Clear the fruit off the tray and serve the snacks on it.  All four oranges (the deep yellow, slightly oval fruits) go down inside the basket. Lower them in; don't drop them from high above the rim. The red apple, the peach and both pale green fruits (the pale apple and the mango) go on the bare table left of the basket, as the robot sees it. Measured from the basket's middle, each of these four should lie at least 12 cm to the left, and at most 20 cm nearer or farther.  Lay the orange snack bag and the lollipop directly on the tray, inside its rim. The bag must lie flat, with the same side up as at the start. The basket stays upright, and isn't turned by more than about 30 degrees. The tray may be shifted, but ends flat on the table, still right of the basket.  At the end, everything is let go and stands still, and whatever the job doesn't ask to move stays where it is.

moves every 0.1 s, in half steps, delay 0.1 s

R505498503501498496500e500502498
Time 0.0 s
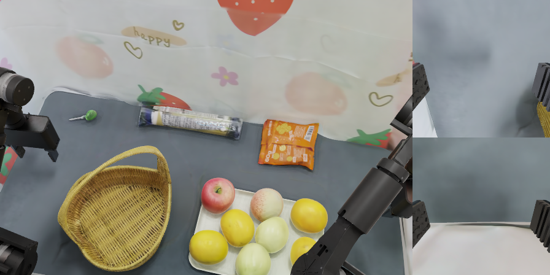C558 R603716343501600502515498599080e549683289 L391720372500600496599499488080e381700308

R520488511504494483500e497506492
R536476523507486465500e493514483
R544458536511478450500e492522473
R542436548513472439500e491528465
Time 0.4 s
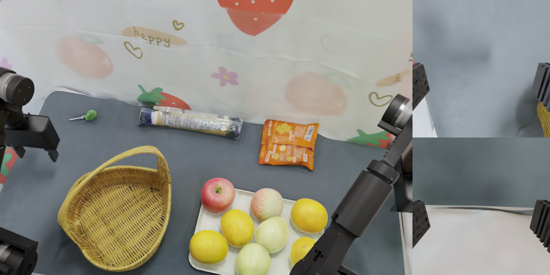C558 R608713347519598507505492600080e548685287 L391720372500600496599499488080e381699308

R532410562513464429500e488532459
R507386572516458421500e487534451
R470364579518452418500e488536445
R427350580518448418500e490536445
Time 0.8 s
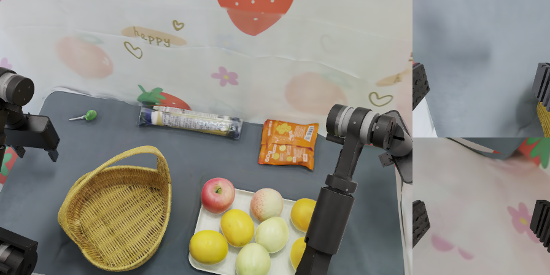C558 R612687364566567534465488593080e545693276 L391720372500600496599499488080e381699308

R388344574518446418500e492534445
R353350559518446422500e492532445
R330366542518450431500e494528448
R325390523515456439500e495522456
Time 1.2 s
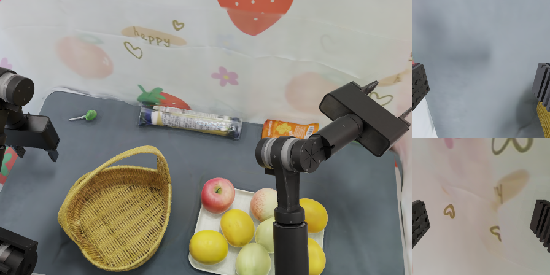C558 R587658377572523565432505573080e543698266 L391720372500600496599499488080e381699308

R341414506514462449500e498518462
R374440497511472464500e500514472
R426468495505484481500e500506486
R475488498503494493500e501502496
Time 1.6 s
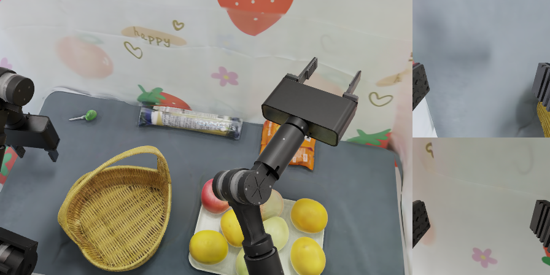C558 R557642378556495583420523556080e542702259 L391720372500600496599499488080e381699308

hold
R504500499
R504498499
R504498501
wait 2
R502498500e500500500
R500486502501500494500e502500500
R501474504504496487500e504502499
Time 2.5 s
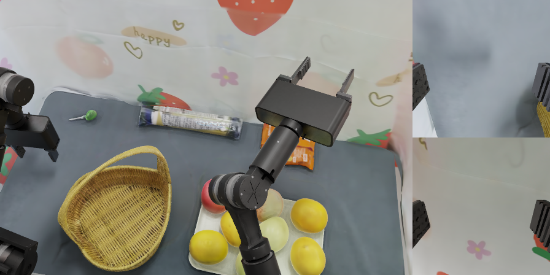C558 R555641378554492584420525554080e542702258 L391720372500600496599499488080e381699308

R501462506507494481500e510504497
R503452504508494474500e512506498
R500444502507494469500e514506498
R498436500509494464500e514506496
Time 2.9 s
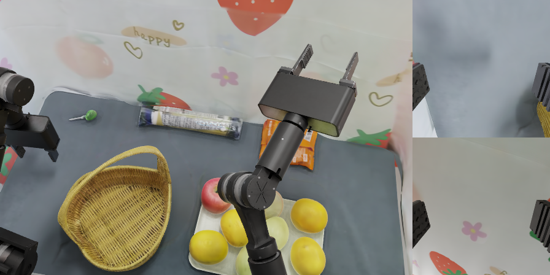C558 R554629379546477586423538552080e544703258 L391720372500600496599499488080e381699308

R495430497512494460500e516506496
R491428491511494454500e519508493
R484430486510496448500e521508493
R477430479514496445500e521508493
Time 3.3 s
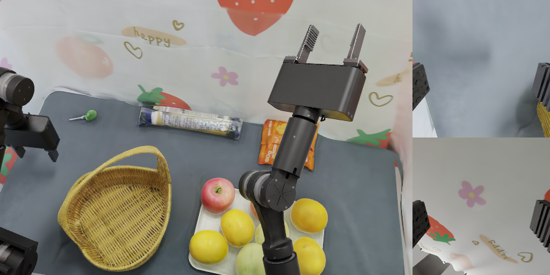C558 R551615378532458585435555552080e547704257 L391720372500600496599499488080e381699308

R470438476514498443500e523510492
R466448473513500441500e523508492
R457456470513500437500e525508492
R455470468510502436500e525508492
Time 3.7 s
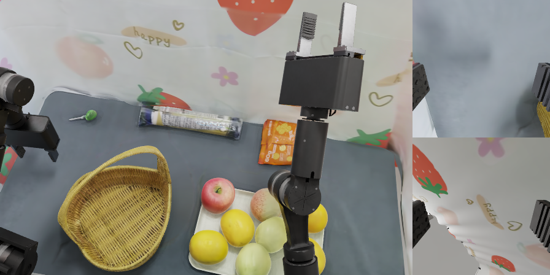C558 R542602373507440580463573558080e552706256 L391720372500600496599499488080e381699308

R452480467513502437500e525508492
R450492465513502439500e531510493
R447506468511502438500e533508493
R458522474511506438500e527508492
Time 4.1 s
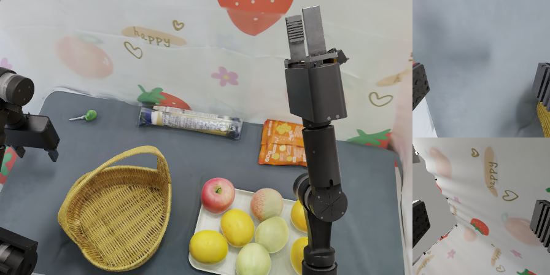C558 R530598365477436574500576565080e556708254 L391720372500600496599499488080e381699308

R459530472509504442500e525506490
R464536473508502446500e523506490
R470540476509502450500e519506493
R475542480507502456500e517504493
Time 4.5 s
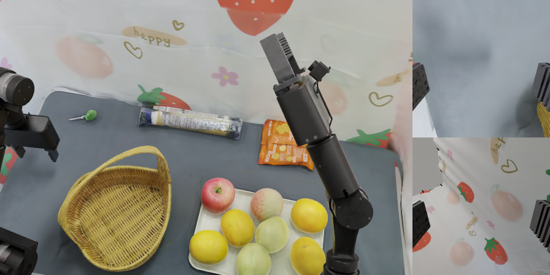C558 R519606359450448569535561571080e561709252 L391720372500600496599499488080e381699308

R479542483506502461500e515504494
R486540486505500467500e514504496
R490532489502500473500e512502496
R495524493501500482500e508502497
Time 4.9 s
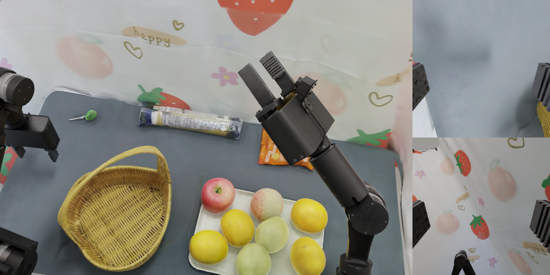C558 R515615356438460568549548573080e564710251 L391720372500600496599499488080e381699308

R499512494502500490500e506502497
R500506498e502500498
hold
hold
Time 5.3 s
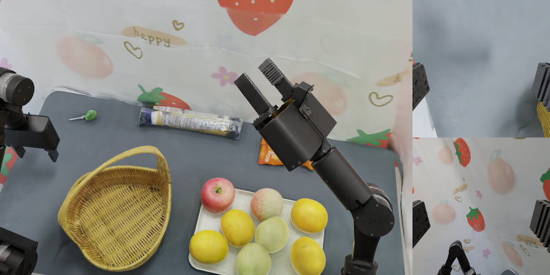C558 R515616355437462568551545573080e565710251 L391720372500600496599499488080e381699308

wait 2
R496504503e498500500
R485516506495498495500e497498507
R472534512488494488500e498496514
R461552520483492482500e497494523
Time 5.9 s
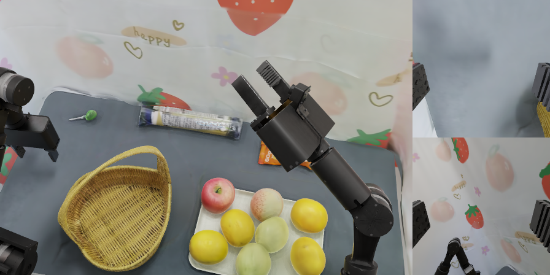C558 R513620356435467568552545572080e565710251 L391720372500600496599499488080e381699308

R451568526479490479500e496492527
R448586528474488474500e497490531
R450602528467490471500e495488535
R460616528463492467500e496486537
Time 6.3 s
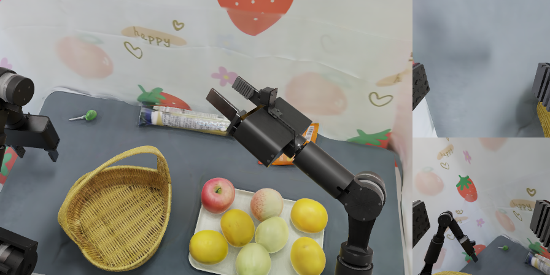C558 R503637361426492567555549567080e564708257 L391720372500600496599499488080e381699308

R469628525458494466500e494484541
R485634522452498465500e494482543
R500638514448502461500e495478547
R519632507448508461500e495476547
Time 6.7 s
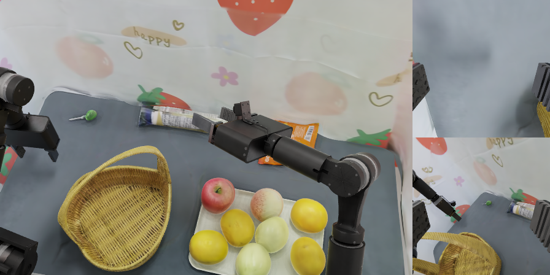C558 R499671366429541558570554547080e563704266 L391720372500600496599499488080e381699308

R536624499446512462500e493476546
R551614488446518462500e493474546
R561596478448522463500e494474543
R568578471450526463500e494474541
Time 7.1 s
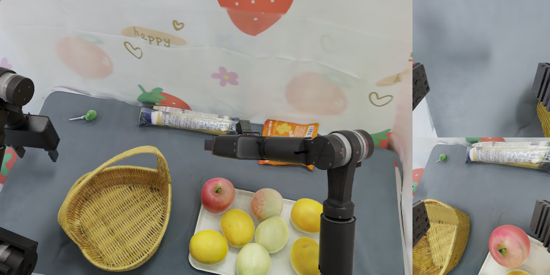C558 R508694363450575542586546520080e562700274 L391720372500600496599499488080e381699308

R572560467452528465500e492472542
R569542463457528468500e494474537
R565526462461530470500e495476533
R559512463467528473500e494478529
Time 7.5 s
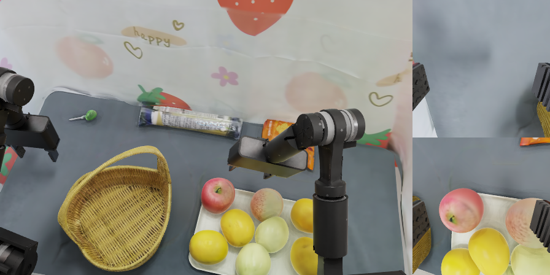C558 R524707355479596518596524486080e561695281 L391720372500600496599499488080e381699308

R547502466474524476500e495482523
R536498470479522481500e497486519
R525496480486516486500e498490512
R515498490493508493500e499494506
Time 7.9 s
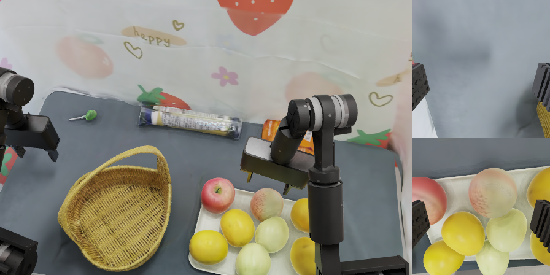C558 R533709348497600502594503467080e560692286 L391720372500600496599499488080e381699308

R506498497e500498502
hold
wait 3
R500512498
R501524496
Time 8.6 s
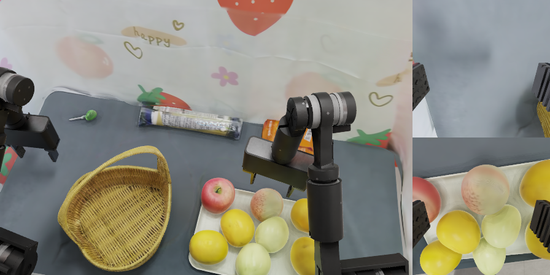C558 R535708347499600500594501465080e560691286 L391720372500600496599499488080e381699308

R503528493
R503530493
R503528495e521512491
R503528493e523512492 Le516500498
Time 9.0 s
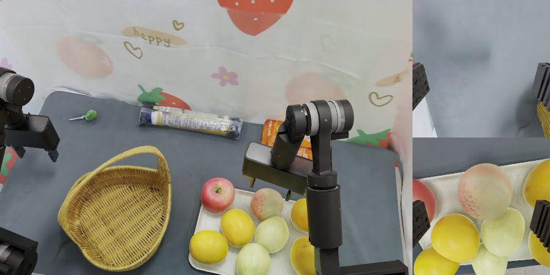C558 R534714346499600500594501465080e561694283 L391720372500600496599499488080e381700308

R509528495 Le518500497
R505530495
R503530495
R503528493
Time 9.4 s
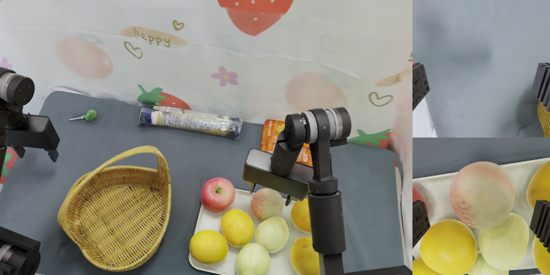C558 R536719346499600500594501465080e564696281 L391720372500600496599499488080e382700308

R501528496
R502530498e517508491
R500530498e517508493
R504530499 Le514500498
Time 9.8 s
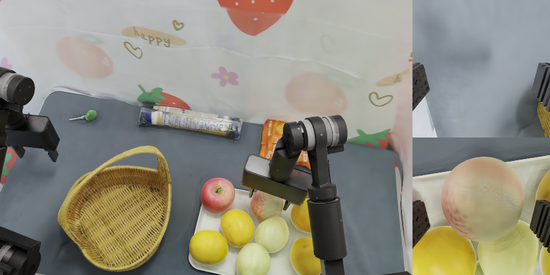C558 R536726345499600500594501465080e565698278 L391720372500600496599499488080e383700308

R502530498 Le516500498
R502530498
R502530498
R502518498
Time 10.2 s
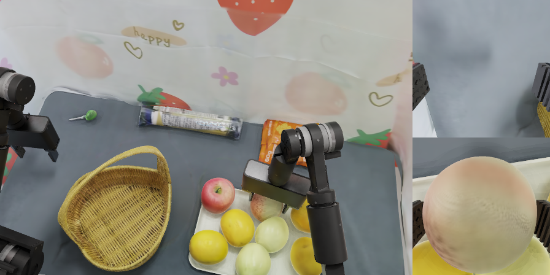C558 R536731345499600500594501465080e566700277 L391720372500600496599499488080e384700307

R502506498498500500460
R500500500500500500460
R500500500500500500460
R500500500500500500460
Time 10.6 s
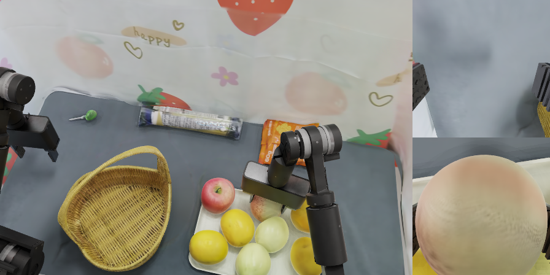C558 R536732345499600500594501465072e567700276 L391720372500600496599499488080e384700308

R500500500500500500460
R500478500 L504474516502502500500
R500456500 L507448533504504499500
R495448505 L510432539508506499500
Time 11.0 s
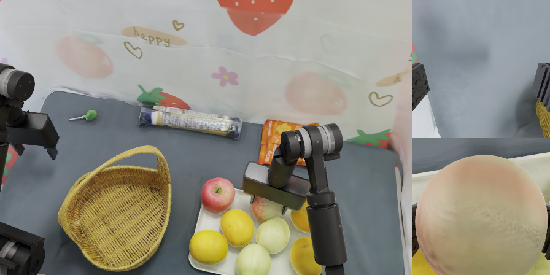C558 R536730344500600499594500465072e567699277 L391717374500600497599500487080e385698310

R491446507500502502490e503480532 L514428536512508498500
R482444513499508508490e497476535 L515428534512510500500
R479444521500510510490 L515428532512510500500
R465446526496512517490 L515428532512510498500
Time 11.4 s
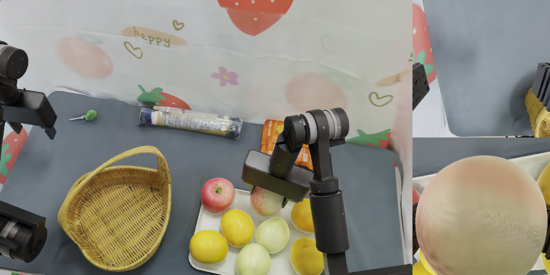C558 R534720346496600498592503461072e566695283 L394703381501600503598500482080e386691319

R454444529495516521490 L515428532512510498500
R445444535493520523490 L515428532512508500500
R437444540494522527490 L515428532514510500500e518462536
R434442543492524529490e475458536 L515428532514510498500
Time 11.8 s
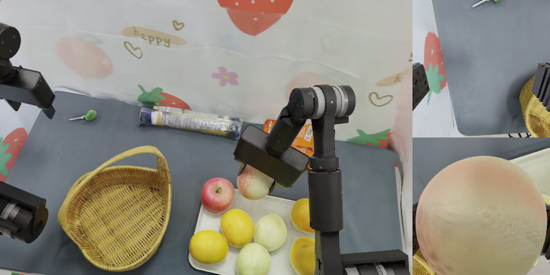C558 R525709352481598495585514448072e559688289 L397688387502599512597501474080e388684327

R433442541492524529490e481460533 L517428530512508498500
R438442542494522527490 L515426530512510498500
R433444541492522528490 L515426532512510498500
R433444541492524529490 L515426532512510500500
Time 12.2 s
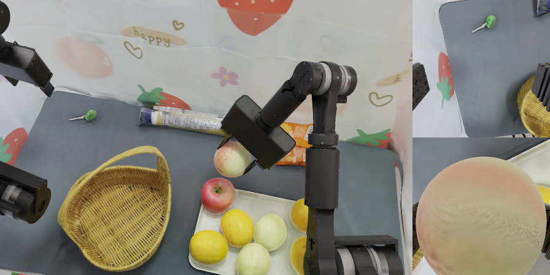C558 R509696362458591495567528431072e553680296 L400672394505598521594503467080e390674335

R433442541492524529490e485470519 L515426532512510500500
R435442538492522529490e493474519 L515428530512510498500
R440446542494522527490 L513428530512510498500
R437446540492522528490 L513426530512508498500
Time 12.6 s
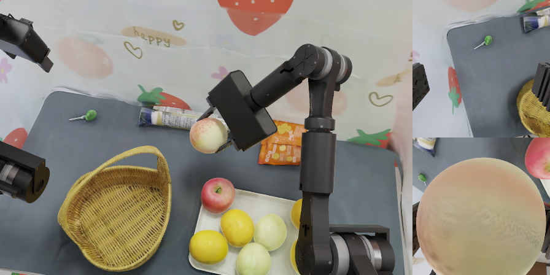C558 R498686370441581500549535420072e549675299 L403659400507596527592505461080e391665341

R435444538492522528490 L515426530512508500500
R435442538492524529490e491486507 L515426530512510500500
R435442536492524529490e497492507 L515428530512510498500
R441450539492522526490 L515428530512510498500
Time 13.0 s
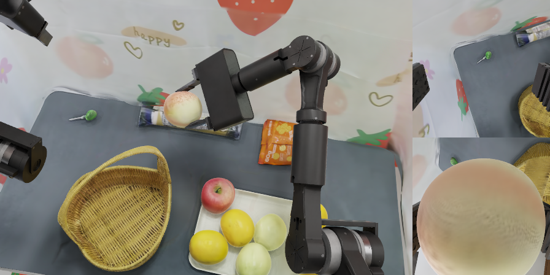C558 R484674378425566508525538411072e544671300 L407644406510593535589508454080e392655346

R437448540492522528490 L513426530512510500500
R435444538492522529490 L513426530512508500500
R435444536492522529490e490498498 L512426528512508498500
R435444536492524528490e494500499 L514426528512510498500
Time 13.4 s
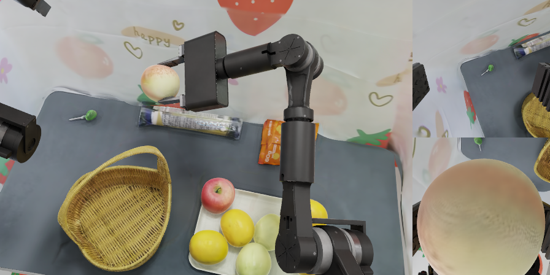C558 R471663387415550518500535406072e540668299 L410630412513590542585511449080e392644350

R441452537493524523490 L513426530512510498500
R465472520496512515490 L507456517508504499500
R486492500 L501486504
hold
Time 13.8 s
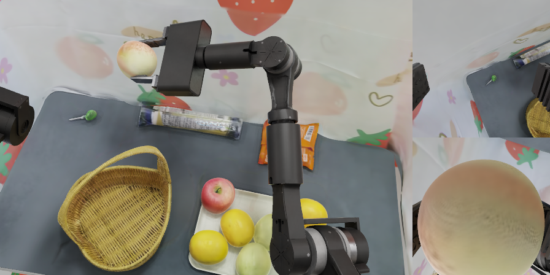C558 R461656393412540527484529406072e538668298 L412618417516587547582514445080e392635353

hold
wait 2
L504504499e498504500
L518516499497500492500e498512498
L536532499493498483500e495526495
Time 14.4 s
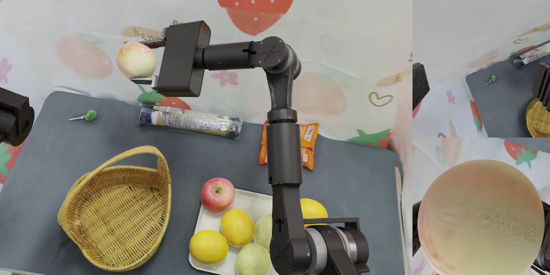C558 R461656393412539527484529406072e538668298 L413619417517587547583513446080e391637352

L550544496492496475500e493540491
L563556490487494470500e490550487
L574564481480494465500e489556483
L581566471476494461500e489562479
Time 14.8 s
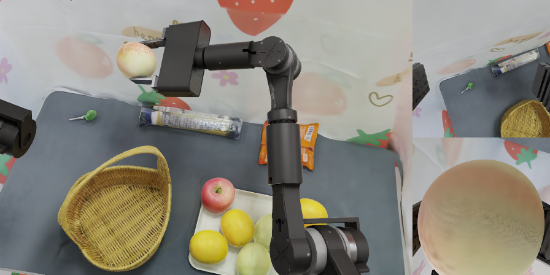C558 R461656393412539527484529406072e538668298 L428630415537584539585486449080e390646350

L581564461472492460500e486564476
L580560451468492460500e486564474
L574554444466492463500e486562472
L568546441464494465500e486558472
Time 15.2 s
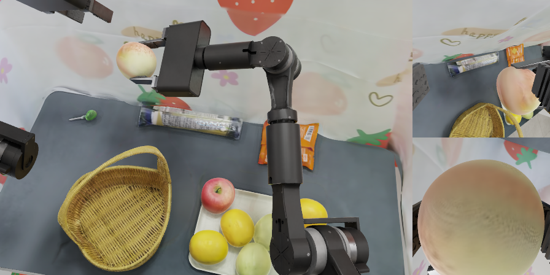C558 R461656393412539527484529406072e538668298 L443640406557578526580455460080e387656346

L556536443465494471500e488550474
L543528449470496476500e490540477
L532518461477498483500e493532481
L517512477484498490500e494518489
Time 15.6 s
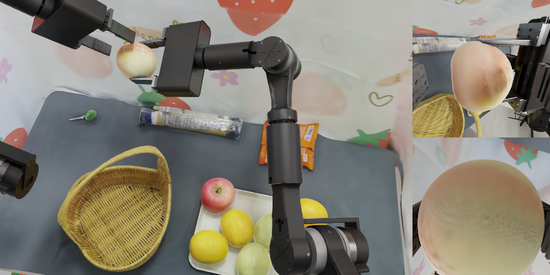C558 R461656393412539527484529406072e538668298 L455646395572569511569431477080e385665341

L507506491495500497500e497508494
hold
hold
hold
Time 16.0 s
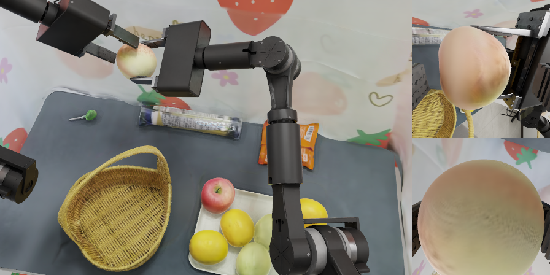C558 R461656393412539527484529406072e538668298 L456647393574567508567428480080e385668340

hold
L506508501
L514518500
L518524497
Re532510511 L520524497
Re539512514 L518524497
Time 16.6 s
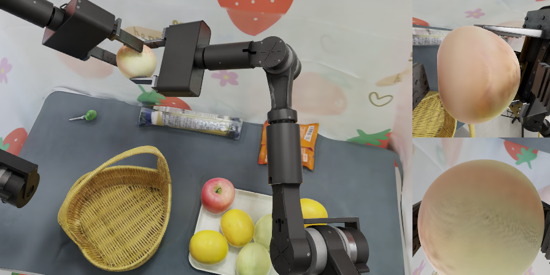C558 R461655393412539527484529406072e538668299 L459650393574567509567429480080e385670339

R507508503 L518524497
L518524497
R496500499 L512516496
R498500498e536508513 L506508499498500500460
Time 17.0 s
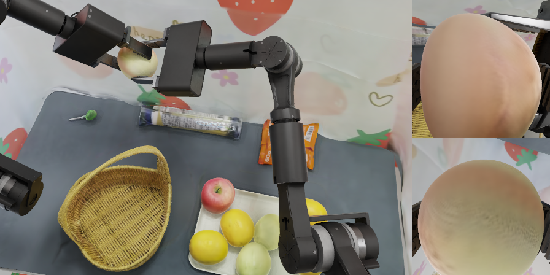C558 R461655393412539527484530406072e542669300 L462655393574567508567429480080e387672337

Re539508514 L504506501500500500460
R504506501 L504504499500500500460
L502502498500500500460
L500500500500500500460
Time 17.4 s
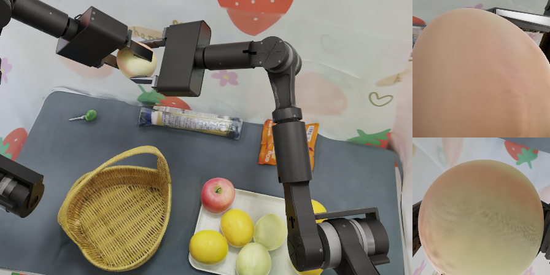C558 R461656393412540527484529406072e546670301 L463656393574567508567429480068e387673336

L500500500500500500460
R502500500500500500514
R504498499500500500508
R520484497498500500505 L480484503
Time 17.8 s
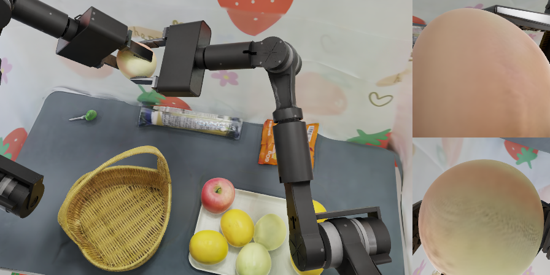C558 R461655393412539527484530406078e547670302 L463656393574567508567429480068e387672337

R536472495e537500515 L462470506
R544466495e545500515 L455462509
R548472497 L455460509
R528482500 L473476506
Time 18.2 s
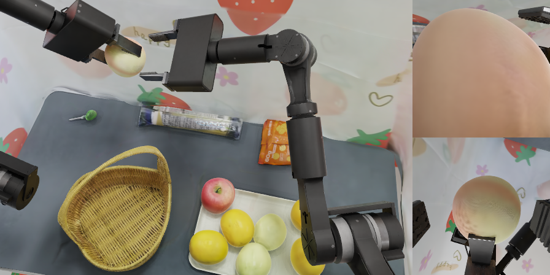C558 R468650392412539527484529406080e552670304 L457651393573568507567429480068e385670339

R509494503 L491492505
hold
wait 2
L486528498497500507490e497510494
L446602490489500524490e490534477
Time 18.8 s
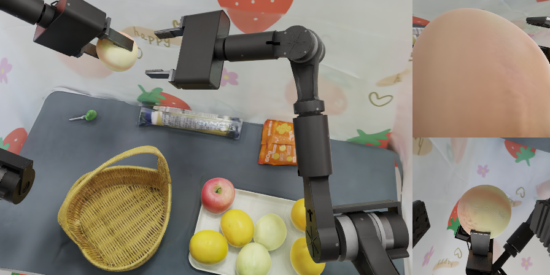C558 R470648392412539527484529406080e553669305 L454650394573568508568430480068e382670339

L394688472478500544490e479564453
L351742438466504558490e469586432
L320754394457508565490e463594417
L309728361451512566490e461592407
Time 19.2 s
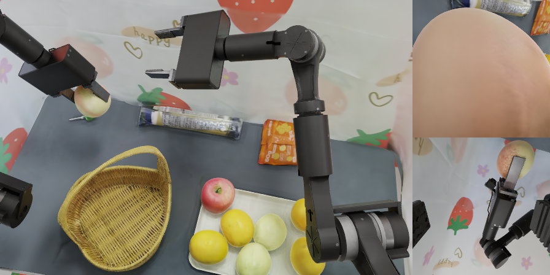C558 R470648392412539527484529406080e554669305 L428689385545589492588455488068e378681329

L321680347450512558490e464578408
L360620364456510543490e470558424
L415566410471506525490e480534450
L468524464487502510490e493514481
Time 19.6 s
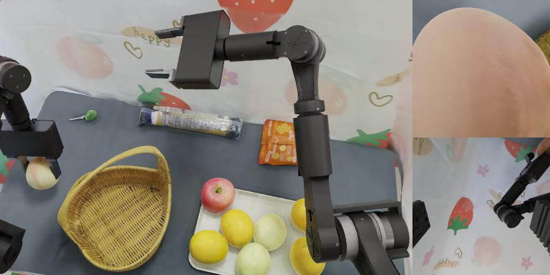C558 R470648392412539527484529406080e554669305 L394723355506591459599488489068e372696313

L493506493
hold
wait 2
R501512492503496493500e504504497
R500544474513488478500e510510498
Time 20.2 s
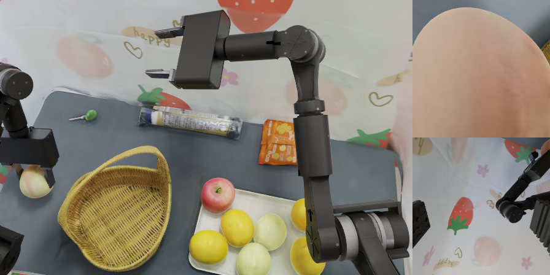C558 R470648391412540527485530406080e554670305 L393723354505590457599489489068e371697311

R505586451522478458500e520516497
R517624429527466439500e530520495
R536652416529456427500e538524496
R559666410528450421500e543526493
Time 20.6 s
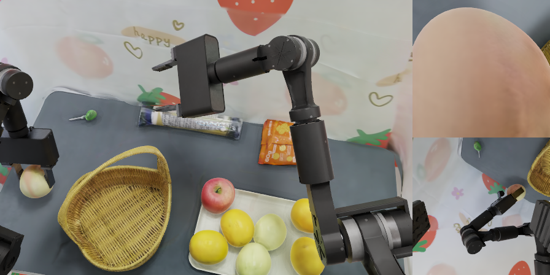C558 R474672377430569517525547415080e560673304 L393723354505590457599489489068e371697311

R583668406524446417500e547528493
R602658410518444420500e547526493
R611636418511448427500e547522491
R607610429504456437500e541518492
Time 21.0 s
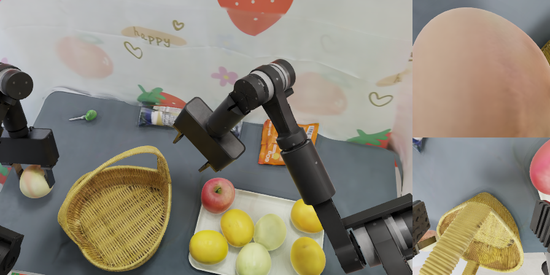C558 R491701360469594510574531440080e567677303 L393723354505590457599489489068e371697311

R585576447501466453500e532512495
R552544468500480472500e520508497
R521518489500494490500e508502499
R504504497
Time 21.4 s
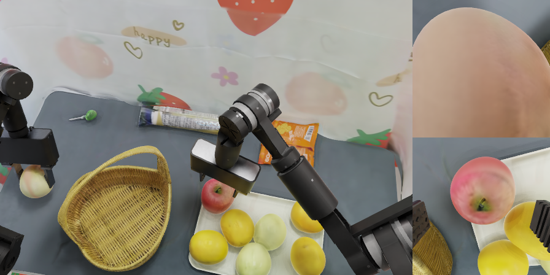C558 R506715350495600507590507457080e573680302 L393723354505590457599489489068e371697311

hold
hold
hold
R500512502 L501504492
R498524502 L499510482
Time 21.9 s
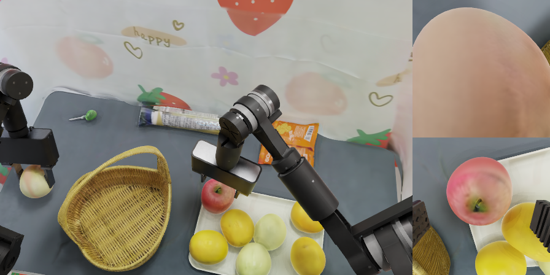C558 R506716350496600507590507457080e573680301 L393723354505590458599489489068e371697311

R498528500 L498514476
R500530500e487518482 L498516476
R500530500e485520480 L501514478
R495522497 L499510482
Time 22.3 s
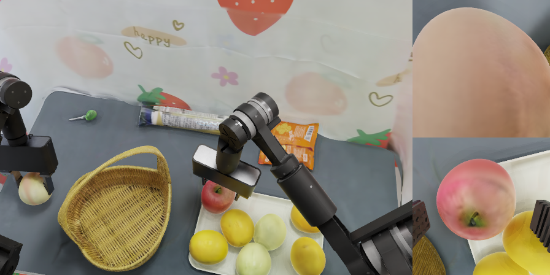C558 R506722351496600507590506457080e573683299 L392726350505590458599489489068e371699307

R498520498 L499512482
R498524502 L501514478
R498528500 L500516474
R500528500e488514486 L498516474e486512474
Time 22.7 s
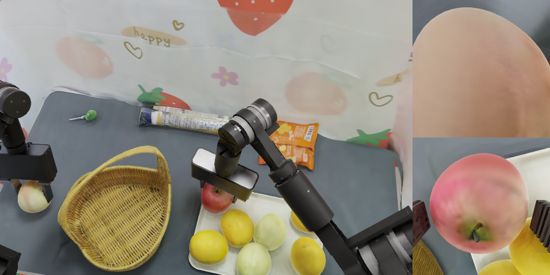C558 R505726351495600507590507457080e572685297 L392728346505590458599489489068e370702303

R500526500e487514484 L498516476e486510476
R497516496498500500460 L498508486500500500514
R500504498498500498460 L499502494500500500513
R500502500500500500460 L500500500500500500509
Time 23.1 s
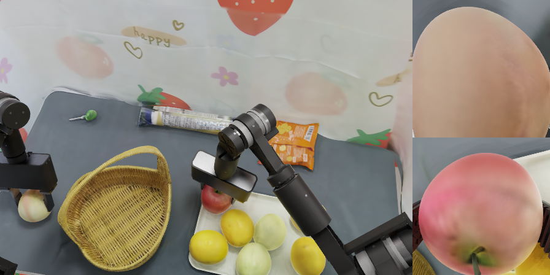C558 R505730352495600507590507457076e571687295 L392731342506590457599489489076e369704299

R500502498500500500460
R500502498500500500460
hold
R502476498 L502480524
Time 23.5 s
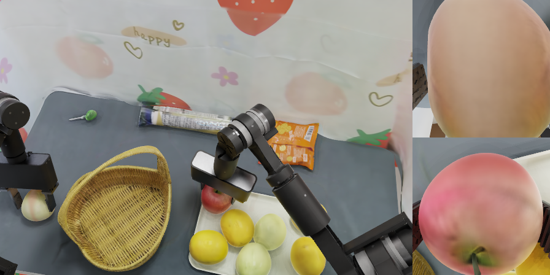C558 R505730352496600508590507457076e571686295 L392731342506590457599489489081e369703301

R501454496 L504460550502500500500
R498442500498502502490 L511448561505502495500
R495440505499504504490 L515444558507502493500
R489440510500506510490 L521438556509502493500
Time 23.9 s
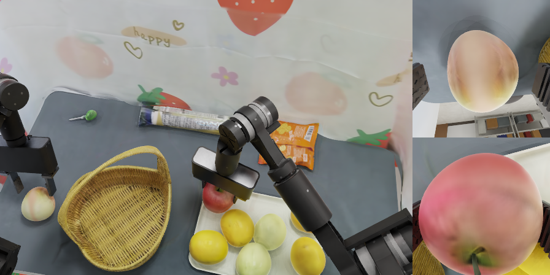C558 R506721350495600505589506455076e570684297 L394721353507591460598487488081e371698310

R486440514498510514490 L525436555511502490500
R481438519497514519490e477488508 L530432552512504488500
R475438524495516521490e473488506 L534430547514504486500
R467438525494520525490 L537428545516504485500e509464543
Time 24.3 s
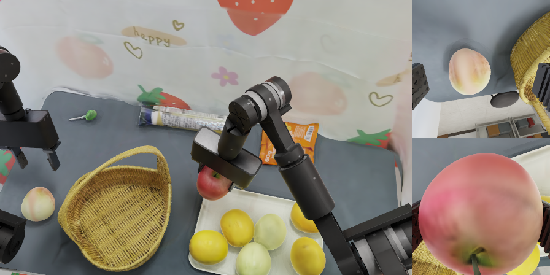C558 R503710353485599504584515448076e568681300 L398710362512593466597481485081e374692319

R466438529494522527490 L537426545516504485500e505462544
R468438531494524529490 L535426545516506485500
R468436531494524529490 L533428545516506485500
R468436529494522529490 L535428545514504486500
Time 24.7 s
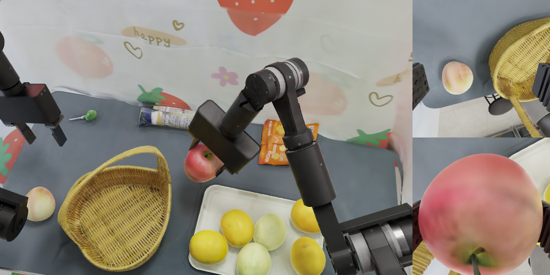C558 R495696360464593504567529432076e563678301 L407693372523595477593472478081e377683328

R466438529492522529490 L535426545514504486500
R466438531492522528490 L537426545516506483500
R468436531494522527490 L537426545516506483500
R468436531494522529490 L537426545516504485500
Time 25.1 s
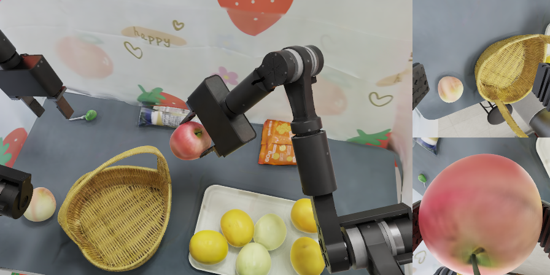C558 R489684366449586507550536422076e559675302 L413680380532594484589465472081e380675334

R468438529494522529490 L537426545516504485500
R468438529492524529490 L535426543514504486500
R468438529492524529490 L535426543514504486500
R466438529494522529490e494492503 L535426543516506485500
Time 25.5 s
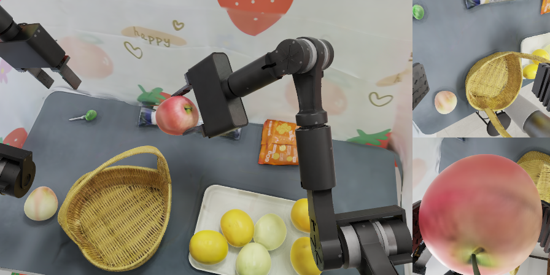C558 R482669374432572515524541412076e555673302 L422663390542590494584459464081e384665341

R466438529494522527490e499494504 L535426543516506485500
R472440531494522525490 L535426543514504484500
R470438531494522527490 L537426543514504484500
R468438529494522529490 L535426543514504486500
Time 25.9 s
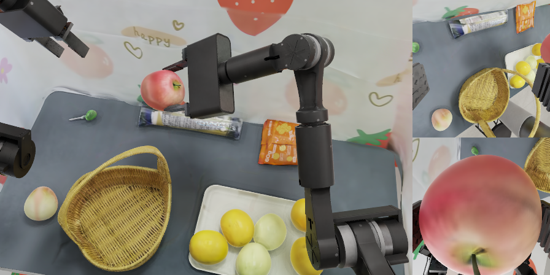C558 R476659380423560523503539408076e553672302 L429650398551586501578454457081e386656346

R468438527494522529490e491500497 L535426541514504486500
R468438527494522529490e496500499 L535424541516504485500
R472442529494522525490 L535426541516506485500
R482466515496512515490 L520456523509504493500
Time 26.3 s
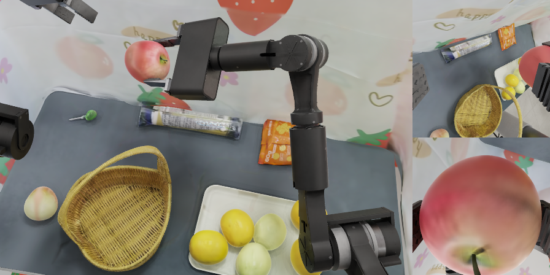C558 R470646386417544535478532408076e550672301 L436635407561579509571451450081e388647349

R492490501 L505486505
hold
hold
L515502492497498496500e502510498
L552510470494496489500e502534490
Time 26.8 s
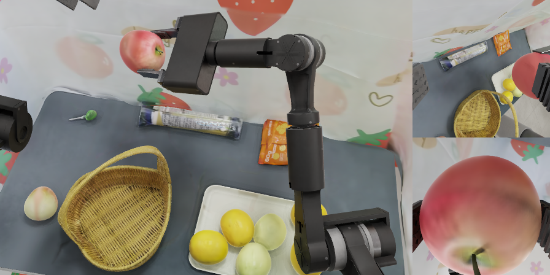C558 R468643388416541537474530408076e549672301 L438631409563577510569450448081e388645350

L588516438489498479500e503558479
L603522409482500476500e504572473
L592522403481502479500e504566471
L561516426486504486500e503546479
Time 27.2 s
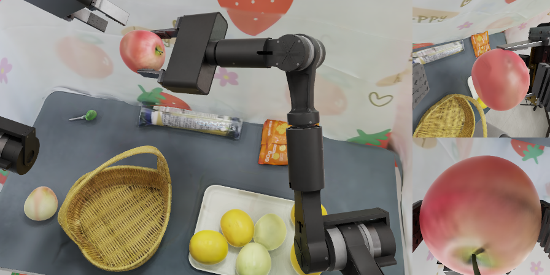C558 R468643388416541537474530408076e549672301 L458634392575566503560433457081e389655346

L523510468493504495500e503518491
L503504493
hold
hold
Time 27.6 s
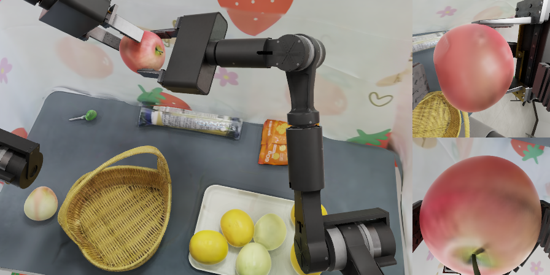C558 R468643388416541537474530408076e549672301 L461635388577564500558431458081e389660344

hold
L508510501
L516520500
L518524497
Re528500512 L517524495
Re534500513 L517524495
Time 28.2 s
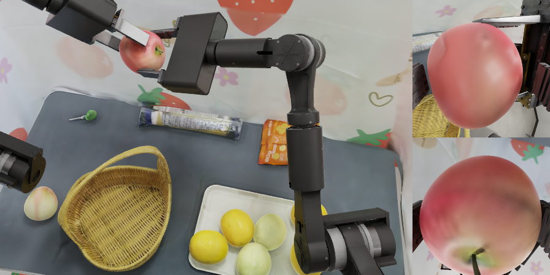C558 R467642387416539536474529408076e549672301 L464639388577564500558430458081e390662343

R505504503 L520524497
L520524497
L514516496e491508497
Re528500510 L508508497500500500460e488502500
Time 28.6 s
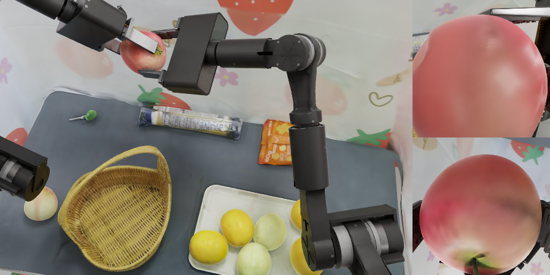C558 R469643388417541537474530408076e552672302 L467643388577564500558431458081e391665341

Re532500511 L502506500500500502460
L504504499500500500460
L502502500500500500460
L502500498498500500460
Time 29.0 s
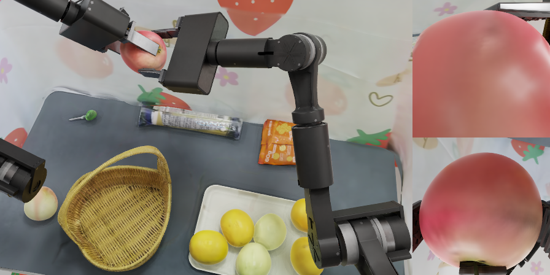C558 R469643388417541537474530408076e555672303 L468644388576565501559431457071e390665341

L502500498498500500460
R500500498500500500514
R502498498
R517484495 L484486500
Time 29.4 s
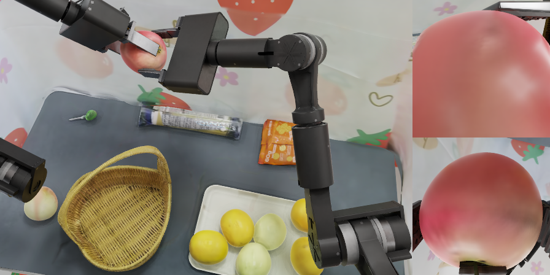C558 R469643388417541537474530408080e555672304 L468644388576565500559431458071e390665341

R533472493 L464472505
R542466494 L459464508
R544466495e545488519 L457462509
R524480496e534492513 L475476506
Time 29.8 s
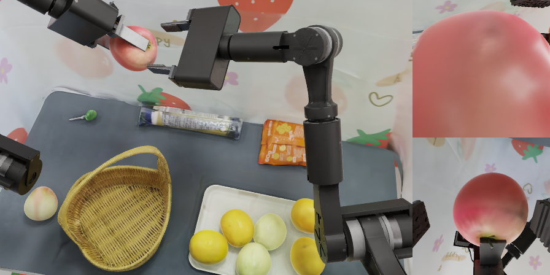C558 R475637386416540537474531408080e558671305 L463639387576565499558431458071e388662343

R508496499 L490492503
hold
hold
hold
hold
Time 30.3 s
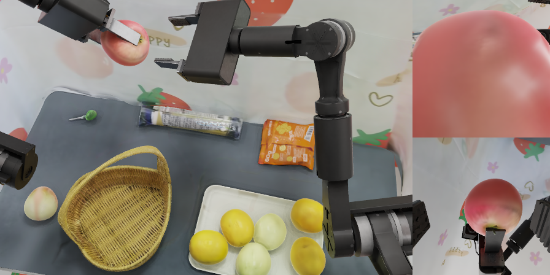C558 R477634387416540538474531409080e561669307 L460637388576565499559431457071e386660344

hold
hold
hold
hold
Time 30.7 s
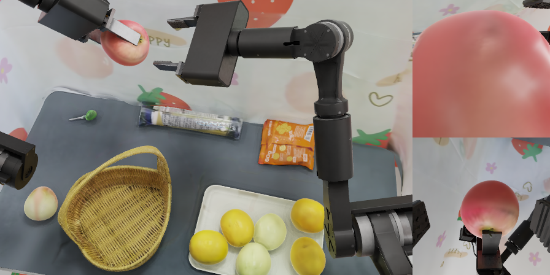C558 R477635386416540537474531408080e562670307 L460637388576565499559431458071e386661344

hold
L493514505498496502490e497506496
L472554514488484512490e494522489
L441606521475468524490e488544476
L408648520465452534490e480562463
L380676508458440541490e474574451
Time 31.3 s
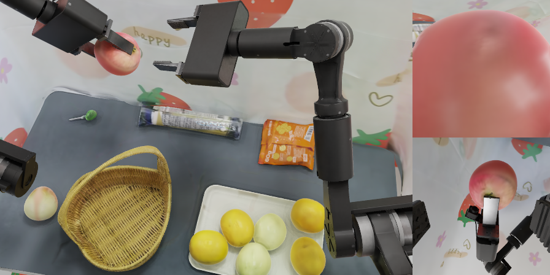C558 R477635386416540537474531408080e562670307 L448656392564577504576437485071e384668339

L357690490454434545490e471582442
L341692466453428550490e470582434
L333678443453426552490e469580428
L339654424457428551490e468572426
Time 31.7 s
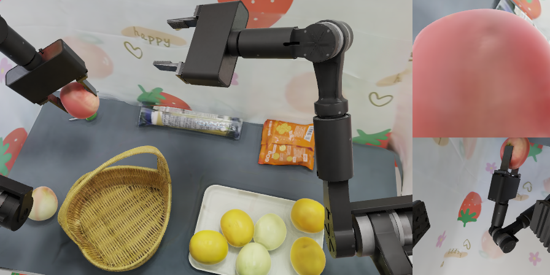C558 R477635386416540537474531408080e562670307 L420690389535594502586468540071e379682329

L353626415465434550490e471562430
L378594416472446543490e474550437
L408564429481458533490e480536450
L445536456489476520490e487522470
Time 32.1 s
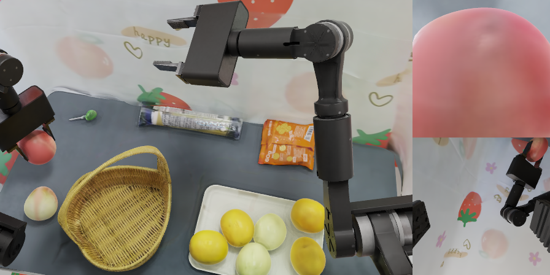C558 R477635386416540537474531408080e562670307 L389715371501599486559511580071e374694316

L481514483495492507490e494508489
L497504496
hold
hold
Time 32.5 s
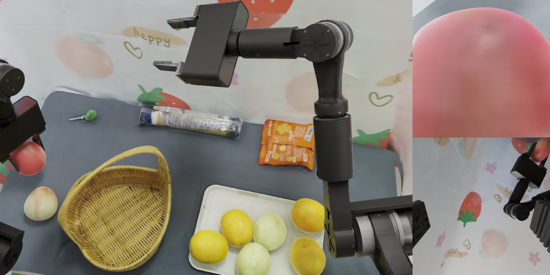C558 R477635386416540537474531408080e562670307 L386717368499599484555514582071e372696313

hold
R506512499496500499500e502502498
R521544495489502492500e503512491
R541588488479506485500e505526483
R561626476468510479500e510540472
R583656461459514472500e513548466
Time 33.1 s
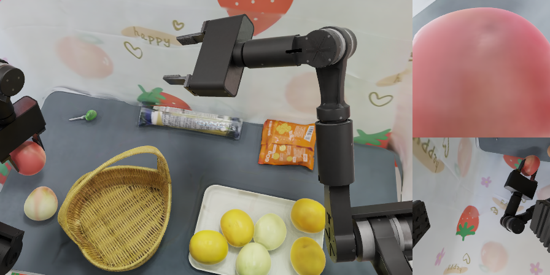C558 R483648384421552534474522406080e563673304 L386717368499599484555514582071e372696313

R601670444452518467500e516554459
R614676426446522466500e517556453
R624672408444524464500e516558447
R625660390442526464500e516558443
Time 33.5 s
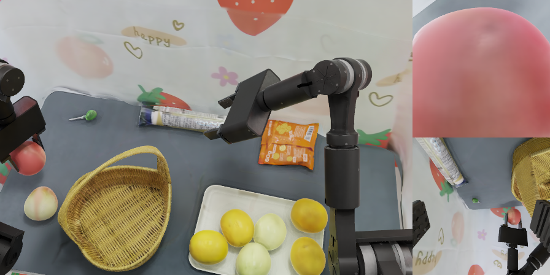C558 R505683370442580519463495407080e566684296 L386717368499599484555514582071e372696313

R621638378442528466500e513554441
R612614376445526468500e514548443
R595588380451524471500e513540450
R577564395460522476500e511534456
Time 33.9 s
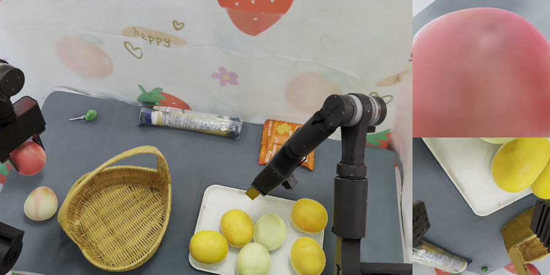C558 R530710345466594491441472424080e568694285 L386717368499599484555514582071e372696313

R556542419469516482500e507524465
R531524451482510491500e503514479
R509508482493504497500e501506492
R502502498
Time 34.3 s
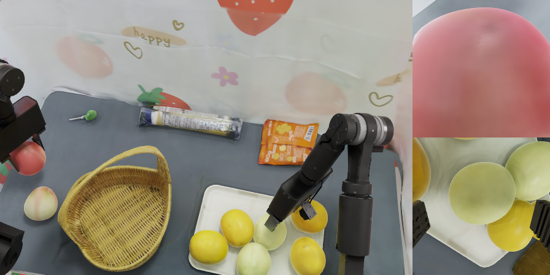C558 R540718331475594476431466436080e570698279 L386717368499599484555514582071e372696313

hold
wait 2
R496498501502494500500e501498504
R482496503504476499500e502492514
R468492503508452497500e502484528
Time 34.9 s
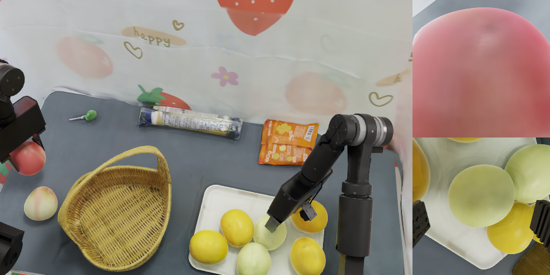C558 R540718331476594476433466433080e570698279 L386717368499599484555514582071e372696313

R460490504509432495500e504474540
R458492504507420493500e508466549
R466494505503414491500e508460555
R479498505500414490500e510458555
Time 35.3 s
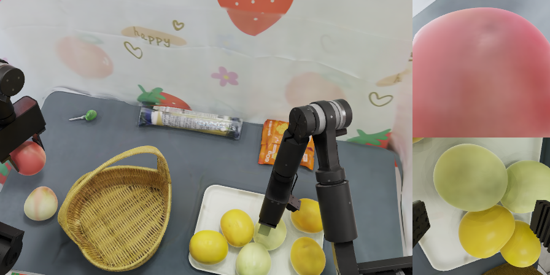C558 R532717331493596472476471407080e571693287 L386717368499599484555514582071e372696313

R493502505496420486500e512456553
R505506505494430485500e513456549
R513506508492442485500e512460541
R518504509492458487500e509468531
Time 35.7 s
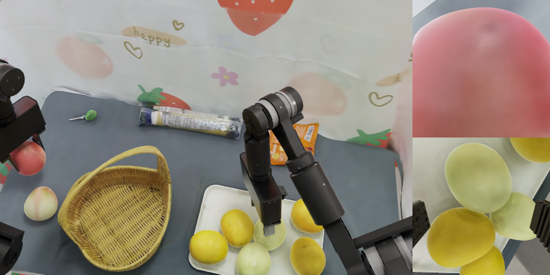C558 R530718331517594471528467410080e574685297 L386717368499599484555514582071e372696313

R513500506495476493500e505480519
R505498503499492496500e503492508
hold
hold
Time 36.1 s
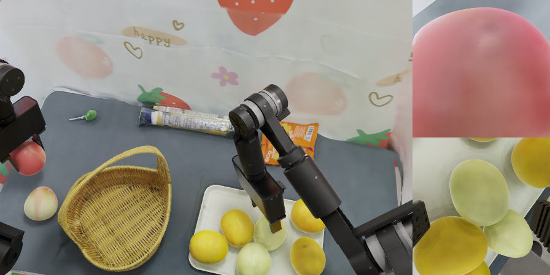C558 R532718332526592471540463416080e575681301 L386717368499599484555514582071e372696313

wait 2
R501512496 L500510498
R505522493 L499520496
R507526491 L497524494
R509528491 L497526494
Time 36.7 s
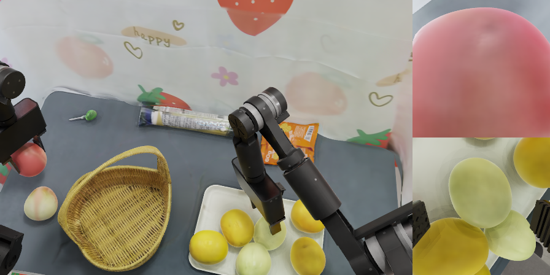C558 R533720331526592471540463416080e575682300 L386719368499599484555514582071e372697311

R509528491 L499526494
R507522491e497520480 L499520496
R505522491e495520481 L499520496
R502526490 L499522494e510510484
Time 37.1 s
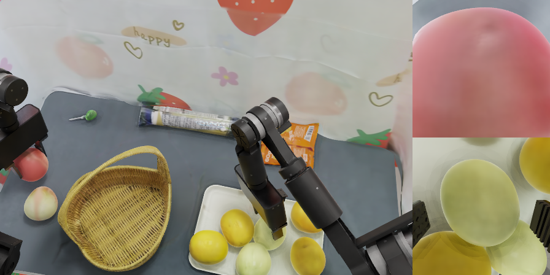C558 R535726329527592471539463416080e576686296 L386724368499599484555514583071e371699308

R507526491 L499524494e512512484
R509526491 L503526493
R509528491 L499526494
R507522493 L499520496
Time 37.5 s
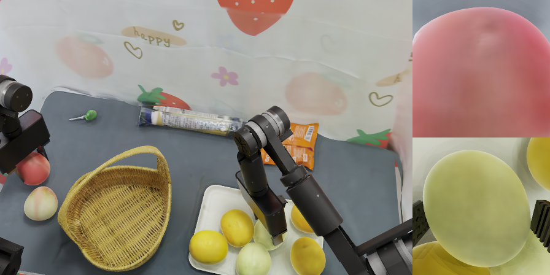C558 R535731328526592471540463416080e577688294 L385729367498599484555514582071e372700306

R503510495498500500460 L500508498500500500514
R502502498500500500460 L500502498500500500510
R500500500500500500460 L500500500500500500507
R500500500500500500460
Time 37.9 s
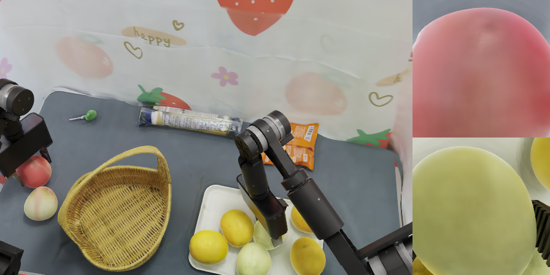C558 R536732327526592471540463416069e578689293 L385730366498599484555514582082e372701305

R502500500500500500460
R500500500
R492470511 L495470509
R481440521500500502490 L491440518
R472428531503502510490e469472525 L494426527504502497500
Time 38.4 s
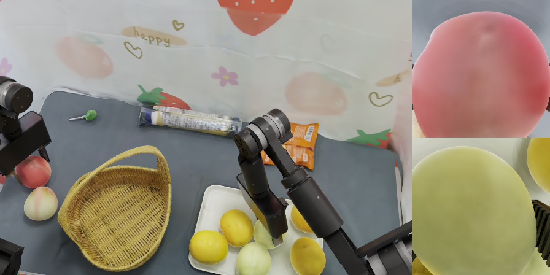C558 R535728329526592471540462416069e576687295 L385725367498599483555515582081e372699308

R466428531504506514490e469474523 L499426531506504497500
R460432532503510520490 L505426532510504497500e522472541
R457432537504512526490 L511424533511504494500e526470540
R456434541505514532490 L521424533513506492500
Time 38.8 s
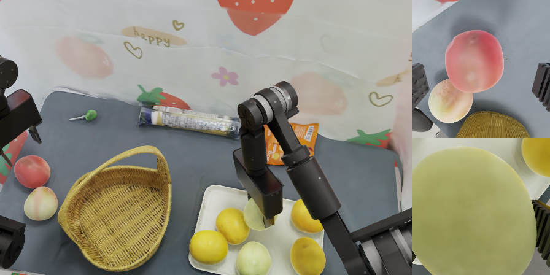C558 R527713335511595472539470413068e571682299 L385710373500599489558509581081e374693317

R452438544505516534490 L522424535515508492500
R452438542505516534490 L524424535515508492500
R452436542505516536490 L524422537515508494500
R452436542505516536490 L524422537515508494500
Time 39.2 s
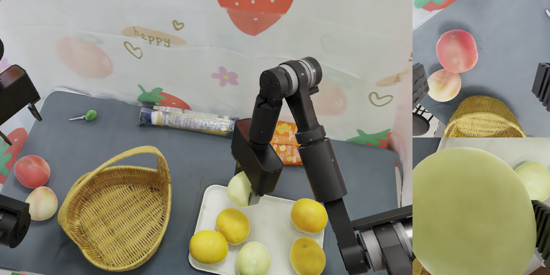C558 R518702343487596475535481408068e569678302 L389696379505600497562499578081e377687324

R452438542505516536490e476490502 L524422535515508492500
R452438542505516536490e474492500 L524422535515508492500
R449438540505518536490 L524422535515508492500
R451436540505518536490 L524422535513508492500
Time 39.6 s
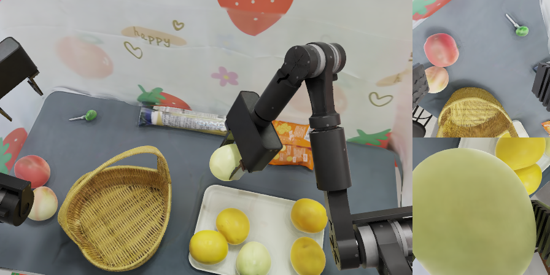C558 R508689353460590483526494404068e565675303 L393681386510599507566488574081e380678332

R451436540505516536490 L524422535513508492500
R451438540505516536490 L524422535515508492500
R451438540505516536490 L523422533515506494500
R453438539503516536490 L523422533515506494500e523450529
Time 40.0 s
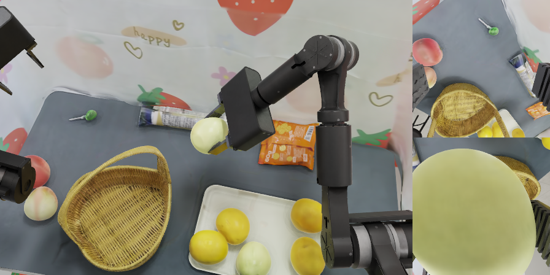C558 R498676362436577494514504401068e561674303 L398665393517597516569477568081e383669339

R453438539503516536490e491500497 L524422535515508492500
R451438540505516536490e493504495 L526422535515508492500
R455442539507516533490 L523422533515508492500
R455440539505516534490 L523422533513508492500
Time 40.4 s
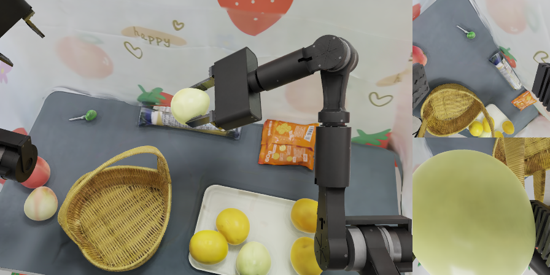C558 R487662371418558506499509400068e558675302 L403649400523594525572466561081e386658345

R453438538503514536490 L521422533513508492500
R471464521501508520490e493504495 L513454518510504497500
R490492502e508504501 L503484506
hold
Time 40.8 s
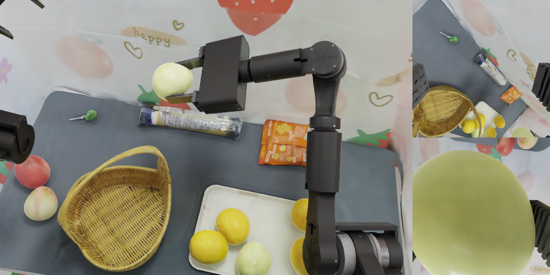C558 R480654377410542514490510401068e553676299 L406638405528591531572458555081e387650348

hold
L518502501502506498500e500504498
L569506504509524495500e501512496
L631512498515546492500e503524491
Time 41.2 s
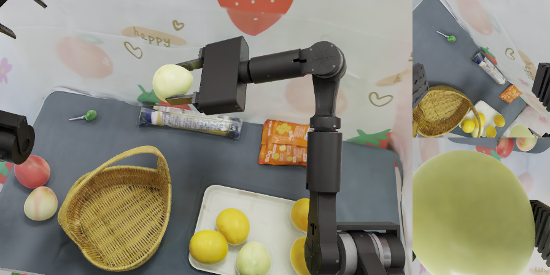C558 R480654377410542514490510401068e554676300 L413638406533589532575455548081e387652348

L680520474516562485500e504532489
L709528438513568478500e504538485
L709534401504568475500e504540483
L682534381498562476500e506536485
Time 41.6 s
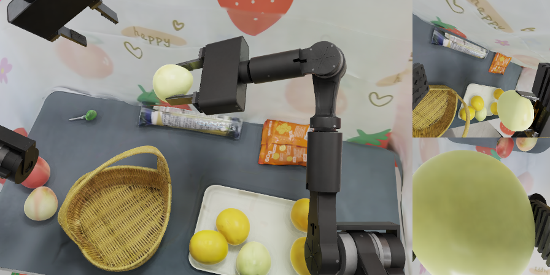C558 R480654377410542514490510401068e554676300 L455642394559579517579439504081e388658345

L639526388495548479500e506528487
L582516425494530487500e503518491
L528508469497512496500e502506498
L503502495
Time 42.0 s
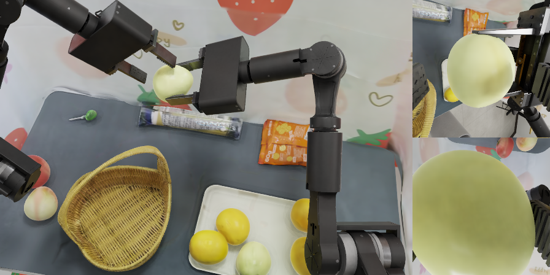C558 R480654377410542514490510401068e554676300 L475645378569572500572431487081e389662343

hold
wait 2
L508510497
L516518496
L519522493
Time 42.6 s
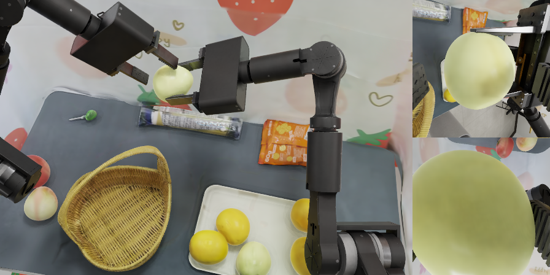C558 R480654377410542514490510401068e554676300 L476646378569572500572431487081e389663343

Re523502505 L519524493
Re527504506 L517524493
R505504503 L517522493
L519522495
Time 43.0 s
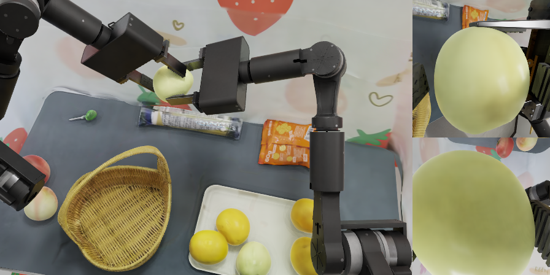C558 R480654377410542514489510401068e557676300 L480651377569572500572431488081e391666341

L514516496
L506508497500500500460e490500502
Re525502506 L504504499500500500460e488498504
Re523502505 L500504500500500500460
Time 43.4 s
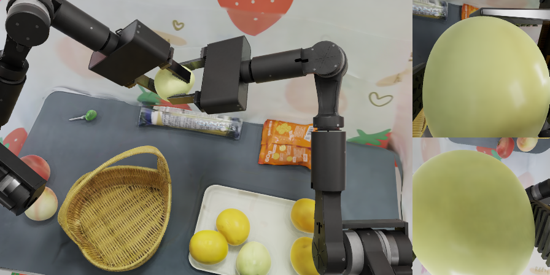C558 R480654377410541514489510401068e558676301 L482653377569572500572431487071e391667340

R502502502 L500502500500500500460
L500500500500500500460
hold
R500498500500500500514
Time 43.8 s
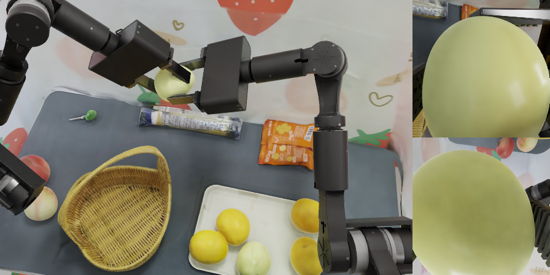C558 R481654377410542514489510401068e560676301 L482653377569572500571431487071e390667341

R502496500500500500512
R520478497500500500508 L474478504
R538462494 L449456508
R544456495 L435446512
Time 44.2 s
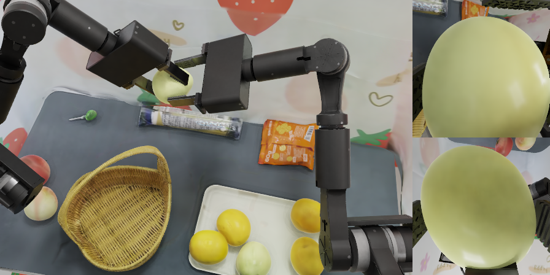C558 R482651376410542513490509401080e561675302 L479652376569572498572431487071e389666341

R544454497e537484519 L435446514
R526472498e528490512 L461466510
R512494502 L489488506
hold
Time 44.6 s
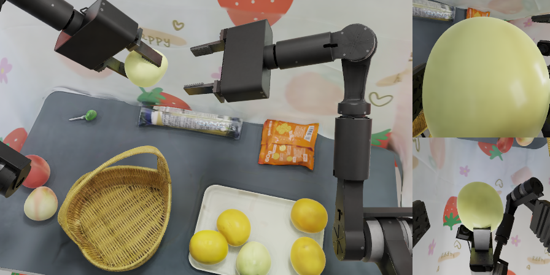C558 R489642376410541514489510401080e566672305 L469643378569572500572431487071e383661344

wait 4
L493512509499496504490e500502498
L473542536496488511490e499510494
L447582563491478522490e498522488
L417622579487468532490e499532482
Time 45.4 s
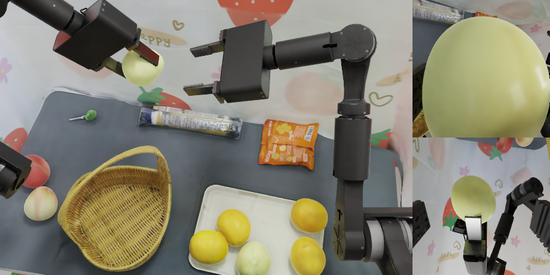C558 R489643376410541514489510401080e566672305 L465649384564577503576436493071e383662343

L388652578482462541490e498538476
L362670562475460548490e498542472
L341676534470460553490e497544470
L335668505468462555490e497544468
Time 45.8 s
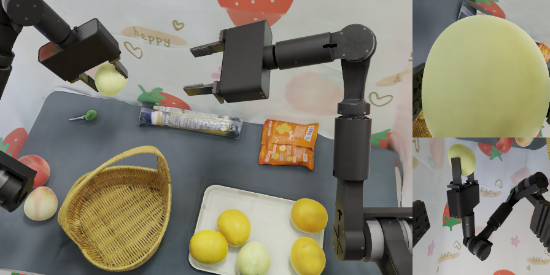C558 R489643376410541514489510401080e566672305 L438681399534594505591466524071e383670339

L339650476466468556490e497542468
L352624458467472552490e497536470
L375594450470476543490e498532474
L410566453477484532490e499524480
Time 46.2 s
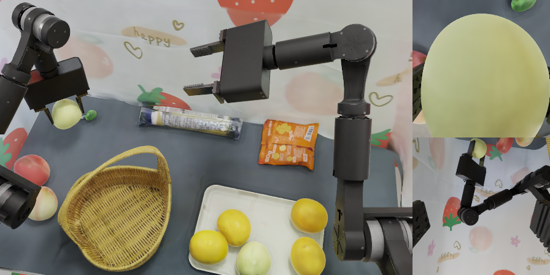C558 R489643376410541514489510401080e566672305 L402712392493598483585515550071e382678333

L449538469485492519490e500514488
L482514487495498507490e499506494
L498502498
hold
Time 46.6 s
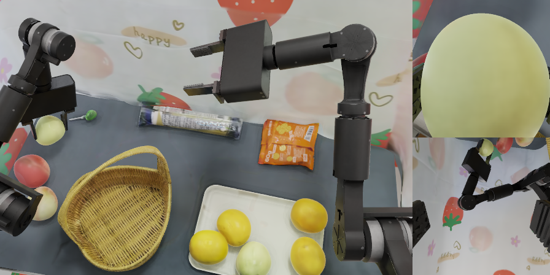C558 R489643376410541514489510401080e566672305 L396717388486596477582525552071e382681330

hold
hold
hold
hold
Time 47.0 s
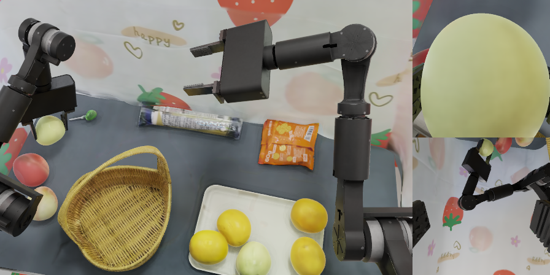C558 R489643376410541514489510401080e566672305 L396717388486596477582525552071e382681330

hold
hold
R497518490499498494500e499506496
R492568459494496475500e502516490
R492630420488494451500e505530479
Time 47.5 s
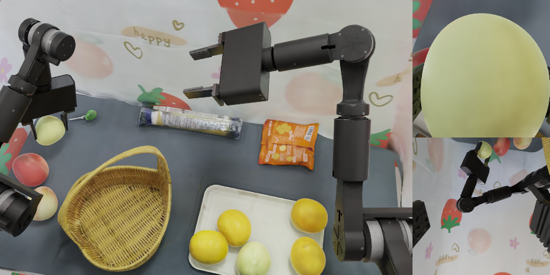C558 R488649372413549512491509401080e567675304 L396717388486596477582525552071e382681330

R505678386485494431500e508544471
R529702362483498418500e510552462
R557702346486502409500e514554457
R583682340492504408500e515554453
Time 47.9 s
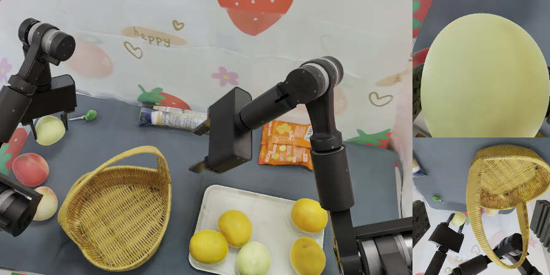C558 R495689344456590503494500400080e568683297 L396717388486596477582525552071e382681330

R600650345499506413500e515552453
R600614357502510423500e515546453
R588580377506510436500e514538459
R569550407509506454500e513528468
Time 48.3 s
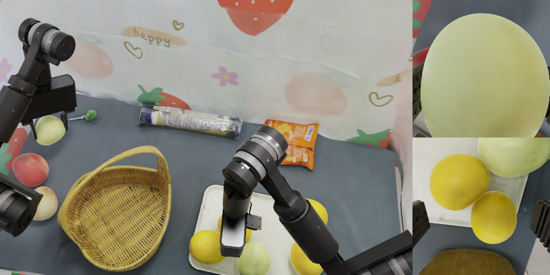C558 R516714315513599505488506401080e571692289 L396717388486596477582525552071e382681330

R542526443506502475500e509518480
R515510479503500491500e505508491
R503502495
hold
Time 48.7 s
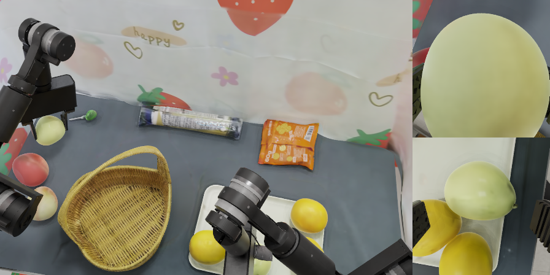C558 R521717308524597508488511401080e573695286 L396717388486596477582525552071e382681330

hold
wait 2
R500500502498496500500e500498502
R498500502496486499500e501496506
R498500502493476497500e503494510
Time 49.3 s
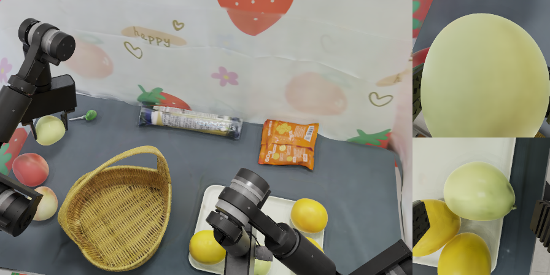C558 R522717308524597507491510401080e573695286 L396717388486596477582525552071e382681330

R498500500491464497500e506492511
R498498502489454496500e508488515
R498498502489448494500e509486519
R498500502487444494500e509484519
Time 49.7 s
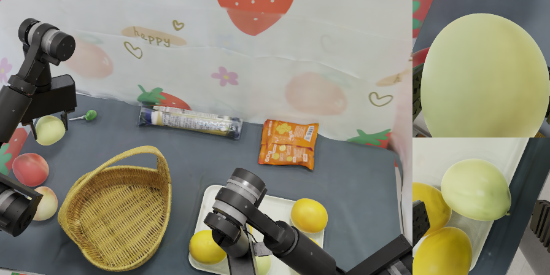C558 R521717307524597507520502402080e574693288 L396717388486596477582525552071e382681330

R500500502485442494500e511484519
R501500504485442494500e511484519
R501500504487444494500e511484519
R502498502487450494500e509484519
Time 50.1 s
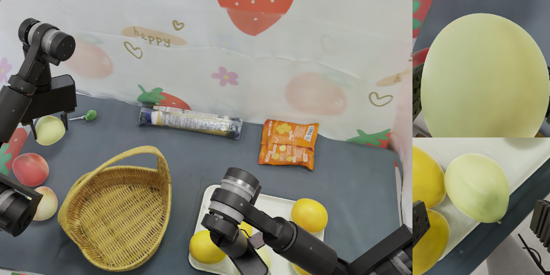C558 R521717307525597507560490421080e576690292 L396717388486596477582525552071e382681330

R502498502487454494500e509486517
R502500502489462496500e508488513
R502500502493472497500e507492509
R502500502496484499500e505494505
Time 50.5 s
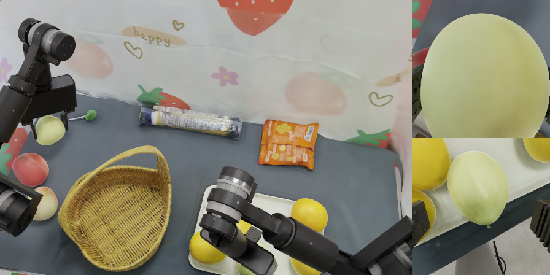C558 R521717308526596507582482446080e577688295 L396717388486596477582525552071e382681330

R500500500498494500500e503498504
hold
hold
hold
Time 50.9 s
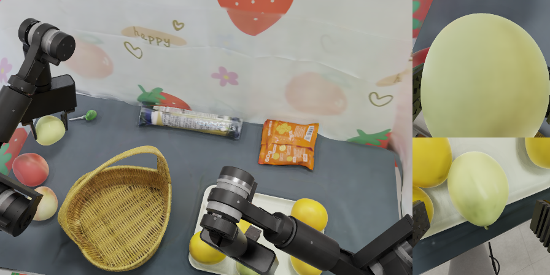C558 R521717308526596507584481448080e578687295 L396717388486596477582525552071e382681330

hold
R505512503 L497510496
R507522505 L495520495
R509526505 L495526493
R509528505e502526471 L497526492
R511528504e501530465 L495526493
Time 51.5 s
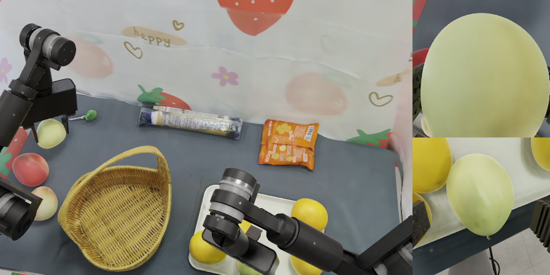C558 R522721309526596508584482449080e580688294 L395721388486596477582524552071e382683329

R504522497 L497518494
R506520499 L497518492
R506524501 L495522493
R508528501e504520475 L495524493
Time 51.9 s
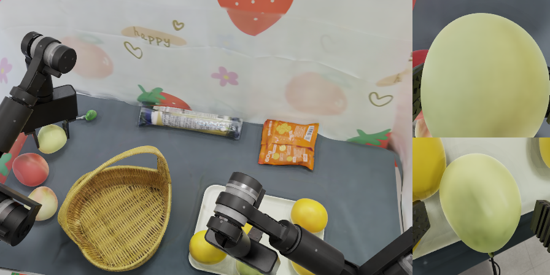C558 R524726310526596508584482449080e581692290 L395725386486596477582524552071e381685326

R508530501e502522471 L495524493
R508530499 L495526493
R506520499 L497518494
R504508499500500498460 L497508496498500500514
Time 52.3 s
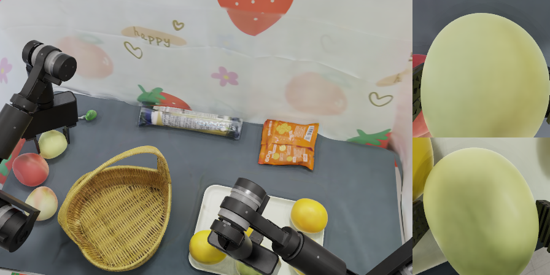C558 R525732310526596508584482449080e582695286 L394730385486596477582524552071e380687324

R502502500500500498460 L500502500498500500510
R500502500500500500460 L500500500500500500507
R500500500500500500460
R500500500500500500460
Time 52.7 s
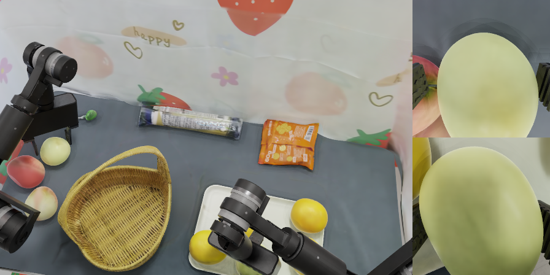C558 R525732310526596508584482449071e583696285 L394730385486596477582525552081e380687324

hold
R491476497 L500478510
R485452496 L499458520
R478442503499502506490e465492511 L504446526502502498500
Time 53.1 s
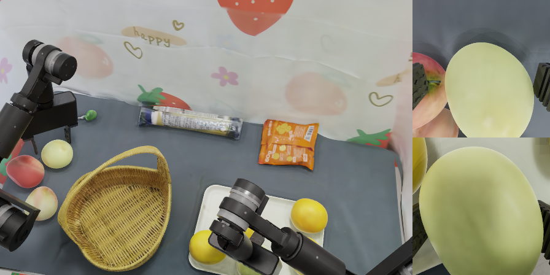C558 R525730309527596507583480449071e581695286 L393728386486596476582525552081e380686325

R476440512500504510490e467490511 L508444523504504497500
R470442519500508514490 L513442518505508495500
R468442527500510516490 L518442513507512493500
R465442538499512522490 L524440511509518491500
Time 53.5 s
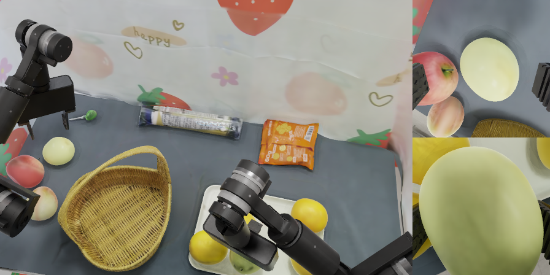C558 R520718312520598506582486445071e575693289 L395717390487597479585522549081e381681330

R463440546498516527490 L529438508511520490500
R460440553499518531490 L535436501512522488500
R458442555499520533490 L538434498512526486500
R460442557499520533490 L540436498512528486500
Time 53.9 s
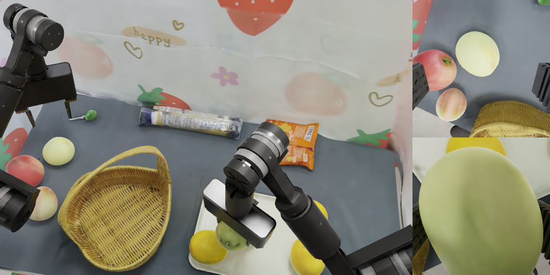C558 R512706322501600503576501435071e571689293 L401704390493599488593511536081e382679332

R458440557499520533490 L540434498514528486500
R458440557497520533490 L540434498514528484500
R458442557497520533490 L540434498512528484500
R458440557499520535490 L540434496512526486500
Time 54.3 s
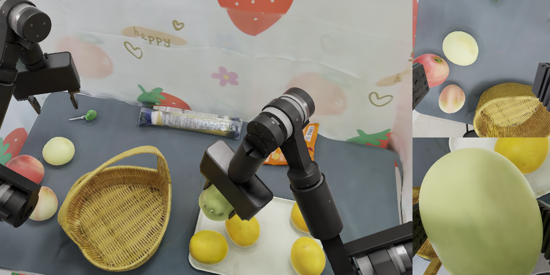C558 R504694334478597503563517424071e566685295 L409690390502600497599498516081e384676334

R458440557499518535490 L540432496514526486500
R460442557497518533490 L542432498514528484500
R460440557497520533490 L542432498514528484500
R458440557499520533490 L540432496514526486500
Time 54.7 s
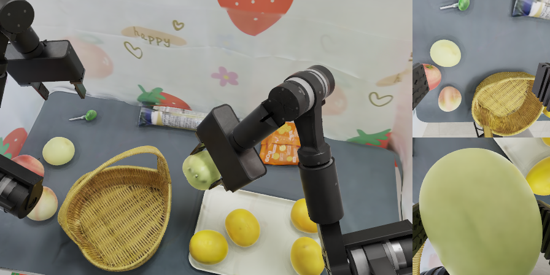C558 R495682346455589507546530416071e562682297 L418676389513599505599487494081e387672337

R458440555499520533490 L540432496514526486500
R460440555497518533490e491486509 L540432498512528486500
R460440555497518533490e493486509 L540432498512528486500
R462442558499520533490 L540432496514526484500
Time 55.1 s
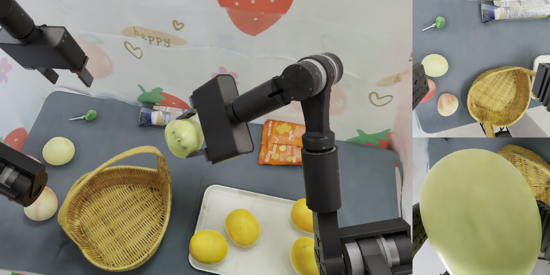C558 R486669358437576514524537410071e558679299 L427663388525596509594479472081e391666341

R460442557499520533490 L540432496514526484500
R460442555497518533490 L540432496514528486500
R458440555497518533490e493490505 L540432496512528486500
R458440555499520533490e497492505 L540432496512526484500
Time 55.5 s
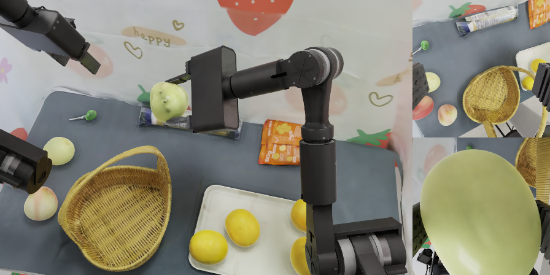C558 R476655373421556525497538408071e553677299 L436647387539591512581472449081e395658344

R464444556501520530490 L540432496514526484500
R462444554497518533490 L540432494514528486500e497460519
R458442553497518533490 L540432494512528486500e493458519
R474466528499510518490e499496504 L518460499507514493500
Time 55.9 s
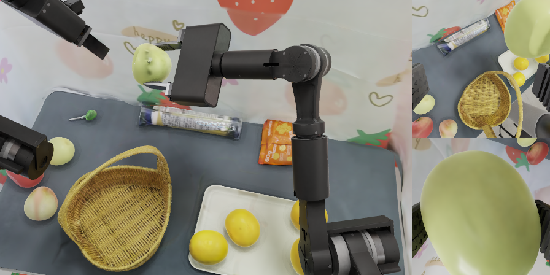C558 R470644384416540537478536409071e551676299 L444635385551586511567469433081e396652347

R490490503e515500508 L504486501
R504504501
hold
hold
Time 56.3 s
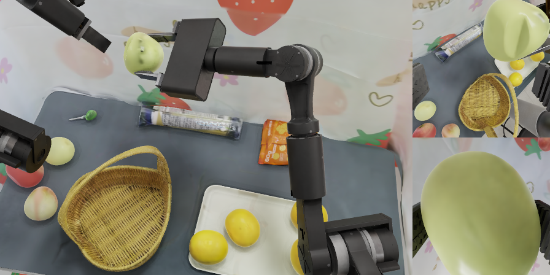C558 R467642386415536538474533409071e551675299 L446631385553584510563469429081e396650348

L522504501495494493500e496508499
L571508503483480478500e489524494
L599514499473472468500e482534489
L578516494476478475500e482532491
L532512497489492492500e491516495
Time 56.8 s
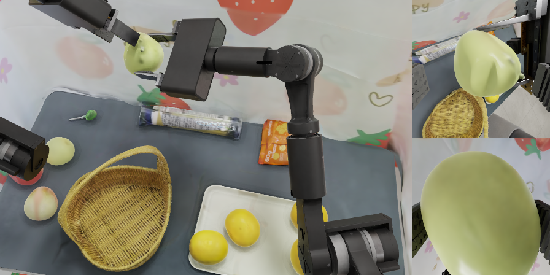C558 R467642386415536538474533409071e551675299 L461632386565575508566449445081e394653347

L506504499
hold
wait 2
L506510499
L512520498
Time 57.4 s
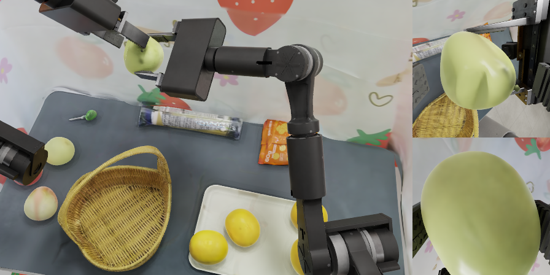C558 R467642386415536538474533409071e551675299 L463633385567574508566446448081e393655346

L514526498
Re528500510 L514526498
Re532500513 L516526496
R505504503 L516526496e487518494
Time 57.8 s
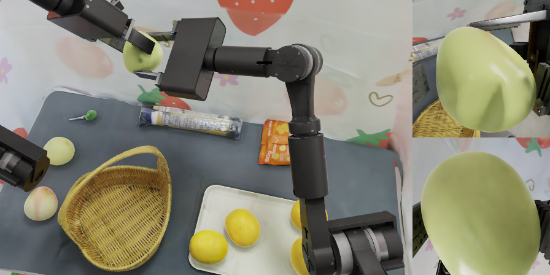C558 R467642386414535538473533409071e553675300 L466638386567574508566446448081e393658345

L516526496e485516494
L506518499
Re526498510 L504510499500500500460
Re528498512 L504506499500500500460
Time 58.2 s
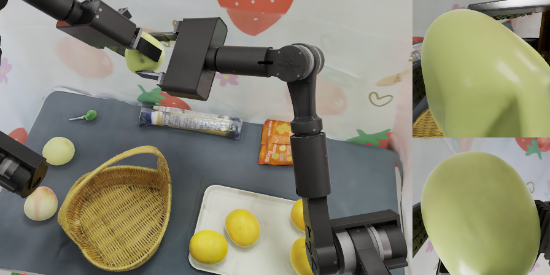C558 R467642386415535538473533410071e554675301 L468642385567574508566446448077e392661344

R502502502 L504504499500500500460
L502502500500500500460
L500500498500500500460
hold
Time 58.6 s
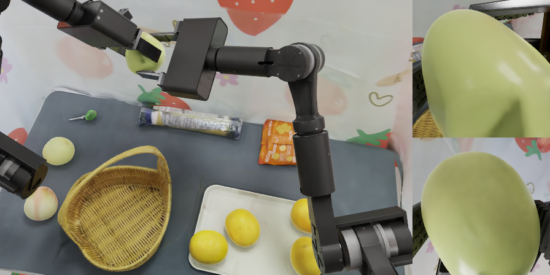C558 R468643386415536538473533410071e557675302 L468642385566574509567446448073e392661343

R500500498500500500514
R502498498500500500509
R518484497500500502506 L482486503e479488509
R536474495 L462470506e470478515
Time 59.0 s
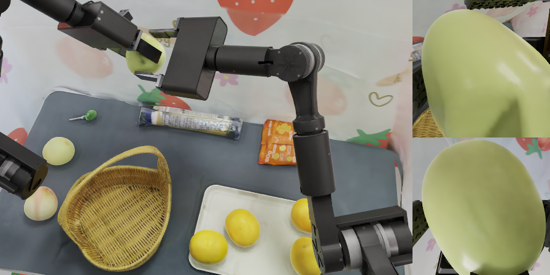C558 R468641385415535538474534410081e558675302 L468642385567574507566446448073e391661344

R543468493e539488518 L453462511
R546464495e540486520 L453462511
R528482500 L473476506
R506496501 L490492503
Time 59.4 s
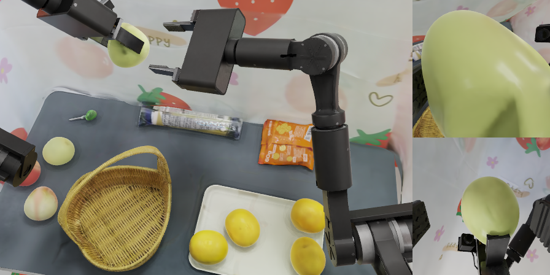C558 R476635384415535538473534410080e563673304 L460636386566575507566446448072e387656346

hold
hold
hold
L488524504497496505490e497512494
L457594513486486516490e493546479
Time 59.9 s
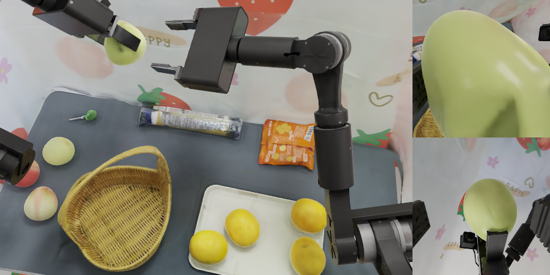C558 R476635385415535538473534410080e563673305 L459636386566575508567447448072e386658345

L419680510473476533490e485586454
L383742488463468546490e477614431
L355766453456466555490e472626411
L344756419454468558490e470620399
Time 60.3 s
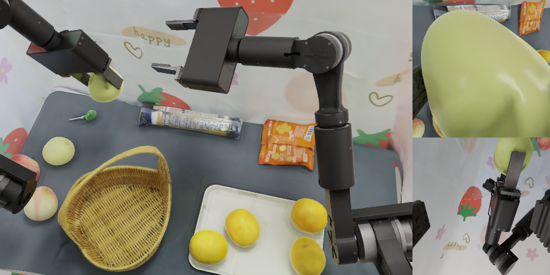C558 R476635385415535538473534410080e564673305 L439674386542591502587460473072e383673336

L353718397456472553490e470606399
L381662399464480544490e477580413
L426596428478488526490e485548442
L473538468491496509490e492520475
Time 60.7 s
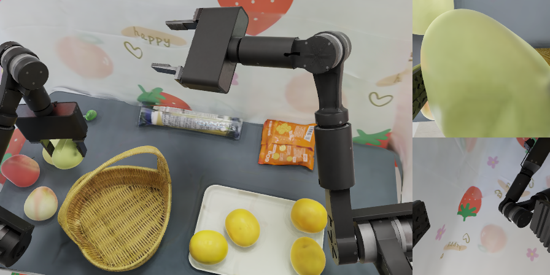C558 R476635385415535538473534410080e564673305 L412714368510597480599489497072e378692319

L495508493
hold
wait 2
R508510501499500496500e502500500
R525538502500502486500e503508493
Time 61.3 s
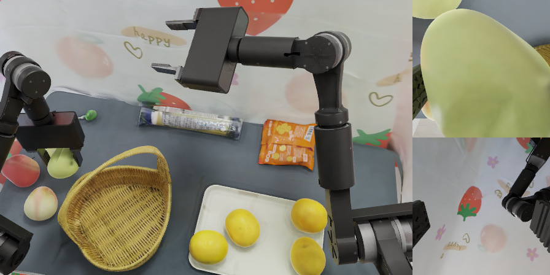C558 R476635384415535538473534410080e564674304 L410717365508597478600492499072e377694316

R549572503502504475500e504520485
R575604501501504465500e506532475
R602634494497504456500e507538469
R625650485492506451500e510544462
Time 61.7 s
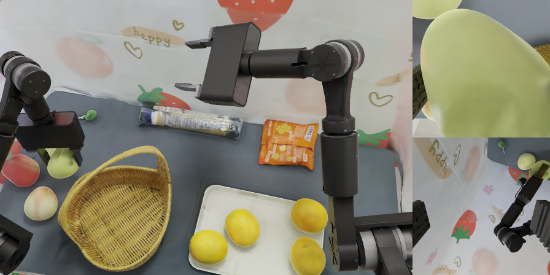C558 R489652385426553540480540411080e565677301 L410717366508597478600492499072e377694316

R645660468486506448500e512548458
R660662447478504447500e511550452
R668656424470504450500e511548450
R665640404465504455500e512548448
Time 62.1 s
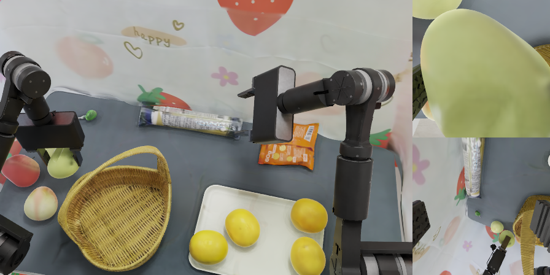C558 R521686376454583533494535406080e567687293 L410717366508597478600492499072e377694316

R655622387462506461500e512544448
R635598380461506470500e511540450
R611576382460506476500e507532454
R585556396465506483500e506526463
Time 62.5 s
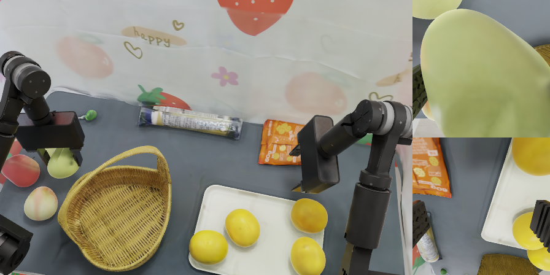C558 R555711349483598505497504400080e569696282 L410717366508597478600492499072e377694316

R558536418474504490500e506520471
R535520450485502494500e503512481
R511508482e501506492
hold
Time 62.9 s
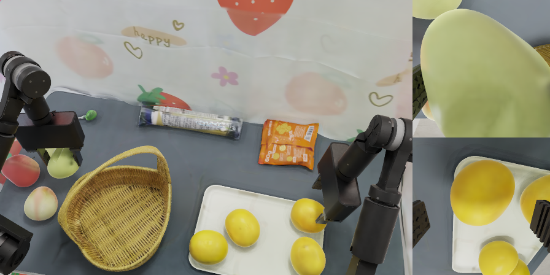C558 R563716338488599493495492400080e570698278 L410717366508597478600492499072e377694316

hold
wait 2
R498512500 L499510496
R496524499 L499520494
R495528495 L498526490
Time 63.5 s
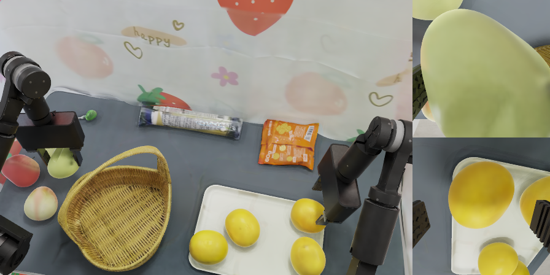C558 R563717338488599493495492400080e570699277 L409717365508597478600492499072e377695315

R493528495 L500526490
R493528497 L500526490
R495522497 L499520492
R495522497 L499520492
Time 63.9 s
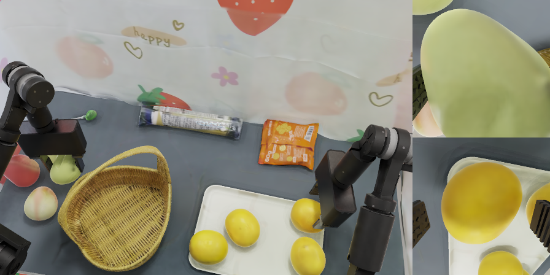C558 R563723338488599493495492400080e569701273 L410722364508597478600492499072e376697312

R495526497 L499522492
R495530497 L498526490
R495530497 L498526490e507512481
R495530495 L500526490e509512480
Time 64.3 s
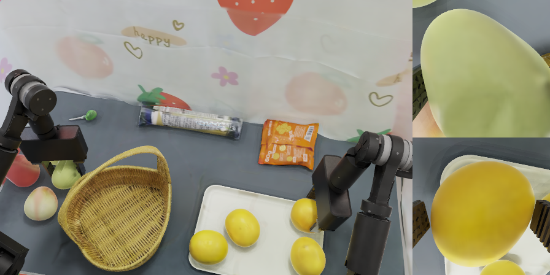C558 R562728337488599493495492400080e569702271 L409727363507597479600492499071e375699310

R495520497 L503518491
R497510496500500500460 L499508494498500500514
R498504498500500500460 L500502498498500500510
R500502498500500500460 L500502500500500500506
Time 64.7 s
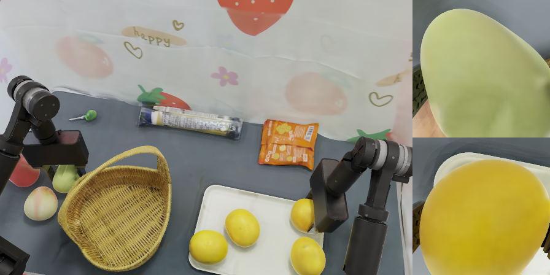C558 R562731337488599494495493400075e568703269 L409730361507597478600493499078e375700307

R500500498500500500460
R498500498500500500460
hold
R500488500 L500478510
R502474502 L497458523
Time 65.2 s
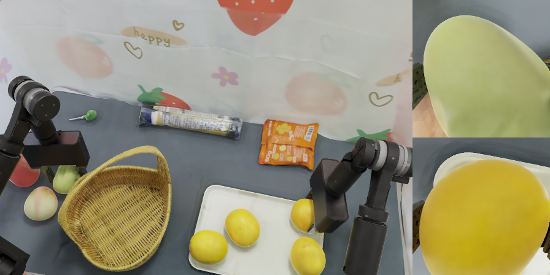C558 R561731337488599493495493400075e568703269 L409729361507597478600493499081e376700308

R505468503 L499448533
R505468505 L499448533502498500500
R503468506 L500448536506496501500
R503466506 L500450540508494501500
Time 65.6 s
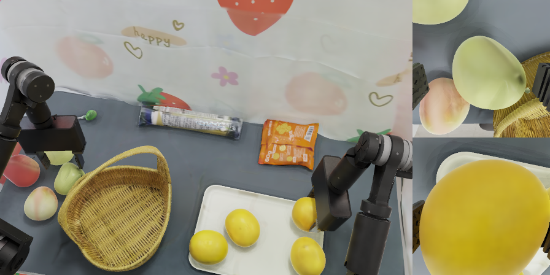C558 R561726337488599492495492400075e569702271 L408720367507598479600493499081e377695315

R499466504e513490520 L500452542508492501500
R494466503504498497490e511492519 L501454544510490502500
R484464502507490493490 L501454546513488504500
R472462500509486493490 L501456546512488502500e518476526
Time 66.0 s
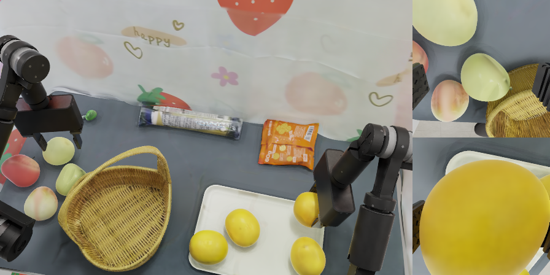C558 R561719337489599494496493400075e570700275 L408710376506599486600494506081e379690322

R455460497513482490490 L503456546514488502500e520476525
R443460495516478487490 L505456546514488502500
R453470495515482490490 L503466534510492502500
R469480497509488495490 L501478522506496501500
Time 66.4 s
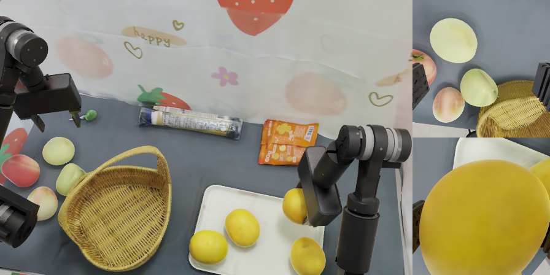C558 R552711336497600502509502400075e567700276 L408701385506600496599495514081e382685327

R475486498507490495490 L500484516504496501500
R473486498507492495490 L500484516504496501500
R473484496507490495490 L500484516504496501500
R475484498507490495490e507498507 L500486514504496501500
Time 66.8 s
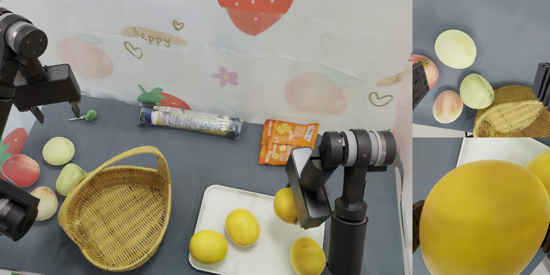C558 R547708335501600507516507402075e565699276 L408698388505600499598496517081e382682329

R475486498507492495490e509496509 L500486514504496501500
R480486499507492493490 L500486516504496501500
R475486498507490495490 L500484516504496501500
R475484498507490495490 L502484516504496499500
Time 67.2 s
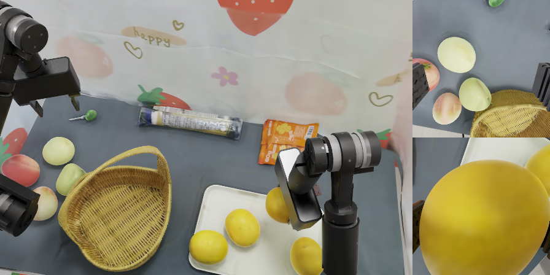C558 R541705335504599513524512404075e565699277 L408695392503600502598496520081e383680331

R475484498507490495490 L502484516506496499500
R475486498507490495490 L500486516504496501500
R475486498507490495490e506494513 L500486516504496501500
R473484498507490495490e509492517 L500484516504496501500e513492506
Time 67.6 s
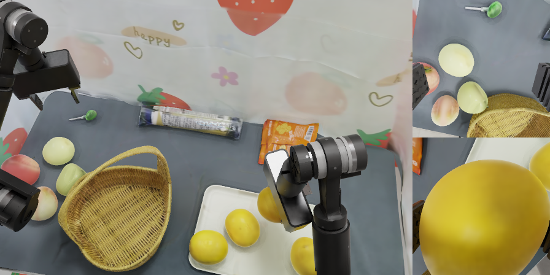C558 R537703334507598518530515406075e563698278 L408692394503600505597496522081e383678332

R478484499509492493490 L500484514504496501500e513492506
R475484498507492493490 L504484516504496499500
R475484498507490495490 L500486516506496501500
R476484500507490495490 L500486514504496501500
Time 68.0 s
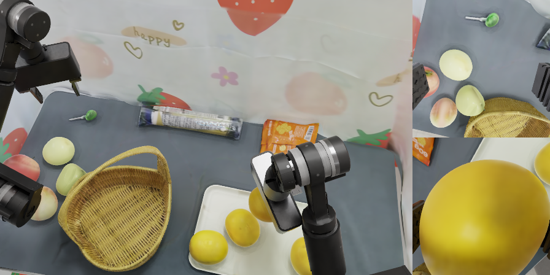C558 R532700334510597523537518409075e563697281 L409689398502600509597496525081e385676334

R475486498507490495490 L500486514504496501500
R473484496507490495490e503488518 L500484516504494501500
R473484496507490495490e505486521 L500484516504494501500
R478484499507490493490 L500484516504496501500
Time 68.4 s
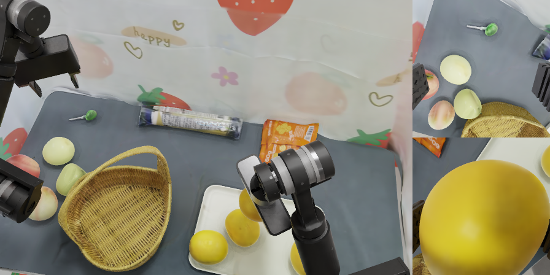C558 R526696333512595530545522413075e562695283 L408686401501599512596496529081e386674336

R476484500507492495490 L500484516504496501500
R475484498507492495490 L500486516504496501500
R475484498507490495490 L500486516506496499500
R475484498507490495490e501484520 L500486514506496499500
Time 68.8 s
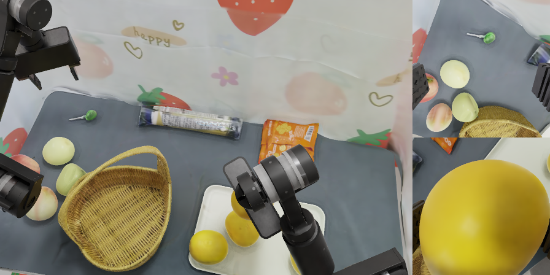C558 R522694332513593534550523417075e561693286 L409683404500599515595496531081e386672337

R475484498507490495490e504482524 L500486514504496501500
R478484499507490495490 L500486514
R480486499507492495490 L500486514504496501500
R480488499505492495490 L500486514504496501500
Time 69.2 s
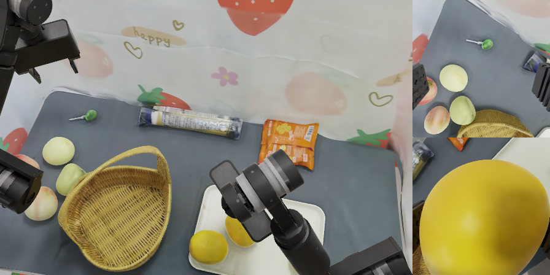C558 R517691332514590540557526422075e560690289 L408680407498598518594495534081e386670339

R482490499506494497490 L502490510
R484490498506496497490 L502490510502498500500
R486492498504494497490e500486516 L501492508504496501500
R486492498504494497490e503486518 L499492508
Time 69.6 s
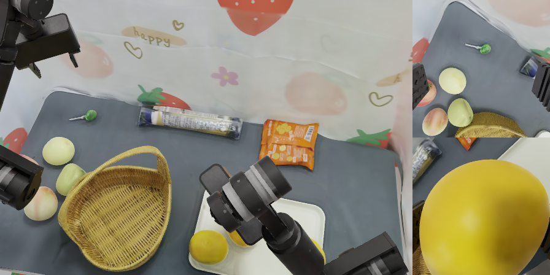C558 R514689331515589543561527425075e559689290 L409678409498598520593495536081e387668340

R490490500503496495490 L499494508
R490492500504496497490 L501492508502498500500
R490492500 L501494506
R492494499502496498490 L501494504
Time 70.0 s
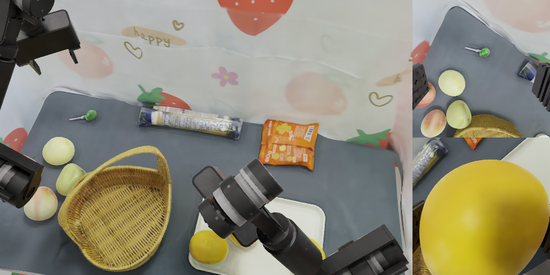C558 R511687331515588546563527428075e558687293 L409677411497598521593495537081e387667340

R492496499 L499496504502498500500
R492496499504498497490 L499496506
R492496499 L501496504
R494496499502496500490 L501496504502500502500
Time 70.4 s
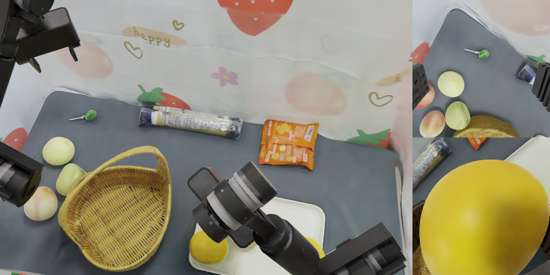C558 R510687331515586548565527430075e558686293 L409676412497597522593495537081e387667341

R494496499 L501496504
R496496501
R496496501502498498490 L500498502
R494496499 L499498504502498500500
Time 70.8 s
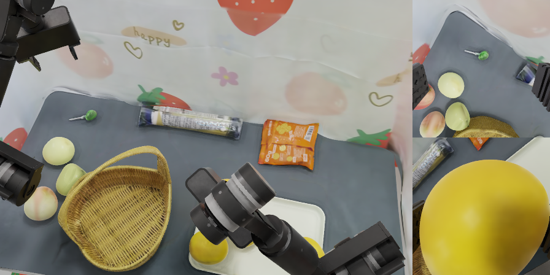C558 R509686331515586549566528430075e557686293 L409675412496597523593495537081e387666341

R494496499 L499498504
R494498499502498500490 L500496502
R496498499 L500498502
R496498499 L501498504
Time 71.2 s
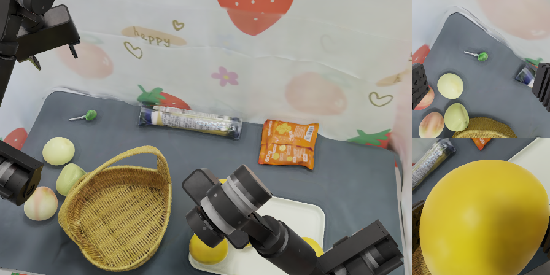C558 R508686331515586549567528431075e556685294 L409675413496597524592494538081e387666341

R496496501502498498490 L500498502
R494496501e501492508 L500496502502498500500
R494496501 L501496504
hold
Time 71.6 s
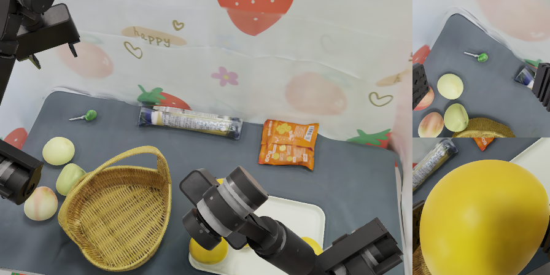C558 R507685331515585551568528433075e556684295 L409674413496597524592494539081e387666341

hold
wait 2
R494504501500496500490e502502498
R477512508498490502490e499502496
R454526517492484503490e495504495
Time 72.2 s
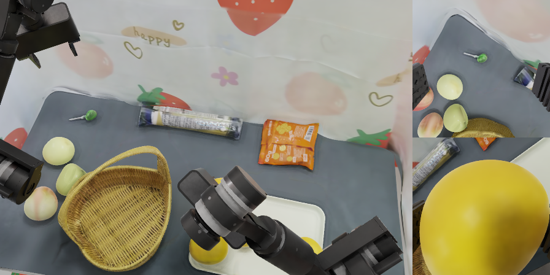C558 R506685331514585551570528434075e556684295 L409674413496597524592494539081e387665341

R430540521489478506490e489504494
R410552520487472508490e489504492
R395564516484468513490e486506490
R382574510480468517490e484506488
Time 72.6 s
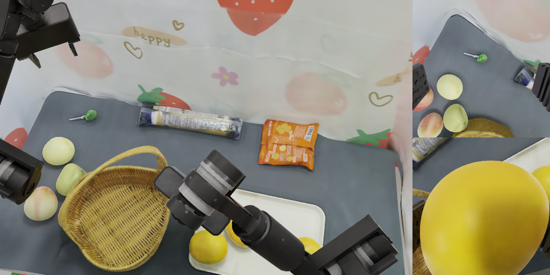C558 R489694336499589546579528446075e554684294 L409674413496597524592494539081e387665341

R377580503477470522490e482508487
R374580495476474526490e479508485
R375578489476478530490e481506485
R379572486477484532490e482506487
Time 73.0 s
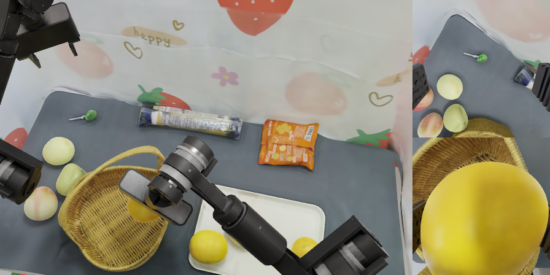C558 R462710336474592528584536459075e551686291 L409674413496597524592494539081e387665341

R391566488477492532490e482506487
R404556492481496531490e482504487
R417548499482500529490e484504488
R434540502484504525490e484502490
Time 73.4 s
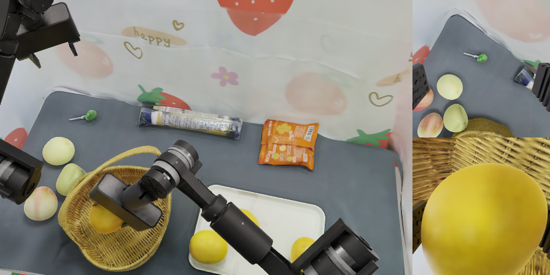C558 R439722335450586512576550458074e547687288 L409674413496597524592494539081e387665341

R450530506487506518490e486502490
R464522505492506513490e491502493
R478512503495504509490e495502495
R494506501e498502498
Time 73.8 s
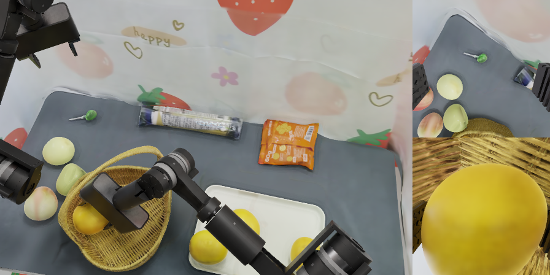C558 R429728336440580508567555451074e545687287 L409674413496597524592494539081e387665341

hold
hold
hold
hold
R500500500500500500514
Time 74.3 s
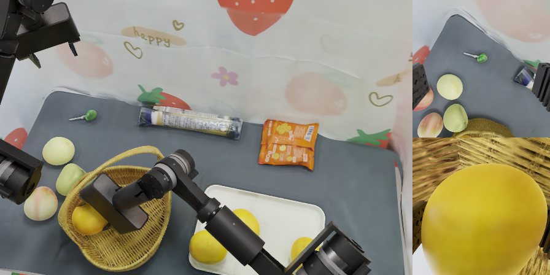C558 R429729336439579507567555450074e545688286 L409674413496597524592494539081e387665341

R500500500500500500506
hold
hold
hold
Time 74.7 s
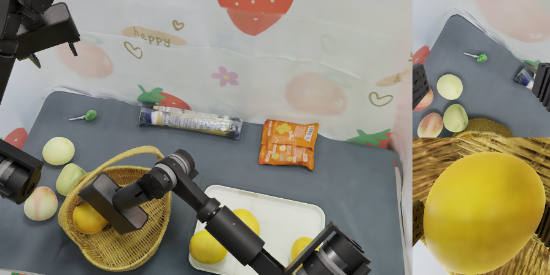C558 R429729336439579507566556450081e545688286 L409674413496597524592494539081e387665341

hold
hold
R524470496
R547440493
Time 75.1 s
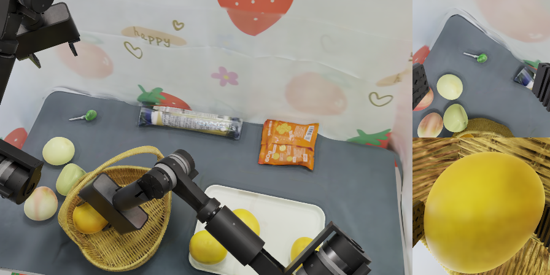C558 R429727335439579507567556450080e546688287 L409674413496597524592494539081e387665341

R558430493503496504500
R561432491503492506500
R568438483506486511500
R573442475508478515500e586514507
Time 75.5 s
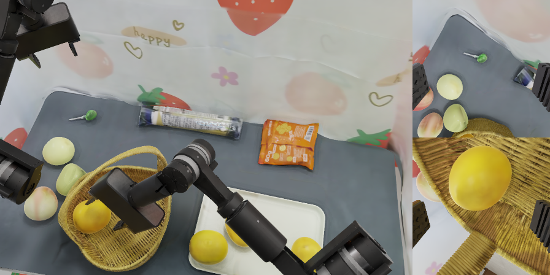C558 R440713332436577505567559455080e556690289 L409674413496597524592494539081e387665341

R577446472506476515500e590512504
R577448474509476517500
R577446472509476517500
R576448470507476517500
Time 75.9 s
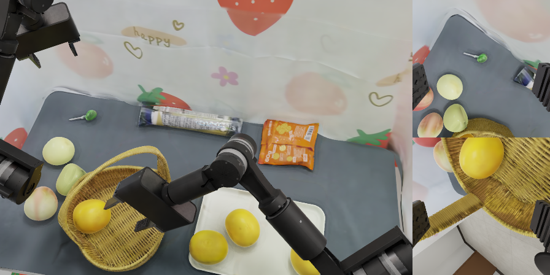C558 R457699324426567494566571474080e573692289 L409674413496597524592494539081e387665341

R545470487503488510500
R516496502
hold
hold
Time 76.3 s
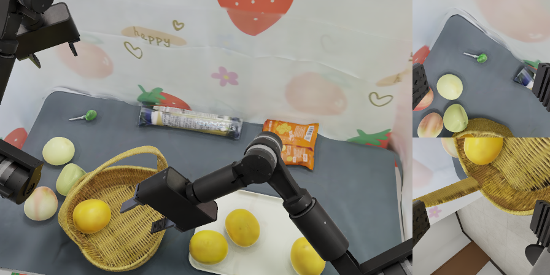C558 R462695322423563491563574478080e579693289 L409674413496597524592494539081e387665341

R506508497505496495500e500498502
R520530487516484483500e500492510
R543552477525468468500e499484520
R567566478533454454500e497474531
R586566483536446446500e495470535
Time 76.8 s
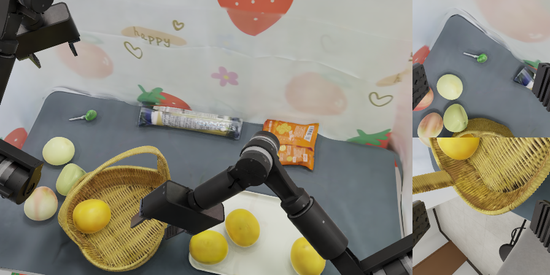C558 R470704319438577488578563500080e579691291 L409674413496597524592494539081e387665341

R602558491536444442500e495468535
R607542500530448445500e497468533
R602524507523456450500e499470531
R582510510514466459500e498476525
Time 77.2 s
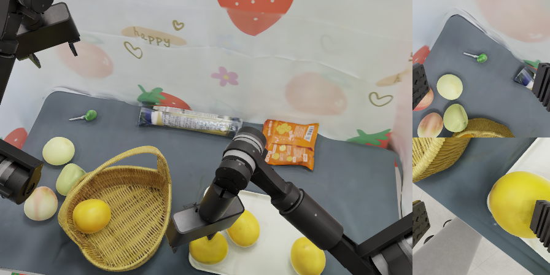C558 R492715317479597492586523545080e578685297 L409674413496597524592494539081e387665341

R550502507509480476500e498484514
R517500504503492491500e501494506
hold
hold
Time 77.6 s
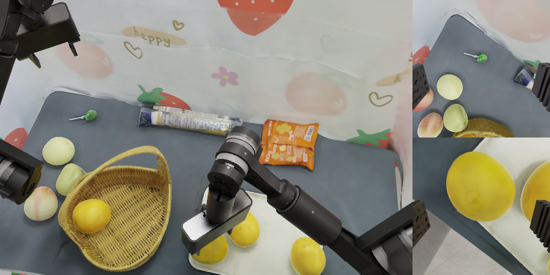C558 R501716318494600495581507558080e578682300 L409674413496597524592494539081e387665341

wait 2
R498512500
R496522501
R496528501e488528474
R498530500e485534468
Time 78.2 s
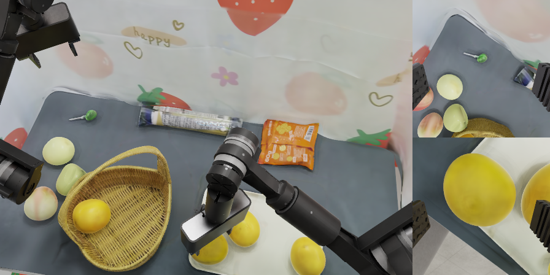C558 R501719319495600496581506558080e578683299 L409674413496597524592494539081e387665341

R493530495
R496520499
R498520500
R498526500e494522477
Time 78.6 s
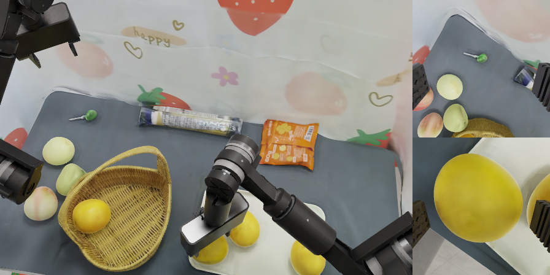C558 R500724319495600496581507558080e576688295 L409674413496597524592494539081e387665341

R499530496e492526473
R497530492
R499530496
R500522498
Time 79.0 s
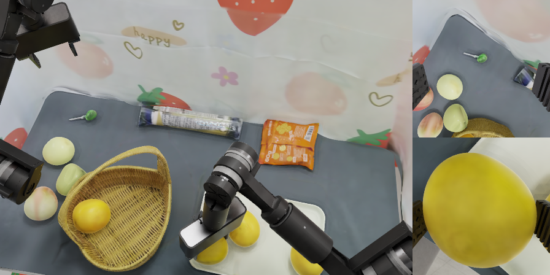C558 R499729318494600496581507558080e575691291 L409674413496597524592494539081e387665341

R500510498500500500460
R500502500500500500460
R502502500500500500460
R502502500500500500460e497506492
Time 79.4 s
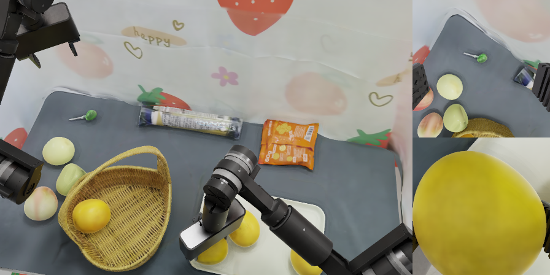C558 R499731318494600496581507558076e576692290 L409674413496597524592494539081e387665341

R500502500500500500460e495506493
R500466500
R504430501
R497416505503502504490
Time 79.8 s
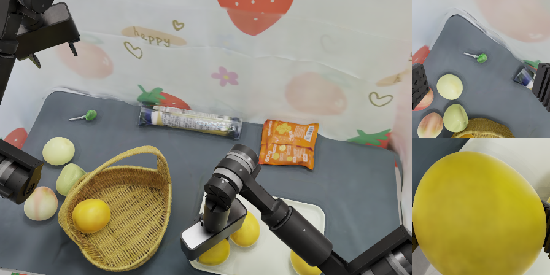C558 R500728318495600495581507558076e575692290 L409674413496597524592494539081e387665341

R485414506505502509490
R464412503511500521490
R445410500517502530490
R439412497517502532490e472502492
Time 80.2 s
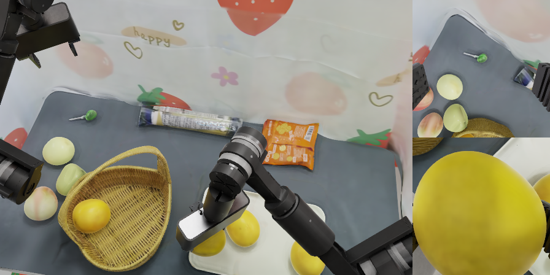C558 R495710318485599501581512557076e572688294 L409674413496597524592494539081e387665341

R439412497517502532490e469502493
R463448496509502519490
R491486497
R500500500
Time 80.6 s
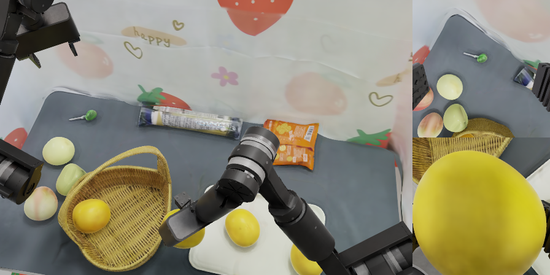C558 R486696318469594510579520558076e567687294 L409674413496597524592494539081e387665341

hold
R491504505498504502490e498500500
R469516519499514504490e490500500
R441532537497528507490e477500497
R418548549497540509490e467498497
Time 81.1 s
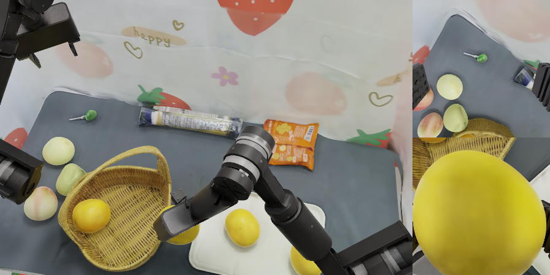C558 R479699323466593513585524547076e565687293 L409674413496597524592494539081e387665341

R408564559498546510490e461498494
R404576563502548510490e456498493
R409580567503548510490e454496493
R417578563508544511490e454496493
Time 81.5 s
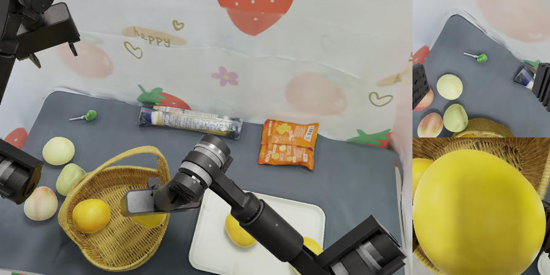C558 R462712336466591525594531517076e558687292 L409674413496597524592494539081e387665341

R430574557510540511490e458496492
R446562547509530509490e465496493
R461546534507520507490e473496494
R477526520505512503490e481496497
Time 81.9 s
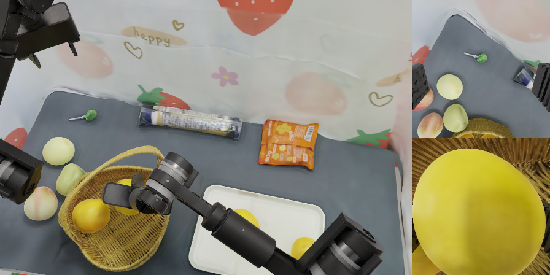C558 R449727348468586540592538493076e551687291 L409674413496597524592494539081e387665341

R491510505e492498499
hold
hold
hold
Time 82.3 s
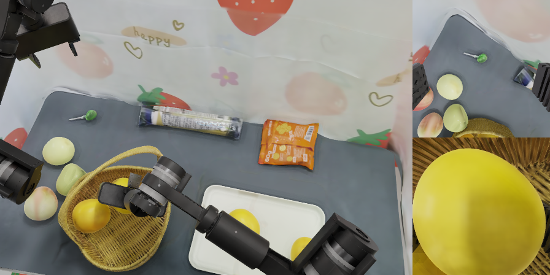C558 R447729349468585542592539491076e549686290 L409674413496597524592494539081e387665341

hold
R500500500500500500514
hold
hold
hold
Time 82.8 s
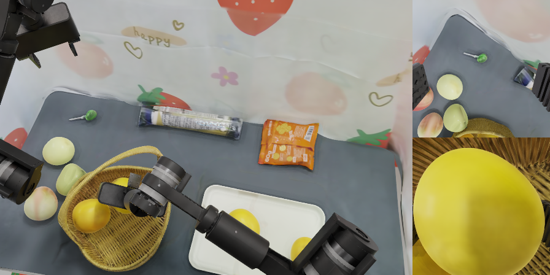C558 R447729349468585542592539491082e549686290 L409674413496597524592494539081e387665341

hold
hold
hold
R512470484
R522440470
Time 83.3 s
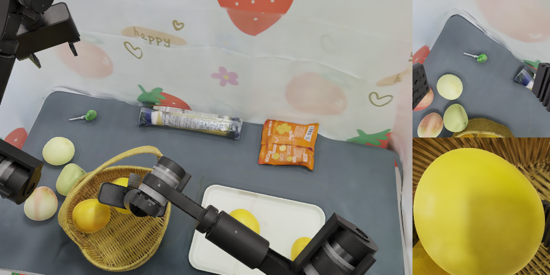C558 R447728348469585542592538491080e549686290 L409674413496597524592494539081e387665341

R525426468500498502500e511510494
R530424469500494502500e511510492
R534428469496484503500
R539428476494476503500
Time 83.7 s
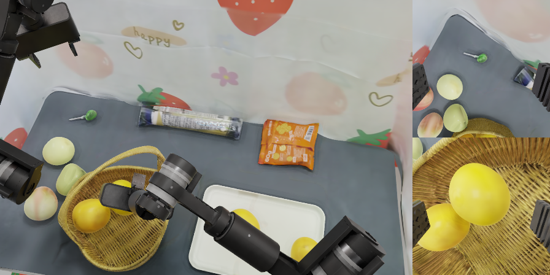C558 R453712340465586538592539497080e553687291 L409674413496597524592494539081e387665341

R527456494498486500500
R511486504
hold
hold
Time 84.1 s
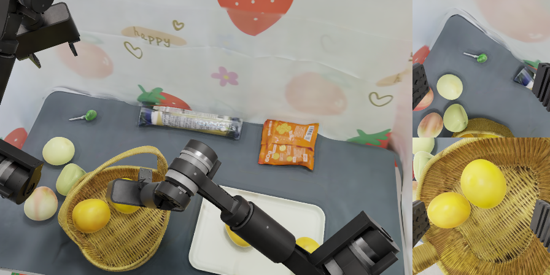C558 R457705339462586536592539502080e556685294 L409674413496597524592494539081e387665341

hold
R508504501500498498500e502500500
R531514501498492488500e510500502
R561526501496484476500e520498509
R587532499495476468500e530496512
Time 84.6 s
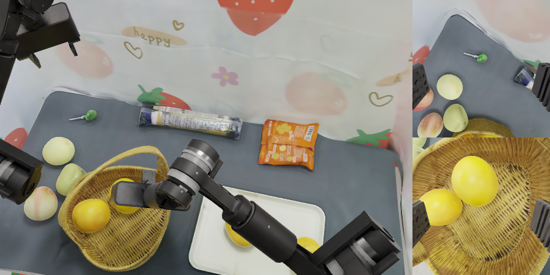C558 R461708339467588533594533507080e558686294 L409674413496597524592494539081e387665341

R609534498492470463500e539496514
R622532493490466459500e545494515
R632528490485462458500e547494515
R633520486482460460500e548492513
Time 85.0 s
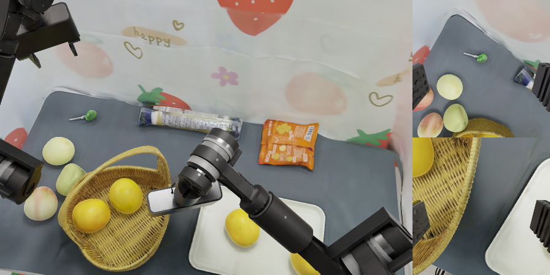C558 R485715336487597520595506530080e565685296 L409674413496597524592494539081e387665341

R627510483479462467500e546492511
R615502482477466471500e544492509
R597498483480472477500e536492509
R573496487485478484500e529494506
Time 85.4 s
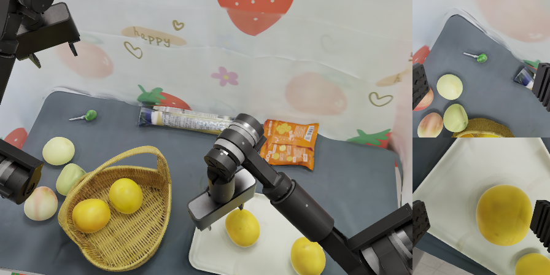C558 R510717332508600504582491557080e574684299 L409674413496597524592494539081e387665341

R543496491491488491500e519498503
R518498497495496497500e506498501
hold
hold
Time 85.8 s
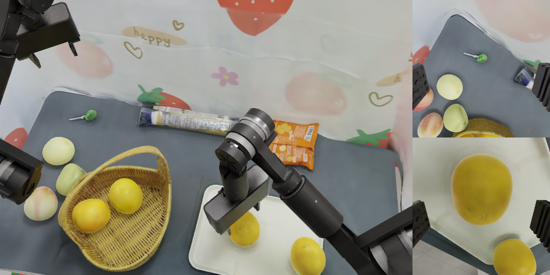C558 R518717330514599499576490564080e577683299 L409674413496597524592494539081e387665341

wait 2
R500512502
R502524502
R504528501
R506530501e497522478
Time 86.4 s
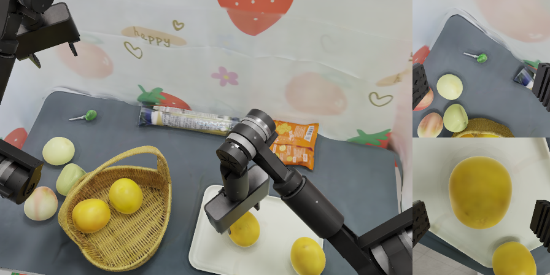C558 R518719331513599499576491564080e578684299 L409674413496597524592494539081e387665341

R504530501e494524477
R499522496
R502522498
R504526499
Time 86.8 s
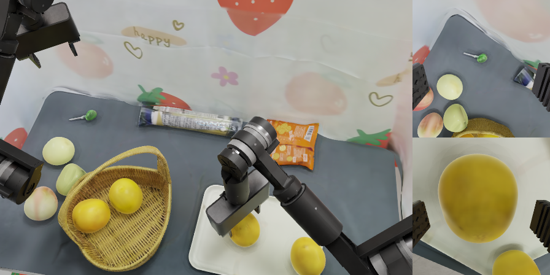C558 R519724331513599499576490564080e578687295 L409674413496597524592494539081e387665341

R506528499
R506530499e499518480
R504530497e497520478
R501522496
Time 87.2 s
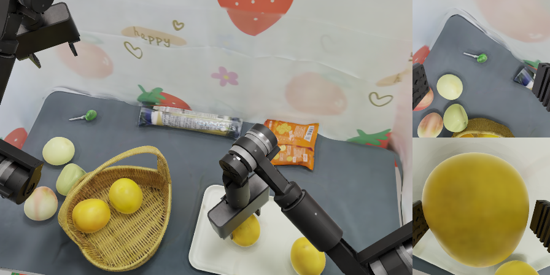C558 R520731331514599499576490564080e579690292 L409674413496597524592494539081e387665341

R502510498500500500460
R502502500500500500460
R500500498500500500460
R500500500500500500460
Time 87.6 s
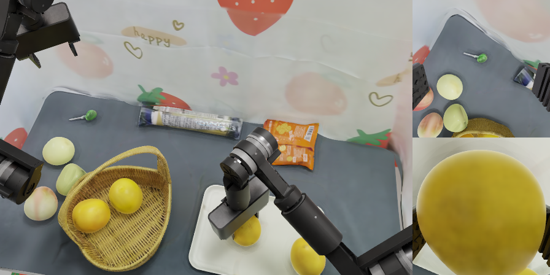C558 R520732331513599499576490564069e579691291 L409674413496597524592494539081e387665341

R500500500500500500460
R496468499
R490434500
R477420506503498506490
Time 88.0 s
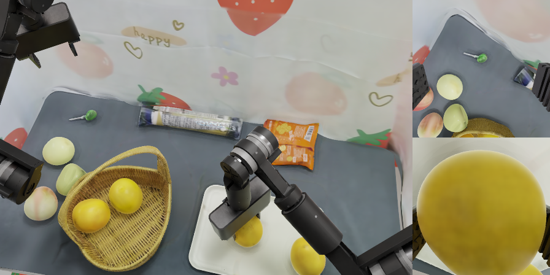C558 R520728331514599498577490564069e578690292 L409674413496597524592494539081e387665341

R467420507505498509490
R445424508509496519490
R425424511512492528490e460492504
R419426510513490532490e457496498
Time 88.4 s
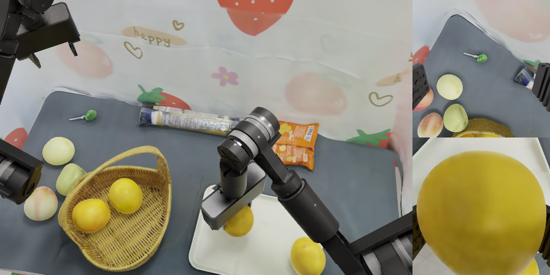C558 R511712332504600503576495565069e573685296 L409674413496597524592494539081e387665341

R414428507513490532490
R414428507513490532490
R414428507513490532490
R416428509513490532490
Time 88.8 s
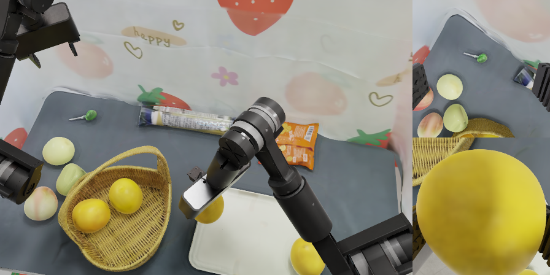C558 R494697334480597512571506570069e565684297 L409674413496597524592494539081e387665341

R416428507513490532490
R452458503507494519490
R486488500
hold
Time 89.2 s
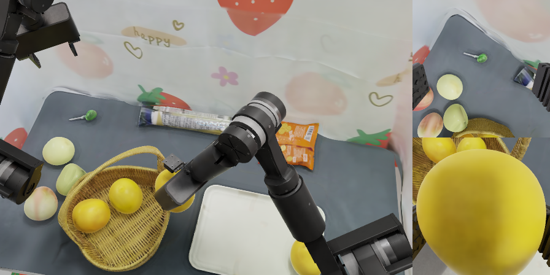C558 R481687336462591517565513575069e560683296 L409674413496597524592494539081e387665341

hold
hold
R481516495496498503490e495506493
R434564482485494508490e484524472
R387622461474492516490e470542450
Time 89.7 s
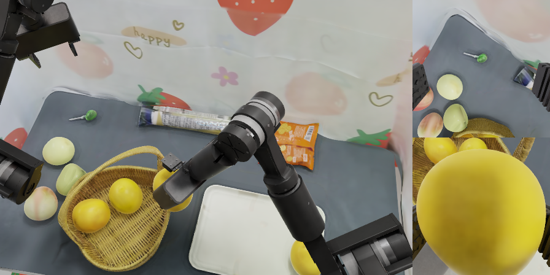C558 R477689336460590515564516575069e559684295 L409674413496597524592494539081e387665341

R361660436465494520490e461552431
R364670420462498518490e456548426
R387650420470500515490e461540433
R430600442481500507490e475524455
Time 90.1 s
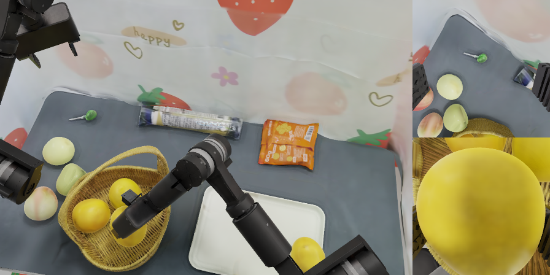C558 R450720324447585494558541570069e552693283 L409674413496597524592494539081e387665341

R473540472490500502490e487508482
R493506493
hold
hold
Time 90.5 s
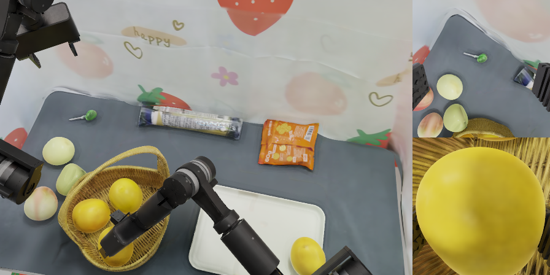C558 R444729318446583488557547567069e549695278 L409674413496597524592494539081e387665341

hold
R500500500500500500514
R500500500500500500511
R500498500500500500507
hold
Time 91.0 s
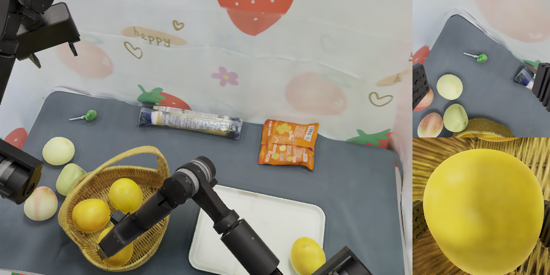C558 R444729318446583488557547567080e549695278 L409674413496597524592494539081e387665341

hold
hold
R519474503
R535446507
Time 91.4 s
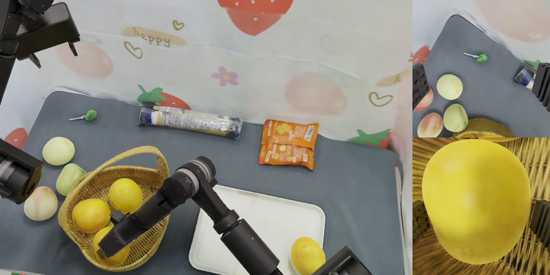C558 R445727318446583487557547567080e550695279 L409674413496597524592494539081e387665341

R539430492508510497500
R536424472515520492500e532502511
R519456477512510496500e522498513
R505490495
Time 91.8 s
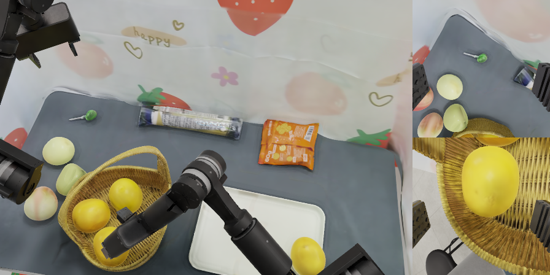C558 R452713315447585497564541565080e554695281 L409674413496597524592494539081e387665341

hold
hold
hold
R507498505502500498500e496500499
R521492519505500493500e491500495
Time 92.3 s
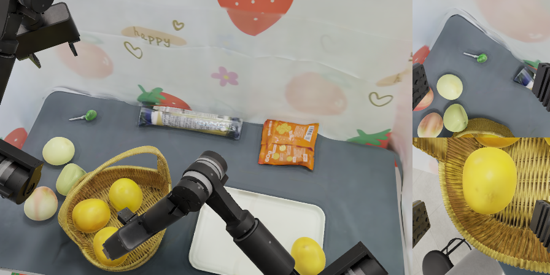C558 R452713315448585498564541565080e555695281 L409674413496597524592494539081e387665341

R542486536509502491500e484502488
R562480547510502486500e477504481
R582480548507504483500e472504478
R598482544503506481500e470504476
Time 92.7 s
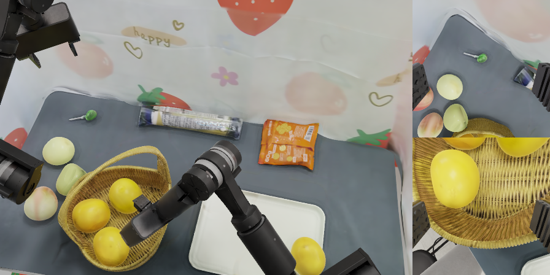C558 R464711324457590504568529567080e551695279 L409674413496597524592494539081e387665341

R608488534497508480500e470502476
R612494517489510481500e470502476
R605498500484510486500e474500478
R589500488482510489500e479500481
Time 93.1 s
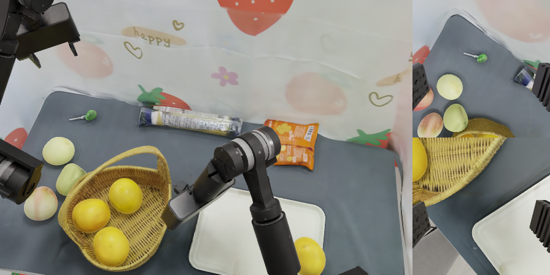C558 R488710330472596503575520563080e546695275 L409674413496597524592494539081e387665341

R567502486485508492500e484500486
R537502490491504497500e488500490
R514500496e495500495
hold
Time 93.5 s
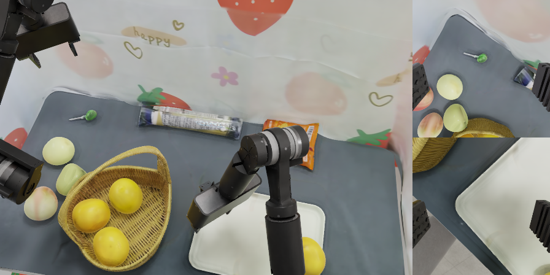C558 R500710328477597495579521558080e543695272 L409674413496597524592494539081e387665341

hold
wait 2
R507502503498502498500e500498502
R524504511497504494500e498498502
R547508519497508490500e499496504
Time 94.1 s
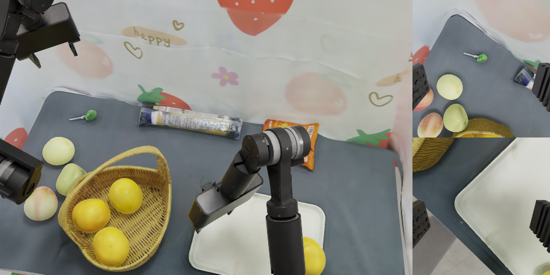C558 R501710328478597495580521557080e542695272 L409674413496597524592494539081e387665341

R568510524496512488500e497494507
R589512525492516485500e497492507
R602514519487518484500e496490511
R608516508483520482500e498488510
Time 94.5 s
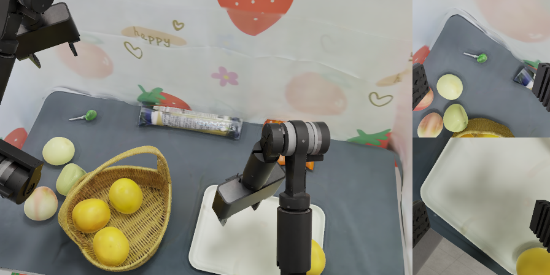C558 R518713332488599491586514548080e542694273 L409674413496597524592494539081e387665341

R610516493479520483500e498488512
R608516481476518486500e498488512
R601514470472518488500e498488512
R589512462470518490500e498488512
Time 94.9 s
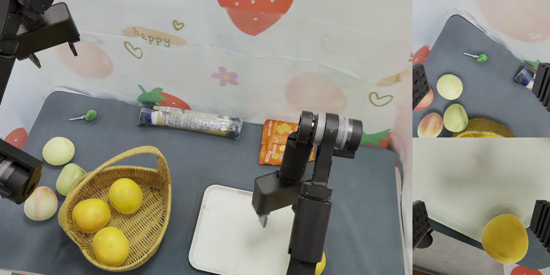C558 R542717330499597476594509534080e541692275 L409674413496597524592494539081e387665341

R577508458471516492500e498490512
R562504456473514494500e500490510
R547502461477512497500e499492508
R532502471484508498500e499494506
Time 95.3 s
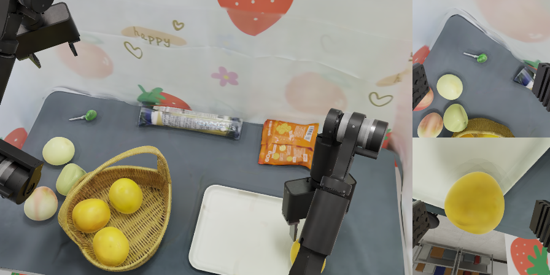C558 R559718320501589454597509520080e541690278 L409674413496597524592494539081e387665341

R518500483490504500500e501496504
R505500493e500498502
hold
hold
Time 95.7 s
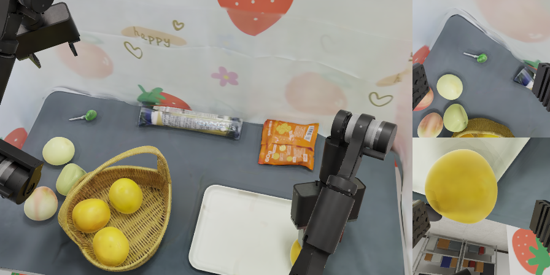C558 R561718318500587451598510518080e541689278 L409674413496597524592494539081e387665341

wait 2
R496500501500504498500e500500500
R488500502498514490500e498500498
R480500501499522482500e495500497
R474500502499524480500e493500495
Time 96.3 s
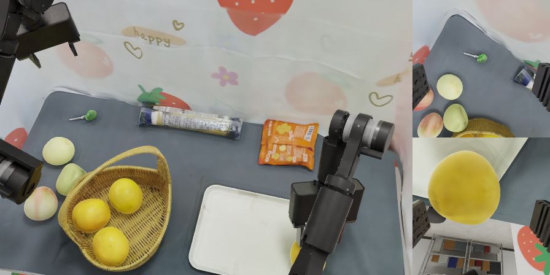C558 R559718318501587450599505510080e541689278 L409674413496597524592494539081e387665341

R476500500499522482500e493500497
R484500500500514488500e495500497
R494500501499506496500e498500498
R498500500
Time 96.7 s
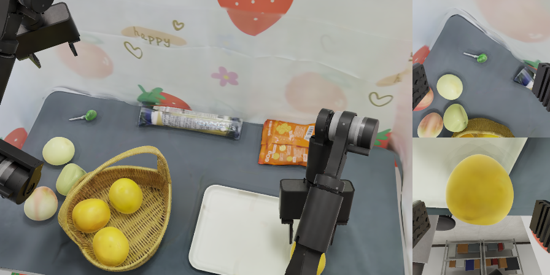C558 R555718318504586449600494497080e540689278 L409674413496597524592494539081e387665341

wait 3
R501510494
R502522488
R502526484
R501526482e529528479
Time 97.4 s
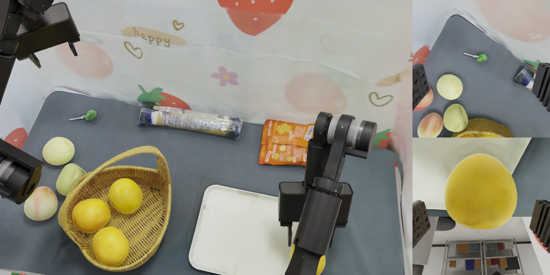C558 R555720317504586449600494496080e540690276 L409674413496597524592494539081e387665341

R502524484e537532480
R512520486
R504520487
R502524486
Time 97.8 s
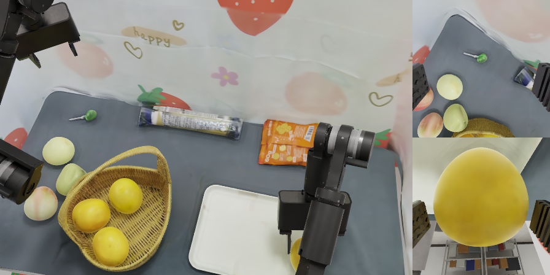C558 R555725314503586449600494496080e544695272 L409674413496597524592494539081e387665341

R502526484e521522481
R500526484e527524480
R505526483
R504518487
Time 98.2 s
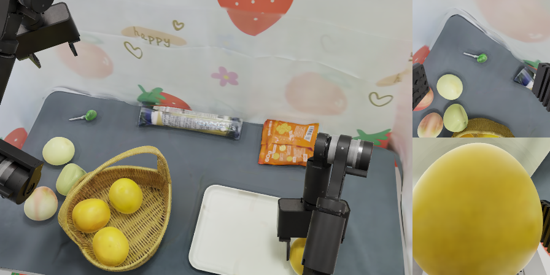C558 R555730311503586449600494496080e547698269 L409674413496597524592494539081e387665341

R501508494500500500460
R500502500500500500460e512504498
R500502500500500500460e512504500
R504502499500498498460
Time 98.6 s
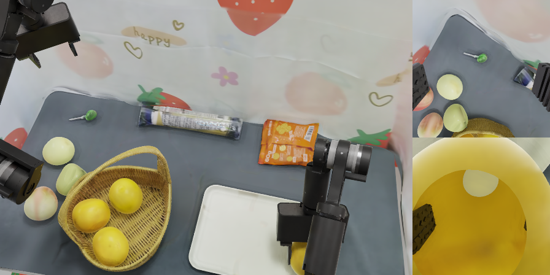C558 R555731310503586449600494496071e548699267 L409674413496597524592494539081e387665341

R502500500500500500460
R500500500500500500460
R500480510
R497462523
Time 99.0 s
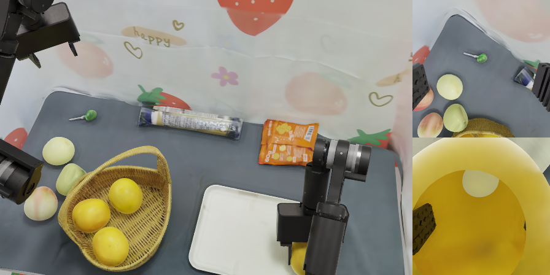C558 R555731310503586449600494497070e548699268 L409674413496597524592494539081e387665341

R497452531
R495452531504500501490
R484452531510498502490e510486529
R474452528513498504490e504488524
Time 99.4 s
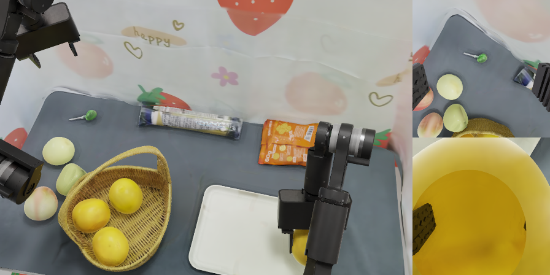C558 R554722315503587450600495496070e549696274 L409674413496597524592494539081e387665341

R466454527519496507490
R453454525526496510490
R441454523530496512490
R435452524532494513490
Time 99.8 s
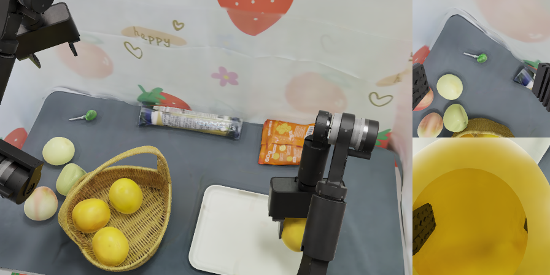C558 R546713321499593464600501498070e546693276 L409674413496597524592494539081e387665341

R433452522535494515490e476496491
R435452522535494515490e485500492
R441454523534494511490
R435454522532496513490
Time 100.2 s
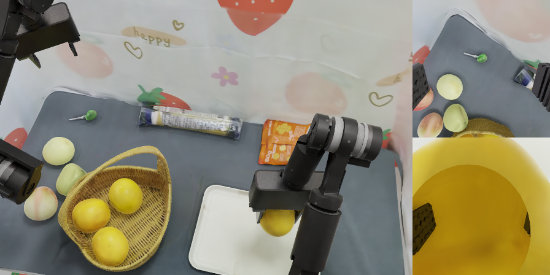C558 R533703327490599489599511503070e540692275 L409674413496597524592494539081e387665341

R432452520533494515490e482500489
R432452518532494513490e495504491
R441454521534494511490
R437454522534494513490
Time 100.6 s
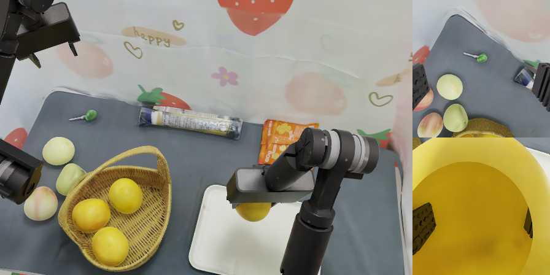C558 R519693332480597513598519510070e535691272 L409674413496597524592494539081e387665341

R434454518532494513490e502508490
R436454520532494513490e509512493
R441454521532494511490
R438454520532494511490
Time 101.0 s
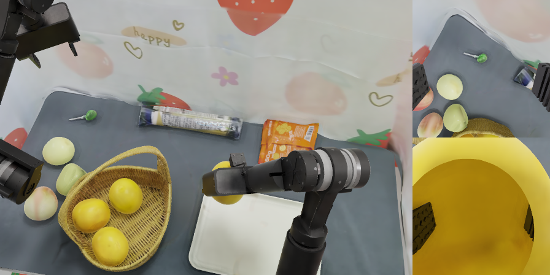C558 R505681338468587538595525521070e534693269 L409674413496597524592494539081e387665341

R463474508517496507490e507510493
R490496498e515506504
hold
hold
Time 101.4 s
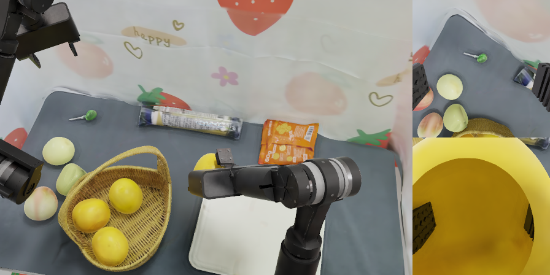C558 R499678338465583543593527524070e534694267 L409674413496597524592494539081e387665341

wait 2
R484504502504490497490e504502501
R438514507512464486490e514502512
R388536507520434475490e529502528
R356568496523410466490e541500540
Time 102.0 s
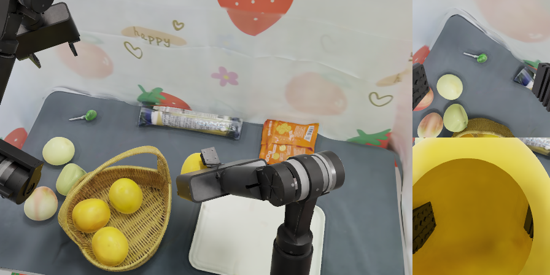C558 R490680339461582542588519544070e537694269 L409674413496597524592494539081e387665341

R356610484518402461490e550496551
R381646476512404462490e555492556
R425668475507416465490e559490554
R469668482501434469490e554488548
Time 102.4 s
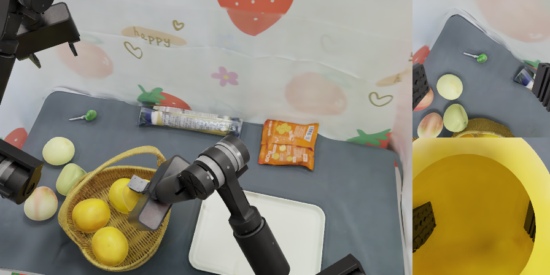C558 R461704334458588523537494592070e546694279 L409674413496597524592494539081e387665341

R501640496498454476490e543488540
R513588504498476484490e526490526
R511534504499492492490e510494511
R504506501
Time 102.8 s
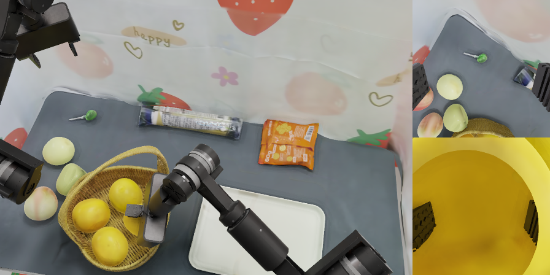C558 R460729333467594511508491599070e554692285 L409674413496597524592494539081e387665341

hold
hold
hold
R500500500500500500514
R500500500500500500510
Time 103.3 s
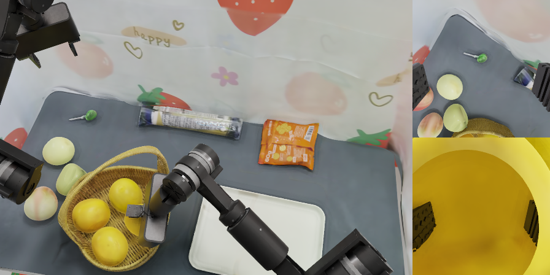C558 R460729333467594511507491599072e554692286 L409674413496597524592494539081e387665341

R500500500500500500506
hold
hold
hold
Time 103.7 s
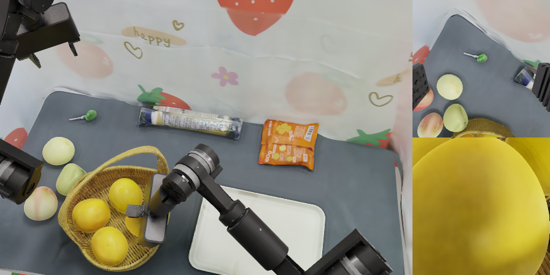C558 R460729333467594511507491599080e554692286 L409674413496597524592494539081e387665341

hold
R513460494
R529418490
R537402488502504510500
R545404487500510516500
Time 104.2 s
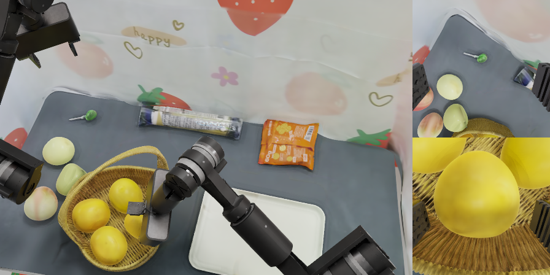C558 R464715331464593511508491599080e557691287 L409674413496597524592494539081e387665341

R554410482499516522500e557512499
R557414475500518528500e565522488
R541454488500510516500
R514490500
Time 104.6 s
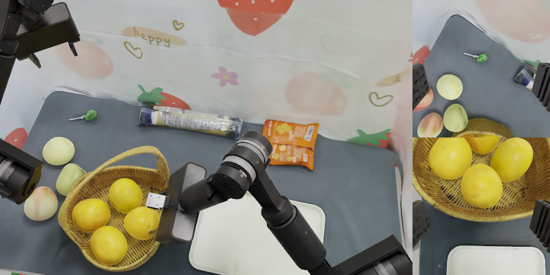C558 R473700327452587515519494598080e565693287 L409674413496597524592494539081e387665341

hold
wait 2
R499498506497506505500e501504494
R495490523491520518500e501514482
R497480549481538535500e502526463
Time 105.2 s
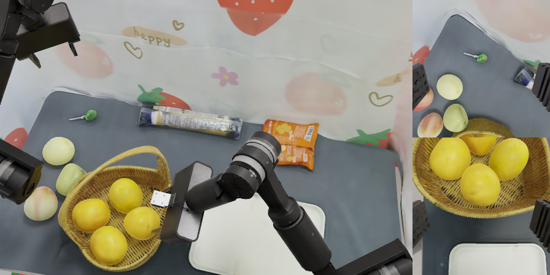C558 R474698328449585515523497597080e567694285 L409674413496597524592494539081e387665341

R510474577473556549500e504536447
R538478605464572558500e506542432
R576490628458582567500e506546420
R623512643454592572500e508546410
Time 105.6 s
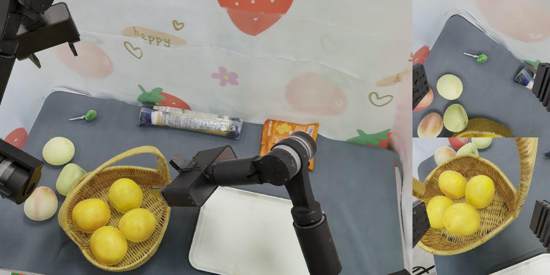C558 R478692347429565527558532575080e567701274 L409674413496597524592494539081e387665341

R674540643450598570500e510542403
R720572626452600568500e511536401
R754598599457598563500e513532401
R768618560462592556500e514526405
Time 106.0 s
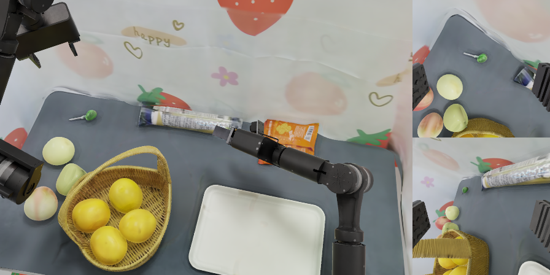C558 R516700377434542562558581508080e569709256 L409674413496597524592494539081e387665341

R761622525469584547500e513518413
R730612495475572538500e511514427
R677588479482554527500e510508444
R606556478490530514500e507504467
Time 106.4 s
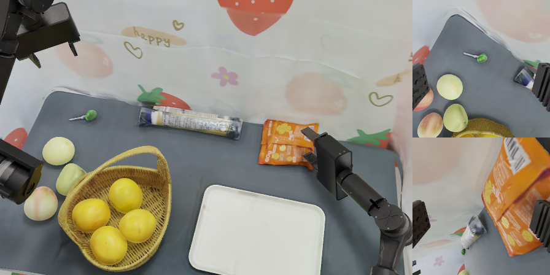C558 R566721382464539585520592466080e571713240 L409674413496597524592494539081e387665341

R541524490497510505500e502502486
R508506497
hold
hold
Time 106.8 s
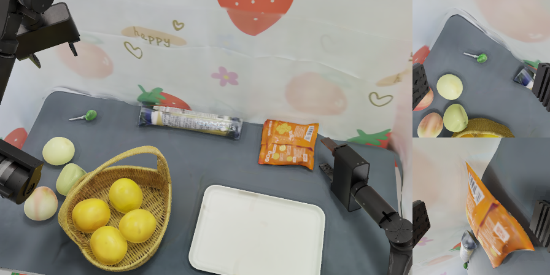C558 R575727380470541586513591461080e572713236 L409674413496597524592494539081e387665341

hold
R500502500
R500504500
R500504500
R500506500
R500506500
R500504500
R500504500
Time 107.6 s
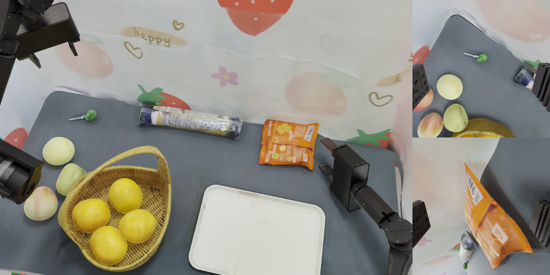C558 R575728380470541586513591461080e572713236 L409674413496597524592494539081e387665341

R500504500
R500504500
R500504500
R498506500
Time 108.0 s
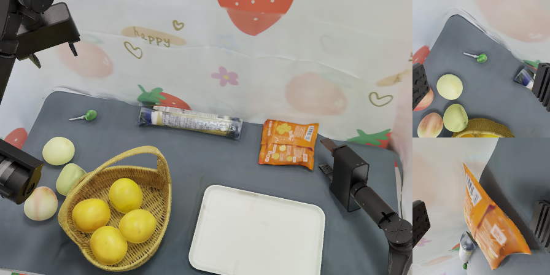C558 R575729380470541586513591461080e572713236 L409674413496597524592494539081e387665341

R500506500
R500504500
R500504500
R500504500
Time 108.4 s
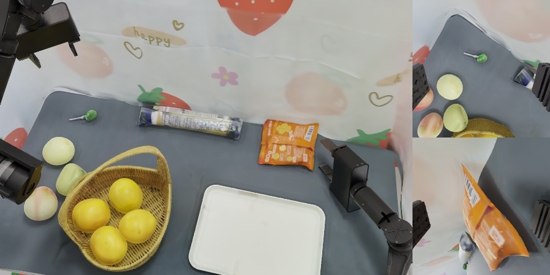C558 R575729380470541586513591462079e572713236 L409674413496597524592494539081e387665341

R500500500
R500500500
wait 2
R500494500
R500488500
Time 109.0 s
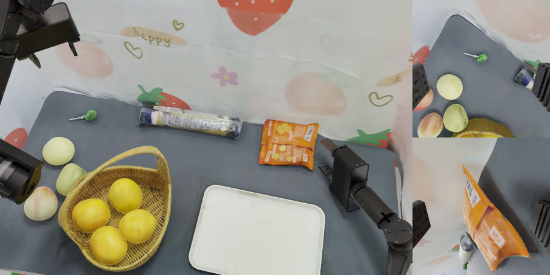C558 R575729380470540586513591462079e572713237 L409674413496597524592494539081e387665341

R498492512
R496498525
R494500529500498500500
R495498521
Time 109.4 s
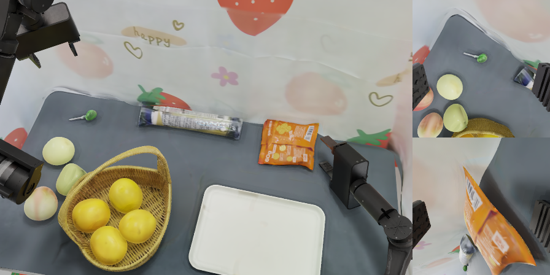C558 R575729383470541586513591461079e572713239 L409674413496597524592494539081e387665341

R495498521
R494500527500498500500
R494498529
R495498521
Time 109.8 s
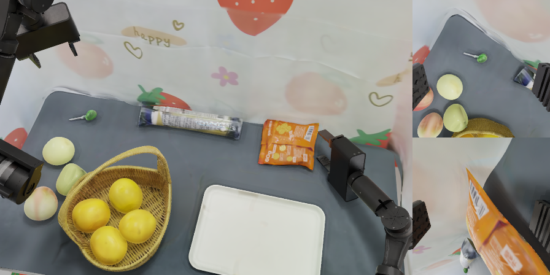C558 R574729388469541586513591461079e573712243 L409674413496597524592494539081e387665341

R493498517502496500500
R490500516500494500500
R491500518500494500500
R491500518
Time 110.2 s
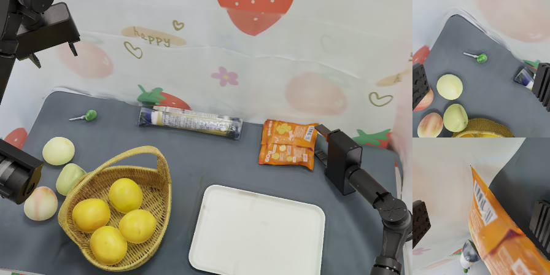C558 R573729392467541585515591462079e574711247 L409674413496597524592494539081e387665341

R489500518500496500500
R488500516500494500500
R488500512
R487500506
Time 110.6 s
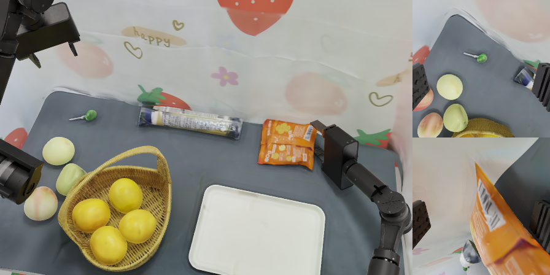C558 R570729395464541584516591463079e574710251 L409674413496597524592494539081e387665341

R488498500500500500460
R491500493500500500460
R493502491500500500460
R493500491500500500460
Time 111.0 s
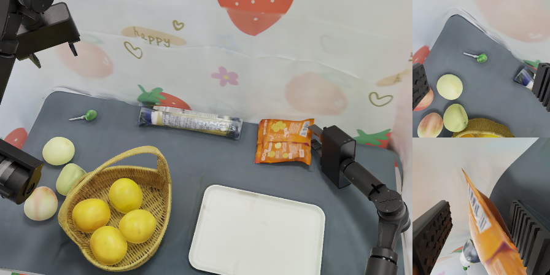C558 R569729395464541584516591463038e574710251 L409674413496597524592494539081e387665341

R493500493500500500467
R493502493500500500486
R493500493
R495500491
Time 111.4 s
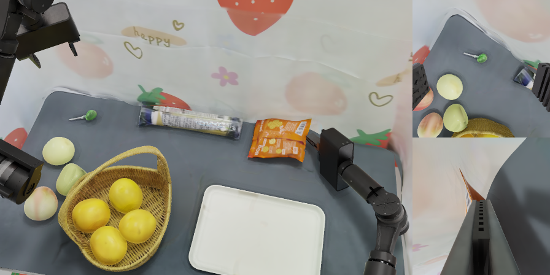C558 R568729393464541584516591463000e573711249 L409674413496597524592494539081e387665341

R499482482
R504462471498498500500
R485446468495492497500
R465438469493486495500
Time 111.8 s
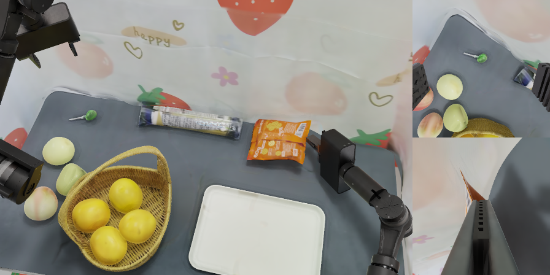C558 R566724389462542582517591462000e573711248 L409674413496597524592494539081e387665341

R445428472493478493500
R433420474492476489500
R428416477490476489500
R426416477491474491500
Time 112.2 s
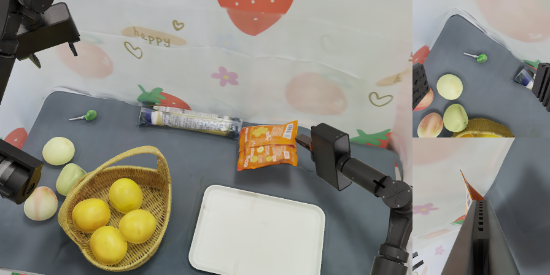C558 R554710381452551572528586458000e574710253 L409674413496597524592494539081e387665341

R428414477493474491500
R428416477490474489500
R426414477490474489500
R424412477493474491500
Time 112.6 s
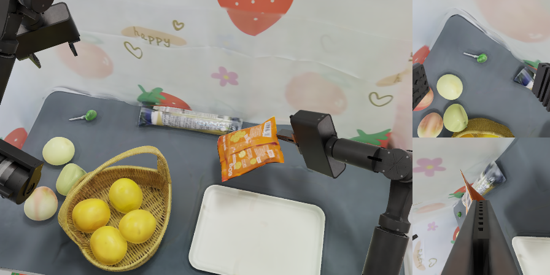C558 R539695375443560556542580457000e575705266 L409674413496597524592494539081e387665341

R454446489497486494500
R486478502
hold
hold
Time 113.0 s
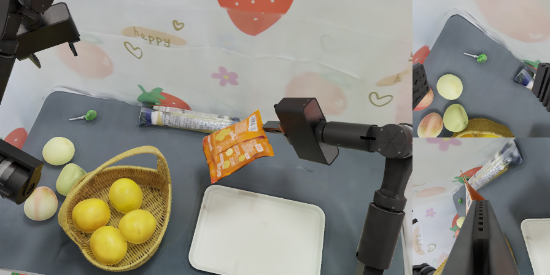C558 R531685373441563550548577459000e574700276 L409674413496597524592494539081e387665341

hold
R500504500500498500500e500500500
R498516500498492498500e498498502
R498534500495486497500e497496507
R494548499493480495500e497494509
R491558495493474493500e496492511
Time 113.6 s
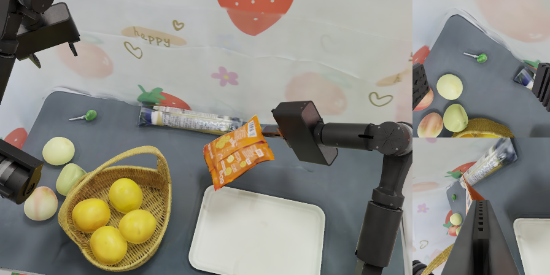C558 R531691373439566544554575462000e574700276 L409674413496597524592494539081e387665341

R491566491493468495500e496492513
R486572486491462497500e494490515
R483574478492458499500e495488517
R477570471493456505500e495488517
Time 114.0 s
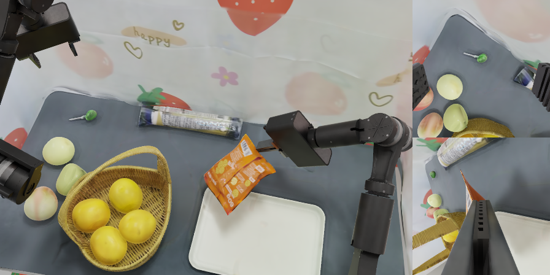C558 R528706370433570523565571474000e573698279 L409674413496597524592494539081e387665341

R476566463493454509500e495488517
R474560460496454513500e493488517
R471550456496456517500e492488515
R470542452497458519500e492488515
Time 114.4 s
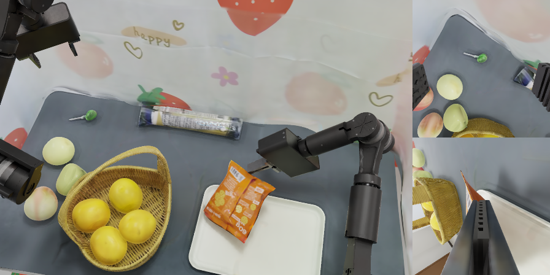C558 R523719361424565496566575496000e571696282 L409674413496597524592494539081e387665341

R472534452499462520500e494488513
R473526456499466522500e494490511
R478518459501472520500e496490511
R481510467501478518500e497492509
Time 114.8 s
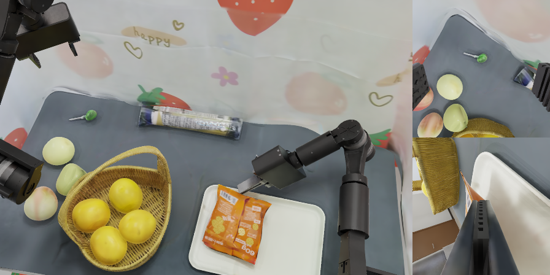C558 R518726351420554474552584513000e570693285 L409674413496597524592494539081e387665341

R486508474500484514500e497494509
R492502487499490508500e499494506
R497500494e501498504
hold
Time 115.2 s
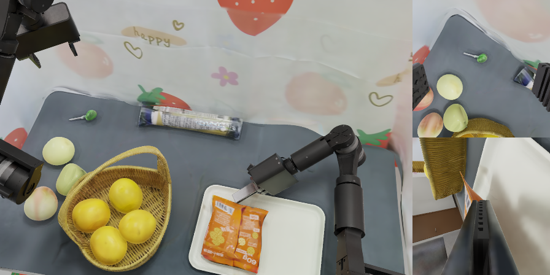C558 R515727347418546466543589518000e570692286 L409674413496597524592494539081e387665341

hold
hold
hold
R498500500500500500540
R496500499500500500540
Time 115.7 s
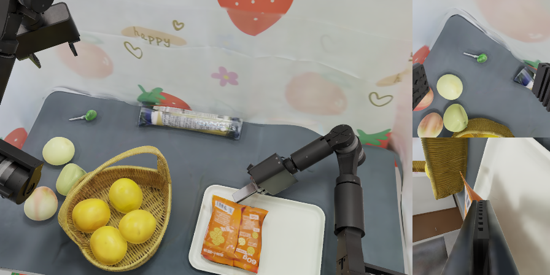C558 R515727347418546466543589518013e570692286 L409674413496597524592494539081e387665341

R494500499500500500540
R494500499500500500540
R493500497500500500531
R495500497500500500512
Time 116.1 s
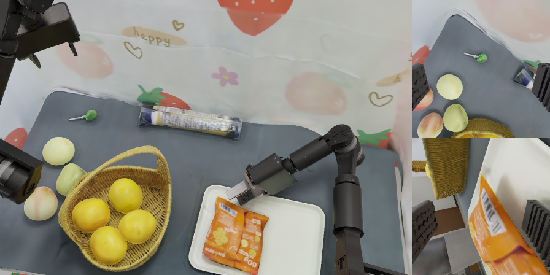C558 R514727347418546466543589518077e569692286 L409674413496597524592494539081e387665341

R496500499
R494502499
R507496503
R519490507
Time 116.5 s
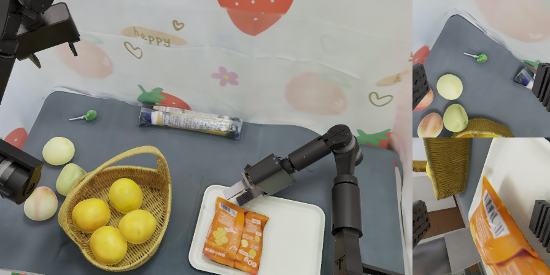C558 R513727346418546465542589518079e569692286 L409674413496597524592494539081e387665341

R524488511
R526490512
R520494509
R515462508
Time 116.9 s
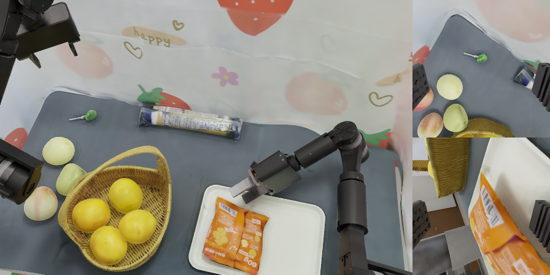C558 R518725348418546465543589518079e571691288 L409674413496597524592494539081e387665341

R515428508
R509412507
R503408504
R498444502
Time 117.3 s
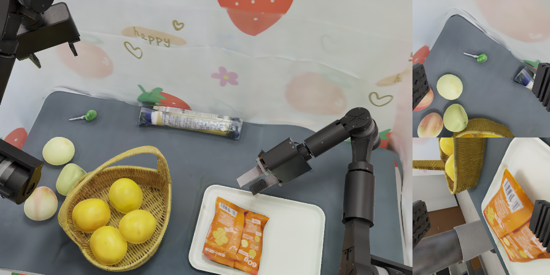C558 R521711348419546465543589517079e571690290 L409674413496597524592494539081e387665341

R499484504
hold
hold
hold
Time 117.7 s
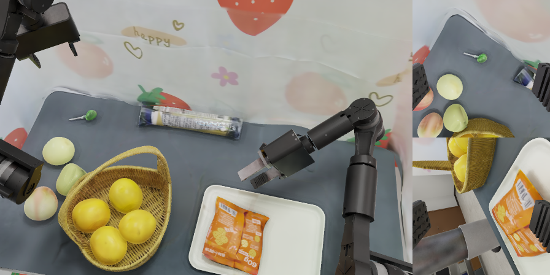C558 R521706349419546465543589518079e570688291 L409674413496597524592494539081e387666341

hold
L500504500e500502500
L500510500498508502500e498504498
L500520502498516502500e495508495
L500530502496522501500e495514491
L502538502496528501500e492518489
L502544502496532503500e490522487
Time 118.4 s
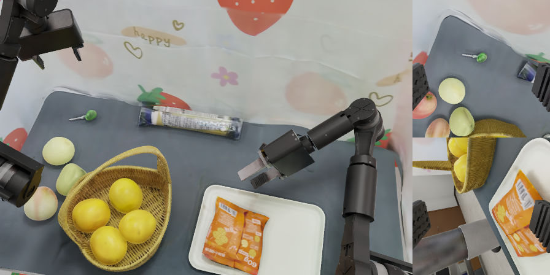C558 R521706349419546465543589518079e570688291 L410679414499597524597496522081e386668340

L500552500496536503500e487524484
L500558500496540501500e487528482
L500562498496544501500e487528480
L500564498498546502500e485528480
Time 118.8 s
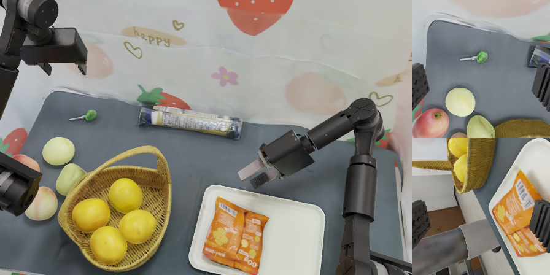C558 R521706349419546465543589518079e570688291 L411690415505598521600497491081e384673336

L499566496498546502500e485530478
L499566494498546500500e485528478
L499564494500544500500e484528476
L497564492500544500500e484528476
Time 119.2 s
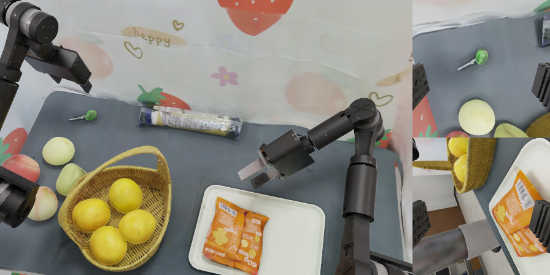C558 R521706349419546465543589518079e570688291 L412702414510598519592498460081e381678333

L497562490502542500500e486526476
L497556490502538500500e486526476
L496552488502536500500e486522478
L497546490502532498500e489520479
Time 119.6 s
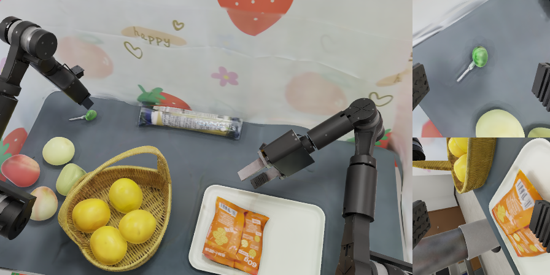C558 R521706349419546465543589518079e570688291 L412713413516597517574499433081e379683328

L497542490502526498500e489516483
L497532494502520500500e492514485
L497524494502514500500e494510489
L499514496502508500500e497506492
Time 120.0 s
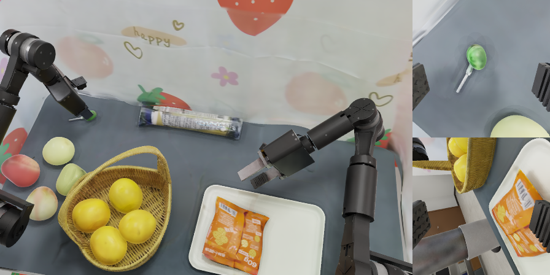C558 R521706349419546465543589518079e570688291 L411721411520597515560500420081e377686325

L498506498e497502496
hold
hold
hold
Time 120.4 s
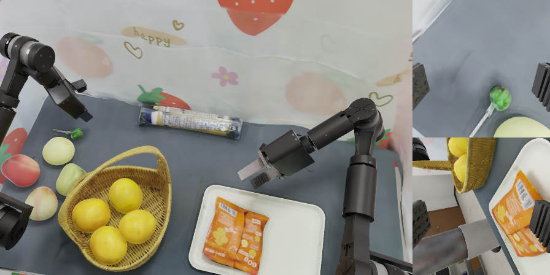C558 R521706349419546465543589518079e570688291 L411722411520597515559500419081e376687324

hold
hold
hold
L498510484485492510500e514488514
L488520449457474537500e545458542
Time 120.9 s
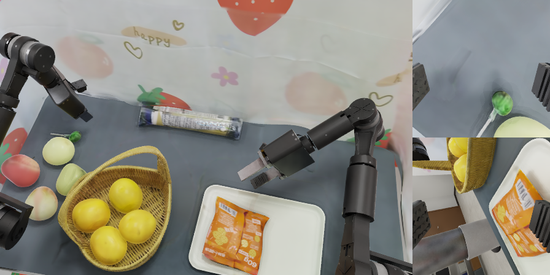C558 R521706349419546465543589518079e570688291 L410723410518597513560499420081e378686325

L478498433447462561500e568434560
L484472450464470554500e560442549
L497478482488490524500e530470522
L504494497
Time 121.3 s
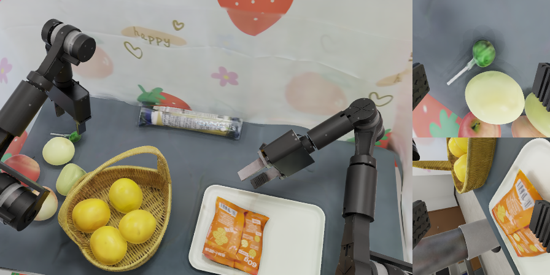C558 R521706349419546465543589518079e570688291 L406722399486598485576501435081e386677333

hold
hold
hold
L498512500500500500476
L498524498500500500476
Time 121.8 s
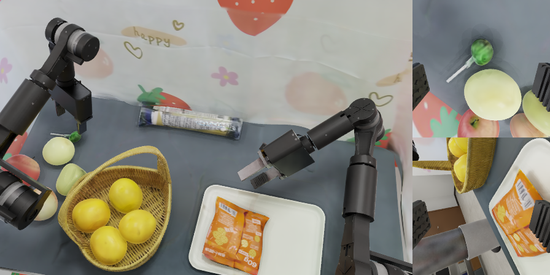C558 R521706349419546465543589518079e570688291 L406722399485598484576502435073e387677334

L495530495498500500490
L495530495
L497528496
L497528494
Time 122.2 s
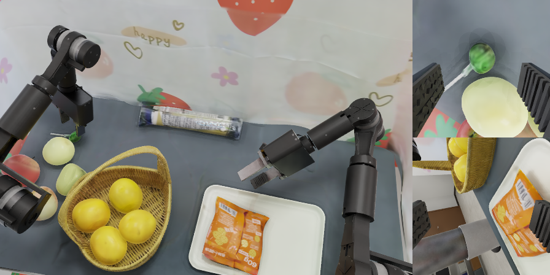C558 R521706349419546465543589518079e570688291 L406728398485598484576501435057e387678332

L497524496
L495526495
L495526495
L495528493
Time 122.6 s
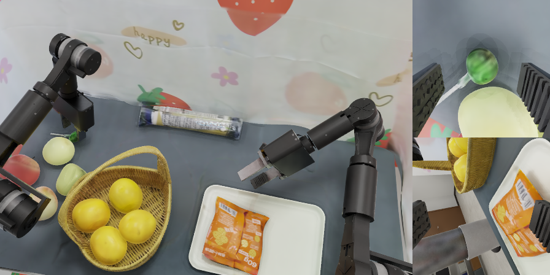C558 R521706349419546465543589518079e570688291 L405734398485598484576501436057e386680331

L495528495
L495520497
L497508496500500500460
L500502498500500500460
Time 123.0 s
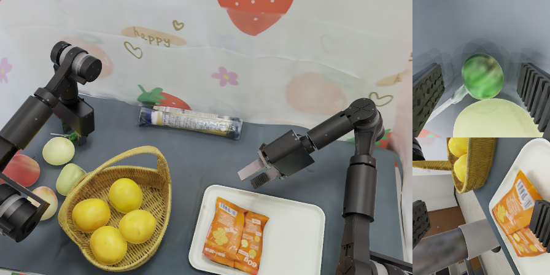C558 R521706349419546465543589518079e570688291 L404738397485597484576501436048e386682330

L500502500500500500460
L500500500500500500472
L500500500500500500472
L500500500500500500472
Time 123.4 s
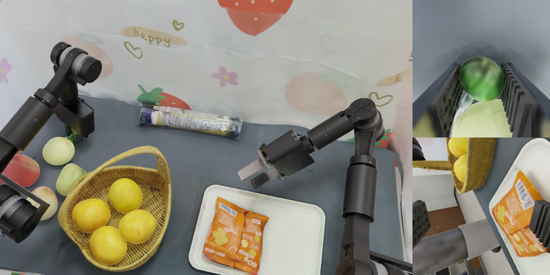C558 R521706349419546465543589518079e570688291 L404738397485597484576501436029e386682330

L505474503
L509448509
L516436512503504495490
L517434507505508493490
L521436503505514491490
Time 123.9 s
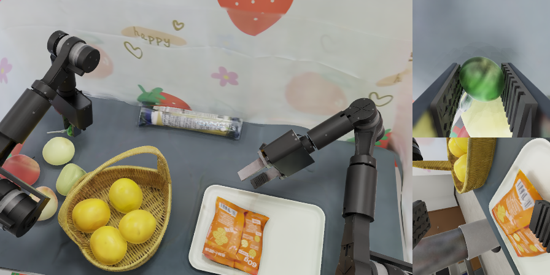C558 R521706349419546465543589518079e570688291 L405728398485598484575501434029e386680331

L524436500504516487490
L528436498507520483490
L530436495509524482490
L531438491509528480490
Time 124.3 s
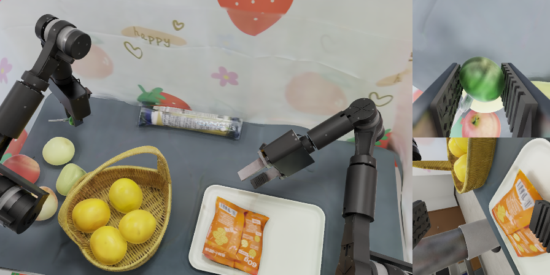C558 R521706349419546465543589518079e570688291 L411715397494599490565497424029e386678332

L535438489509530478490
L533438489509528478490
L533438489509530478490
L533436489511530478490
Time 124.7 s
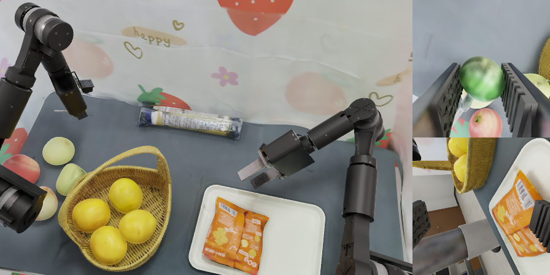C558 R521706349419546465543589518079e570688291 L419702394508600496545492411029e386678332

L533436491511528476490
L535436489509530476490
L533434489509530478490
L533434489511528478490
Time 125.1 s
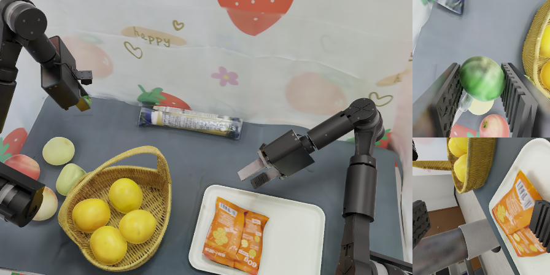C558 R521706349419546465543589518079e570688291 L425689392524597498522493403029e386676334

L535436489511528478490
L535436489509530478490
L535434489509530478490
L533434489509528476490
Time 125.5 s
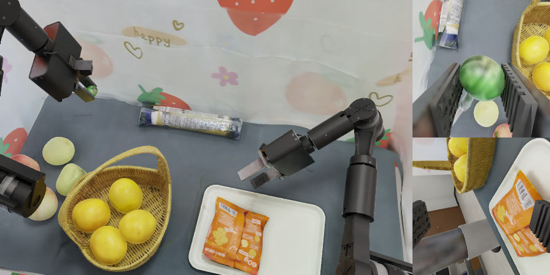C558 R521706349419546465543589518079e570688291 L434674389541591497496499400029e389672337

L533434489509530476490
L533434489509530478490
L535432489509528478490
L535434489509528478490
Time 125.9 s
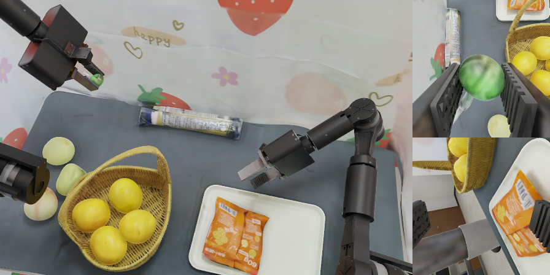C558 R521706349419546465543589518079e570688291 L441660386555583492474507404029e391667340

L533434489511530478490
L533434489509530476490e501468518
L535434489509528476490e499466518
L532436487509528478490
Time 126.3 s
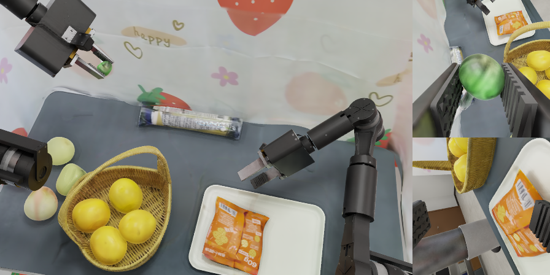C558 R521706349419546465543589518079e570688291 L448648383564575484457518411029e393661342

L530434487509530478490
L519460495506518487490
L506488501
hold
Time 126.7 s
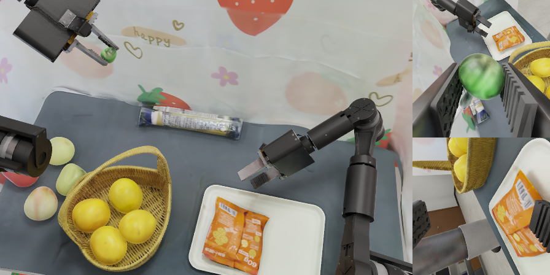C558 R521706349419546465543589518079e570688291 L452638381570568477447528420029e395656345

hold
R489494506500504502500e494500499
R457478523497510509500e482496503
R416454543493520517500e467490507
R382428563486528526500e453484509
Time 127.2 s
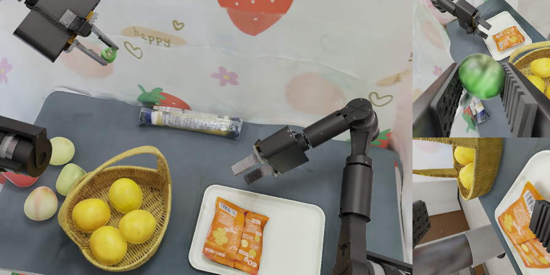C558 R512701354413540472538592511079e566687291 L452638381570568477447528420029e395656345

R361402572479532536500e441478509
R352380575470534541500e434474508
R356366577461532546500e430472507
R369362573455528547500e430468505
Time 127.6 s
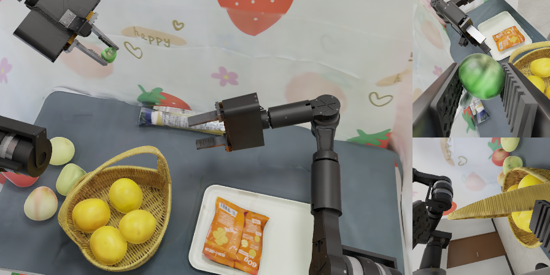C558 R483678372401508492509598482079e554683292 L452638381570568477447528420029e395656345

R387366568451524548500e431470500
R408380559450518544500e437472498
R428404547453512538500e449476496
R449430534464508530500e461482496
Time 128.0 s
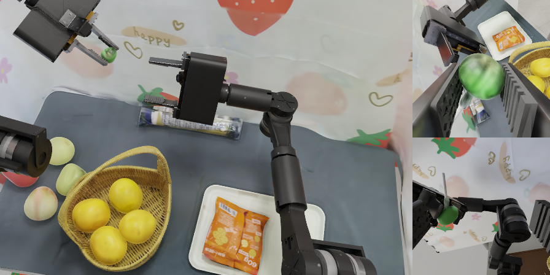C558 R465655385403479509477585452079e543678293 L452638381570568477447528420029e395656345

R468462517480504517500e475488498
R486486504493500505500e490494500
R496496501
hold
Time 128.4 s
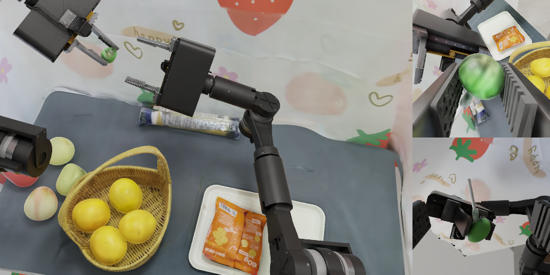C558 R460648388406470515467575442079e539676292 L452638381570568477447528420029e395656345

hold
hold
R490496503502502500460
R481490505504502499460
R474488504506500499476
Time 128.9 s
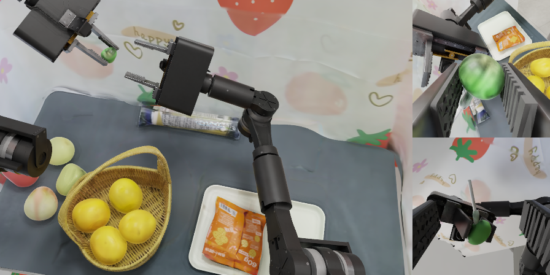C558 R458647389406471516467576443044e538675293 L452638381570568477447528420029e395656345

R473486506506500499495
R473486508506502499500 Le480500503
R482490503e507496509 Le476500504
R482492501504500499500 L496502501
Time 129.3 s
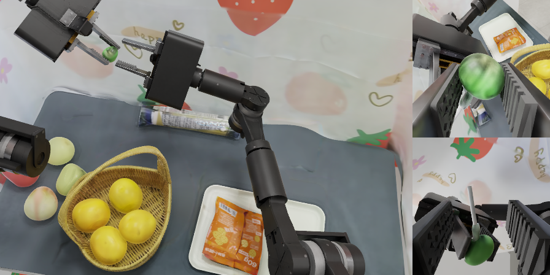C558 R453644390406470516466578447041e537672295 L453638381570567477447529420029e394656345

R477494506506502499500
R475488508506502499500
R472488504506500499500
R472488504506500499500
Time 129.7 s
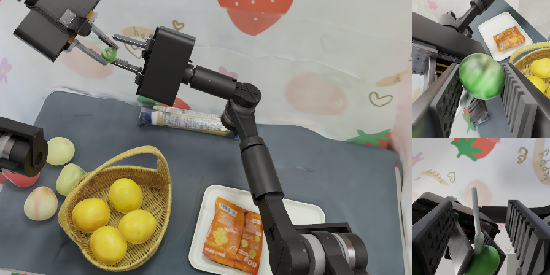C558 R449642391406469516466580450040e538670297 L452638381570568477447528420029e392656345

R480492503 Le482498503
R490496502502500498460 Le482498503
R494498501502500498460 L496502501
R496498501500500500476
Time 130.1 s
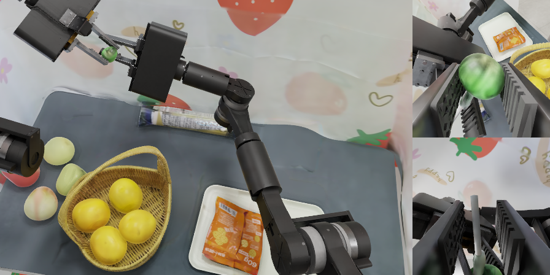C558 R446641392406470515466581452014e538668299 L452638381570568477447528420029e391656346

hold
hold
hold
L500498500500500500516
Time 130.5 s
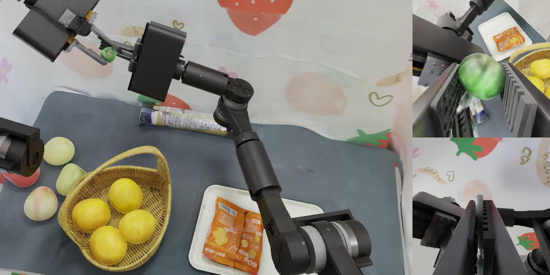C558 R446641392406470515466581453003e538668299 L452638381570568477447528420029e390656346

L500498500500500500516
L498496500500500500515
R502500500 L496494501
R520478497 L481468507500500500534
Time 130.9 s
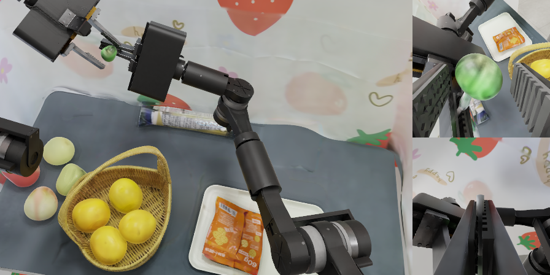C558 R446641392406470515466581452003e538668299 L452638381570568477447528420048e390654347

R536456495 L467442509500500500532
R542448494e533524501 L461430512500498500516
R543450493e537520504 L462430514
R526478496 L477458510
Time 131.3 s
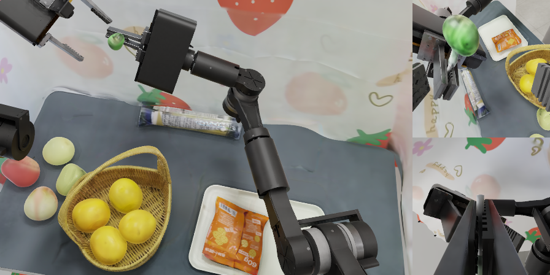C558 R452631391406469515466580451003e541670299 L446627383570568477446528420080e388647349

R508494501 L492484503
hold
hold
R504504497504500497498e502502500
R509510491515502492498e506506497
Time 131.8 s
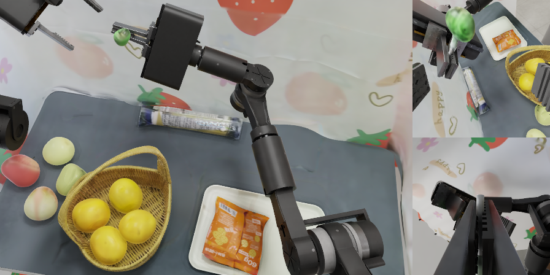C558 R454629390406470515467582453003e544672299 L444623383570568478447528420080e386643351

R515518481528502488498e509512495
R526528474540502482498e515516494
R536540472547504477498e519520491
R544550471555504473498e521524489
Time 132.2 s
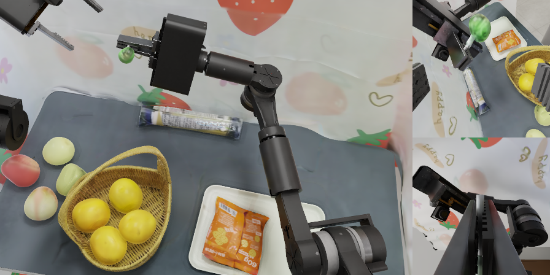C558 R457634386403479510477594475003e546674298 L444623383570568477447528420080e386643351

R552562470556502471498e523524488
R558570471556500469498e524524488
R565576474556498467498e524524488
R567578478551498466498e524522488
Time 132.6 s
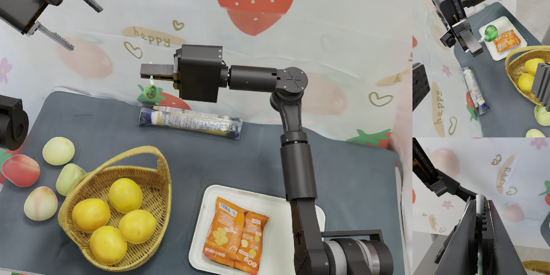C558 R467648379400498504499598518003e550679296 L444623383570568477447528420080e386643351

R568574482546496469498e522522486
R566568484538494472498e521520489
R559558489531496477498e519516489
R545544491522498483498e515514490
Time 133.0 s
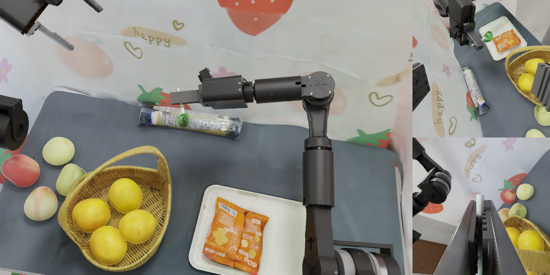C558 R481663374402520503519585550003e554682293 L444623383570568477447528420080e386643351

R527526494511498490498e507508493
R512510498e504502497
hold
hold
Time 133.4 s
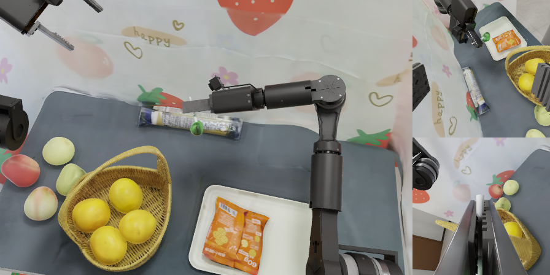C558 R485668373403526503523579556003e556684292 L444623383570568477447528420080e386643351

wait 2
R506508499502500498498e502504498
R519532493507498491498e505510491
R538564486513496482498e510518484
R557590479516494475498e517526477
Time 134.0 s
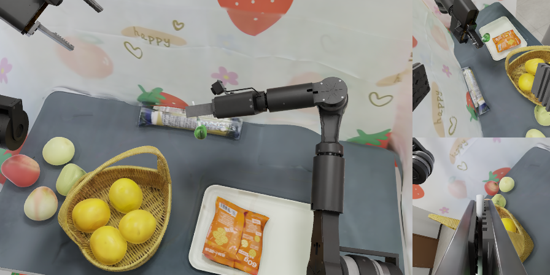C558 R488673372405531503526576560003e557685291 L444623383570568477447528420080e386643351

R576610470518490469498e520530471
R593626459517488465498e523534466
R605632447515484463498e526538460
R616634436512480462498e528538455
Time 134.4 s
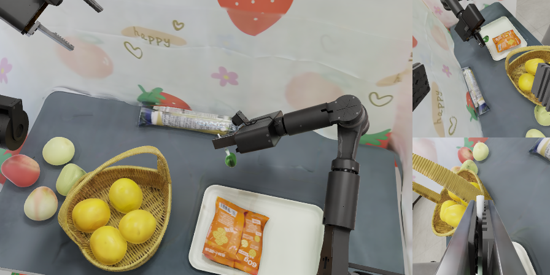C558 R508700363417555500537556574003e561692284 L444623383570568477447528420080e386643351

R623626429508480462498e528536455
R621614421503480465498e525534454
R615598418497480470498e526530456
R601580422496482476498e522526460
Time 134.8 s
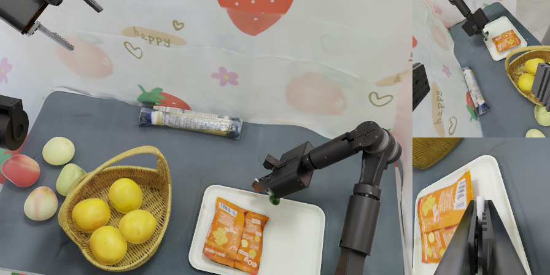C558 R530722349433573491537544582003e566698276 L444623383570568477447528420080e386643351

R584562430495484481498e519522465
R564544444494488487498e514516474
R537524466497494492498e508508485
R514508488e503504493
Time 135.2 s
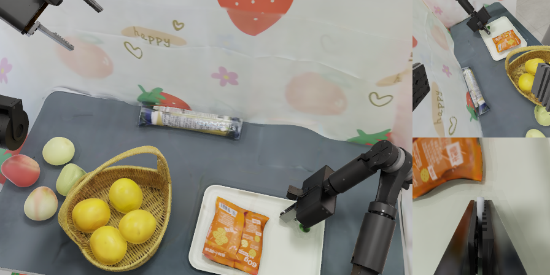C558 R546734336444581482533542585003e569702270 L444623383570568477447528420080e386643351

hold
hold
hold
hold
R500500500500500500522
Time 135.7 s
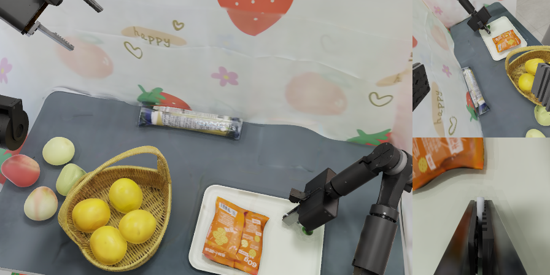C558 R547734335444581482533542585003e569703269 L444623383570568477447528420080e386643351

R500500500500500500522
R500500500500500500511
hold
hold
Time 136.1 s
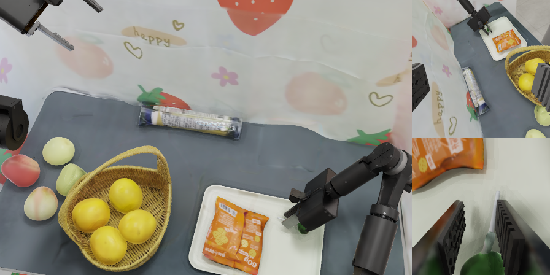C558 R547734335444581482533542585024e569703269 L444623383570568477447528420080e386643351

hold
R500486500
R500470500
R513452506500500500540
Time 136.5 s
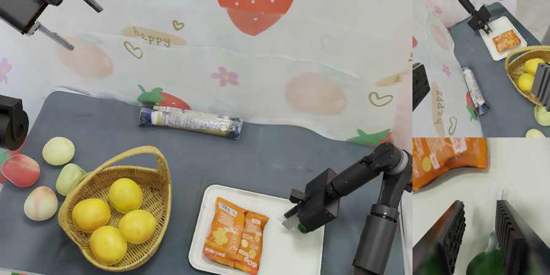C558 R547733335445581481533542585024e570702270 L444623383570568477447528420080e386643351

R526438512500500500540
R531434516502500500540
R533434515502500500519
R530434514500500500505
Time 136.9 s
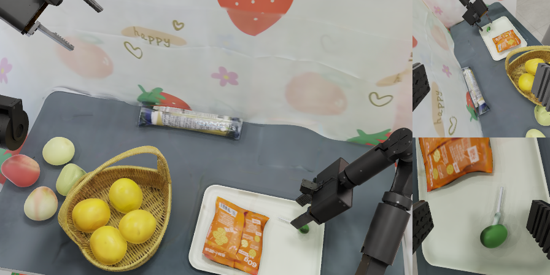C558 R552721336445581480532543585077e572699276 L444623383570568477447528420080e386643351

R531434516
R520460511
R507488505
hold
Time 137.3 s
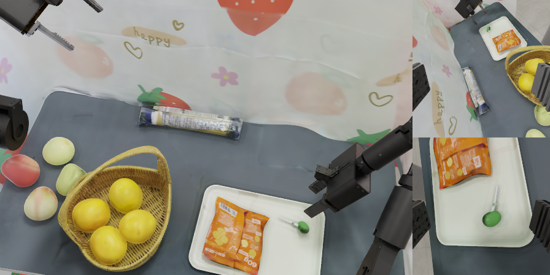C558 R557710339445581481532542585079e574695283 L444623383570568477447528420080e386643351

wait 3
R474464504
R451430508
R439414513
R437414514
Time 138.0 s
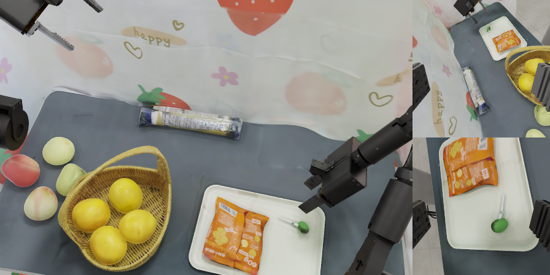C558 R551702339444581480533543584079e571692286 L444623383570568477447528420080e386643351

R461448508
R486482504
hold
hold
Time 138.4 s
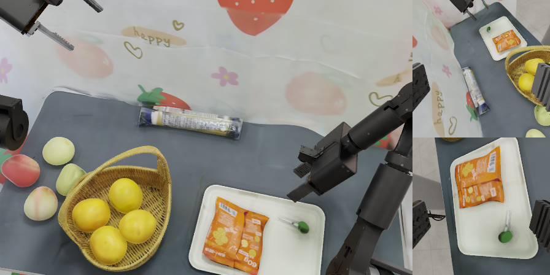C558 R544693340444581481532542585079e566688291 L444623383570568477447528420080e386643351

hold
hold
hold
hold
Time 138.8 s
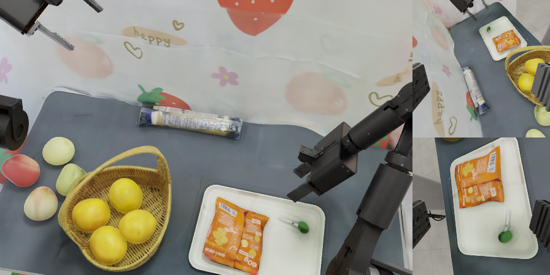C558 R544693340444581481532542585079e566688291 L444623383570568477447528420080e386643351

hold
hold
hold
hold
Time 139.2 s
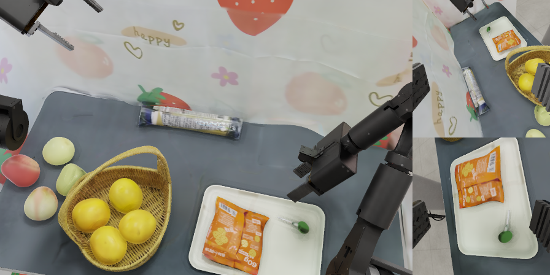C558 R544693340444581481532542585079e566688291 L444623383570568477447528420080e386643351

hold
hold
hold
hold
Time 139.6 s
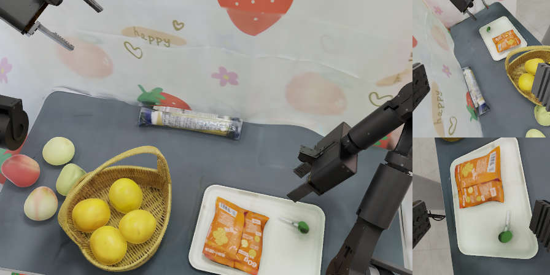C558 R544693340444581481532542585079e566688291 L444623383570568477447528420080e386643351

done
